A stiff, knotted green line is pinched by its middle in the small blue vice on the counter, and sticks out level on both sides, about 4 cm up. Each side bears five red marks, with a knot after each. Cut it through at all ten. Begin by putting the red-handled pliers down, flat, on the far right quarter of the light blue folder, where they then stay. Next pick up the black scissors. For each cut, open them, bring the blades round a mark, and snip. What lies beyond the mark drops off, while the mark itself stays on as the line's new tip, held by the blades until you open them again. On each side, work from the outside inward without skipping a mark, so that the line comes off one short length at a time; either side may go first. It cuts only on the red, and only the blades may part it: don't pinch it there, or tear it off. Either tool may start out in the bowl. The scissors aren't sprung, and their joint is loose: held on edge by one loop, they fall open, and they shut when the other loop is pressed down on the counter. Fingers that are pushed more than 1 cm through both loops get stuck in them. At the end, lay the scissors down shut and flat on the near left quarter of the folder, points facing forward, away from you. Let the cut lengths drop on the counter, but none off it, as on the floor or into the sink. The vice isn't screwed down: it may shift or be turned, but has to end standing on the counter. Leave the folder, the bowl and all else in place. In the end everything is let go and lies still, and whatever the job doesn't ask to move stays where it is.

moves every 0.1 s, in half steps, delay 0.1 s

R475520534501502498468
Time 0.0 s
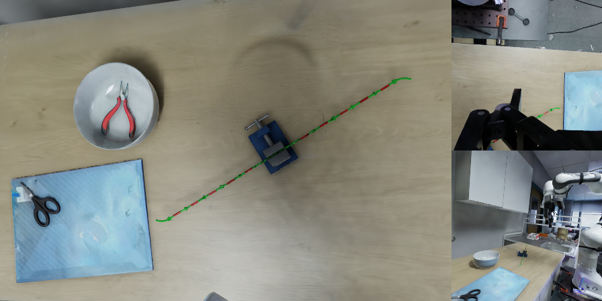C579 R466614197476595480404474492084e508552095

R452540569502504497468
R430558598502506494471
R415568611499510492481
R409566619500510490491
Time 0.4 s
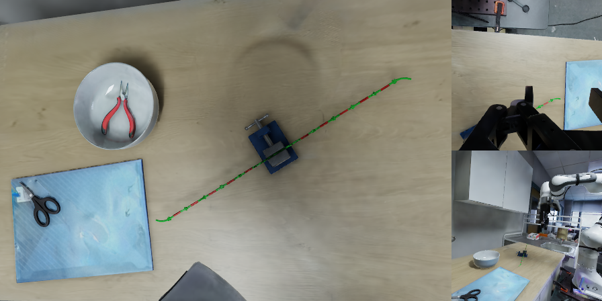C579 R461620205478596484403476492057e506549101

R405562624500512490500
R405558624502512491500
R407558625502514491500
R411558626503514490500
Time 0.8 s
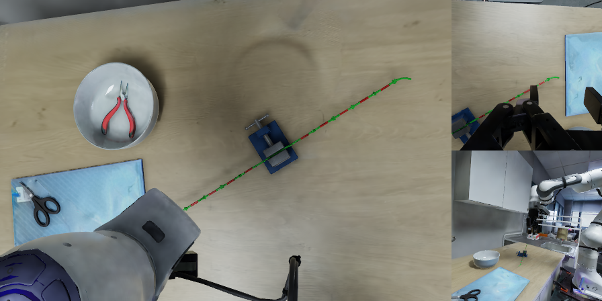C579 R446631224482597487402482498052e500543122

R415560628501512488500
R416560630504512488500
R417560632504512488500
R416562634504514488500
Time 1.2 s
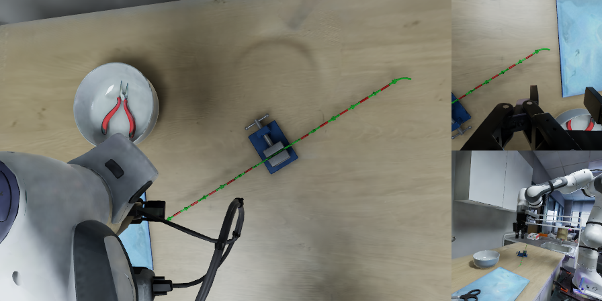C579 R434641240487599490401487502052e495542143

R413562634504514491500
R410564635504514491500
R408564634504514491500
R407564633506512489500
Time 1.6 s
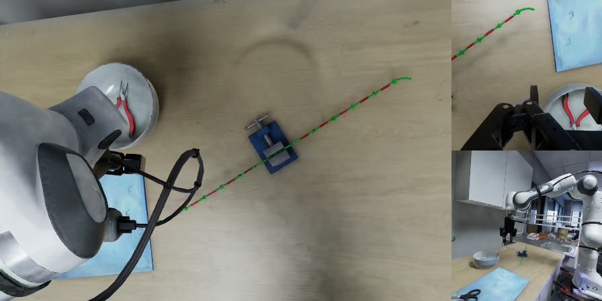C579 R425649255492599493401492507052e490546162

R404564633507512490500
R406566634507514490500
R408566634507514490500
R425558618506512492500
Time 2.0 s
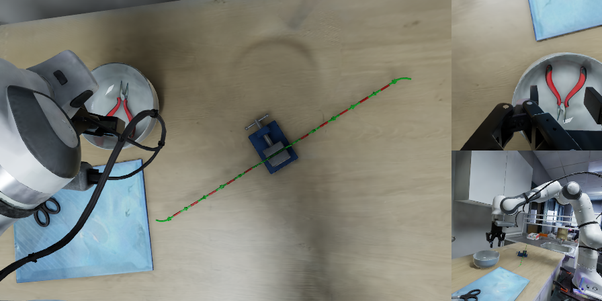C579 R412659272496600497401496512052e483556181

R439548599504510491500
R464526565500508493500
R483508540500506493500
R496494522499506494500
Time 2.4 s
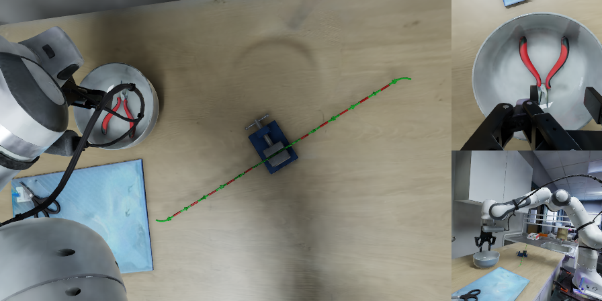C579 R402668285497600500401498515052e475569193

R503488512499504494500
R507488508499504494500
R508492503499502494500
R506496502
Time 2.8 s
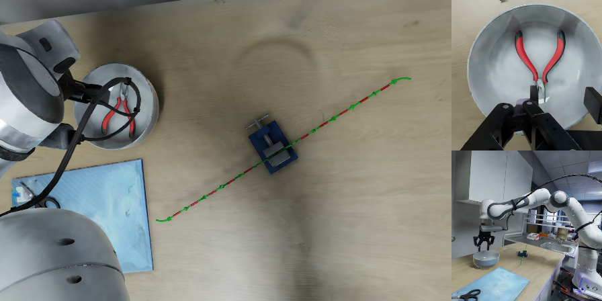C579 R402666286498600500401499517052e474570194

hold
hold
hold
hold
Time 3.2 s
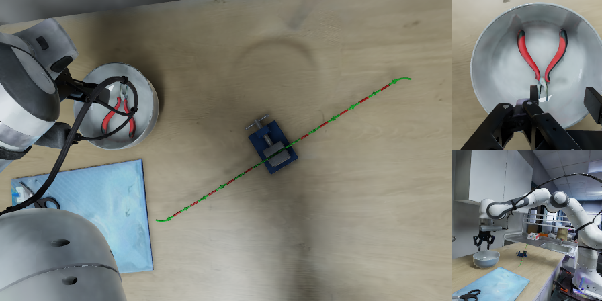C579 R403666287500600500401500517052e474571194

hold
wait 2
R510534503500494500500
R522568504500488500500
R522592504500488500500
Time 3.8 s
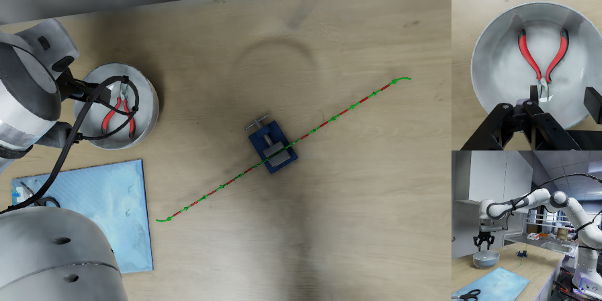C579 R403668287501600499401501517052e474571195

R516602505502488501500
R509596504502490504500
R502584504504492505500
R500564503504492505500
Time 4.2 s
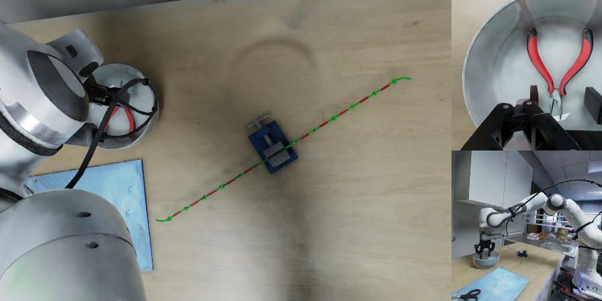C579 R406682287503600498401503514052e473576198

R498550503504494505500
R498528503504494505500
R498514503504494505500
R498504503505494504500
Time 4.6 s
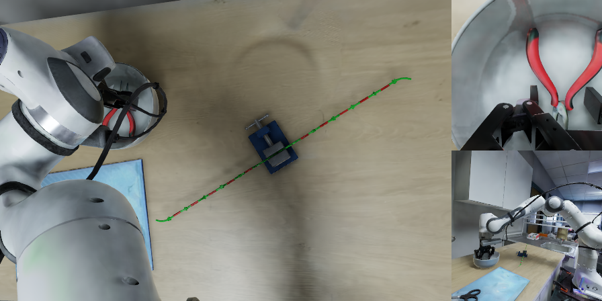C579 R406689287502600498401503514052e472579200

R498502503505494504500
R498502503505494504500
R496502502504494505460
R500502500504496505460
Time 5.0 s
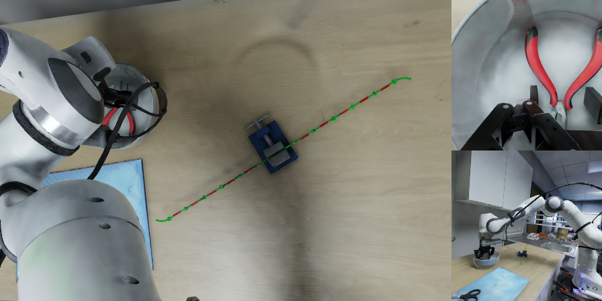C579 R406689288502600499401502512049e472579200

R502502497502496504460
R507504490500498500461
R510506487498500499471
R510506487498500499472
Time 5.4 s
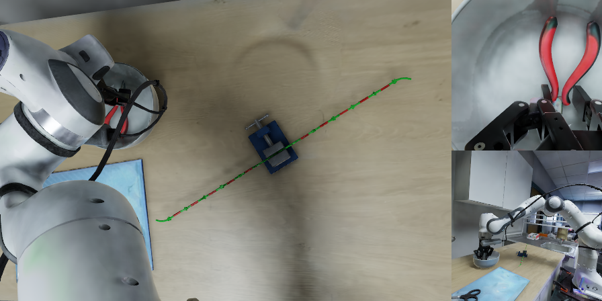C579 R405689289500600501401500511028e472578199

R508506489497500500472
R508506489497500500472
R507506490
R506506492
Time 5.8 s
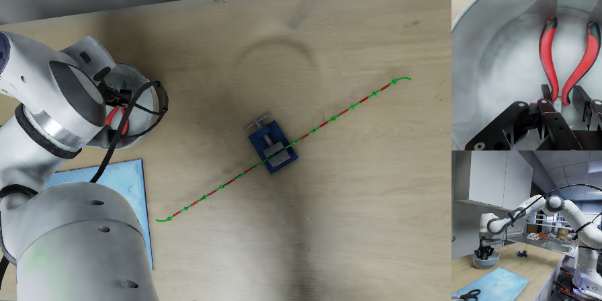C579 R406689288500600501401500511028e473578199

R503506492
R502506494
R502468494
R501432496
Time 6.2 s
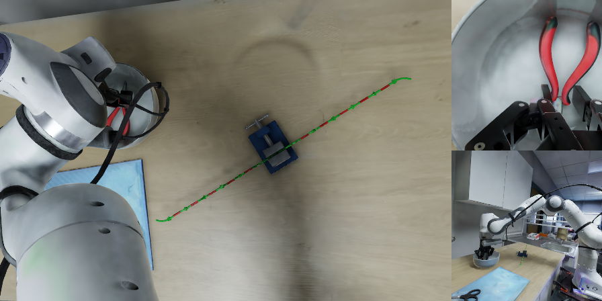C579 R406689288500600501401500511028e473576198

R499394494
R498362496
R491358468497486500490
R483372442497472500490
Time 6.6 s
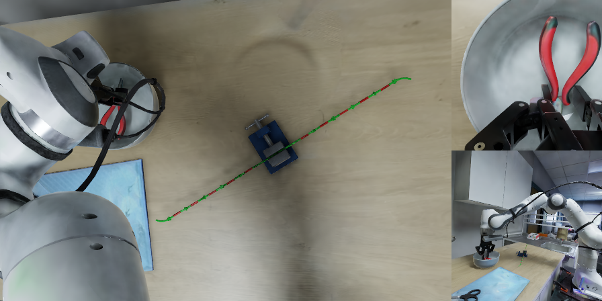C579 R407680287501600501400500510028e474573196

R476410408497446500490
R474444384497424500490
R479466370497412500490
R481472371500406500490
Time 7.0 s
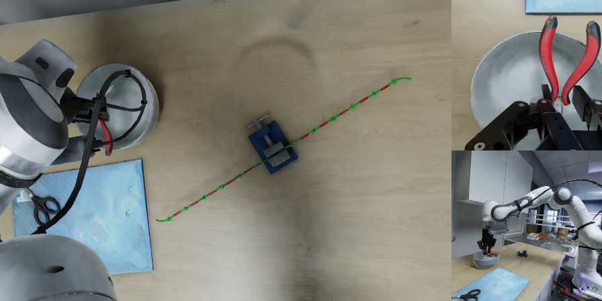C579 R403669275501600499402501481028e476565189

R481472379503404502490
R481470381505402504490
R482470387505402504490
R481472389505402504490
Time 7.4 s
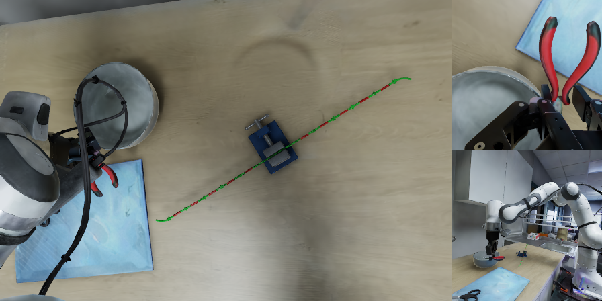C579 R399670252502600497427499431028e479557180

R483494405506402505490
R481516421506402505490
R486540455506402505490
R488554486506400505490
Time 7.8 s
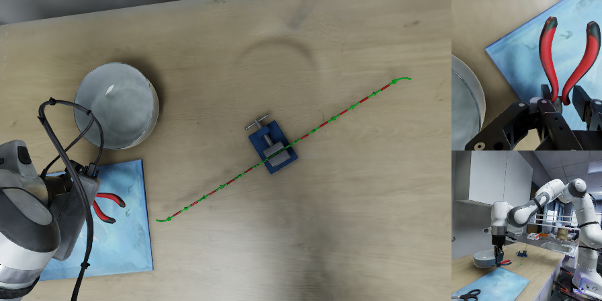C579 R398675236502600497470498405028e480553175

R487556510505414506490
R479558522504430508490
R473544527504456508490
R467528528504476508490
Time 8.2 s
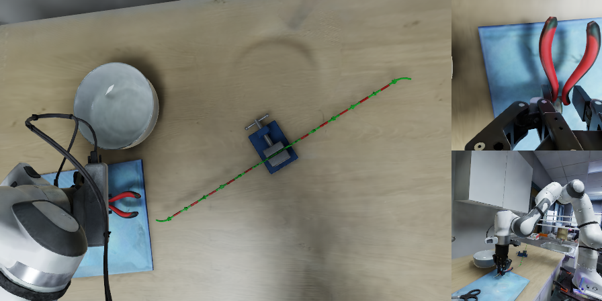C579 R401687234503600498508498400028e480555177

R464510528505488506490
R464500528505494506490
R464500528505496506490
R464500528504498508490
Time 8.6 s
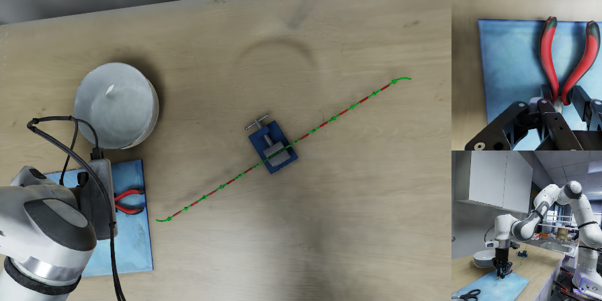C579 R401689234503600498513498401028e479556180

R464500528504498508490
R464500528504498508490
R464500528504498508490
R464500528502500507490
R464500528502500507490
R465500527502500507490
R465500527502500507490
R473500520
R478500516
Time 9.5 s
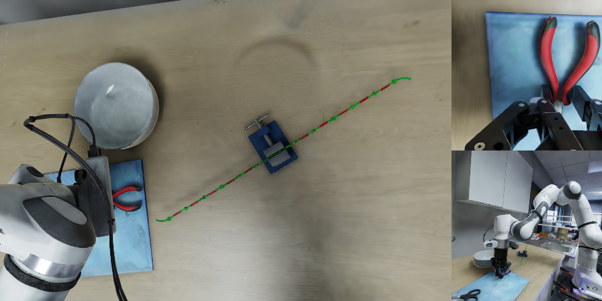C579 R398689236501600500514499401028e479557181

R483498510
R487498508
R488498506
R488498506
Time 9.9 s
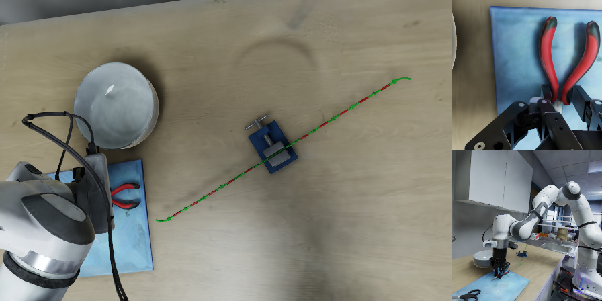C579 R398689236501600500514499401028e479558181

R488498506
R488498506
R488498506
R489498504
R489498504
R489498504
R489498504
R489498504
R489498504
R489498504502500501522
R489498504502500501522
R489498504502500501522
R493498502500502500515
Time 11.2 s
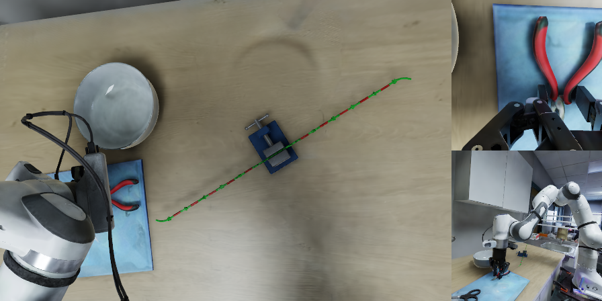C579 R397689237500600500514500401040e479558182

R496496499498502499506
R496494499
R496494499
R497494498
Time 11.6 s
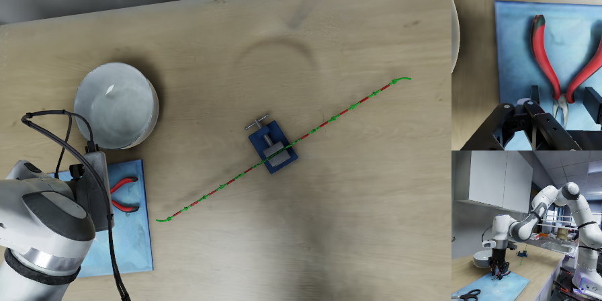C579 R396690237500600500514500401050e479558182

R500494497
R502494497
R504494498
R506494499
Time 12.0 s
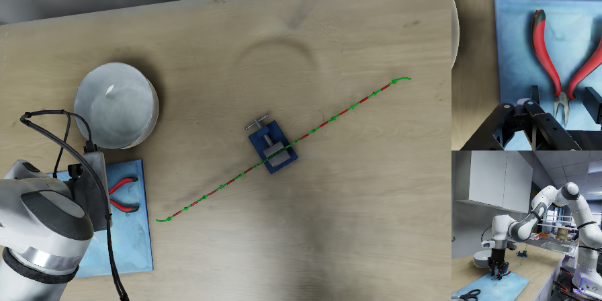C579 R396689237500600500514500401050e478559183

R504458498
R501424498
R483404490502484501469
R471394481502466501469
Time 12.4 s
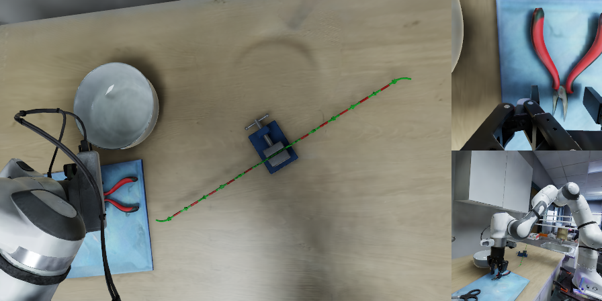C579 R394685237500600499513499401049e478558182

R459420472502436501472
R452448467500412500482
R448476469498398499491
R446492472498390499500
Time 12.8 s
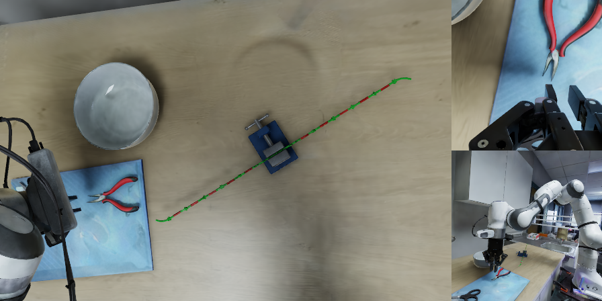C579 R386673232500600500548500412019e478556178

R439502478500388500500
R433506480499386502500
R430508480497386500500
R428508479497384500500
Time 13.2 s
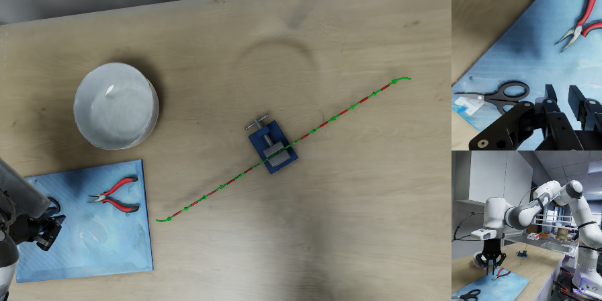C579 R378672228501600501584500446019e476558180

R425506480497384500500
R424506478499384502500
R422506477499384502500
R422508477497384500500
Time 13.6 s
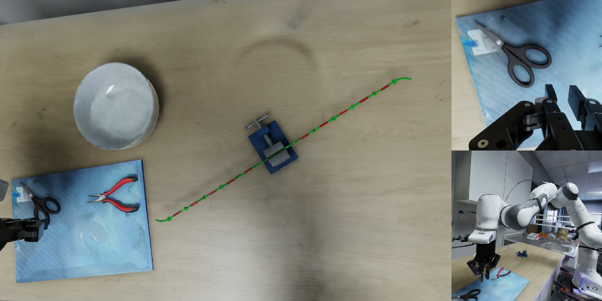C579 R368672224501600501600499500019e473563185

R433508480497400500500
R442510484497418500500
R462510494497446500500
R477508498499468502500
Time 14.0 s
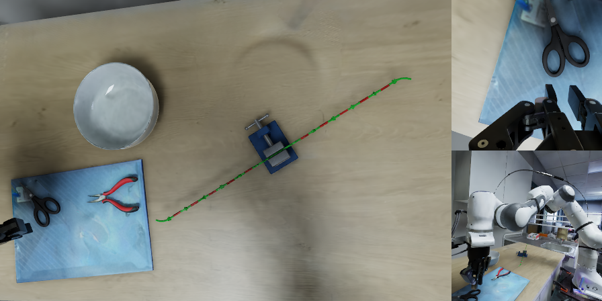C579 R359673220501600500590499545019e469568188

R487506500499480502500
R493504502500486500500
R494502501500490500500
R496502499500492500500
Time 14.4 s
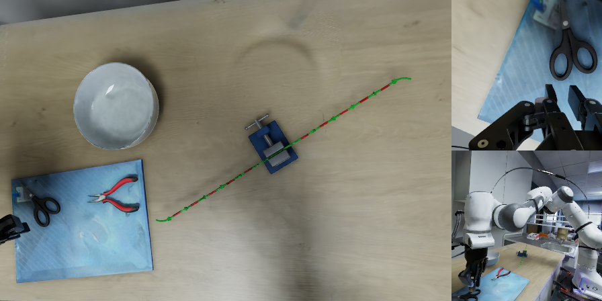C579 R358673220501600500585500552019e468570189

R496502499500494500500
R497502498
hold
hold
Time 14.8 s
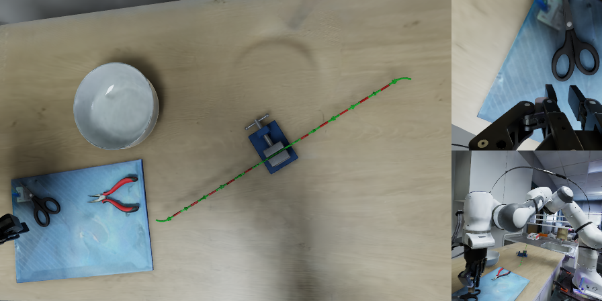C579 R357673220500600500584500554019e467570189

hold
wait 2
R495524514500498500500
R491546523
R488564523500496500500
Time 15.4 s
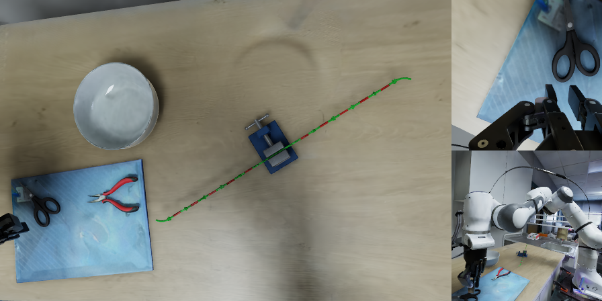C579 R357674221501600500584499555019e467571190

R486572519
R484562511
R482548507
R484526505500500507500
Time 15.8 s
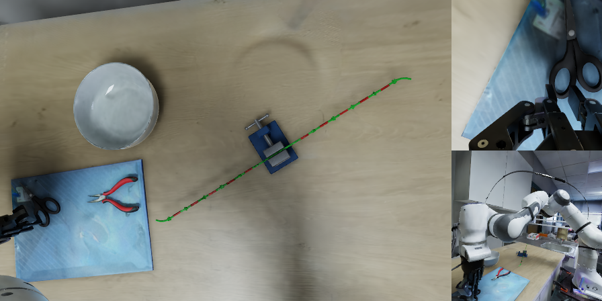C579 R358685223504600499583498556019e464576193

R485510504502500507500
R486502505502500507500
R488498503502500507500
R488500503502500507500
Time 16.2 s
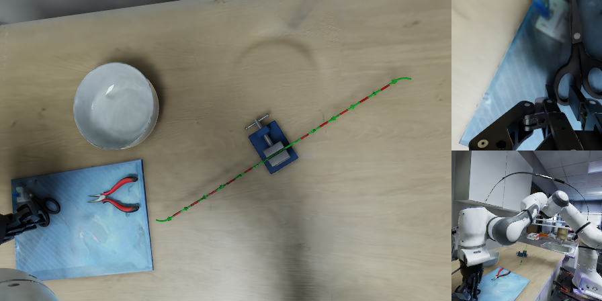C579 R357686223503600499583498556019e463578194

R489500504502500507500
R493502502
hold
hold
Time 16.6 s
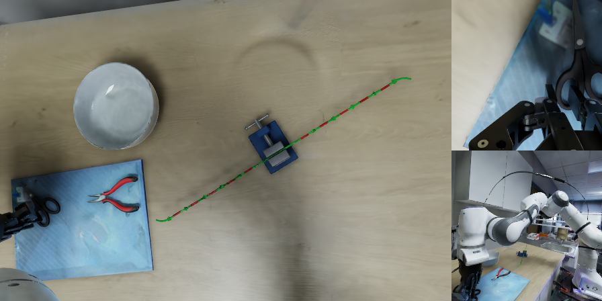C579 R355686224500600500583500556019e463578193

R505500496
R505500496
R506498499
R506496499
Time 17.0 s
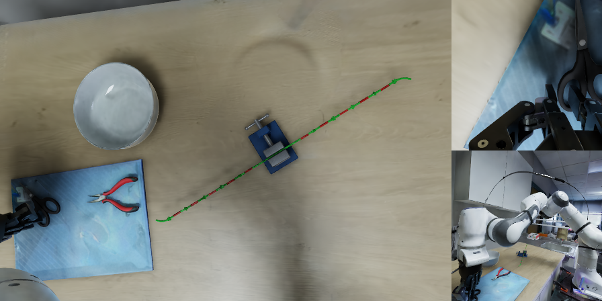C579 R355687223500600500583500556019e463578193

R504496501
R504496501
R504494501
R504502501
R506510499500502500500
R506520499
R503526500
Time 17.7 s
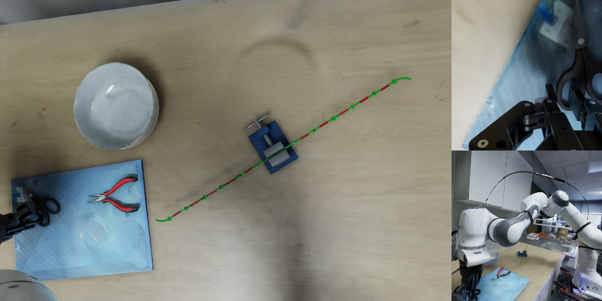C579 R356687223500600500583500556019e463577193

R501520498
R498514499
R497512498
R497512498
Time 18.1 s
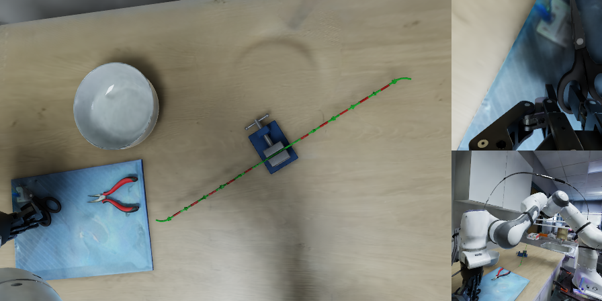C579 R356689223500600500583500556019e463577193

R497512498
R497512498
R497512498
R497512498
R497512498
R497512498
R497512498
R497512498
R497512498
R497506498
R497500498
R497500498500502500481
R497500498500502500481
R497500498498502499484
R497500498498502499492
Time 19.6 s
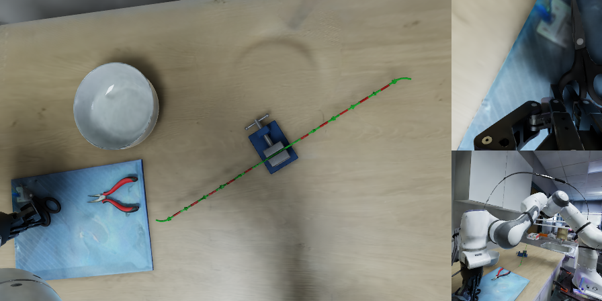C579 R356689224500600501583500556008e463577193

R497500498498502499492
R497500498498502499492
R497500498
R497500498
R497500498
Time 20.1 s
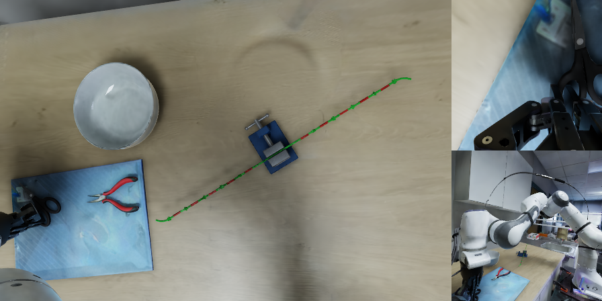C579 R356689224500600501583500556008e463577193

R497500498
R497500498
hold
hold
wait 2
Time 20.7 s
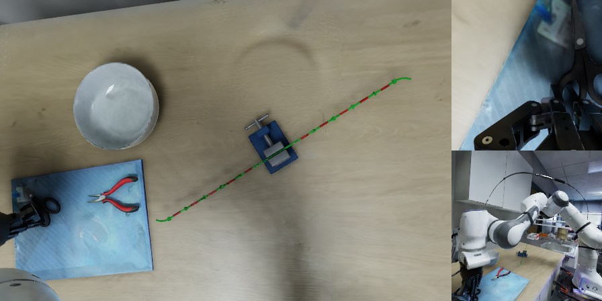C579 R356689223501600500583499556008e463578193

R498460499
R498422499
R507386500499516502492
R520360503500532500492
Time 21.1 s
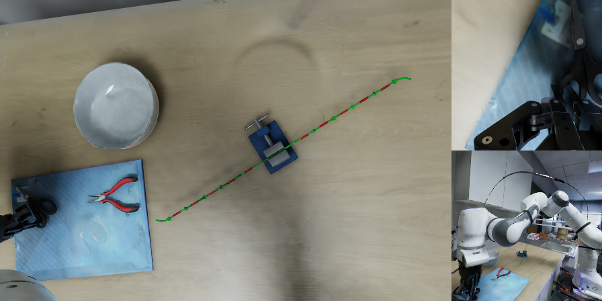C579 R354684223500600499584501554008e464576192

R558372508503562500492
R590394512504586498492
R617428510504600495492
R636454508504606495492
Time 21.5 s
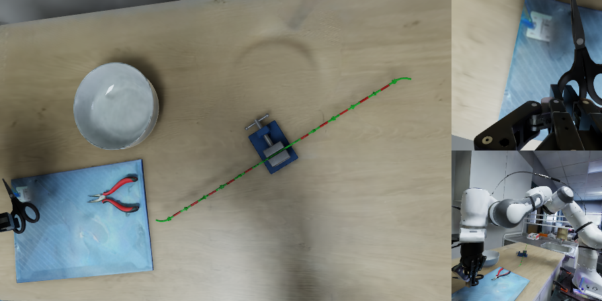C579 R357669224498600498597502526008e467569188

R642468510506610495492
R640472512508612496492
R638470512510612497492
R638468512511612498492
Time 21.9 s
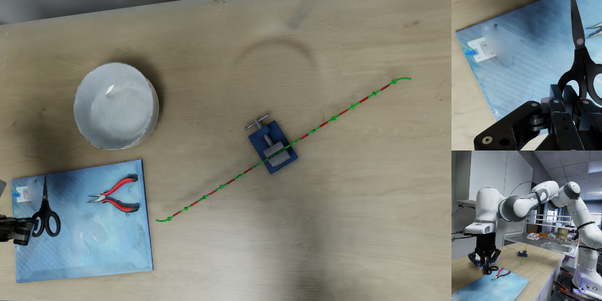C579 R374665225501600495593498464008e476558180

R638466512511614498492
R638468512511614498492
R638468512511614498492
R638470512511614498492
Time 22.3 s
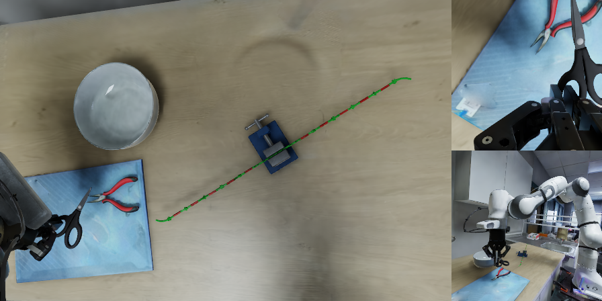C579 R390662227501600495559495419008e482550169

R636470511513614500492
R635470513513614500492
R633470512511614498492
R634470510511614498492
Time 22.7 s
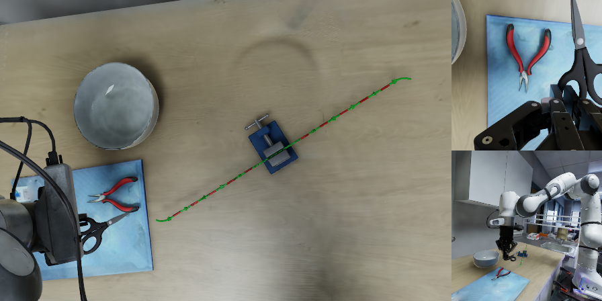C579 R403659228500600495513495401008e486546159

R633472512511614498492
R633472509512614497492
R633474509511614496492
R632474506510614497492
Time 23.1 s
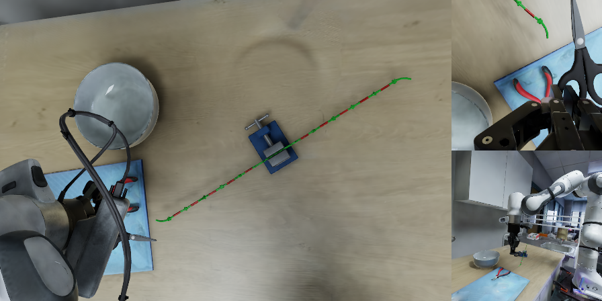C579 R421656231500600496450496413008e489542148

R634476504510616497492
R635478503508616496492
R634480500508616496492
R634482497505614496492
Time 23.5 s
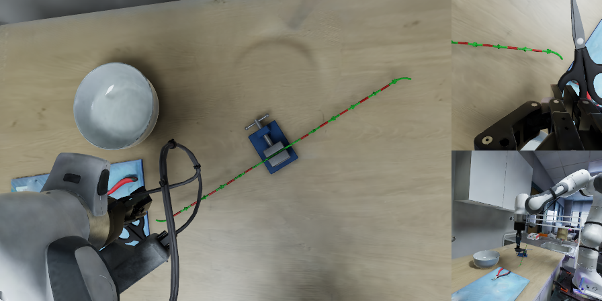C579 R436653234499600498411498455008e491541139

R635486496505614496492
R635488493504614495492
R635490493504616495492
R633492492504616495492
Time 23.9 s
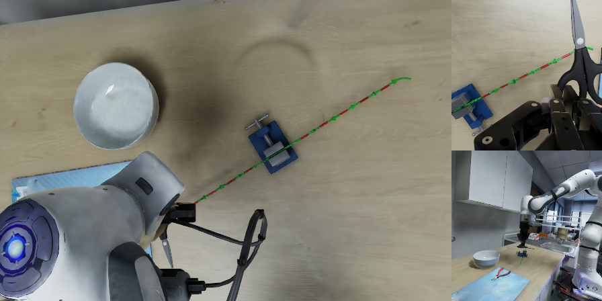C579 R452652236499600499401499511008e491541132

R630494492502616497492
R629498491502614497492
R627500490496614505492
R626502489490614513492
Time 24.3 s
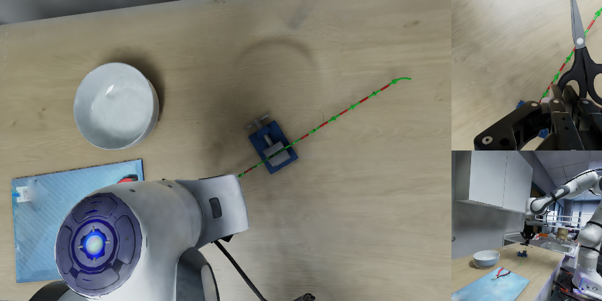C579 R466652237498600499418499557008e490542129

R624504490480614527492
R622504491469614539492
R616506494459612545492
R610510499450610547492
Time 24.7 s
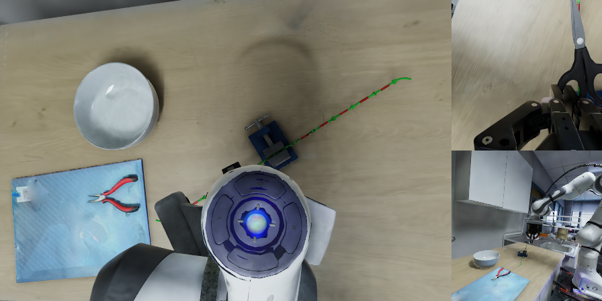C579 R485653236478597492470501595008e493541133

R604510507440608548492
R600510512433604547492
R600508517422598544492
R599506518415594544492
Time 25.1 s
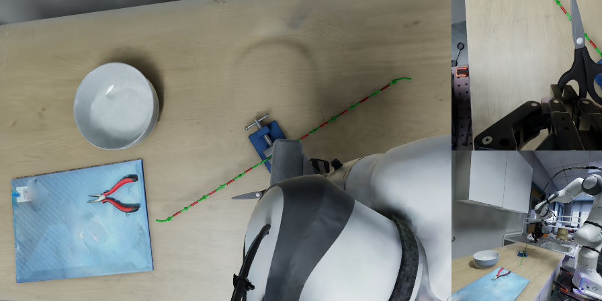C579 R500654236450585482519531593008e502542147

R599506521407586541492
R601506525403580540492
R604504525397572538492
R605504526391566536492
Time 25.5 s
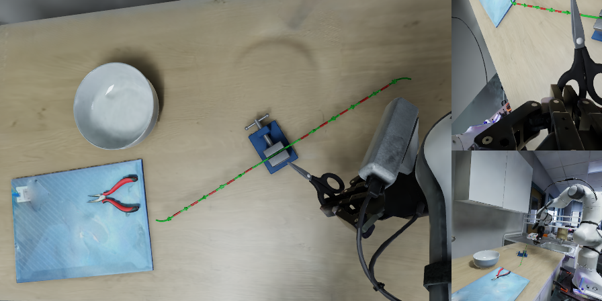C579 R513655236429565474541569560008e517547163

R578502523423544527492
R550500520455526517492
R524492515478512509492
R507480510490506503492
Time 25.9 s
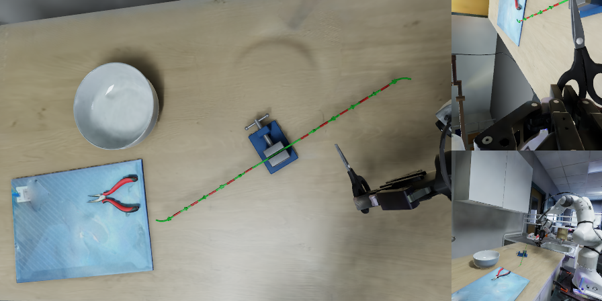C579 R523658239415544470539590521008e531558177

R504474505
R502476501
R501482498
R502490494
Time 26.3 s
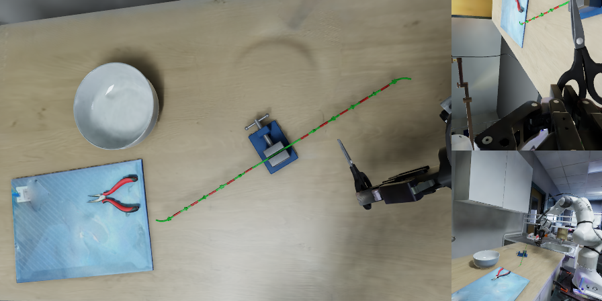C579 R524657240415543470539590517008e532559179

R500494493
R500496493
R498498493
R498500493
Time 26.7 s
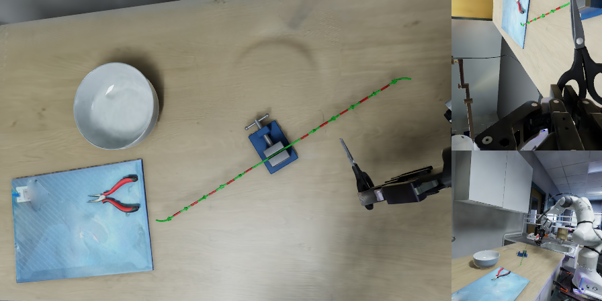C579 R525655240414542471539590517008e532559178

R496502495
R497502498
hold
hold
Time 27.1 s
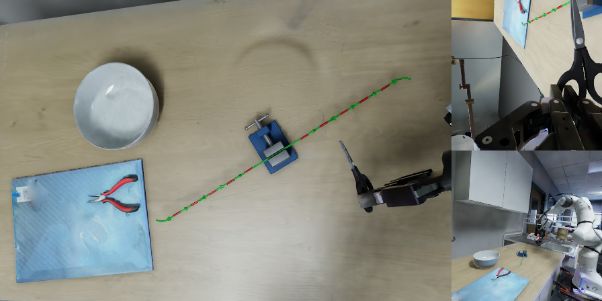C579 R524655239414542471539591516008e532558178

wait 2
R500504503
R500504503
R502504501
R502504501
R502504501
R518504503485506504492
R532504504466512509492
R531504505468512509492
R525504506476506509492
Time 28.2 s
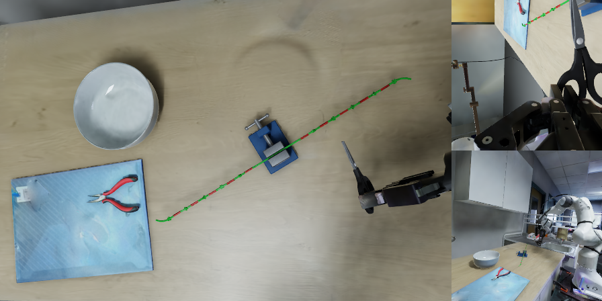C579 R525655239413540472539592510008e533559178

R517504508484502508492
R510498507488498506492
R507496508491498506493
R508494506492498504493
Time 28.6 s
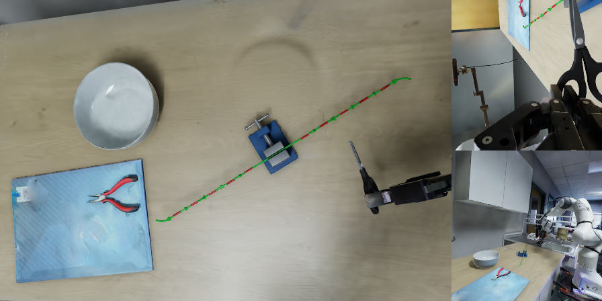C579 R527656239411536472537593503008e536562180

R508498506495498504492
R506502505
R502502504
hold
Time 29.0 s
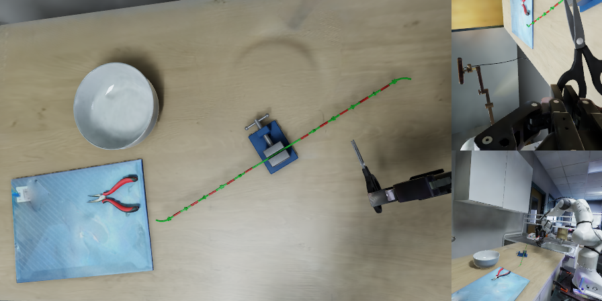C579 R528656240411534470536593501008e537563181

hold
hold
hold
hold
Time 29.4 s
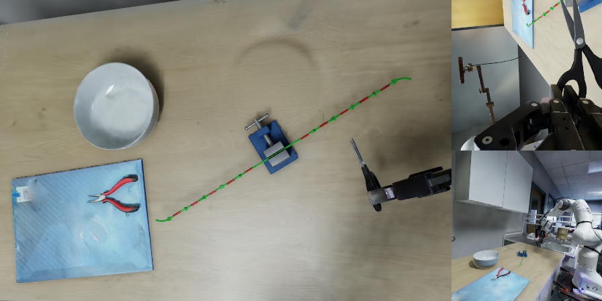C579 R528656240411534470535594501008e537564182

hold
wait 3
R458504476494502498493
R419510455488504496493
R378512427486504495493
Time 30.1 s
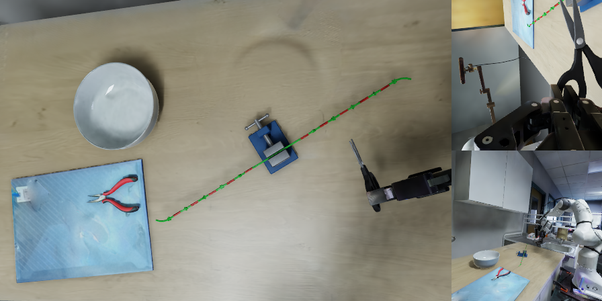C579 R525656239411532469534594498008e535562181

R355516407488506493493
R344514394490506490493
R343512389493508490493
R344512384493508490493
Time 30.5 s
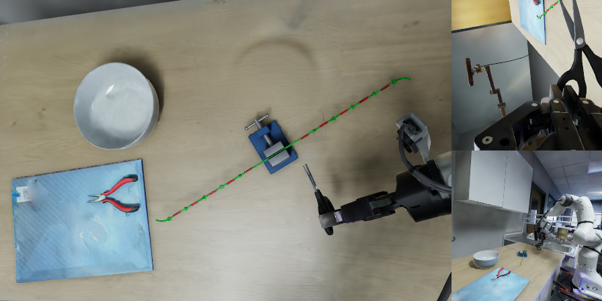C579 R507657229410529467533594491008e528556176

R345512383493508490493
R347514384493508490493
R349516385494508488493
R350518386492506487493
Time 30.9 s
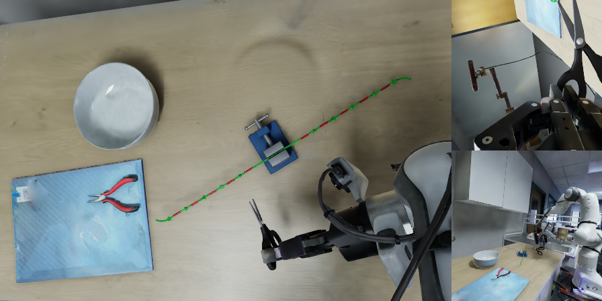C579 R483657214409526467532594485008e517548166

R351518385492506487493
R357522397489508484493
R362524408483508482493
R393534460469512475493
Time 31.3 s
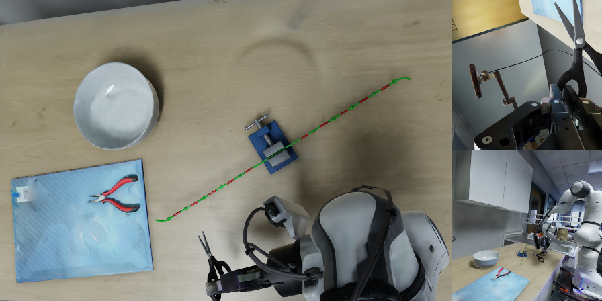C579 R460658199408523468531592477008e508543157

R421542509455514469493
R449548549451516469493
R465550571450516473493
R479546562466510482493
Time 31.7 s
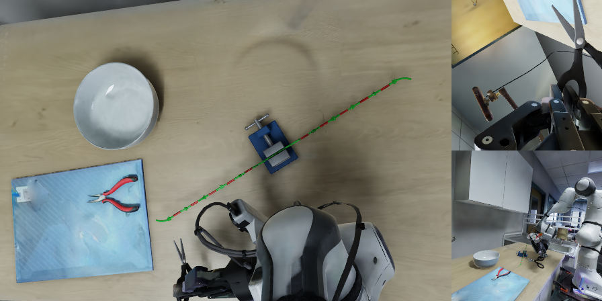C579 R447661199409527469539581456008e503543155

R488542546480504490493
R494536528489500494493
R496528515496498495493
R497522510
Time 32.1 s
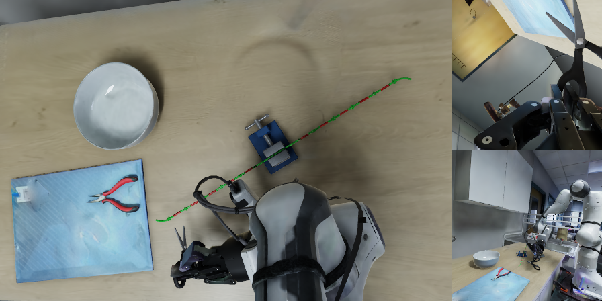C579 R445665205408526469540573445008e505545162

R498518506500498493493
R499518504500498493493
R498518503502498494493
R499516502
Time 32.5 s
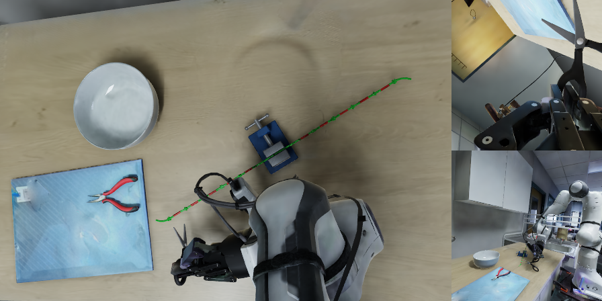C579 R445666206409527469540573445008e505545164

R500510500
R500506500
hold
hold
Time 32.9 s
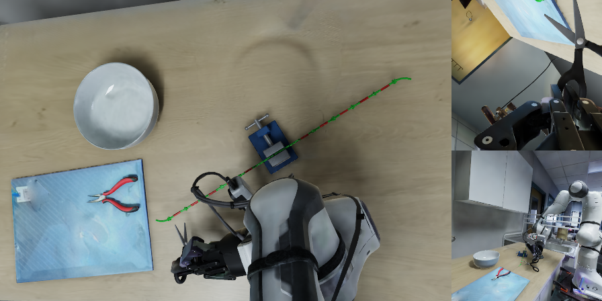C579 R444667206409529469542572445008e505545164

hold
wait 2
R495502506503502500493
R489504514506504499493
R487504525506504499493
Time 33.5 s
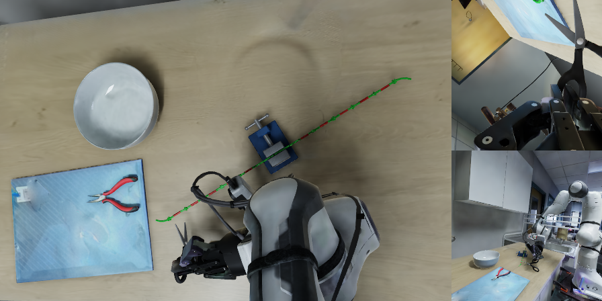C579 R444667206409529469542572445008e505545164

R482502534
R481500536
R480498537
R484498528
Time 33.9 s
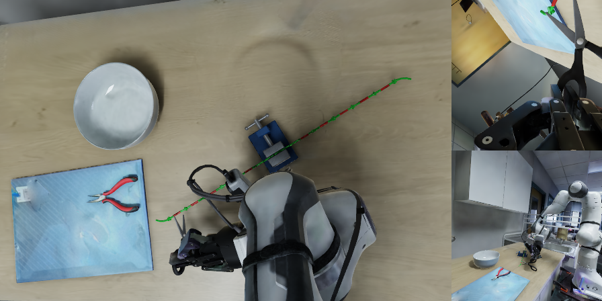C579 R443668210409530470542573447008e505546165

R487500518
R490500510
R492500507
R491498506
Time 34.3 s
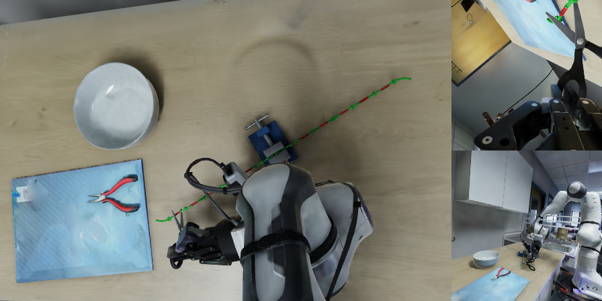C579 R442668212409530470542574447008e505546167

R492498504
R493498502
R496500502
hold
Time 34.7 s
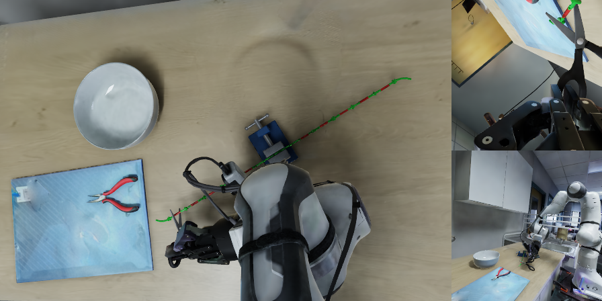C579 R441668213409530471541574446008e505547167

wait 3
R502500497
R502500494501502498493
R505506494
R506512495
R508518489510498503493
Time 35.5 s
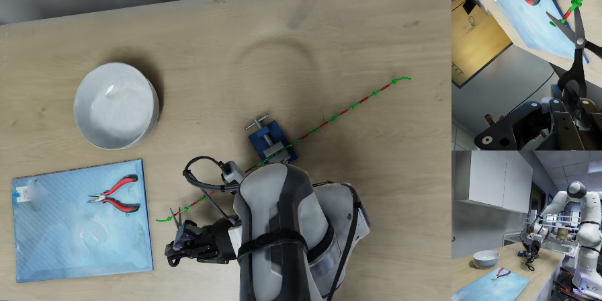C579 R441668213409530471541573446008e505547168

R512522484522494507493
R514528478536490512493
R518532476544488515493
R521538475550486517493
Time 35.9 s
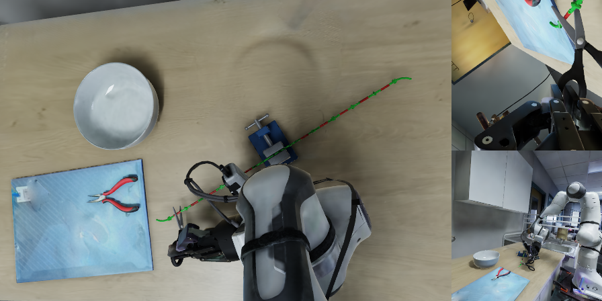C579 R442671212409531472540581457008e505547169

R524540478551484518493
R520532483539488514493
R518530489526492509493
R516530492518496503492
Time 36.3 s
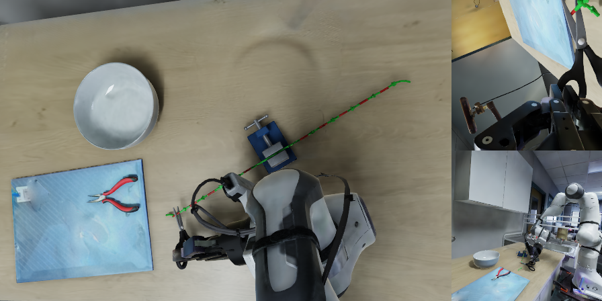C579 R443672210408528473535590473008e506548170

R515530494513496500492
R515530494511496498492
R514530495510496500492
R514530495510496500492
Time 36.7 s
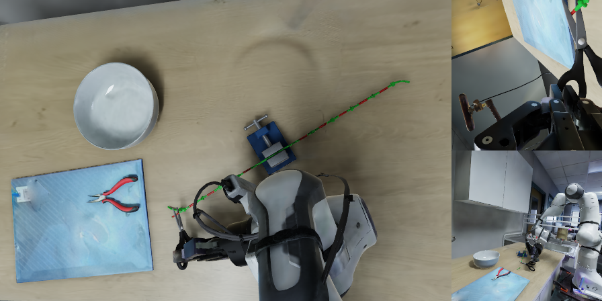C579 R443672210408528473534591475008e506548170

R514530495510496500492
R514530495508496499492
R514530495508498499492
R514530495508498499492
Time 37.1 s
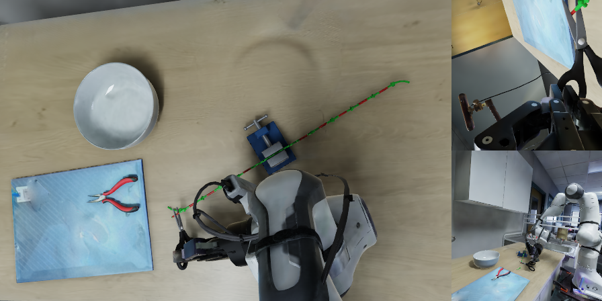C579 R443672210408528473534591475008e506548170

R514530495508498499492
R514530495508498499492
R514530495508498499492
R514530495508498499492
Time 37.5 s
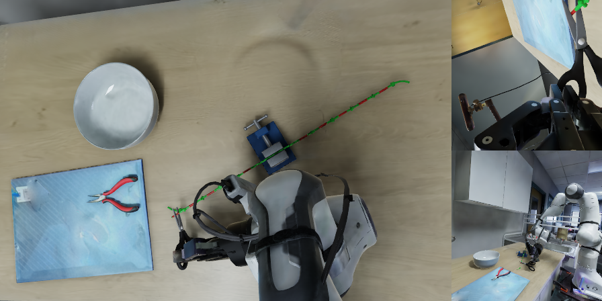C579 R443672210408528473534591475008e506548170

R514530495508498499492
R514530495508498499492
R514530495508498499492
R514530495508498499492
R508516493507498498492
R502500491505498496492
R499486492487504490492
R493472492468510483492
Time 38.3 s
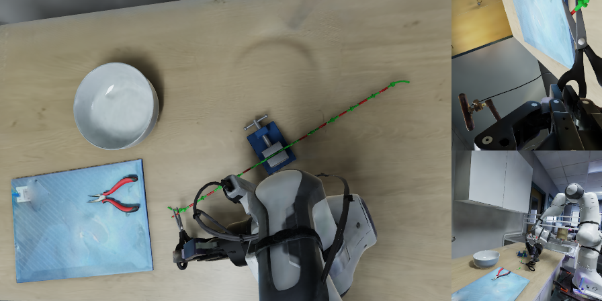C579 R443672210408528473535590474008e506548170

R495458484453514480492
R496446475445516477492
R518452479460512483492
R538460486477506491493
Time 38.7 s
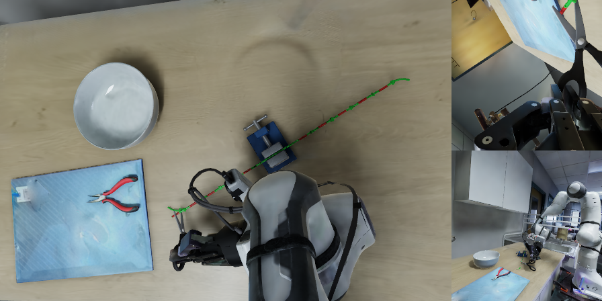C579 R443668211409531473540577450008e505546166

R554470501490502497493
R566478512
R549482521
R527486525498496503493
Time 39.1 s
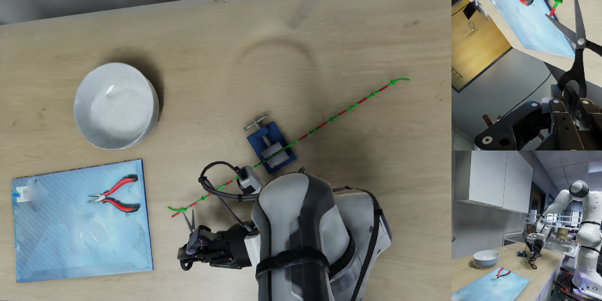C579 R448667213409533475541574447008e505545163

R508500523496494505493
R499512519496492505493
R498512509496492505493
R500510500496492505493
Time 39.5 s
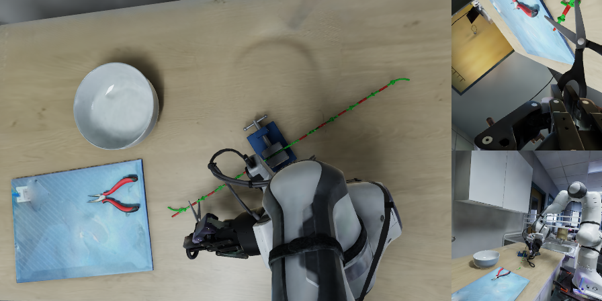C579 R450667218408532476540574446008e507546166

R501504496498492503493
R502500491499492502493
R503496490499492502493
R501496488499492502493
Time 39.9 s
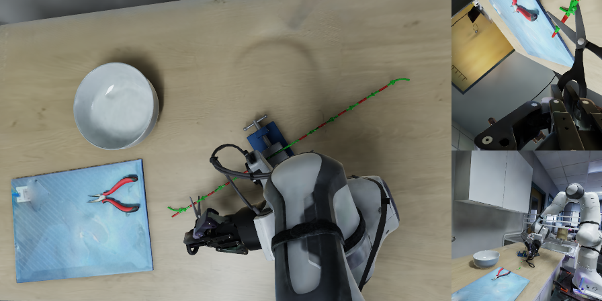C579 R450668219409531475540573445008e507547169

R502494491499494502493
R500494493
R501494496
R501496498
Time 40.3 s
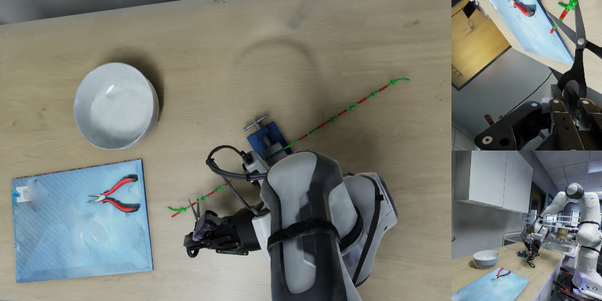C579 R450668218409531472542574447008e507547169

hold
hold
hold
hold
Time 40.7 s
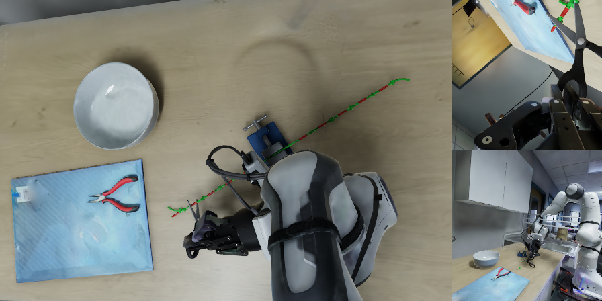C579 R450668217409531472541573446008e507547169

hold
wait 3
R501506498502502501493
R500512497503502502493
R503520492514500505493
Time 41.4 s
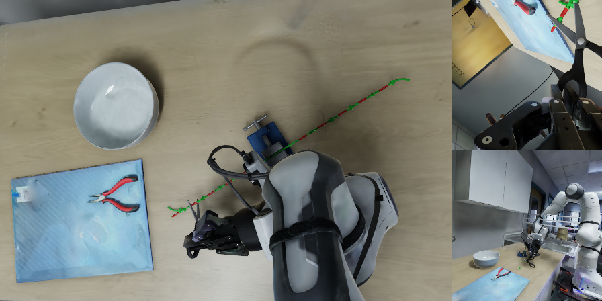C579 R450668218409530472541573446008e508548169

R506524489526496509493
R511532486538492513493
R513538482546490515493
R518544483551488515493
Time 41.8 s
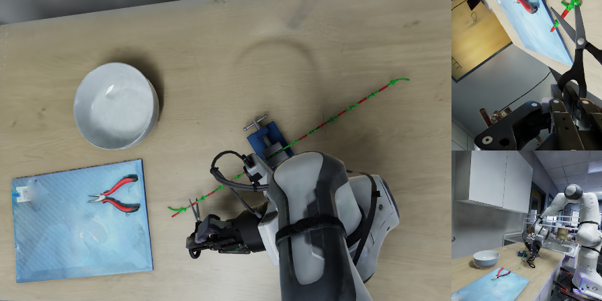C579 R451670216408528472538582458008e509549172

R522548484555486516493
R518540489540492510493
R514532491526496505493
R511530496516498499493
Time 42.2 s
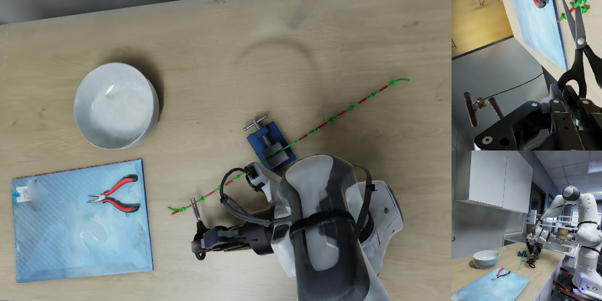C579 R452672215407525473532591475008e511550174

R510530497512500497493
R510530497511500496493
R508530499511500496493
R508530499511500496493
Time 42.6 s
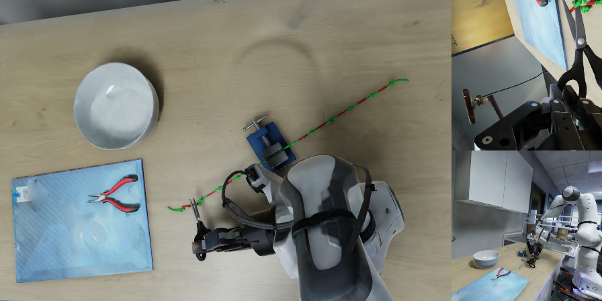C579 R452672215407525473532592477008e511550174

R508530499511500496493
R508530499509500494493
R508530499509502494493
R508530499509502494493
R508530499509502494493
R508530499509502494493
R502514497506502495493
R498500493505502494493
R494486495487508488493
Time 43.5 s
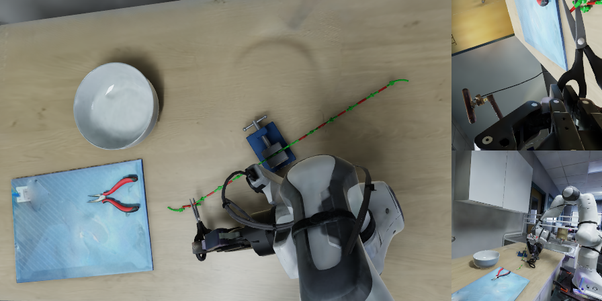C579 R452672215407525472532592477008e511550174

R488472496467512481493
R488458489452518474493
R490446480446520472493
R512454484461516479493
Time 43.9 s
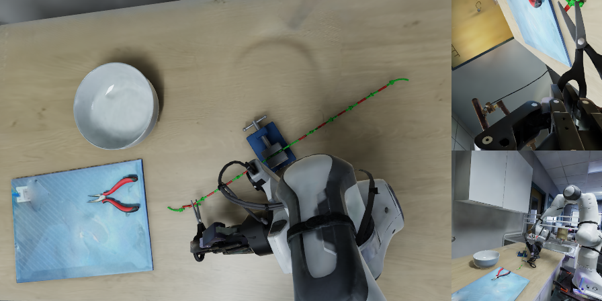C579 R452670215408527472537584460008e510549172

R533466492480510487493
R550482507493506492493
R558490523498504496493
R539496531
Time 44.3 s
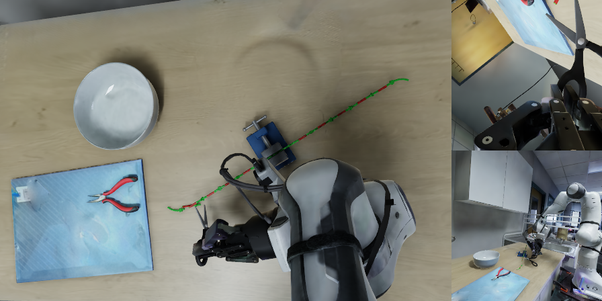C579 R456665215409530472540575448008e509546166

R517498538
R501512536
R492524534
R491524523
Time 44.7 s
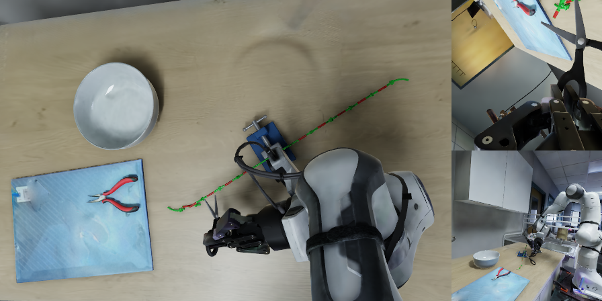C579 R460665220408530474540575447008e510547168

R491520516
R491516508
R492510507
R494508505
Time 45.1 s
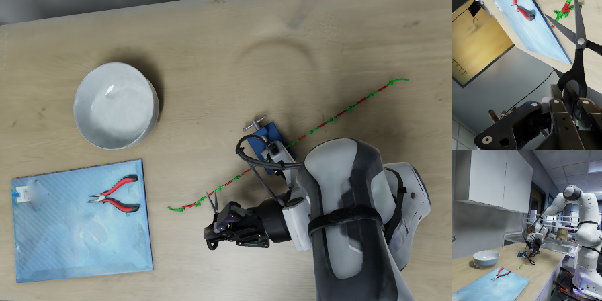C579 R459667222408529473539575447008e511549172

R492506504
R495506504
R498506503
R501506506
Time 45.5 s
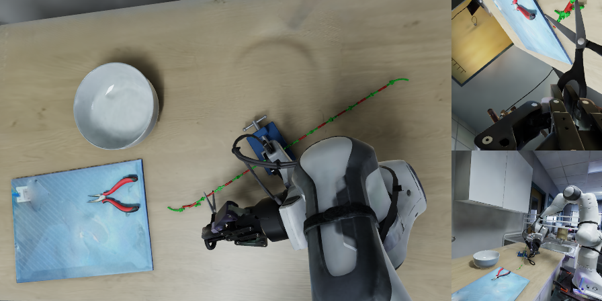C579 R458667222409529472540575447008e511549172

R502506504
R502504504
hold
hold
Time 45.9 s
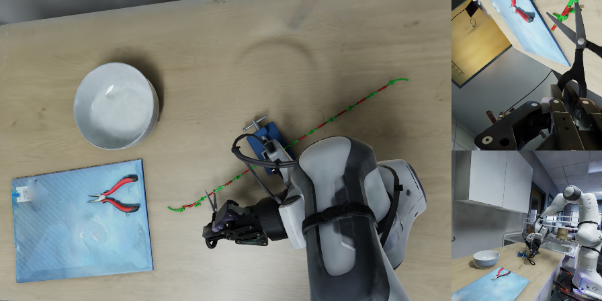C579 R459668222409530472541575447008e511549172

hold
hold
hold
hold
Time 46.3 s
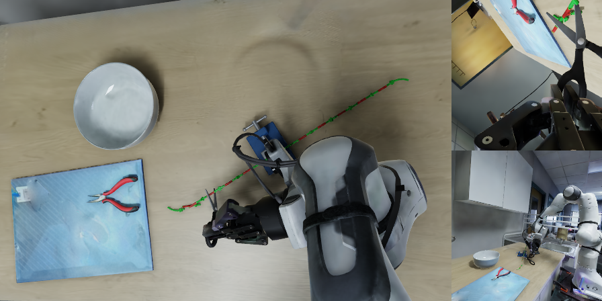C579 R459668223409530473540575447008e511549172

hold
R500506497
R500512497
R503518492510498503493
R506522489520496507493
R511526486532492511493
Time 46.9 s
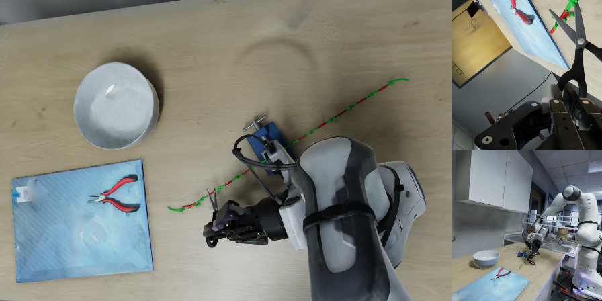C579 R459670222409530473540578451008e511550173

R515530484541488515493
R518536486545486516493
R522540487548486516493
R519530491533490512493
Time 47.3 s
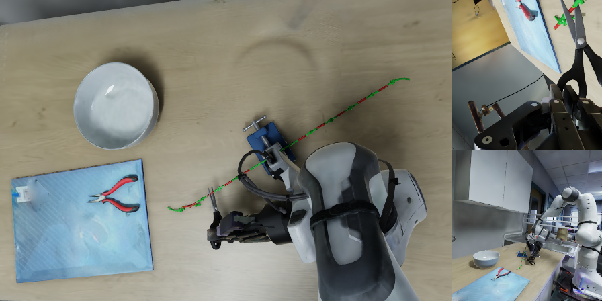C579 R460672220408528474535589472008e512551175

R518528496521494505493
R516528499513496500493
R513530502510496497493
R513530502507496498493
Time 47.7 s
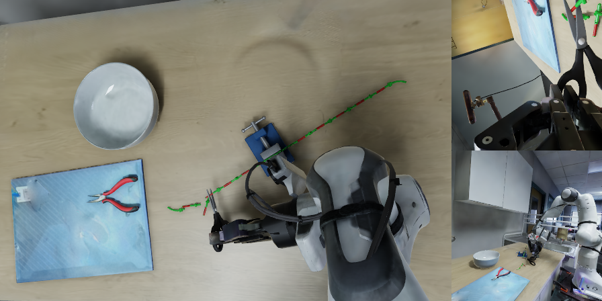C579 R460672219407526475532592479008e513551176

R513530502505496496493
R513530502505498496493
R513530502505498496493
R513530502505498496493
R513530502505498496493
R513530502505498496493
R513530502504498495493
R513530502504498495493
R507514500502496494493
R504498498501496496493
R500484497481502489493
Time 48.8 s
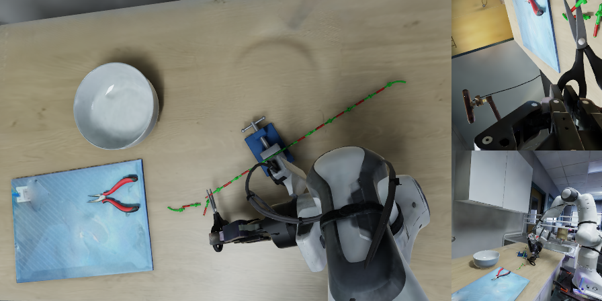C579 R460672219407526475532593479008e513551175

R496470499461508481493
R496456492446512475493
R498444483439514472493
R520450487454510478493
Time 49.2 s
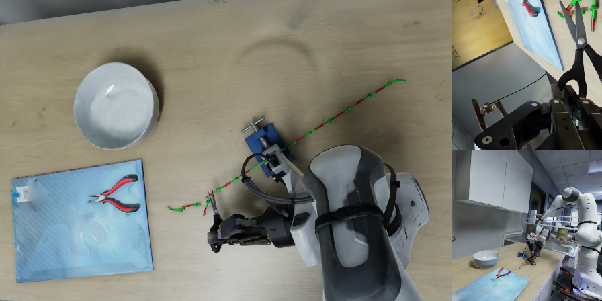C579 R460670220408528474537583459008e512550173

R540460493472506487493
R558470506485502494493
R564476518490500497493
R545480526490498500493
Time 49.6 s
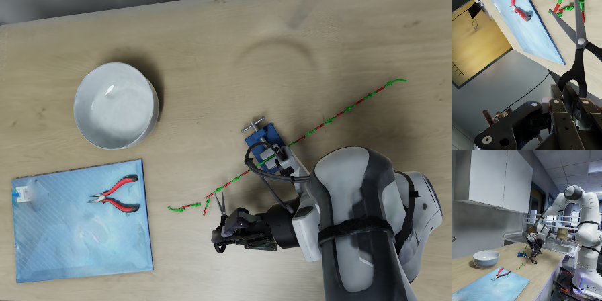C579 R464667221408532475540577450008e511548170

R525484531490496500493
R507498528492494501493
R501510526490492503493
R498510516490492503493
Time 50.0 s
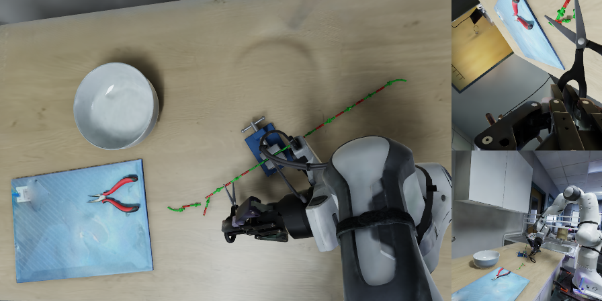C579 R468667226408532477540577450008e513549172

R498506509490494503493
R499498504492494501493
R502492501493494500493
R500490500494494501493
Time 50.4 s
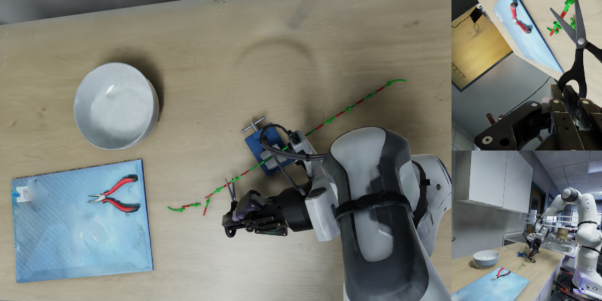C579 R467669227408531476539576449008e514551175

R501488498494494501493
R502490497494494501493
R502492497494496501493
R504496498
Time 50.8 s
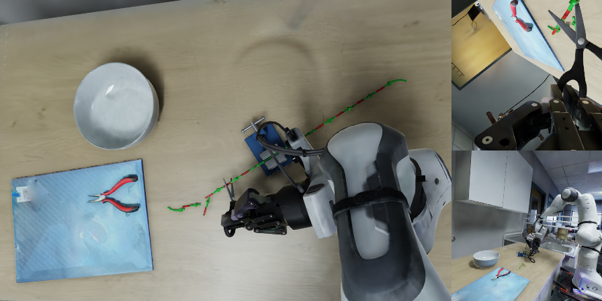C579 R467668227409531474541575449008e513551175

R504498498
hold
hold
hold
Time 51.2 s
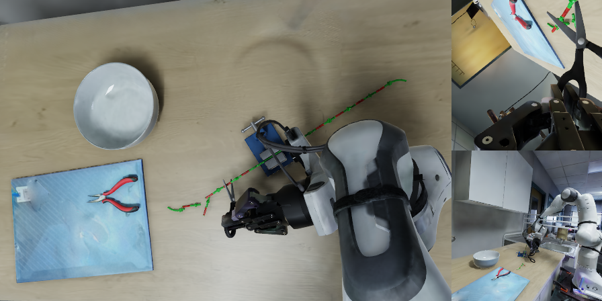C579 R467668227409531472541575448008e514551175

hold
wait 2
R498506499
R500512497
R505518494512498504493
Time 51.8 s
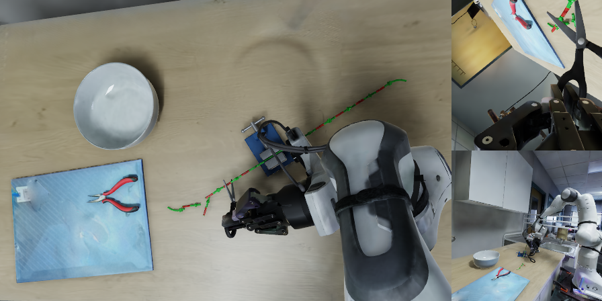C579 R468668227409530472541575447008e514552176

R507524490522494507493
R512532487536490512493
R515538484545488516493
R519542484551486518493
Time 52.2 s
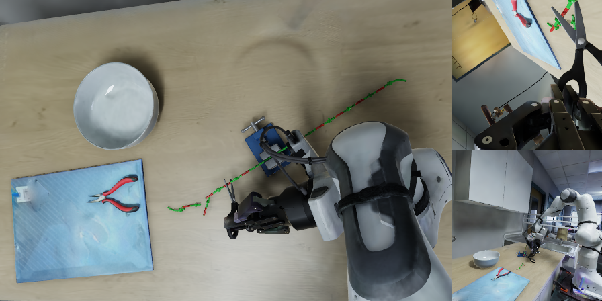C579 R468670226408529472539581457008e515552177

R521546485554486518493
R516538489540490513493
R510530493525494506493
R507528498514498501493
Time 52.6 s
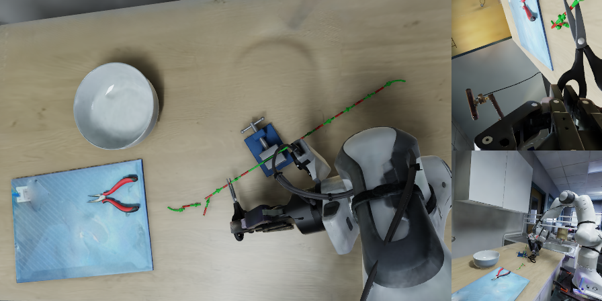C579 R471673224407526473532592478008e518554179

R504528501510498497493
R504528501510498497493
R503528502508500496493
R503528502506500495493
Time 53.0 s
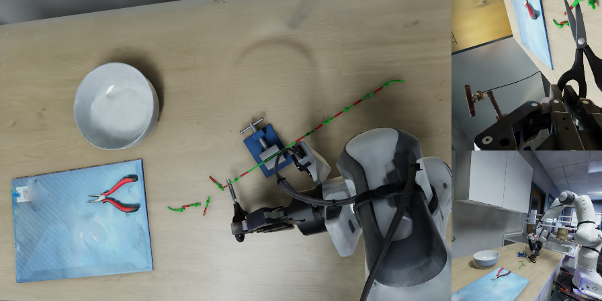C579 R471673224407525473531593480008e518554179

R503528502506500495493
R503528502506500495493
R503528502506500495493
R503528502506500495493
R503528502506500495493
R503528502506500495493
R498512499504500495493
R494498498502500494493
R490484497482506487493
R486470499463510480493
R486454492447516473493
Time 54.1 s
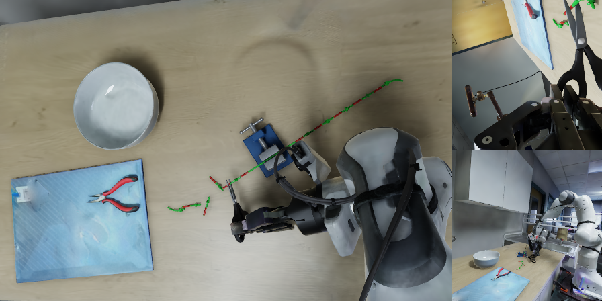C579 R471672224407526472532591476008e518554179

R488442483440518470493
R511450488457514478493
R533460492475510484493
R548472509489506492493
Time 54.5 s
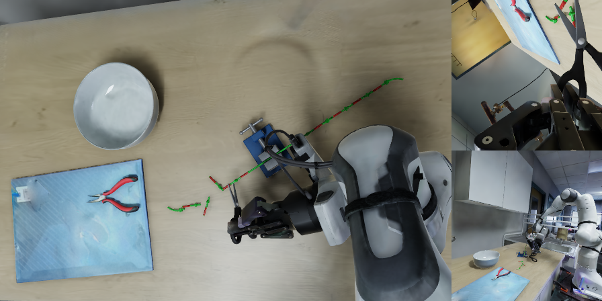C579 R471667224409530471541578452008e516551175

R552480524492506497493
R533484532494504498493
R513490537494502501493
R498504533
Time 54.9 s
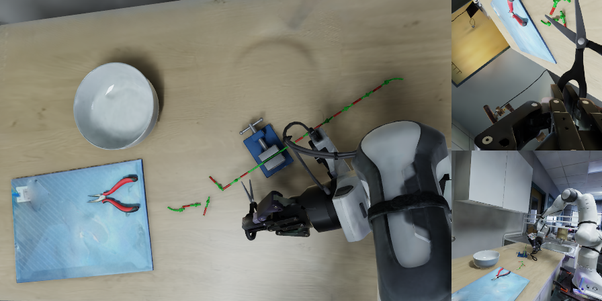C579 R477666227409532473541576451008e516551174

R491516533494500501493
R488514523493500502493
R487508518
R489502512
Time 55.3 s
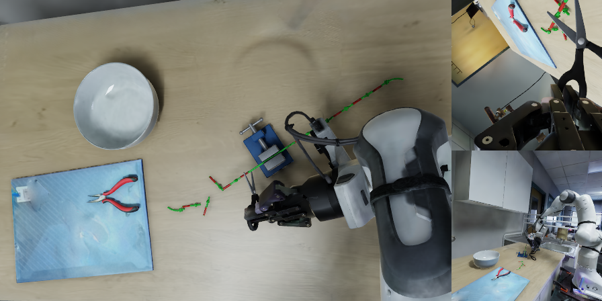C579 R477669231409531472541576450008e517553178

R490496510
R491492508
R492490507
R494490505
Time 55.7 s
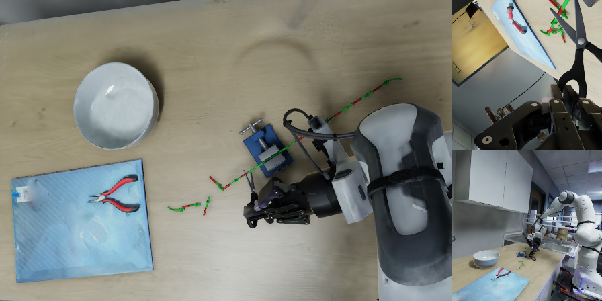C579 R477669232409531471542575449008e518554179

R496492502
R500496500
R503496500
hold
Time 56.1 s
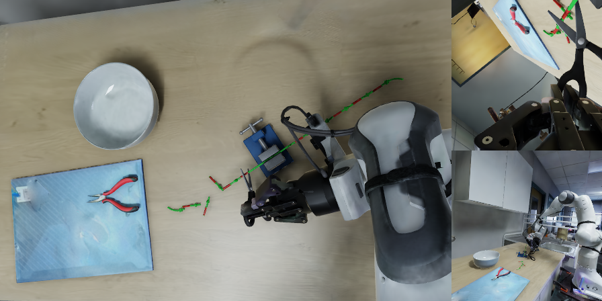C579 R476668232409530472541575448008e517554179

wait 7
R496500495503498500493
R494500491
R496506492
R498512493
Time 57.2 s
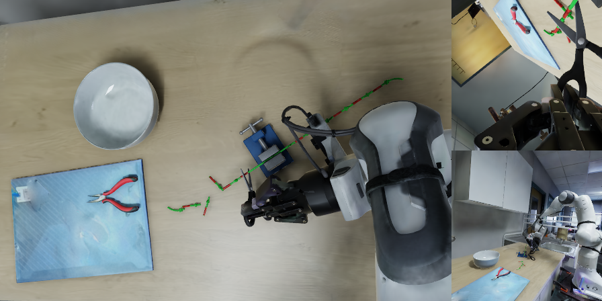C579 R476668232409530472541575448008e517554179

R503518490513494502493
R508526486522492507493
R514536481536488512493
R518544476544486515493
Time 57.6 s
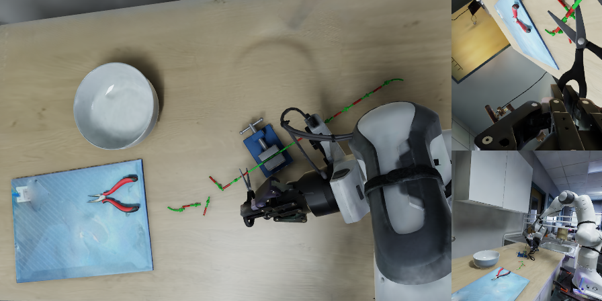C579 R476668232409530472540579454008e517554180

R523552479549484519493
R526558482551482518493
R522550487538486513493
R516540492524490508493
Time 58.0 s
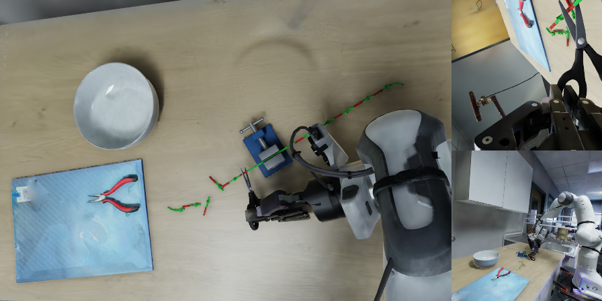C579 R478672230408528473534590475008e519556181

R514532495513492502493
R512530497508494499493
R511530498508494499493
R511530498507494498493
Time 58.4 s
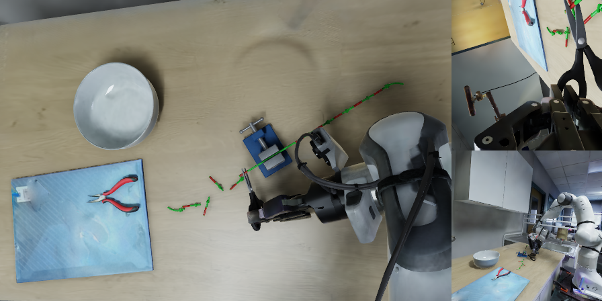C579 R478673229408527473533593481008e520557182

R511528498506496499493
R510528500
R510528500
R510528500
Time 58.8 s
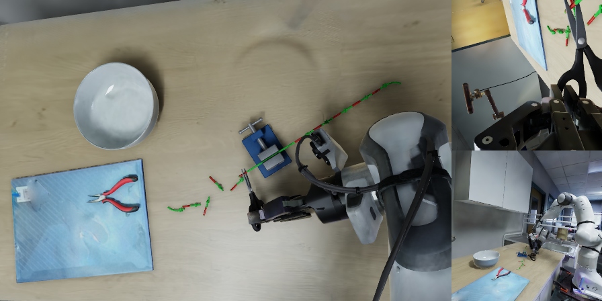C579 R479673229408527472532593482008e520557182

R510528500
R510528500
R510528500
R503514500501500496493
R496498499499502494493
R491484498478508486493
R487470500458514479493
R488456493445518474493
R489446484437520471493
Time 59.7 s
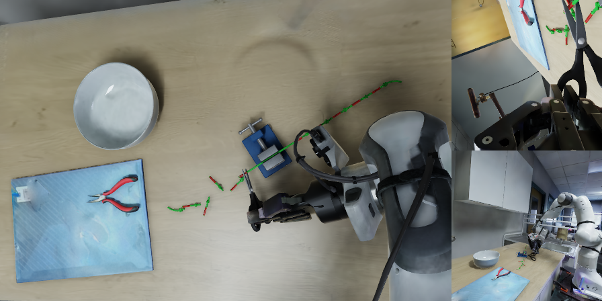C579 R478671229408527472535589471008e520556181

R532454474454518478493
R575464463471514486493
R613474489483510492493
R631478522490508497493
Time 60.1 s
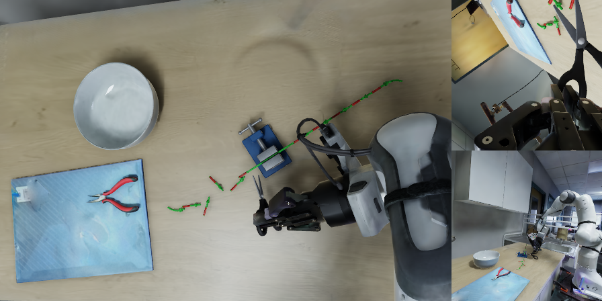C579 R486668227409532473541577452008e520554177

R634480557492504501493
R632486580492500501493
R628494593490498503493
R626500599489496504493
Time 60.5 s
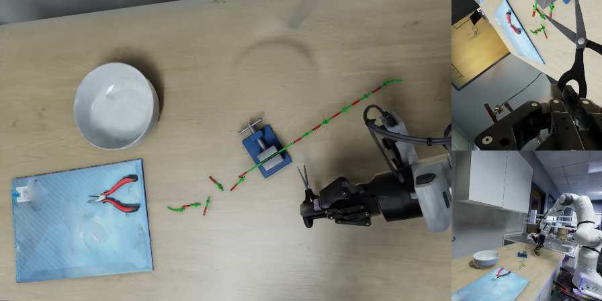C579 R507665237409534477541577451008e526558181

R628504600489496504493
R632504600489496504493e562618591
R635504600490496503493e563632586
R635502603490496503493
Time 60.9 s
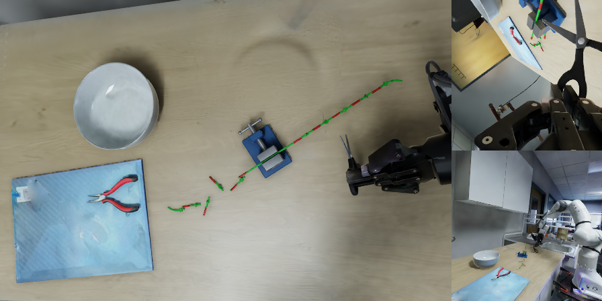C579 R524665249408533477540577451008e534569189

R597514594490496503493
R561528585492496504493
R529526559491496506493
R510516537491498506493e511570533
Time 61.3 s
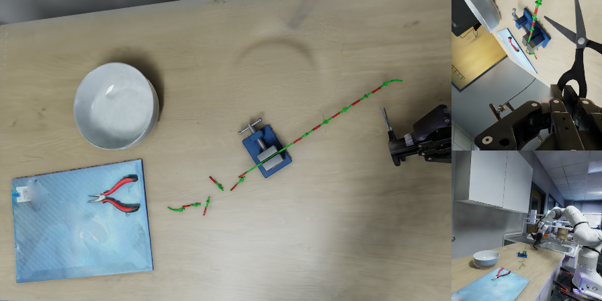C579 R539668261409534475542576450008e541584197

R501500523494500505493e505542521
R499490514495500504493
R497486510
R496484509
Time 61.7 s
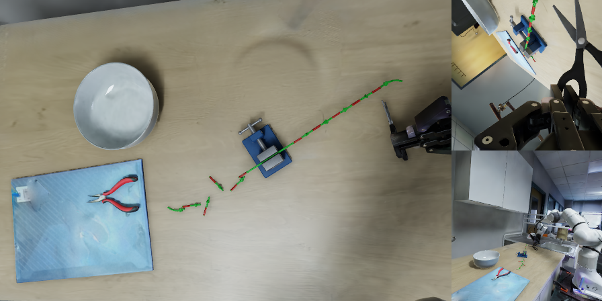C579 R540670263409532474541576450008e542590200

R494490508
R495498504
R496502502
hold
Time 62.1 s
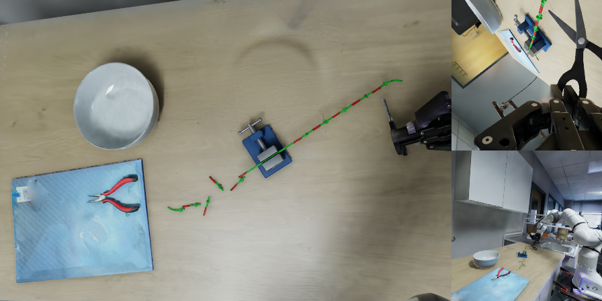C579 R539668264409531473541576449008e542591201

hold
hold
hold
hold
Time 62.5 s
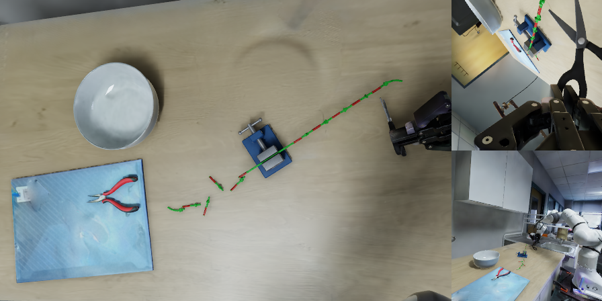C579 R539669264409531474540576448008e542592201

hold
R492498507
R485496514499498502493
R481498523
R479500532
R483500532e486526519
R486500529e486526519
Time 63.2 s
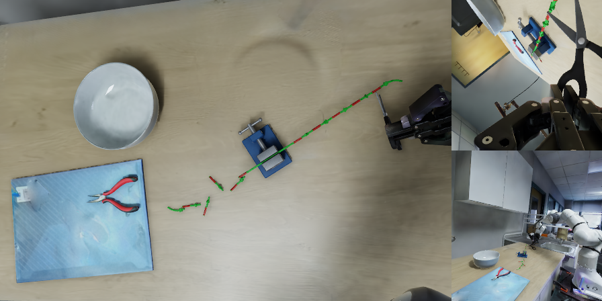C579 R536668268408530473540576448008e541593202

R493502520
R497506510
R502506504
R504504501
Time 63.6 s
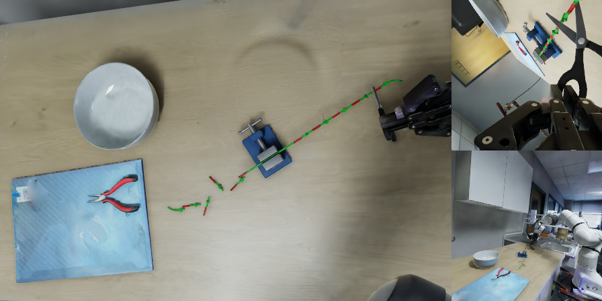C579 R535667270409530473540576449008e540595204

R504504501
R503502500
hold
hold
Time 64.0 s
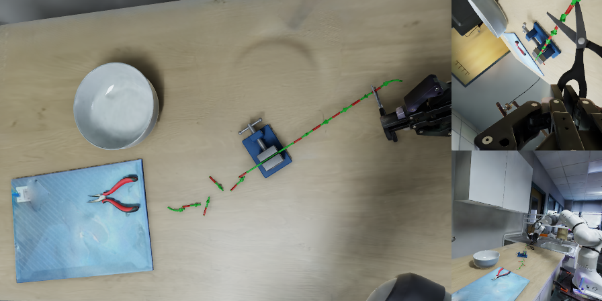C579 R535668270409530473540576448008e540596204

hold
R502508501
R504512501500502500493
R508518496510500503493
R510522493520496507493
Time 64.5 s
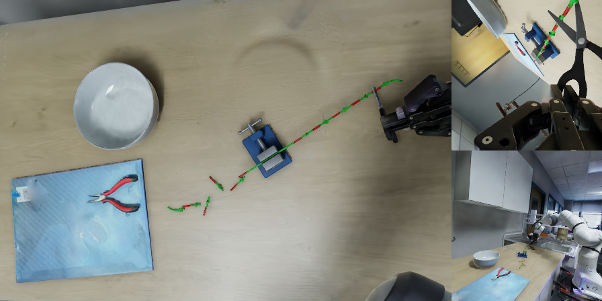C579 R536669270409530473540576448008e540596204

R514528488536492512493
R518532486544488515493e507516500
R519538484551486518493e512520501
R519540484554486518493
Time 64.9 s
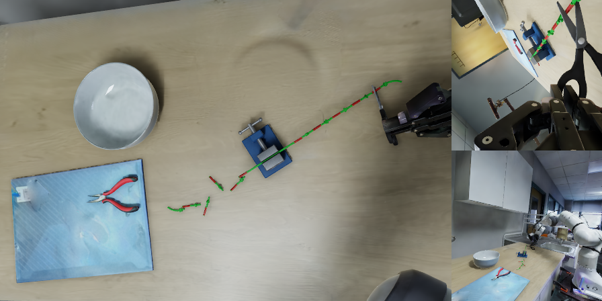C579 R537672269408529473538584461008e541598204

R513530490539488514493
R509526494527494507493
R504526501516496502493
R503526502511498498493
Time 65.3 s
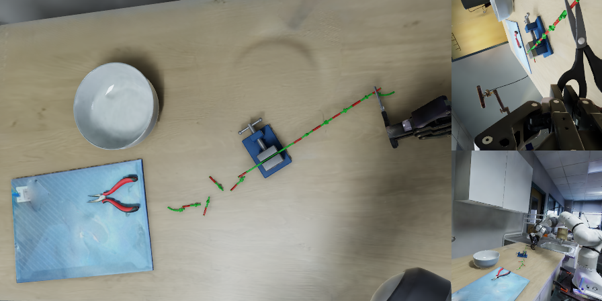C579 R539673266407526473532592477008e542600204

R503526502508498499493
R503526502508500499493
R503526502507500498493
R502526504507500498493
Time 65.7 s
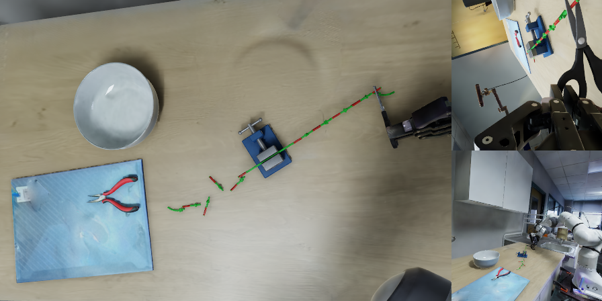C579 R539673266407526473532592479008e542600204

R502526504507500498493
R502526504505500496493
R502526504
R502526504
R502526504
R499510502
R494494501501502496493
R492484501481508489493
R486472502463514483493
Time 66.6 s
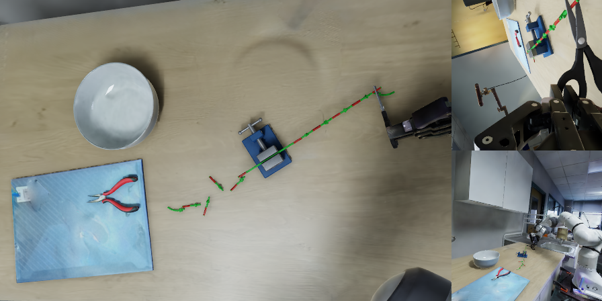C579 R539673266407526473532592478008e542600204

R486460495448518476493
R488452486439520475493
R473454470454518481493
R457460453472514487493
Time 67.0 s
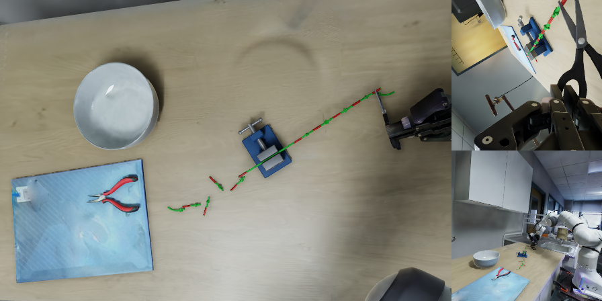C579 R538670266409529472539580455008e539596204

R440470450485510494493
R430476450491508496493e430400483
R438478469494504495493e440424490
R450480490
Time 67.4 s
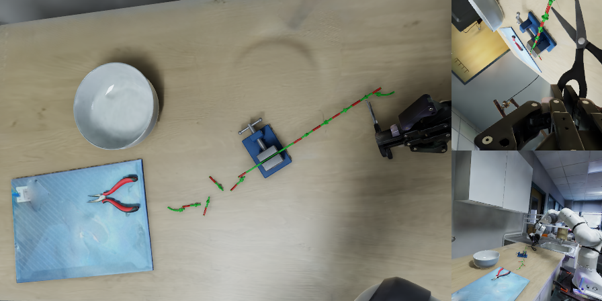C579 R532669262409529472540576448008e534590204

R464484508
R475488517503506500493
R486488512502508501493
R492488507500508500493
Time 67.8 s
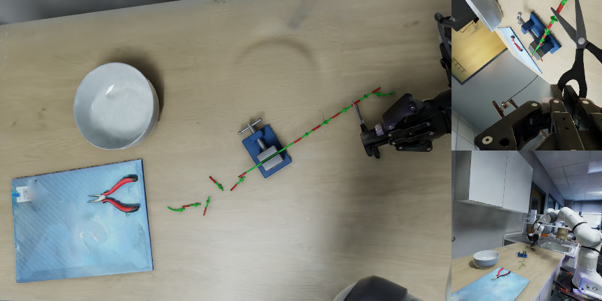C579 R527669264409530471541576449008e531588205

R493488502500508500493
R494488501498506499493
R494488501498506499493
R493488500498506499493
R494488498498506499493
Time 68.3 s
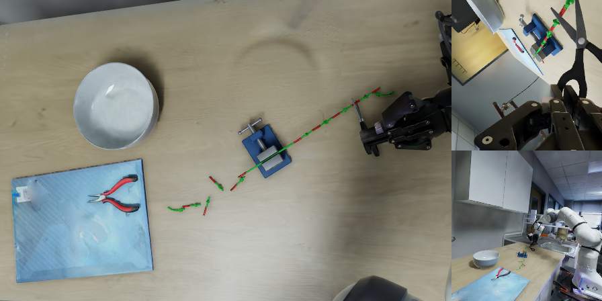C579 R527669264409530472541576449008e531588205

R494488498
R494488498
R494490498
R496494499
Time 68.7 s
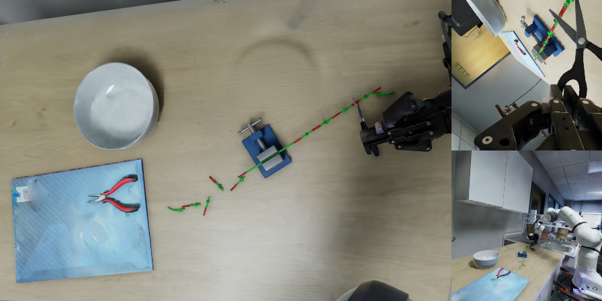C579 R527668264408530474540575448008e530586204

R496498499
hold
hold
hold
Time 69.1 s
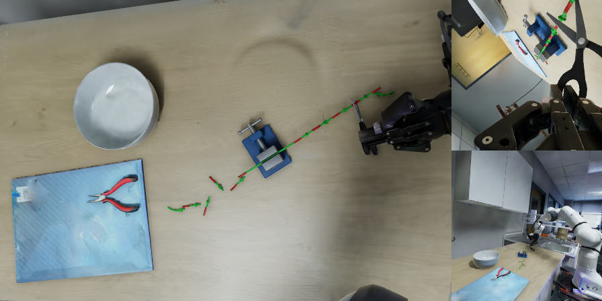C579 R526668264408530474540575448008e530585204

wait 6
R504508501
R508514503
R510520500511496506493
R514526495521492508493
R518534489535488513493
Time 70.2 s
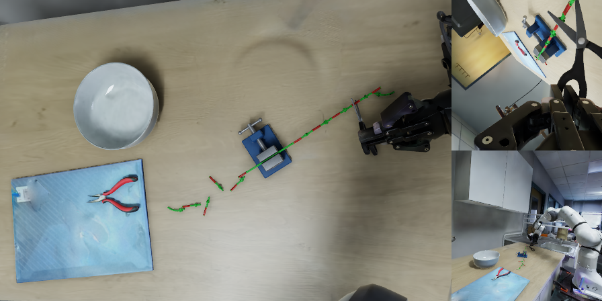C579 R527669264408530475539577450008e530586204

R522538484542484517493
R523542482549482519493
R525544483551480518493
R521536488538484513493
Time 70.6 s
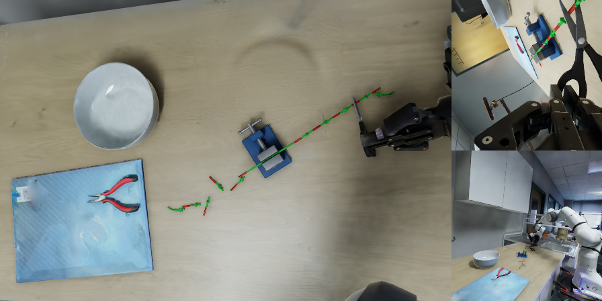C579 R528672263407528476535588468008e532587204

R516530492522488507493
R514530495513492502493
R512530497508492499493
R512528497506492499493
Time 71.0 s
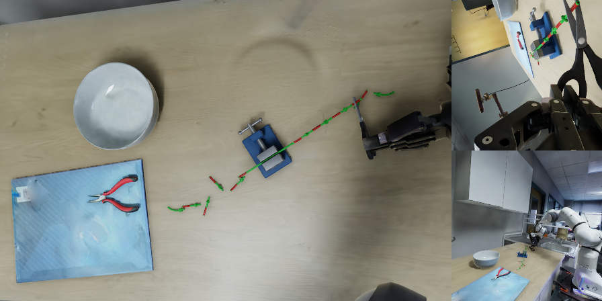C579 R529673262407527476532592479008e534588204

R512528497506492499493
R512528497504494498493
R511528498
R511528498
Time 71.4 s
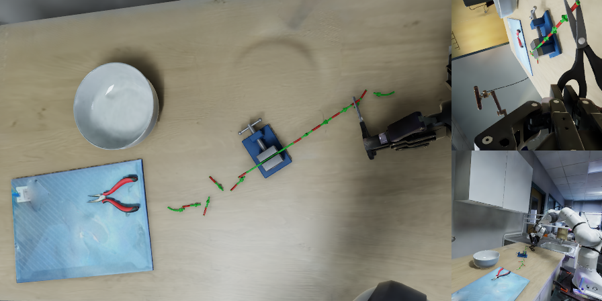C579 R529673262407526475531593481008e534589204

R511528498
R511528498
R511528498
R510528497
R507512498
R501498498498498496493
R497486498478504489493
R493474500460510483493
R493462492443514476493
R494454481436518472493
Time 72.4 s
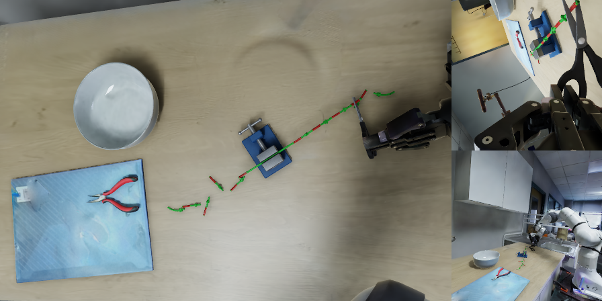C579 R529672262407527474534589471008e534588204

R478456466453514480493
R461460449470510487493
R443466446484506495493
R431472449490506497493
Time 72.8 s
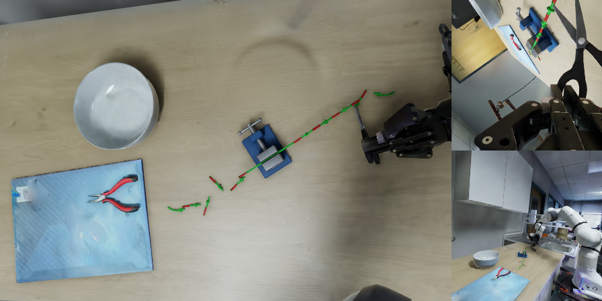C579 R526670259409530472541578452008e529584204

R439474472491506498493
R454474491494506498493e458460489
R470478507496506499493e468478496
R479482519497508498493
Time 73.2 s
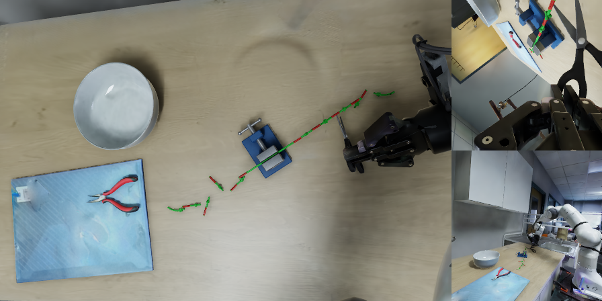C579 R520670257409531471542576451008e525580203

R484482515497508500493
R489482512497508500493
R492482507496508502493
R494482505496508502493
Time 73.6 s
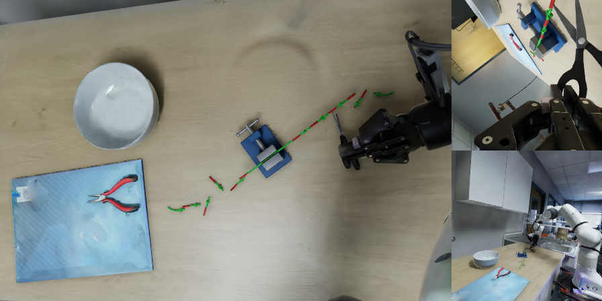C579 R519670258409531471542577451008e524580203

R494482505494508501493
R494482505494508501493
R493484502496506502493
R493484500
R494486495
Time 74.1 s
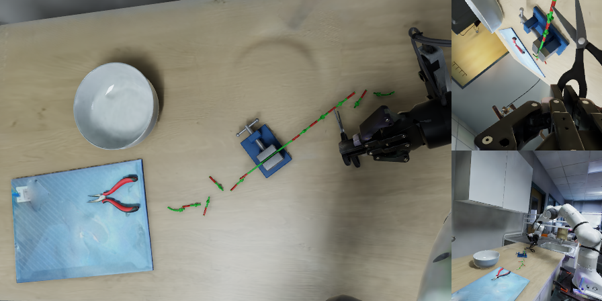C579 R518670260409531474540576449008e523580203

R495486494
R496486495
R498488496
R500492497
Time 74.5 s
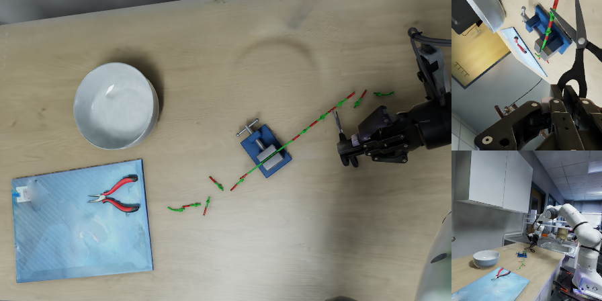C579 R518668259408530474540576448008e523579203

R500496497
hold
hold
hold
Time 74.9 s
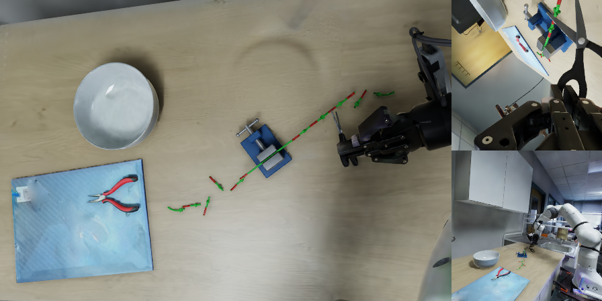C579 R518668259408530474539576448008e523579203

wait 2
R500502510501488498493
R499502522500480497493
R499504522500480497493
R502512517500482497493
R507518508497488498493
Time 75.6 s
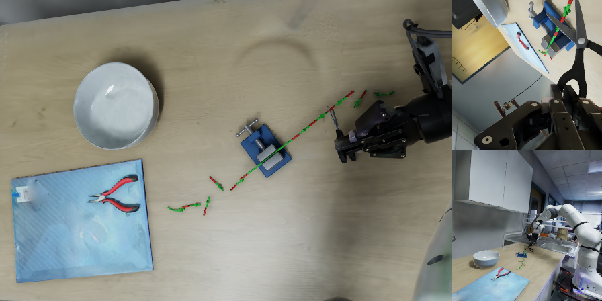C579 R516666261409530470541576450008e522580203

R510518503498490499493
R512516501497492500493
R512514501498492499493
R510514503498494499493
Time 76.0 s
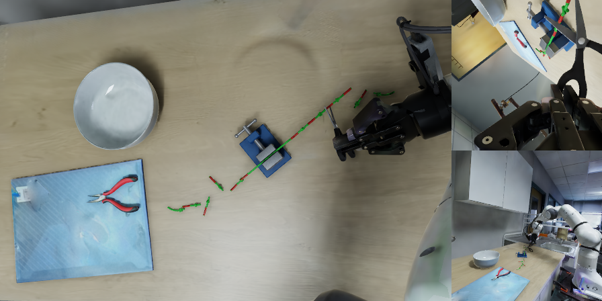C579 R516667261410530467543576451008e523582205

R509510504
R506504502
R503500502
hold
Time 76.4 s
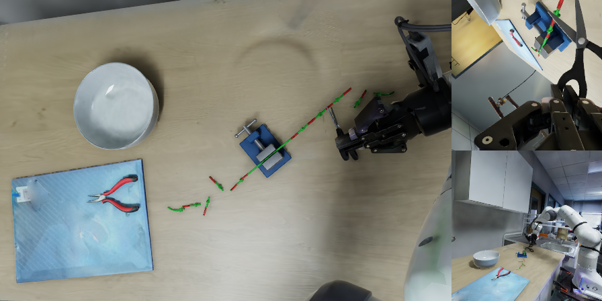C579 R518668261411530465545575452008e523584206

R500496500
R498496499
R497498498
R497498498
R497498498
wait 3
R495498506500494500493
R493498512499488502493
R495498514497488500493
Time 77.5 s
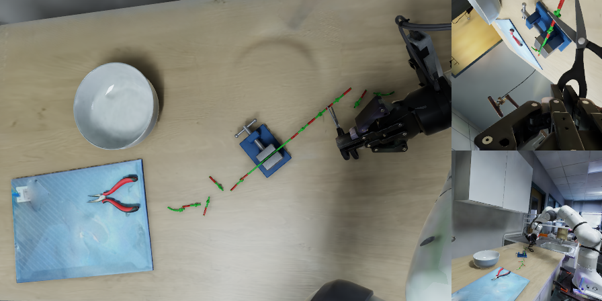C579 R517668262412530464545576452008e524585206

R500502513498492499493
R507508510
R508510506
R508508506
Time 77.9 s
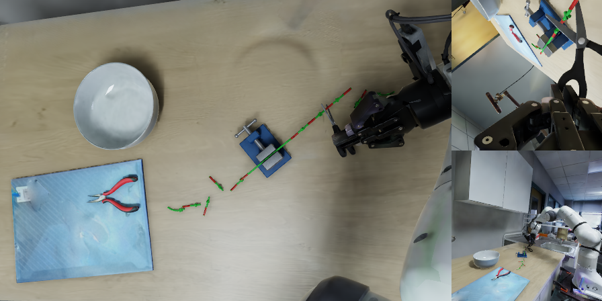C579 R516667263413530461547575454008e523586207

R506508505
R506508505
R505506504
R503504502
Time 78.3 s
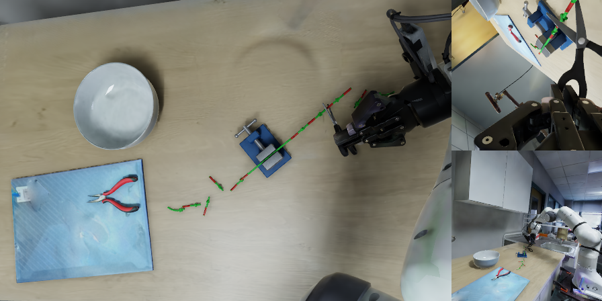C579 R517668263413530461547575454008e524587207

hold
hold
hold
hold
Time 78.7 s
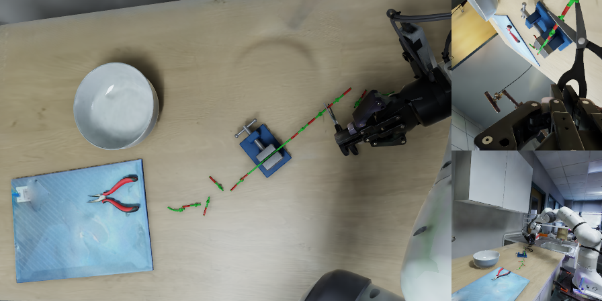C579 R517668263413530460547575454008e524588208

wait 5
R500504500
R502508501499498502493
R506516499508496506493
R511522496519492511493
R514532491532488517493
R517536488542486521493
R520542487548484526493
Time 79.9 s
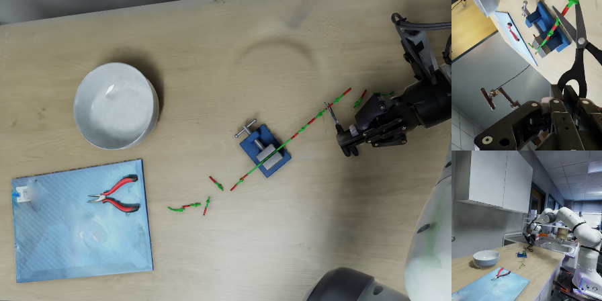C579 R519670262413529460543582464008e526590208

R518546489551482525493
R515540494539486519493
R510532497526490509493
R504526501516492502493
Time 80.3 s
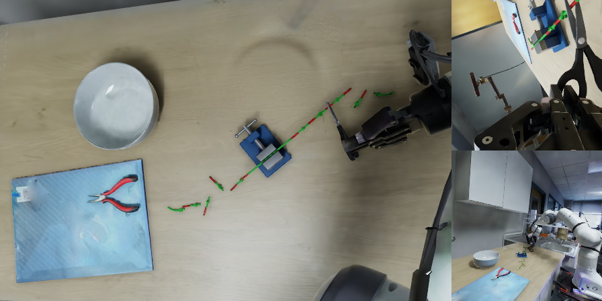C579 R521673261412526461535591480008e528592208

R503526502511494498493
R502526504508494499493
R502526504507496498493
R502526504507496498493
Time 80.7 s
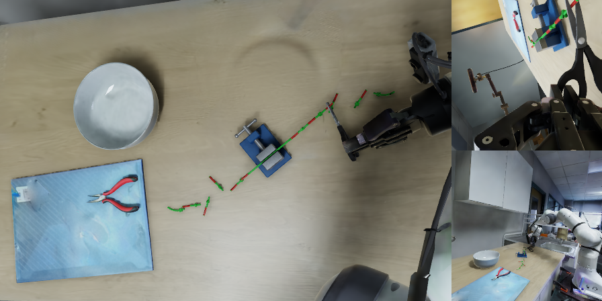C579 R521673261412526460535592484008e529592208

R502524504
R502524504
R502524504
R502524504
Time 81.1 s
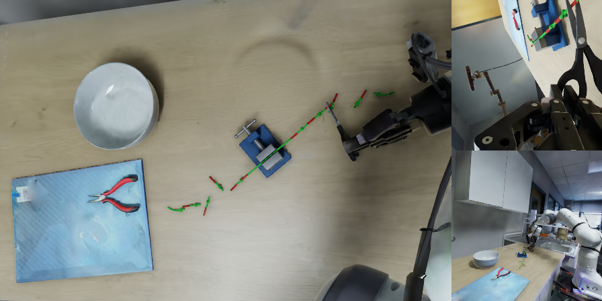C579 R521673260412526459534593486008e529592208

R500524503
R500524503
R496510502499502494493
R493494500496502495493
R489482502479508485493
R484470501461514476493
R485460494447518468493
R489452484441522466493
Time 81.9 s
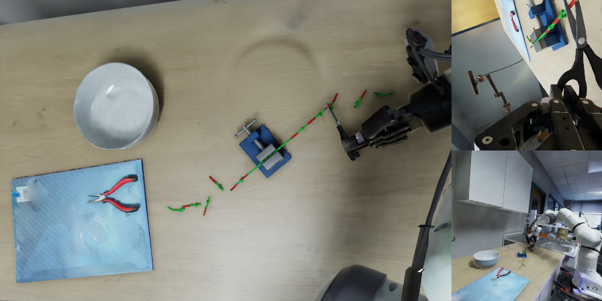C579 R520672261413528459541587473008e527591208

R476456465456518475493
R462462447472514484493
R446472442483510492493
R433478446491508496493
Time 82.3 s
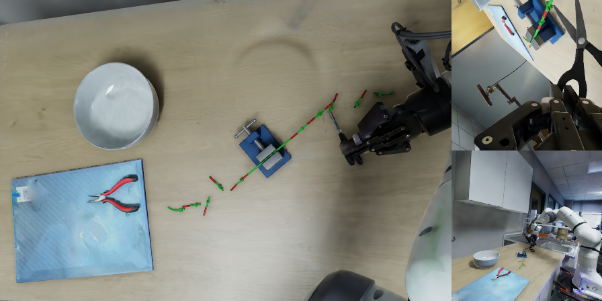C579 R519670258414529458547578458008e524587207

R439480468494508495493
R451480489495508496493
R465480504497508498493
R474480515497508498493e475484497
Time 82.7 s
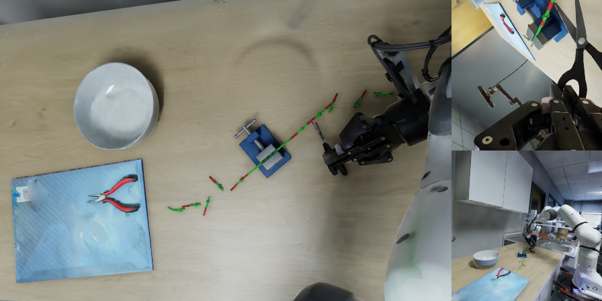C579 R512671255415529457548576457008e520583206

R479480515497510498493e481484496
R483480512497510498493
R487482508497508498493
R490482507497508500493
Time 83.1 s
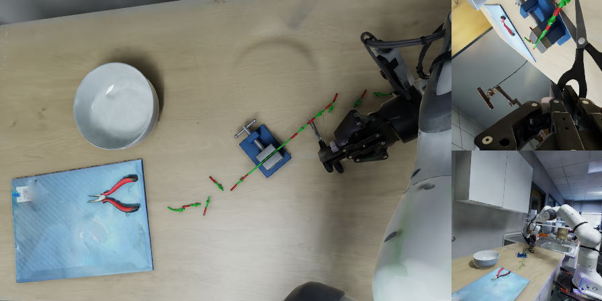C579 R510670256415530457549576457008e518583206

R490482507497510500493
R492484504497508500493
R493486500
R494486495
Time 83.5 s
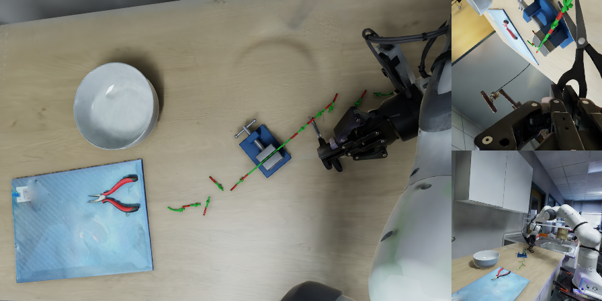C579 R510670257414530459548575454008e518582206

R494488495
R495490496
R497492498
hold
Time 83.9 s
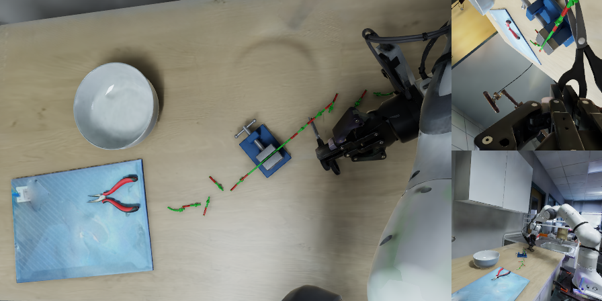C579 R509668257413529460547575454008e517581206

hold
hold
R500504500
hold
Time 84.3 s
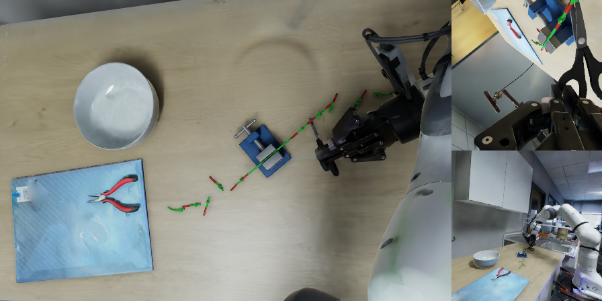C579 R509668257413529460547575454008e517580205

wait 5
R508500489500496497493
R515498476500494497493
R521498465500494497493
R525496456
R520498463
R516498472
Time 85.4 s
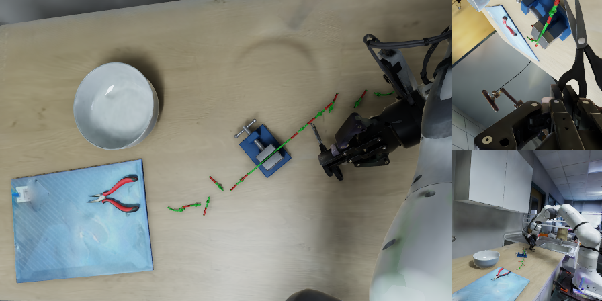C579 R511669253414530459548574453008e517580205

R511498481
R508498486
R510498487503496500493
R510498487504496498493
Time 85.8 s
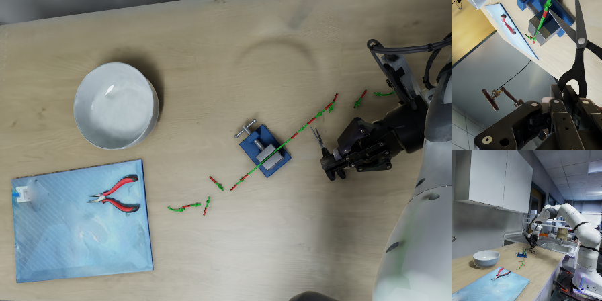C579 R511669253414529459548574452008e517580205

R510498487504496498493
R507498490
R505498494
hold
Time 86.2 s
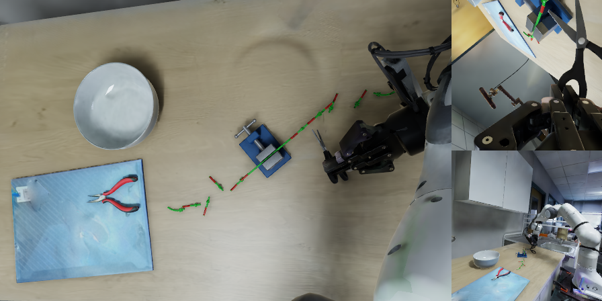C579 R512668251414530458549574454008e517579204

hold
hold
hold
hold
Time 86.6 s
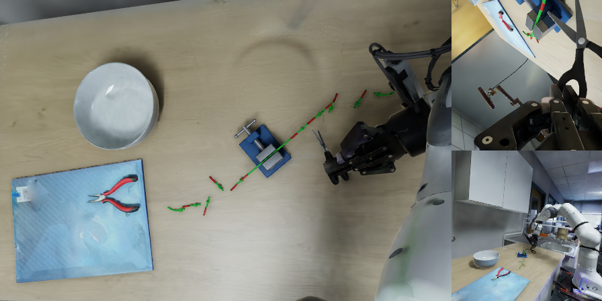C579 R512668251415531458549574455008e517578204

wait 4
R497500508500502503493
R493500512499506504493
R488500523499506504493
R482500534499506504493
R480500537499504504493
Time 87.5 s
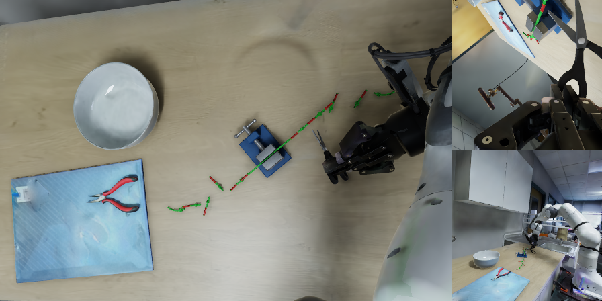C579 R512668251414531458549575455008e517578204

R480498540
R484500535
R489502532
R494504525494504501493
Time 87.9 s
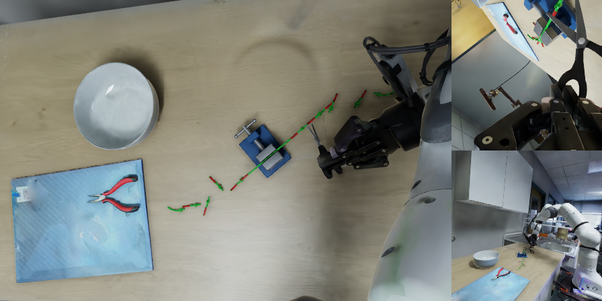C579 R510667254414530459548576456008e516578204

R497506525494504501493
R498506523494504501493
R498506523496504502493
R499506519
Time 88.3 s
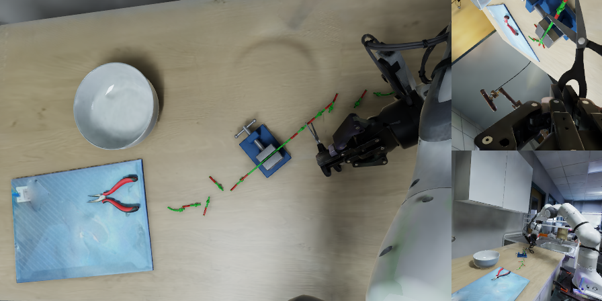C579 R509667255414530459548575455008e516579205

R500504513
R502500507
R504496501
R502492497
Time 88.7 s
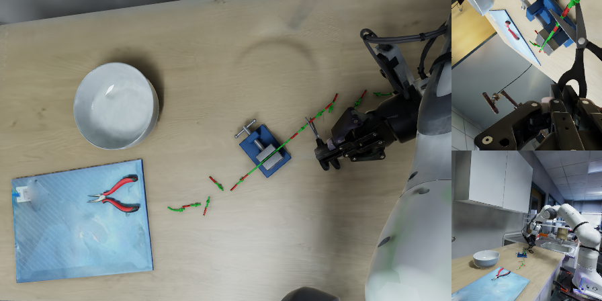C579 R509669257414530460548575454008e517581206

R501490496
R498492496
R496494495
R497496498
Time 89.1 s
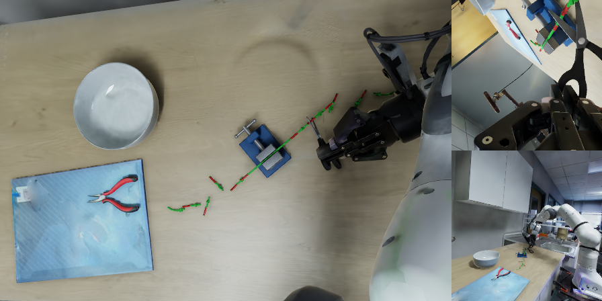C579 R509668257413529460547575454008e517581206

R497498498
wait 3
R500504500
R503510502501498498493
R506516499510494503493
R511524496518492509493
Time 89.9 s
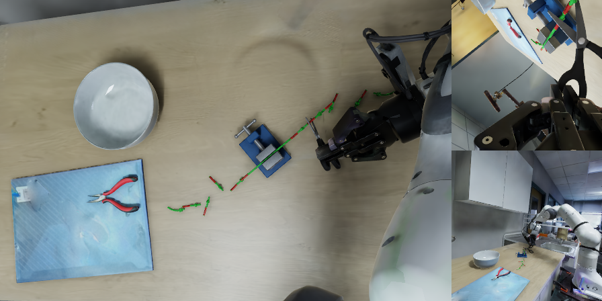C579 R509668257413529460547576454008e518581206

R517534490534488515493
R524542488543484519493
R528548486549482521493
R528552486551482523493
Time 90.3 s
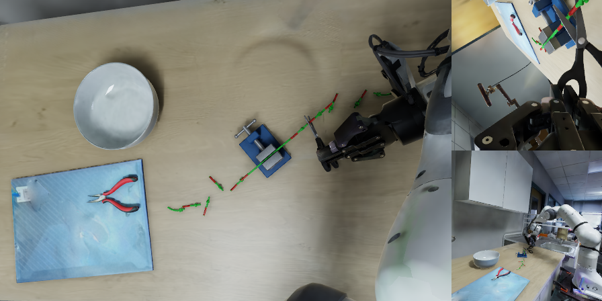C579 R510670256412527460541585467008e519582206

R523544489538484513493
R518534496525488506493
R514532498516492499493
R513532500512492497493
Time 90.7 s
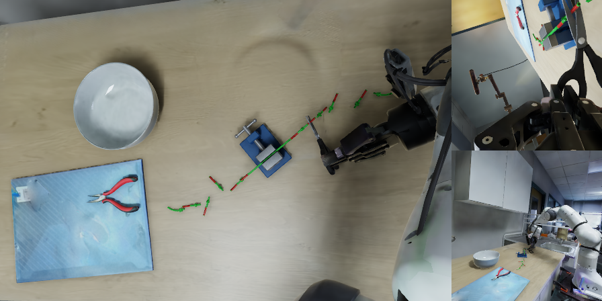C579 R512672255412525460534592482008e521584206

R513532500509494494493
R513532500508494496493
R510532500506496495493
R510530500505496494493
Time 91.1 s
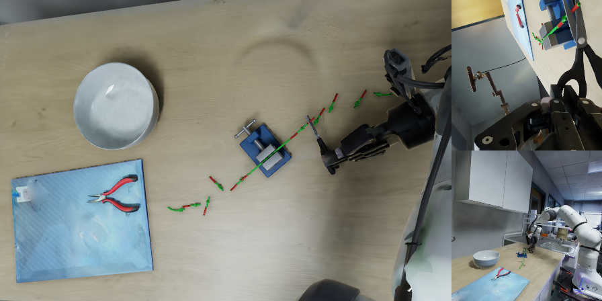C579 R512672255412525459534593485008e522584206

R510530500504498495493
R510530500502500494493
R510530500502500494493
R510530500502500494493
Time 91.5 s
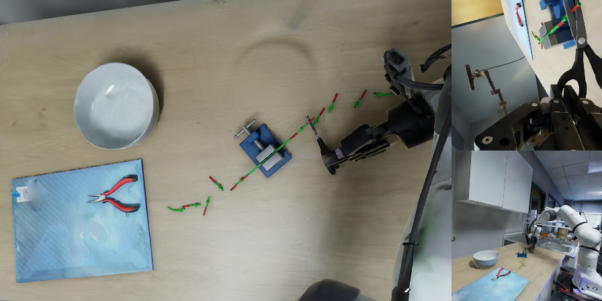C579 R512672254413526459534593486008e521584206

R510530500502500494493
R509530502502500494493
R506516499500500493493
R501500498499500492493
R496488499480506483493
R493474500460512473493
R494464491446516465493
R494452481440520463493
R481456461456516472493
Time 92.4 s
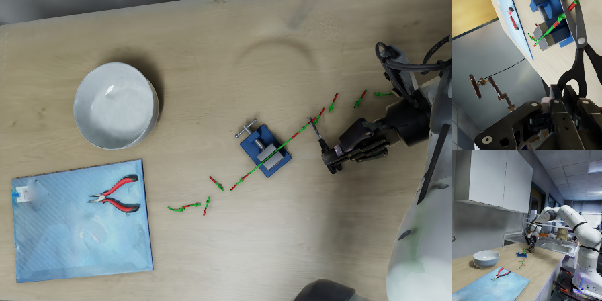C579 R512671255414529458544583467008e520583206

R466460442470512483493
R448472432482508491493
R436480432489508494493
R447482448492508497493
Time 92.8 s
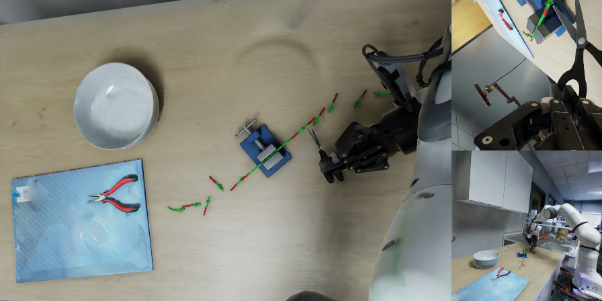C579 R509671250415530456548577458008e516579205

R462482464494508498493
R479478475497506498493
R487474480497506498493
R489472484498506499493
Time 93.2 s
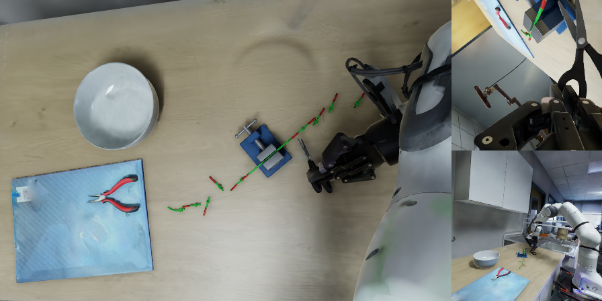C579 R505672247415529456549576456008e514576203

R489472484498506499493
R488472486498506499493
R488472486498506499493
R490474487
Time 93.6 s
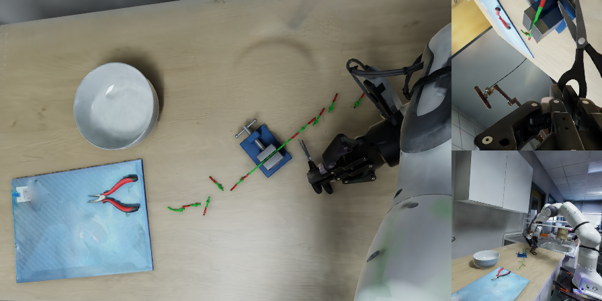C579 R505671246415530457548576456008e513575203

R490478490
R492486494
R495496496
hold
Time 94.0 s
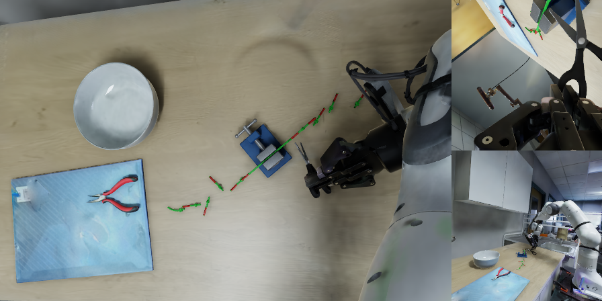C579 R504668245414530458548575455008e513572200

R500506503
R502506504
R501504506
R501504506
R501504506
R501504506
R501504506
R501504506
R500504513500496500493
R500504520500494500493
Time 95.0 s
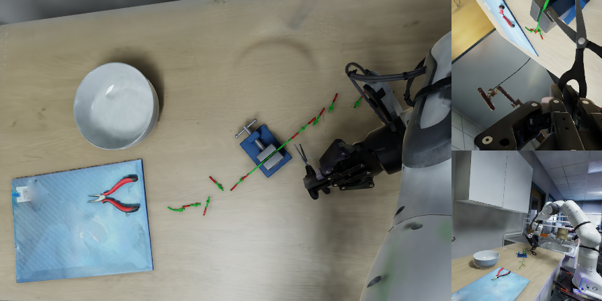C579 R504668245414530459548575455008e512572200

R493502530
R486500532
R483496530
R484492525
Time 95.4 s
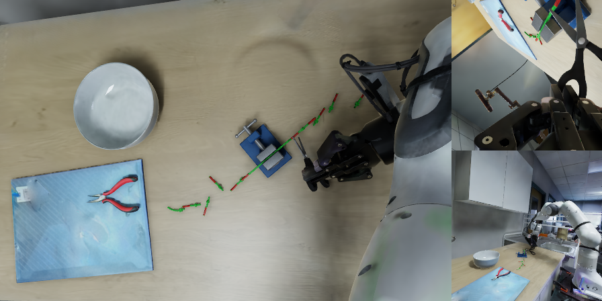C579 R503669248415532458550575456008e512573202

R490490517
R496490509
R498490503
R500490500
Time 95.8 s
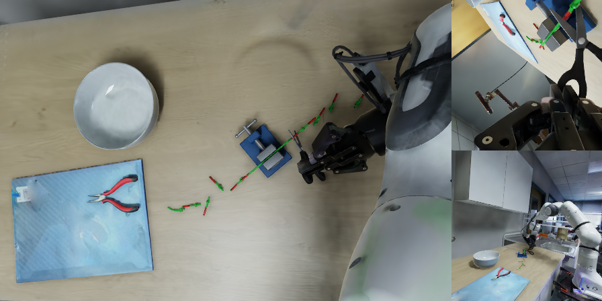C579 R501669251416532457551574456008e511575203

R498490499
R498490499
R500492500
R503494500
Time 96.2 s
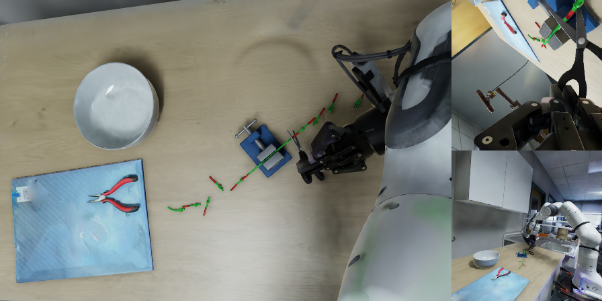C579 R501668251415531456550575456008e512575203

R503496500
hold
hold
hold
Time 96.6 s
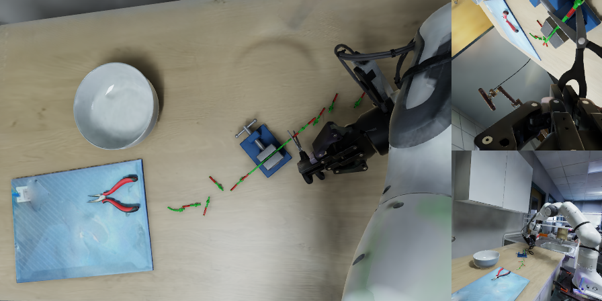C579 R502668251415530457549575456008e512576203

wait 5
R503506500500504500493
R507510498500506500493
R511518496509504504493
R513524490518500509493
R515532486532494517493
R515540484543488522493
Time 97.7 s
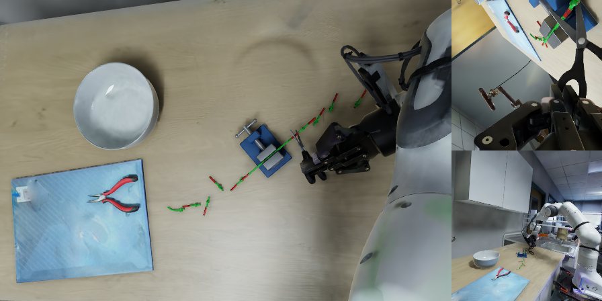C579 R503669251414529458546579460008e514576203

R516546482549486524493
R516550482552484524493
R514542485541488515493
R511534488525492506493
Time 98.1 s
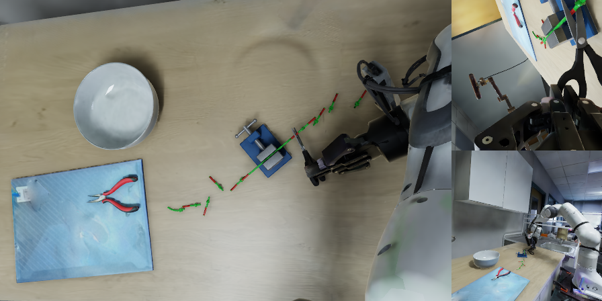C579 R505672249412525460536591480008e516578204

R506532492517494500493
R505532494512494497493
R503532492511494496493
R503532492509496494493
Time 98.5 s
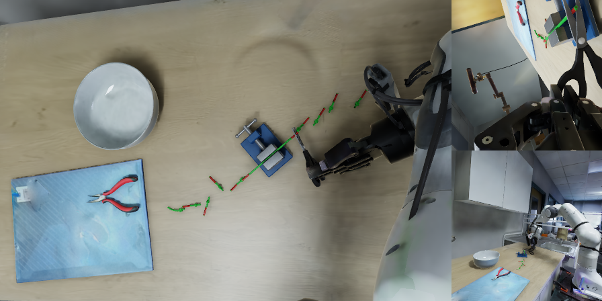C579 R505672249412525460534593484008e517578204

R505530494506496495493
R504530495505498494493
R504530495505498494493
R504530495505498494493
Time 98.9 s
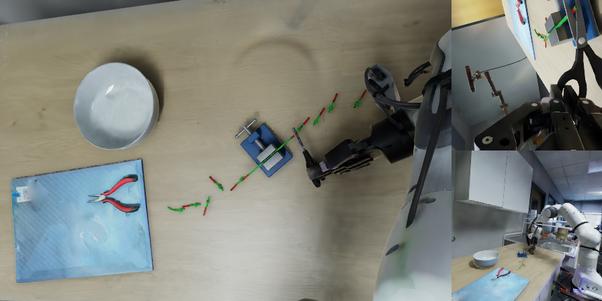C579 R505672249412525460533593486008e517578204

R504530495505498494493
R504530495505498494493
R504530495505498494493
R501514496503496492493
R496500495502494491493
R495490494486498485493
R492482494474504478493
R503476475474504478493
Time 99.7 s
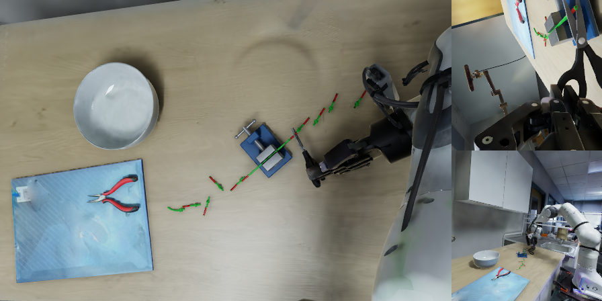C579 R505672249413526459535592484008e517578204

R515470454479504482493
R532438434500500493493
R544402423519496501493
R506386412531498505493
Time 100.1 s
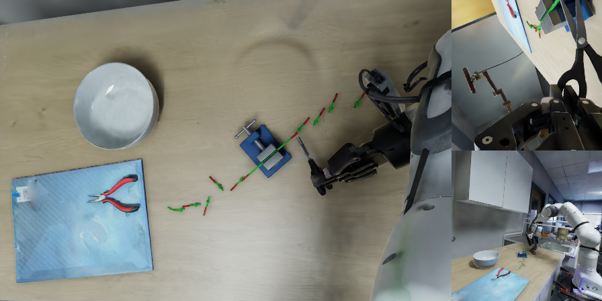C579 R510670243415529456541589480008e516573200

R460380406532502507493
R394406409525508503493
R344442412517512498493
R313466413511514496493
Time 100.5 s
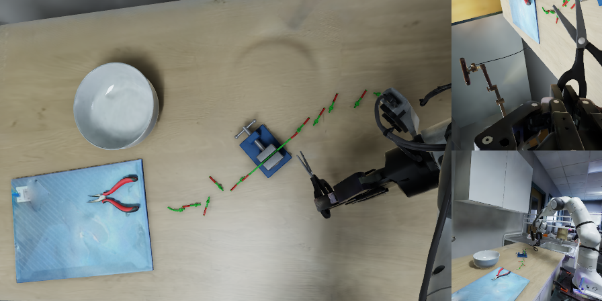C579 R503657234414533461540591492008e513559187

R300478417504520495493
R301478419501524496493
R308476423501526496493
R314472425501526496493
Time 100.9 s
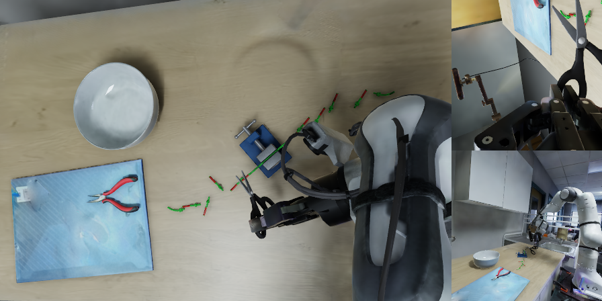C579 R474658226413537467542590492008e506548170

R318470427498526496493
R320472427498526496493
R324474429498526496493
R326476429499526494493
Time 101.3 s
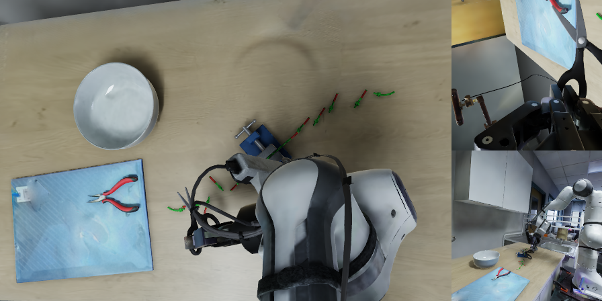C579 R450658219412540474543590489008e504543155

R331478429499524494493
R335478430498524496493
R337480431496524495493
R340482434496522495493
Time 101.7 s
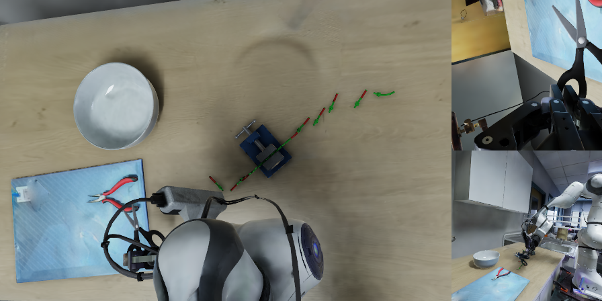C579 R422657210411543484545588487008e502541143

R340484436496522495493
R340484441496522495493
R339484448496522495493
R336486453495520496493
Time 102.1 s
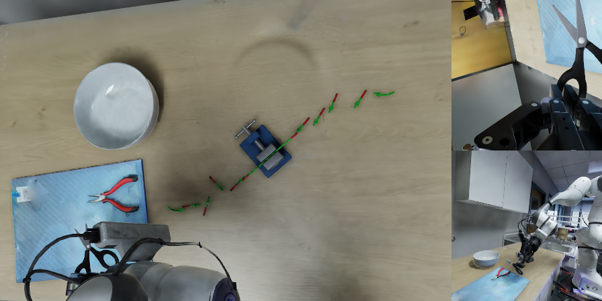C579 R394656199411546494546587483008e498541139

R329492458495520496493
R324502462496520495493
R320508464496520495493
R319518463498520493493
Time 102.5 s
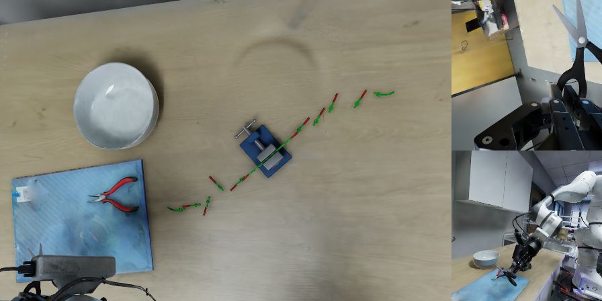C579 R372654192412548501546586479008e490542141

R319524465499520492493
R393548473497516490493
R466570482498512489493
R507560500499508492493
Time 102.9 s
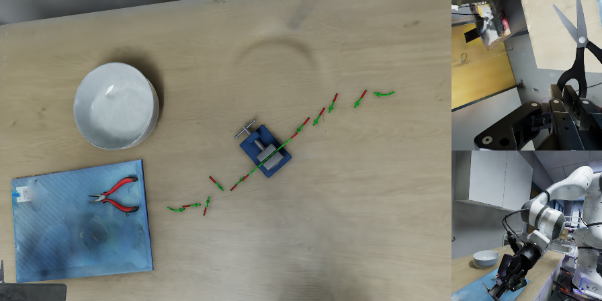C579 R350658183414551507548584474008e477545149

R516534512499506494493
R509506514
R506492512
R504488511
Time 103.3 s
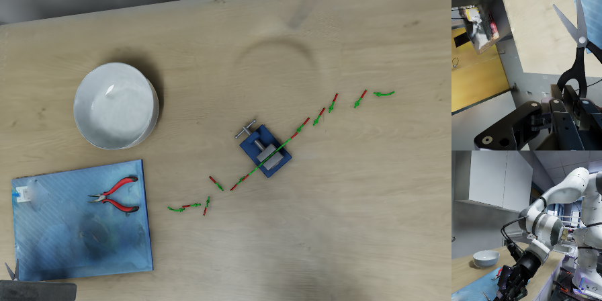C579 R352664183416554508550582473008e473547151

R504488511
R503488510
R502488504
R500490500
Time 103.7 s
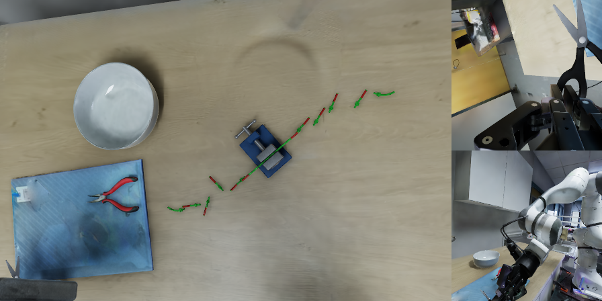C579 R352664185416554509550582473008e473547151

R501492496
R501496496
hold
hold
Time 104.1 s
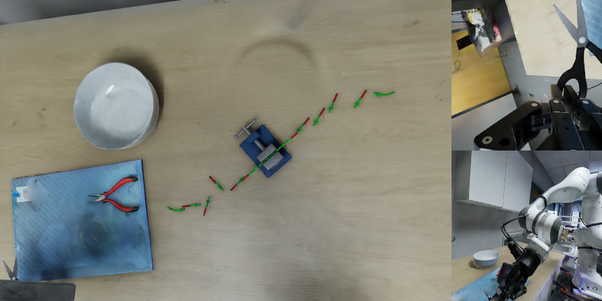C579 R352662184416553509549583473008e474547151

R503504500
R503504500
R503504500
R503504500
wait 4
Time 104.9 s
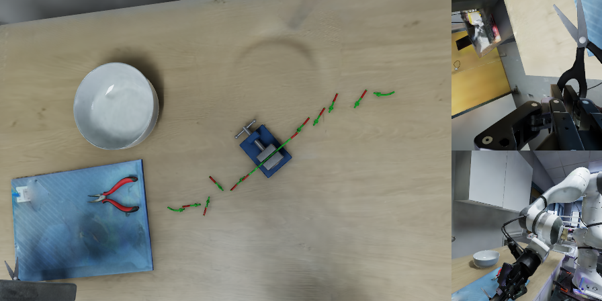C579 R353663184416554509550582473008e474547151

hold
R499518519501498498493
R499536539502496494493
R498548553500496490493
R495556561498498486493
R493560560494500481493
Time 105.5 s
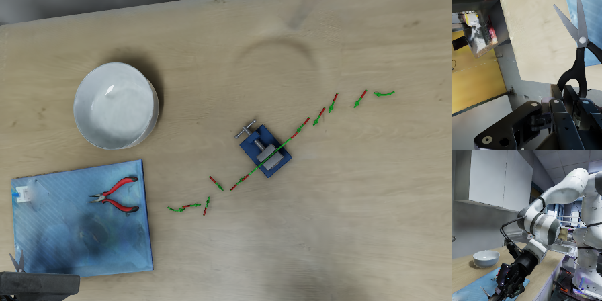C579 R354666188417556509552582475008e473548152

R497562555492500477493
R497564545493502472493
R498564536494502471493
R492558521494504468493
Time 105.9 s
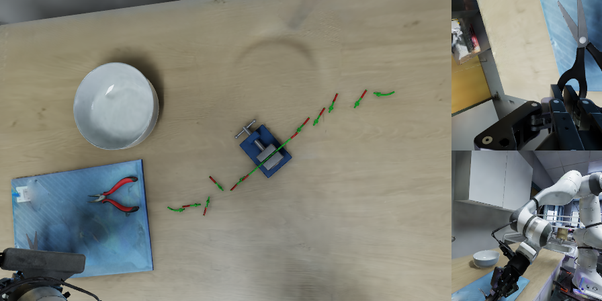C579 R357674197425566509562574476008e468551158

R484550511495504469492
R478542506493504465492
R475538507494506461493
R473532510493506462493e481616683
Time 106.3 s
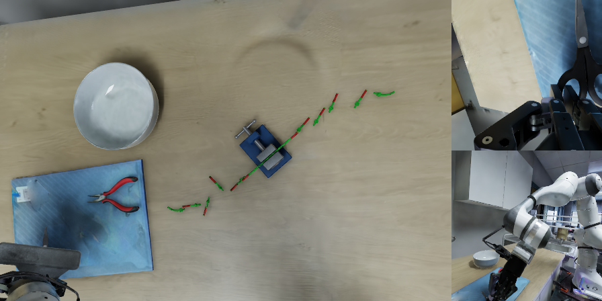C579 R358679197439579509576562477008e464556165

R474530515491510466493e474630680
R472528521487510470493e466632654
R470530527485508476493
R475532524485506479493
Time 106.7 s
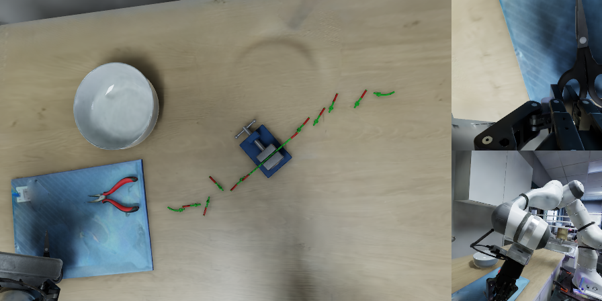C579 R358681196453587511584549477008e461565178

R481526516489506482493
R489520514493504482492
R495520514496502482492
R498516513500502487492
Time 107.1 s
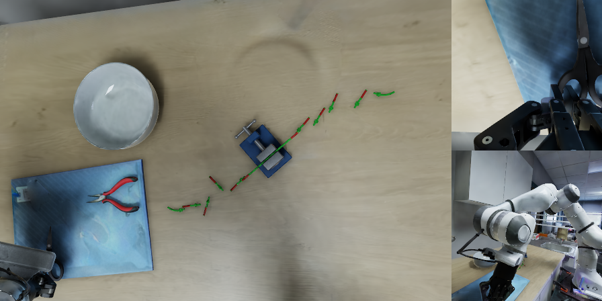C579 R357684198461592507588539472008e454572180

R498514513502502491492
R499512512
R499512512e492512504
R499510512e497512510
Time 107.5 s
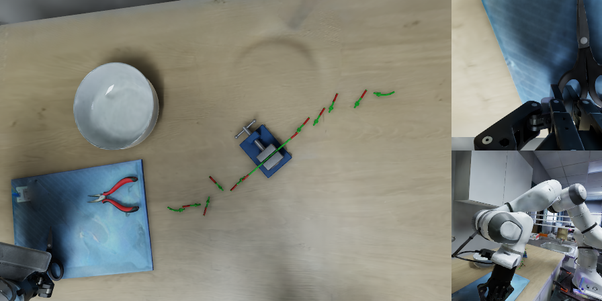C579 R357684198465593507589535472008e449572173

R499510512
R499510512
R499510512
R496510505e499510512
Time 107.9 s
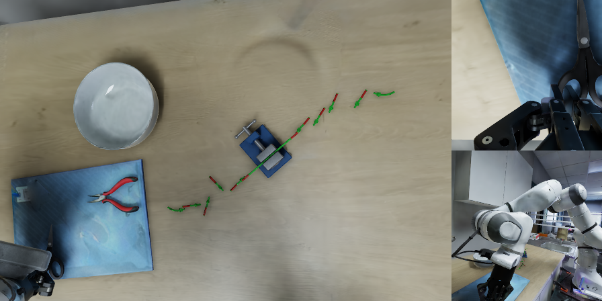C579 R357685199466594508589535472008e448572173

R497508500e499508512
R497506500
R497506500
R497506500
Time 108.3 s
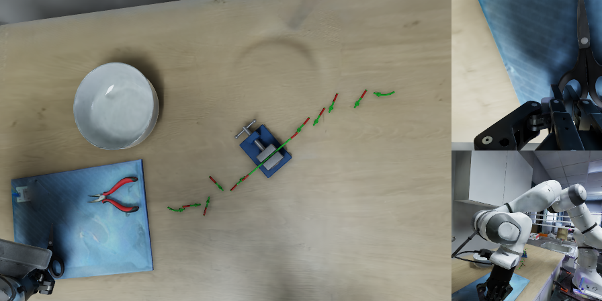C579 R357685199466594508589535472008e448573174

R498504499e503504510
R498504499e503504510
hold
hold
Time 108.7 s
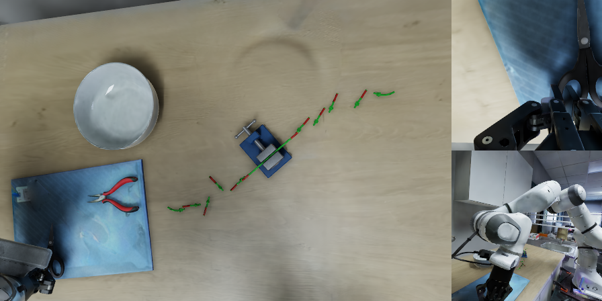C579 R357685199466594508590535472008e448573174

hold
hold
R498500499499500502514
R498500499499500502513
R498500499499500502513
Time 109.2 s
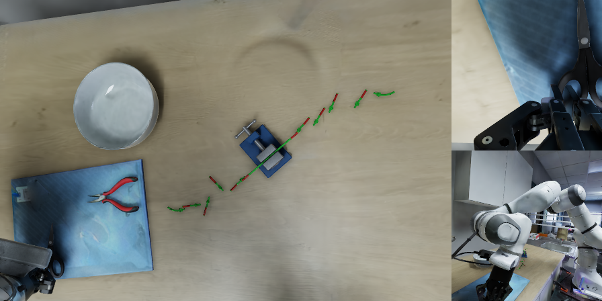C579 R357686199466594507590534472017e448573174

R497494500
R501494498
R501494498
R502494497
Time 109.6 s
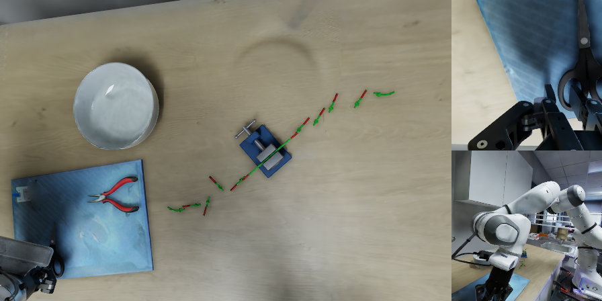C579 R357686199466594507589535471021e447574174

R501494498
R501494498
R501494498
R501494498
R507480498500500503500
R512464497501500506500
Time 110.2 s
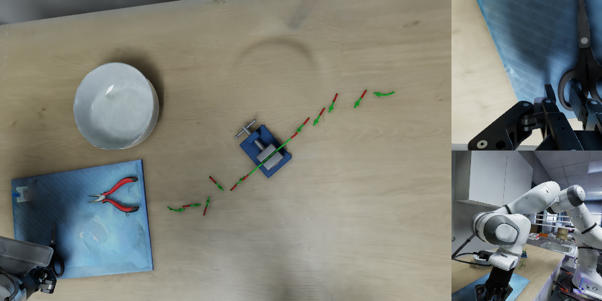C579 R357686199466594507589535472021e448573174

R524442495502500511500
R534422495502500517500
R548398493505500521500
R560380492505500524500
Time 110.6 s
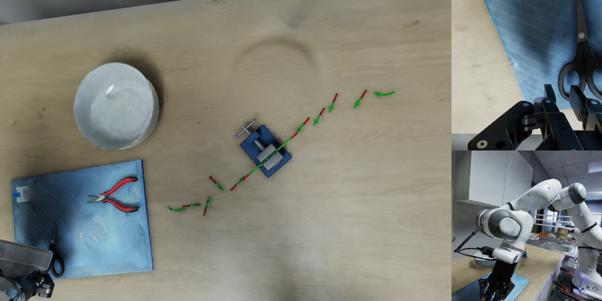C579 R359679198460592506587540471021e455567174

R560388492503500522500e622410483
R556404489503502520500e611424481
R542442491503502512500
R528474493504500508500
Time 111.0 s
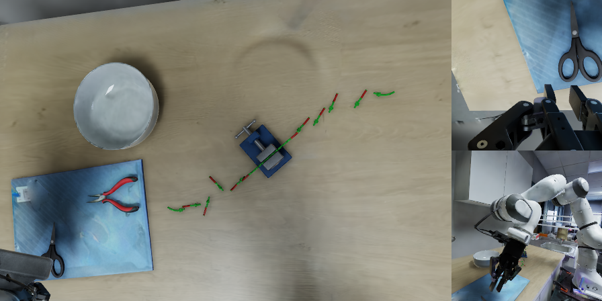C579 R365664198451587507583548471021e467558173

R513490492
R506496492
R502492497
R502488501
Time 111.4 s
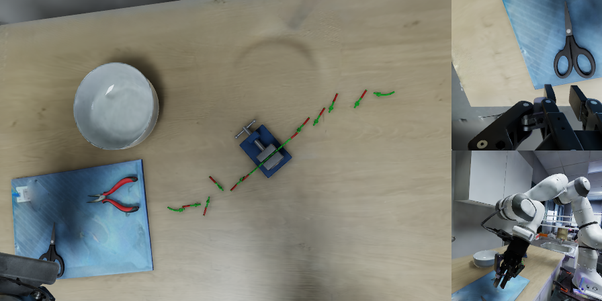C579 R367664197450587507582549472021e471555172

R502486504
R502488504
R502494504
hold
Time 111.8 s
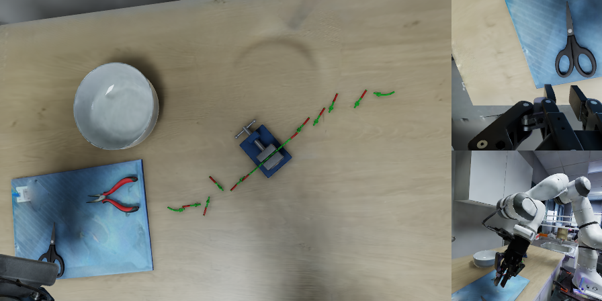C579 R367663197450586507582550472021e472555171

hold
hold
hold
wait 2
R497502500498502499540
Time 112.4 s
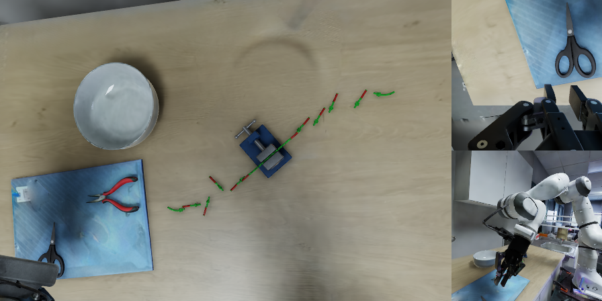C579 R367662197449586508582551473021e472554171

R497502500498502499540
R497502500498502499540
R498502499498500499540
R497502498498500499540
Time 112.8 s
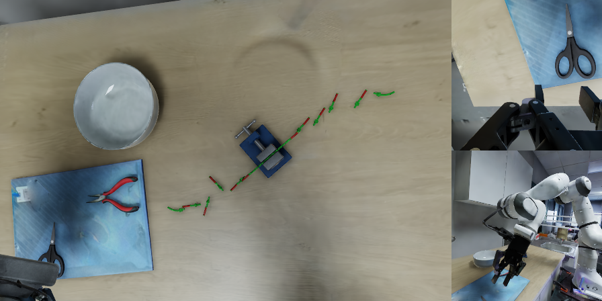C579 R367662198450586508582551472051e472554171

R497502498498500499533
R497502498500500500523
R497502498500500500514
R498502499500500500505
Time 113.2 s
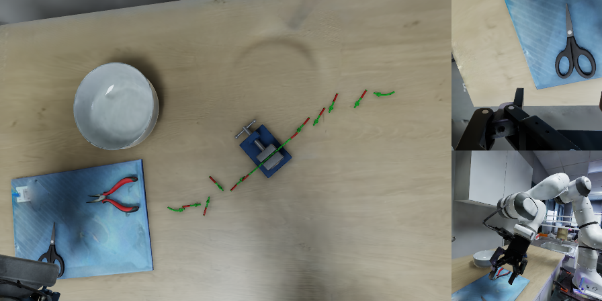C579 R367662197450586508582551472084e472554171

hold
hold
hold
hold
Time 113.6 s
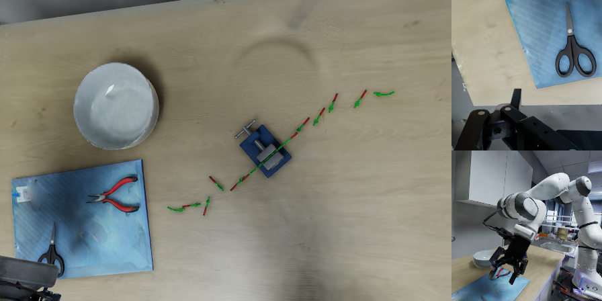C579 R367663197450586508582550472084e472554171

hold
hold
hold
hold
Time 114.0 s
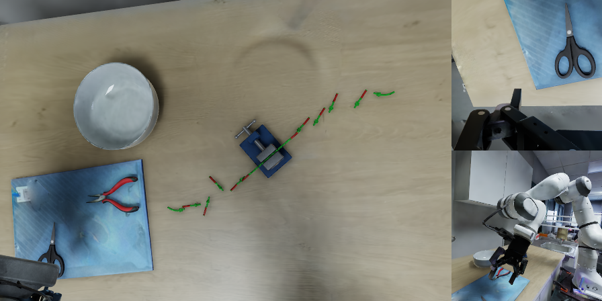C579 R367663197450586508582550472084e472554171

hold
hold
hold
hold
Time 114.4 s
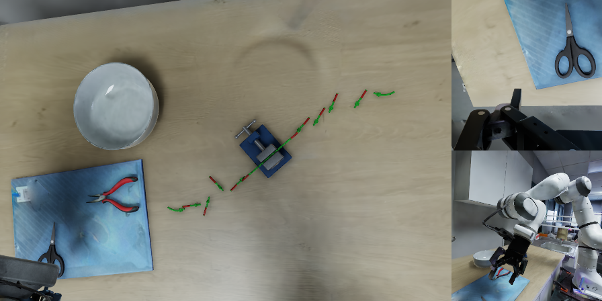C579 R367663197450586508582550472084e472554171

hold
hold
hold
hold
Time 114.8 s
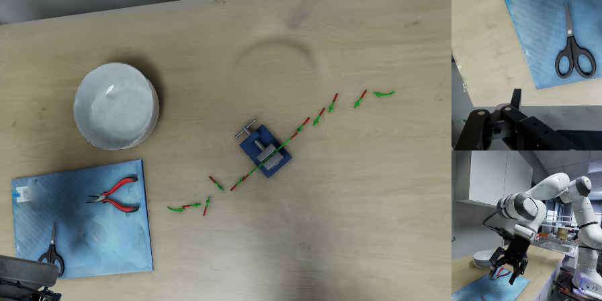C579 R367663197450586508582550472084e472554171

done
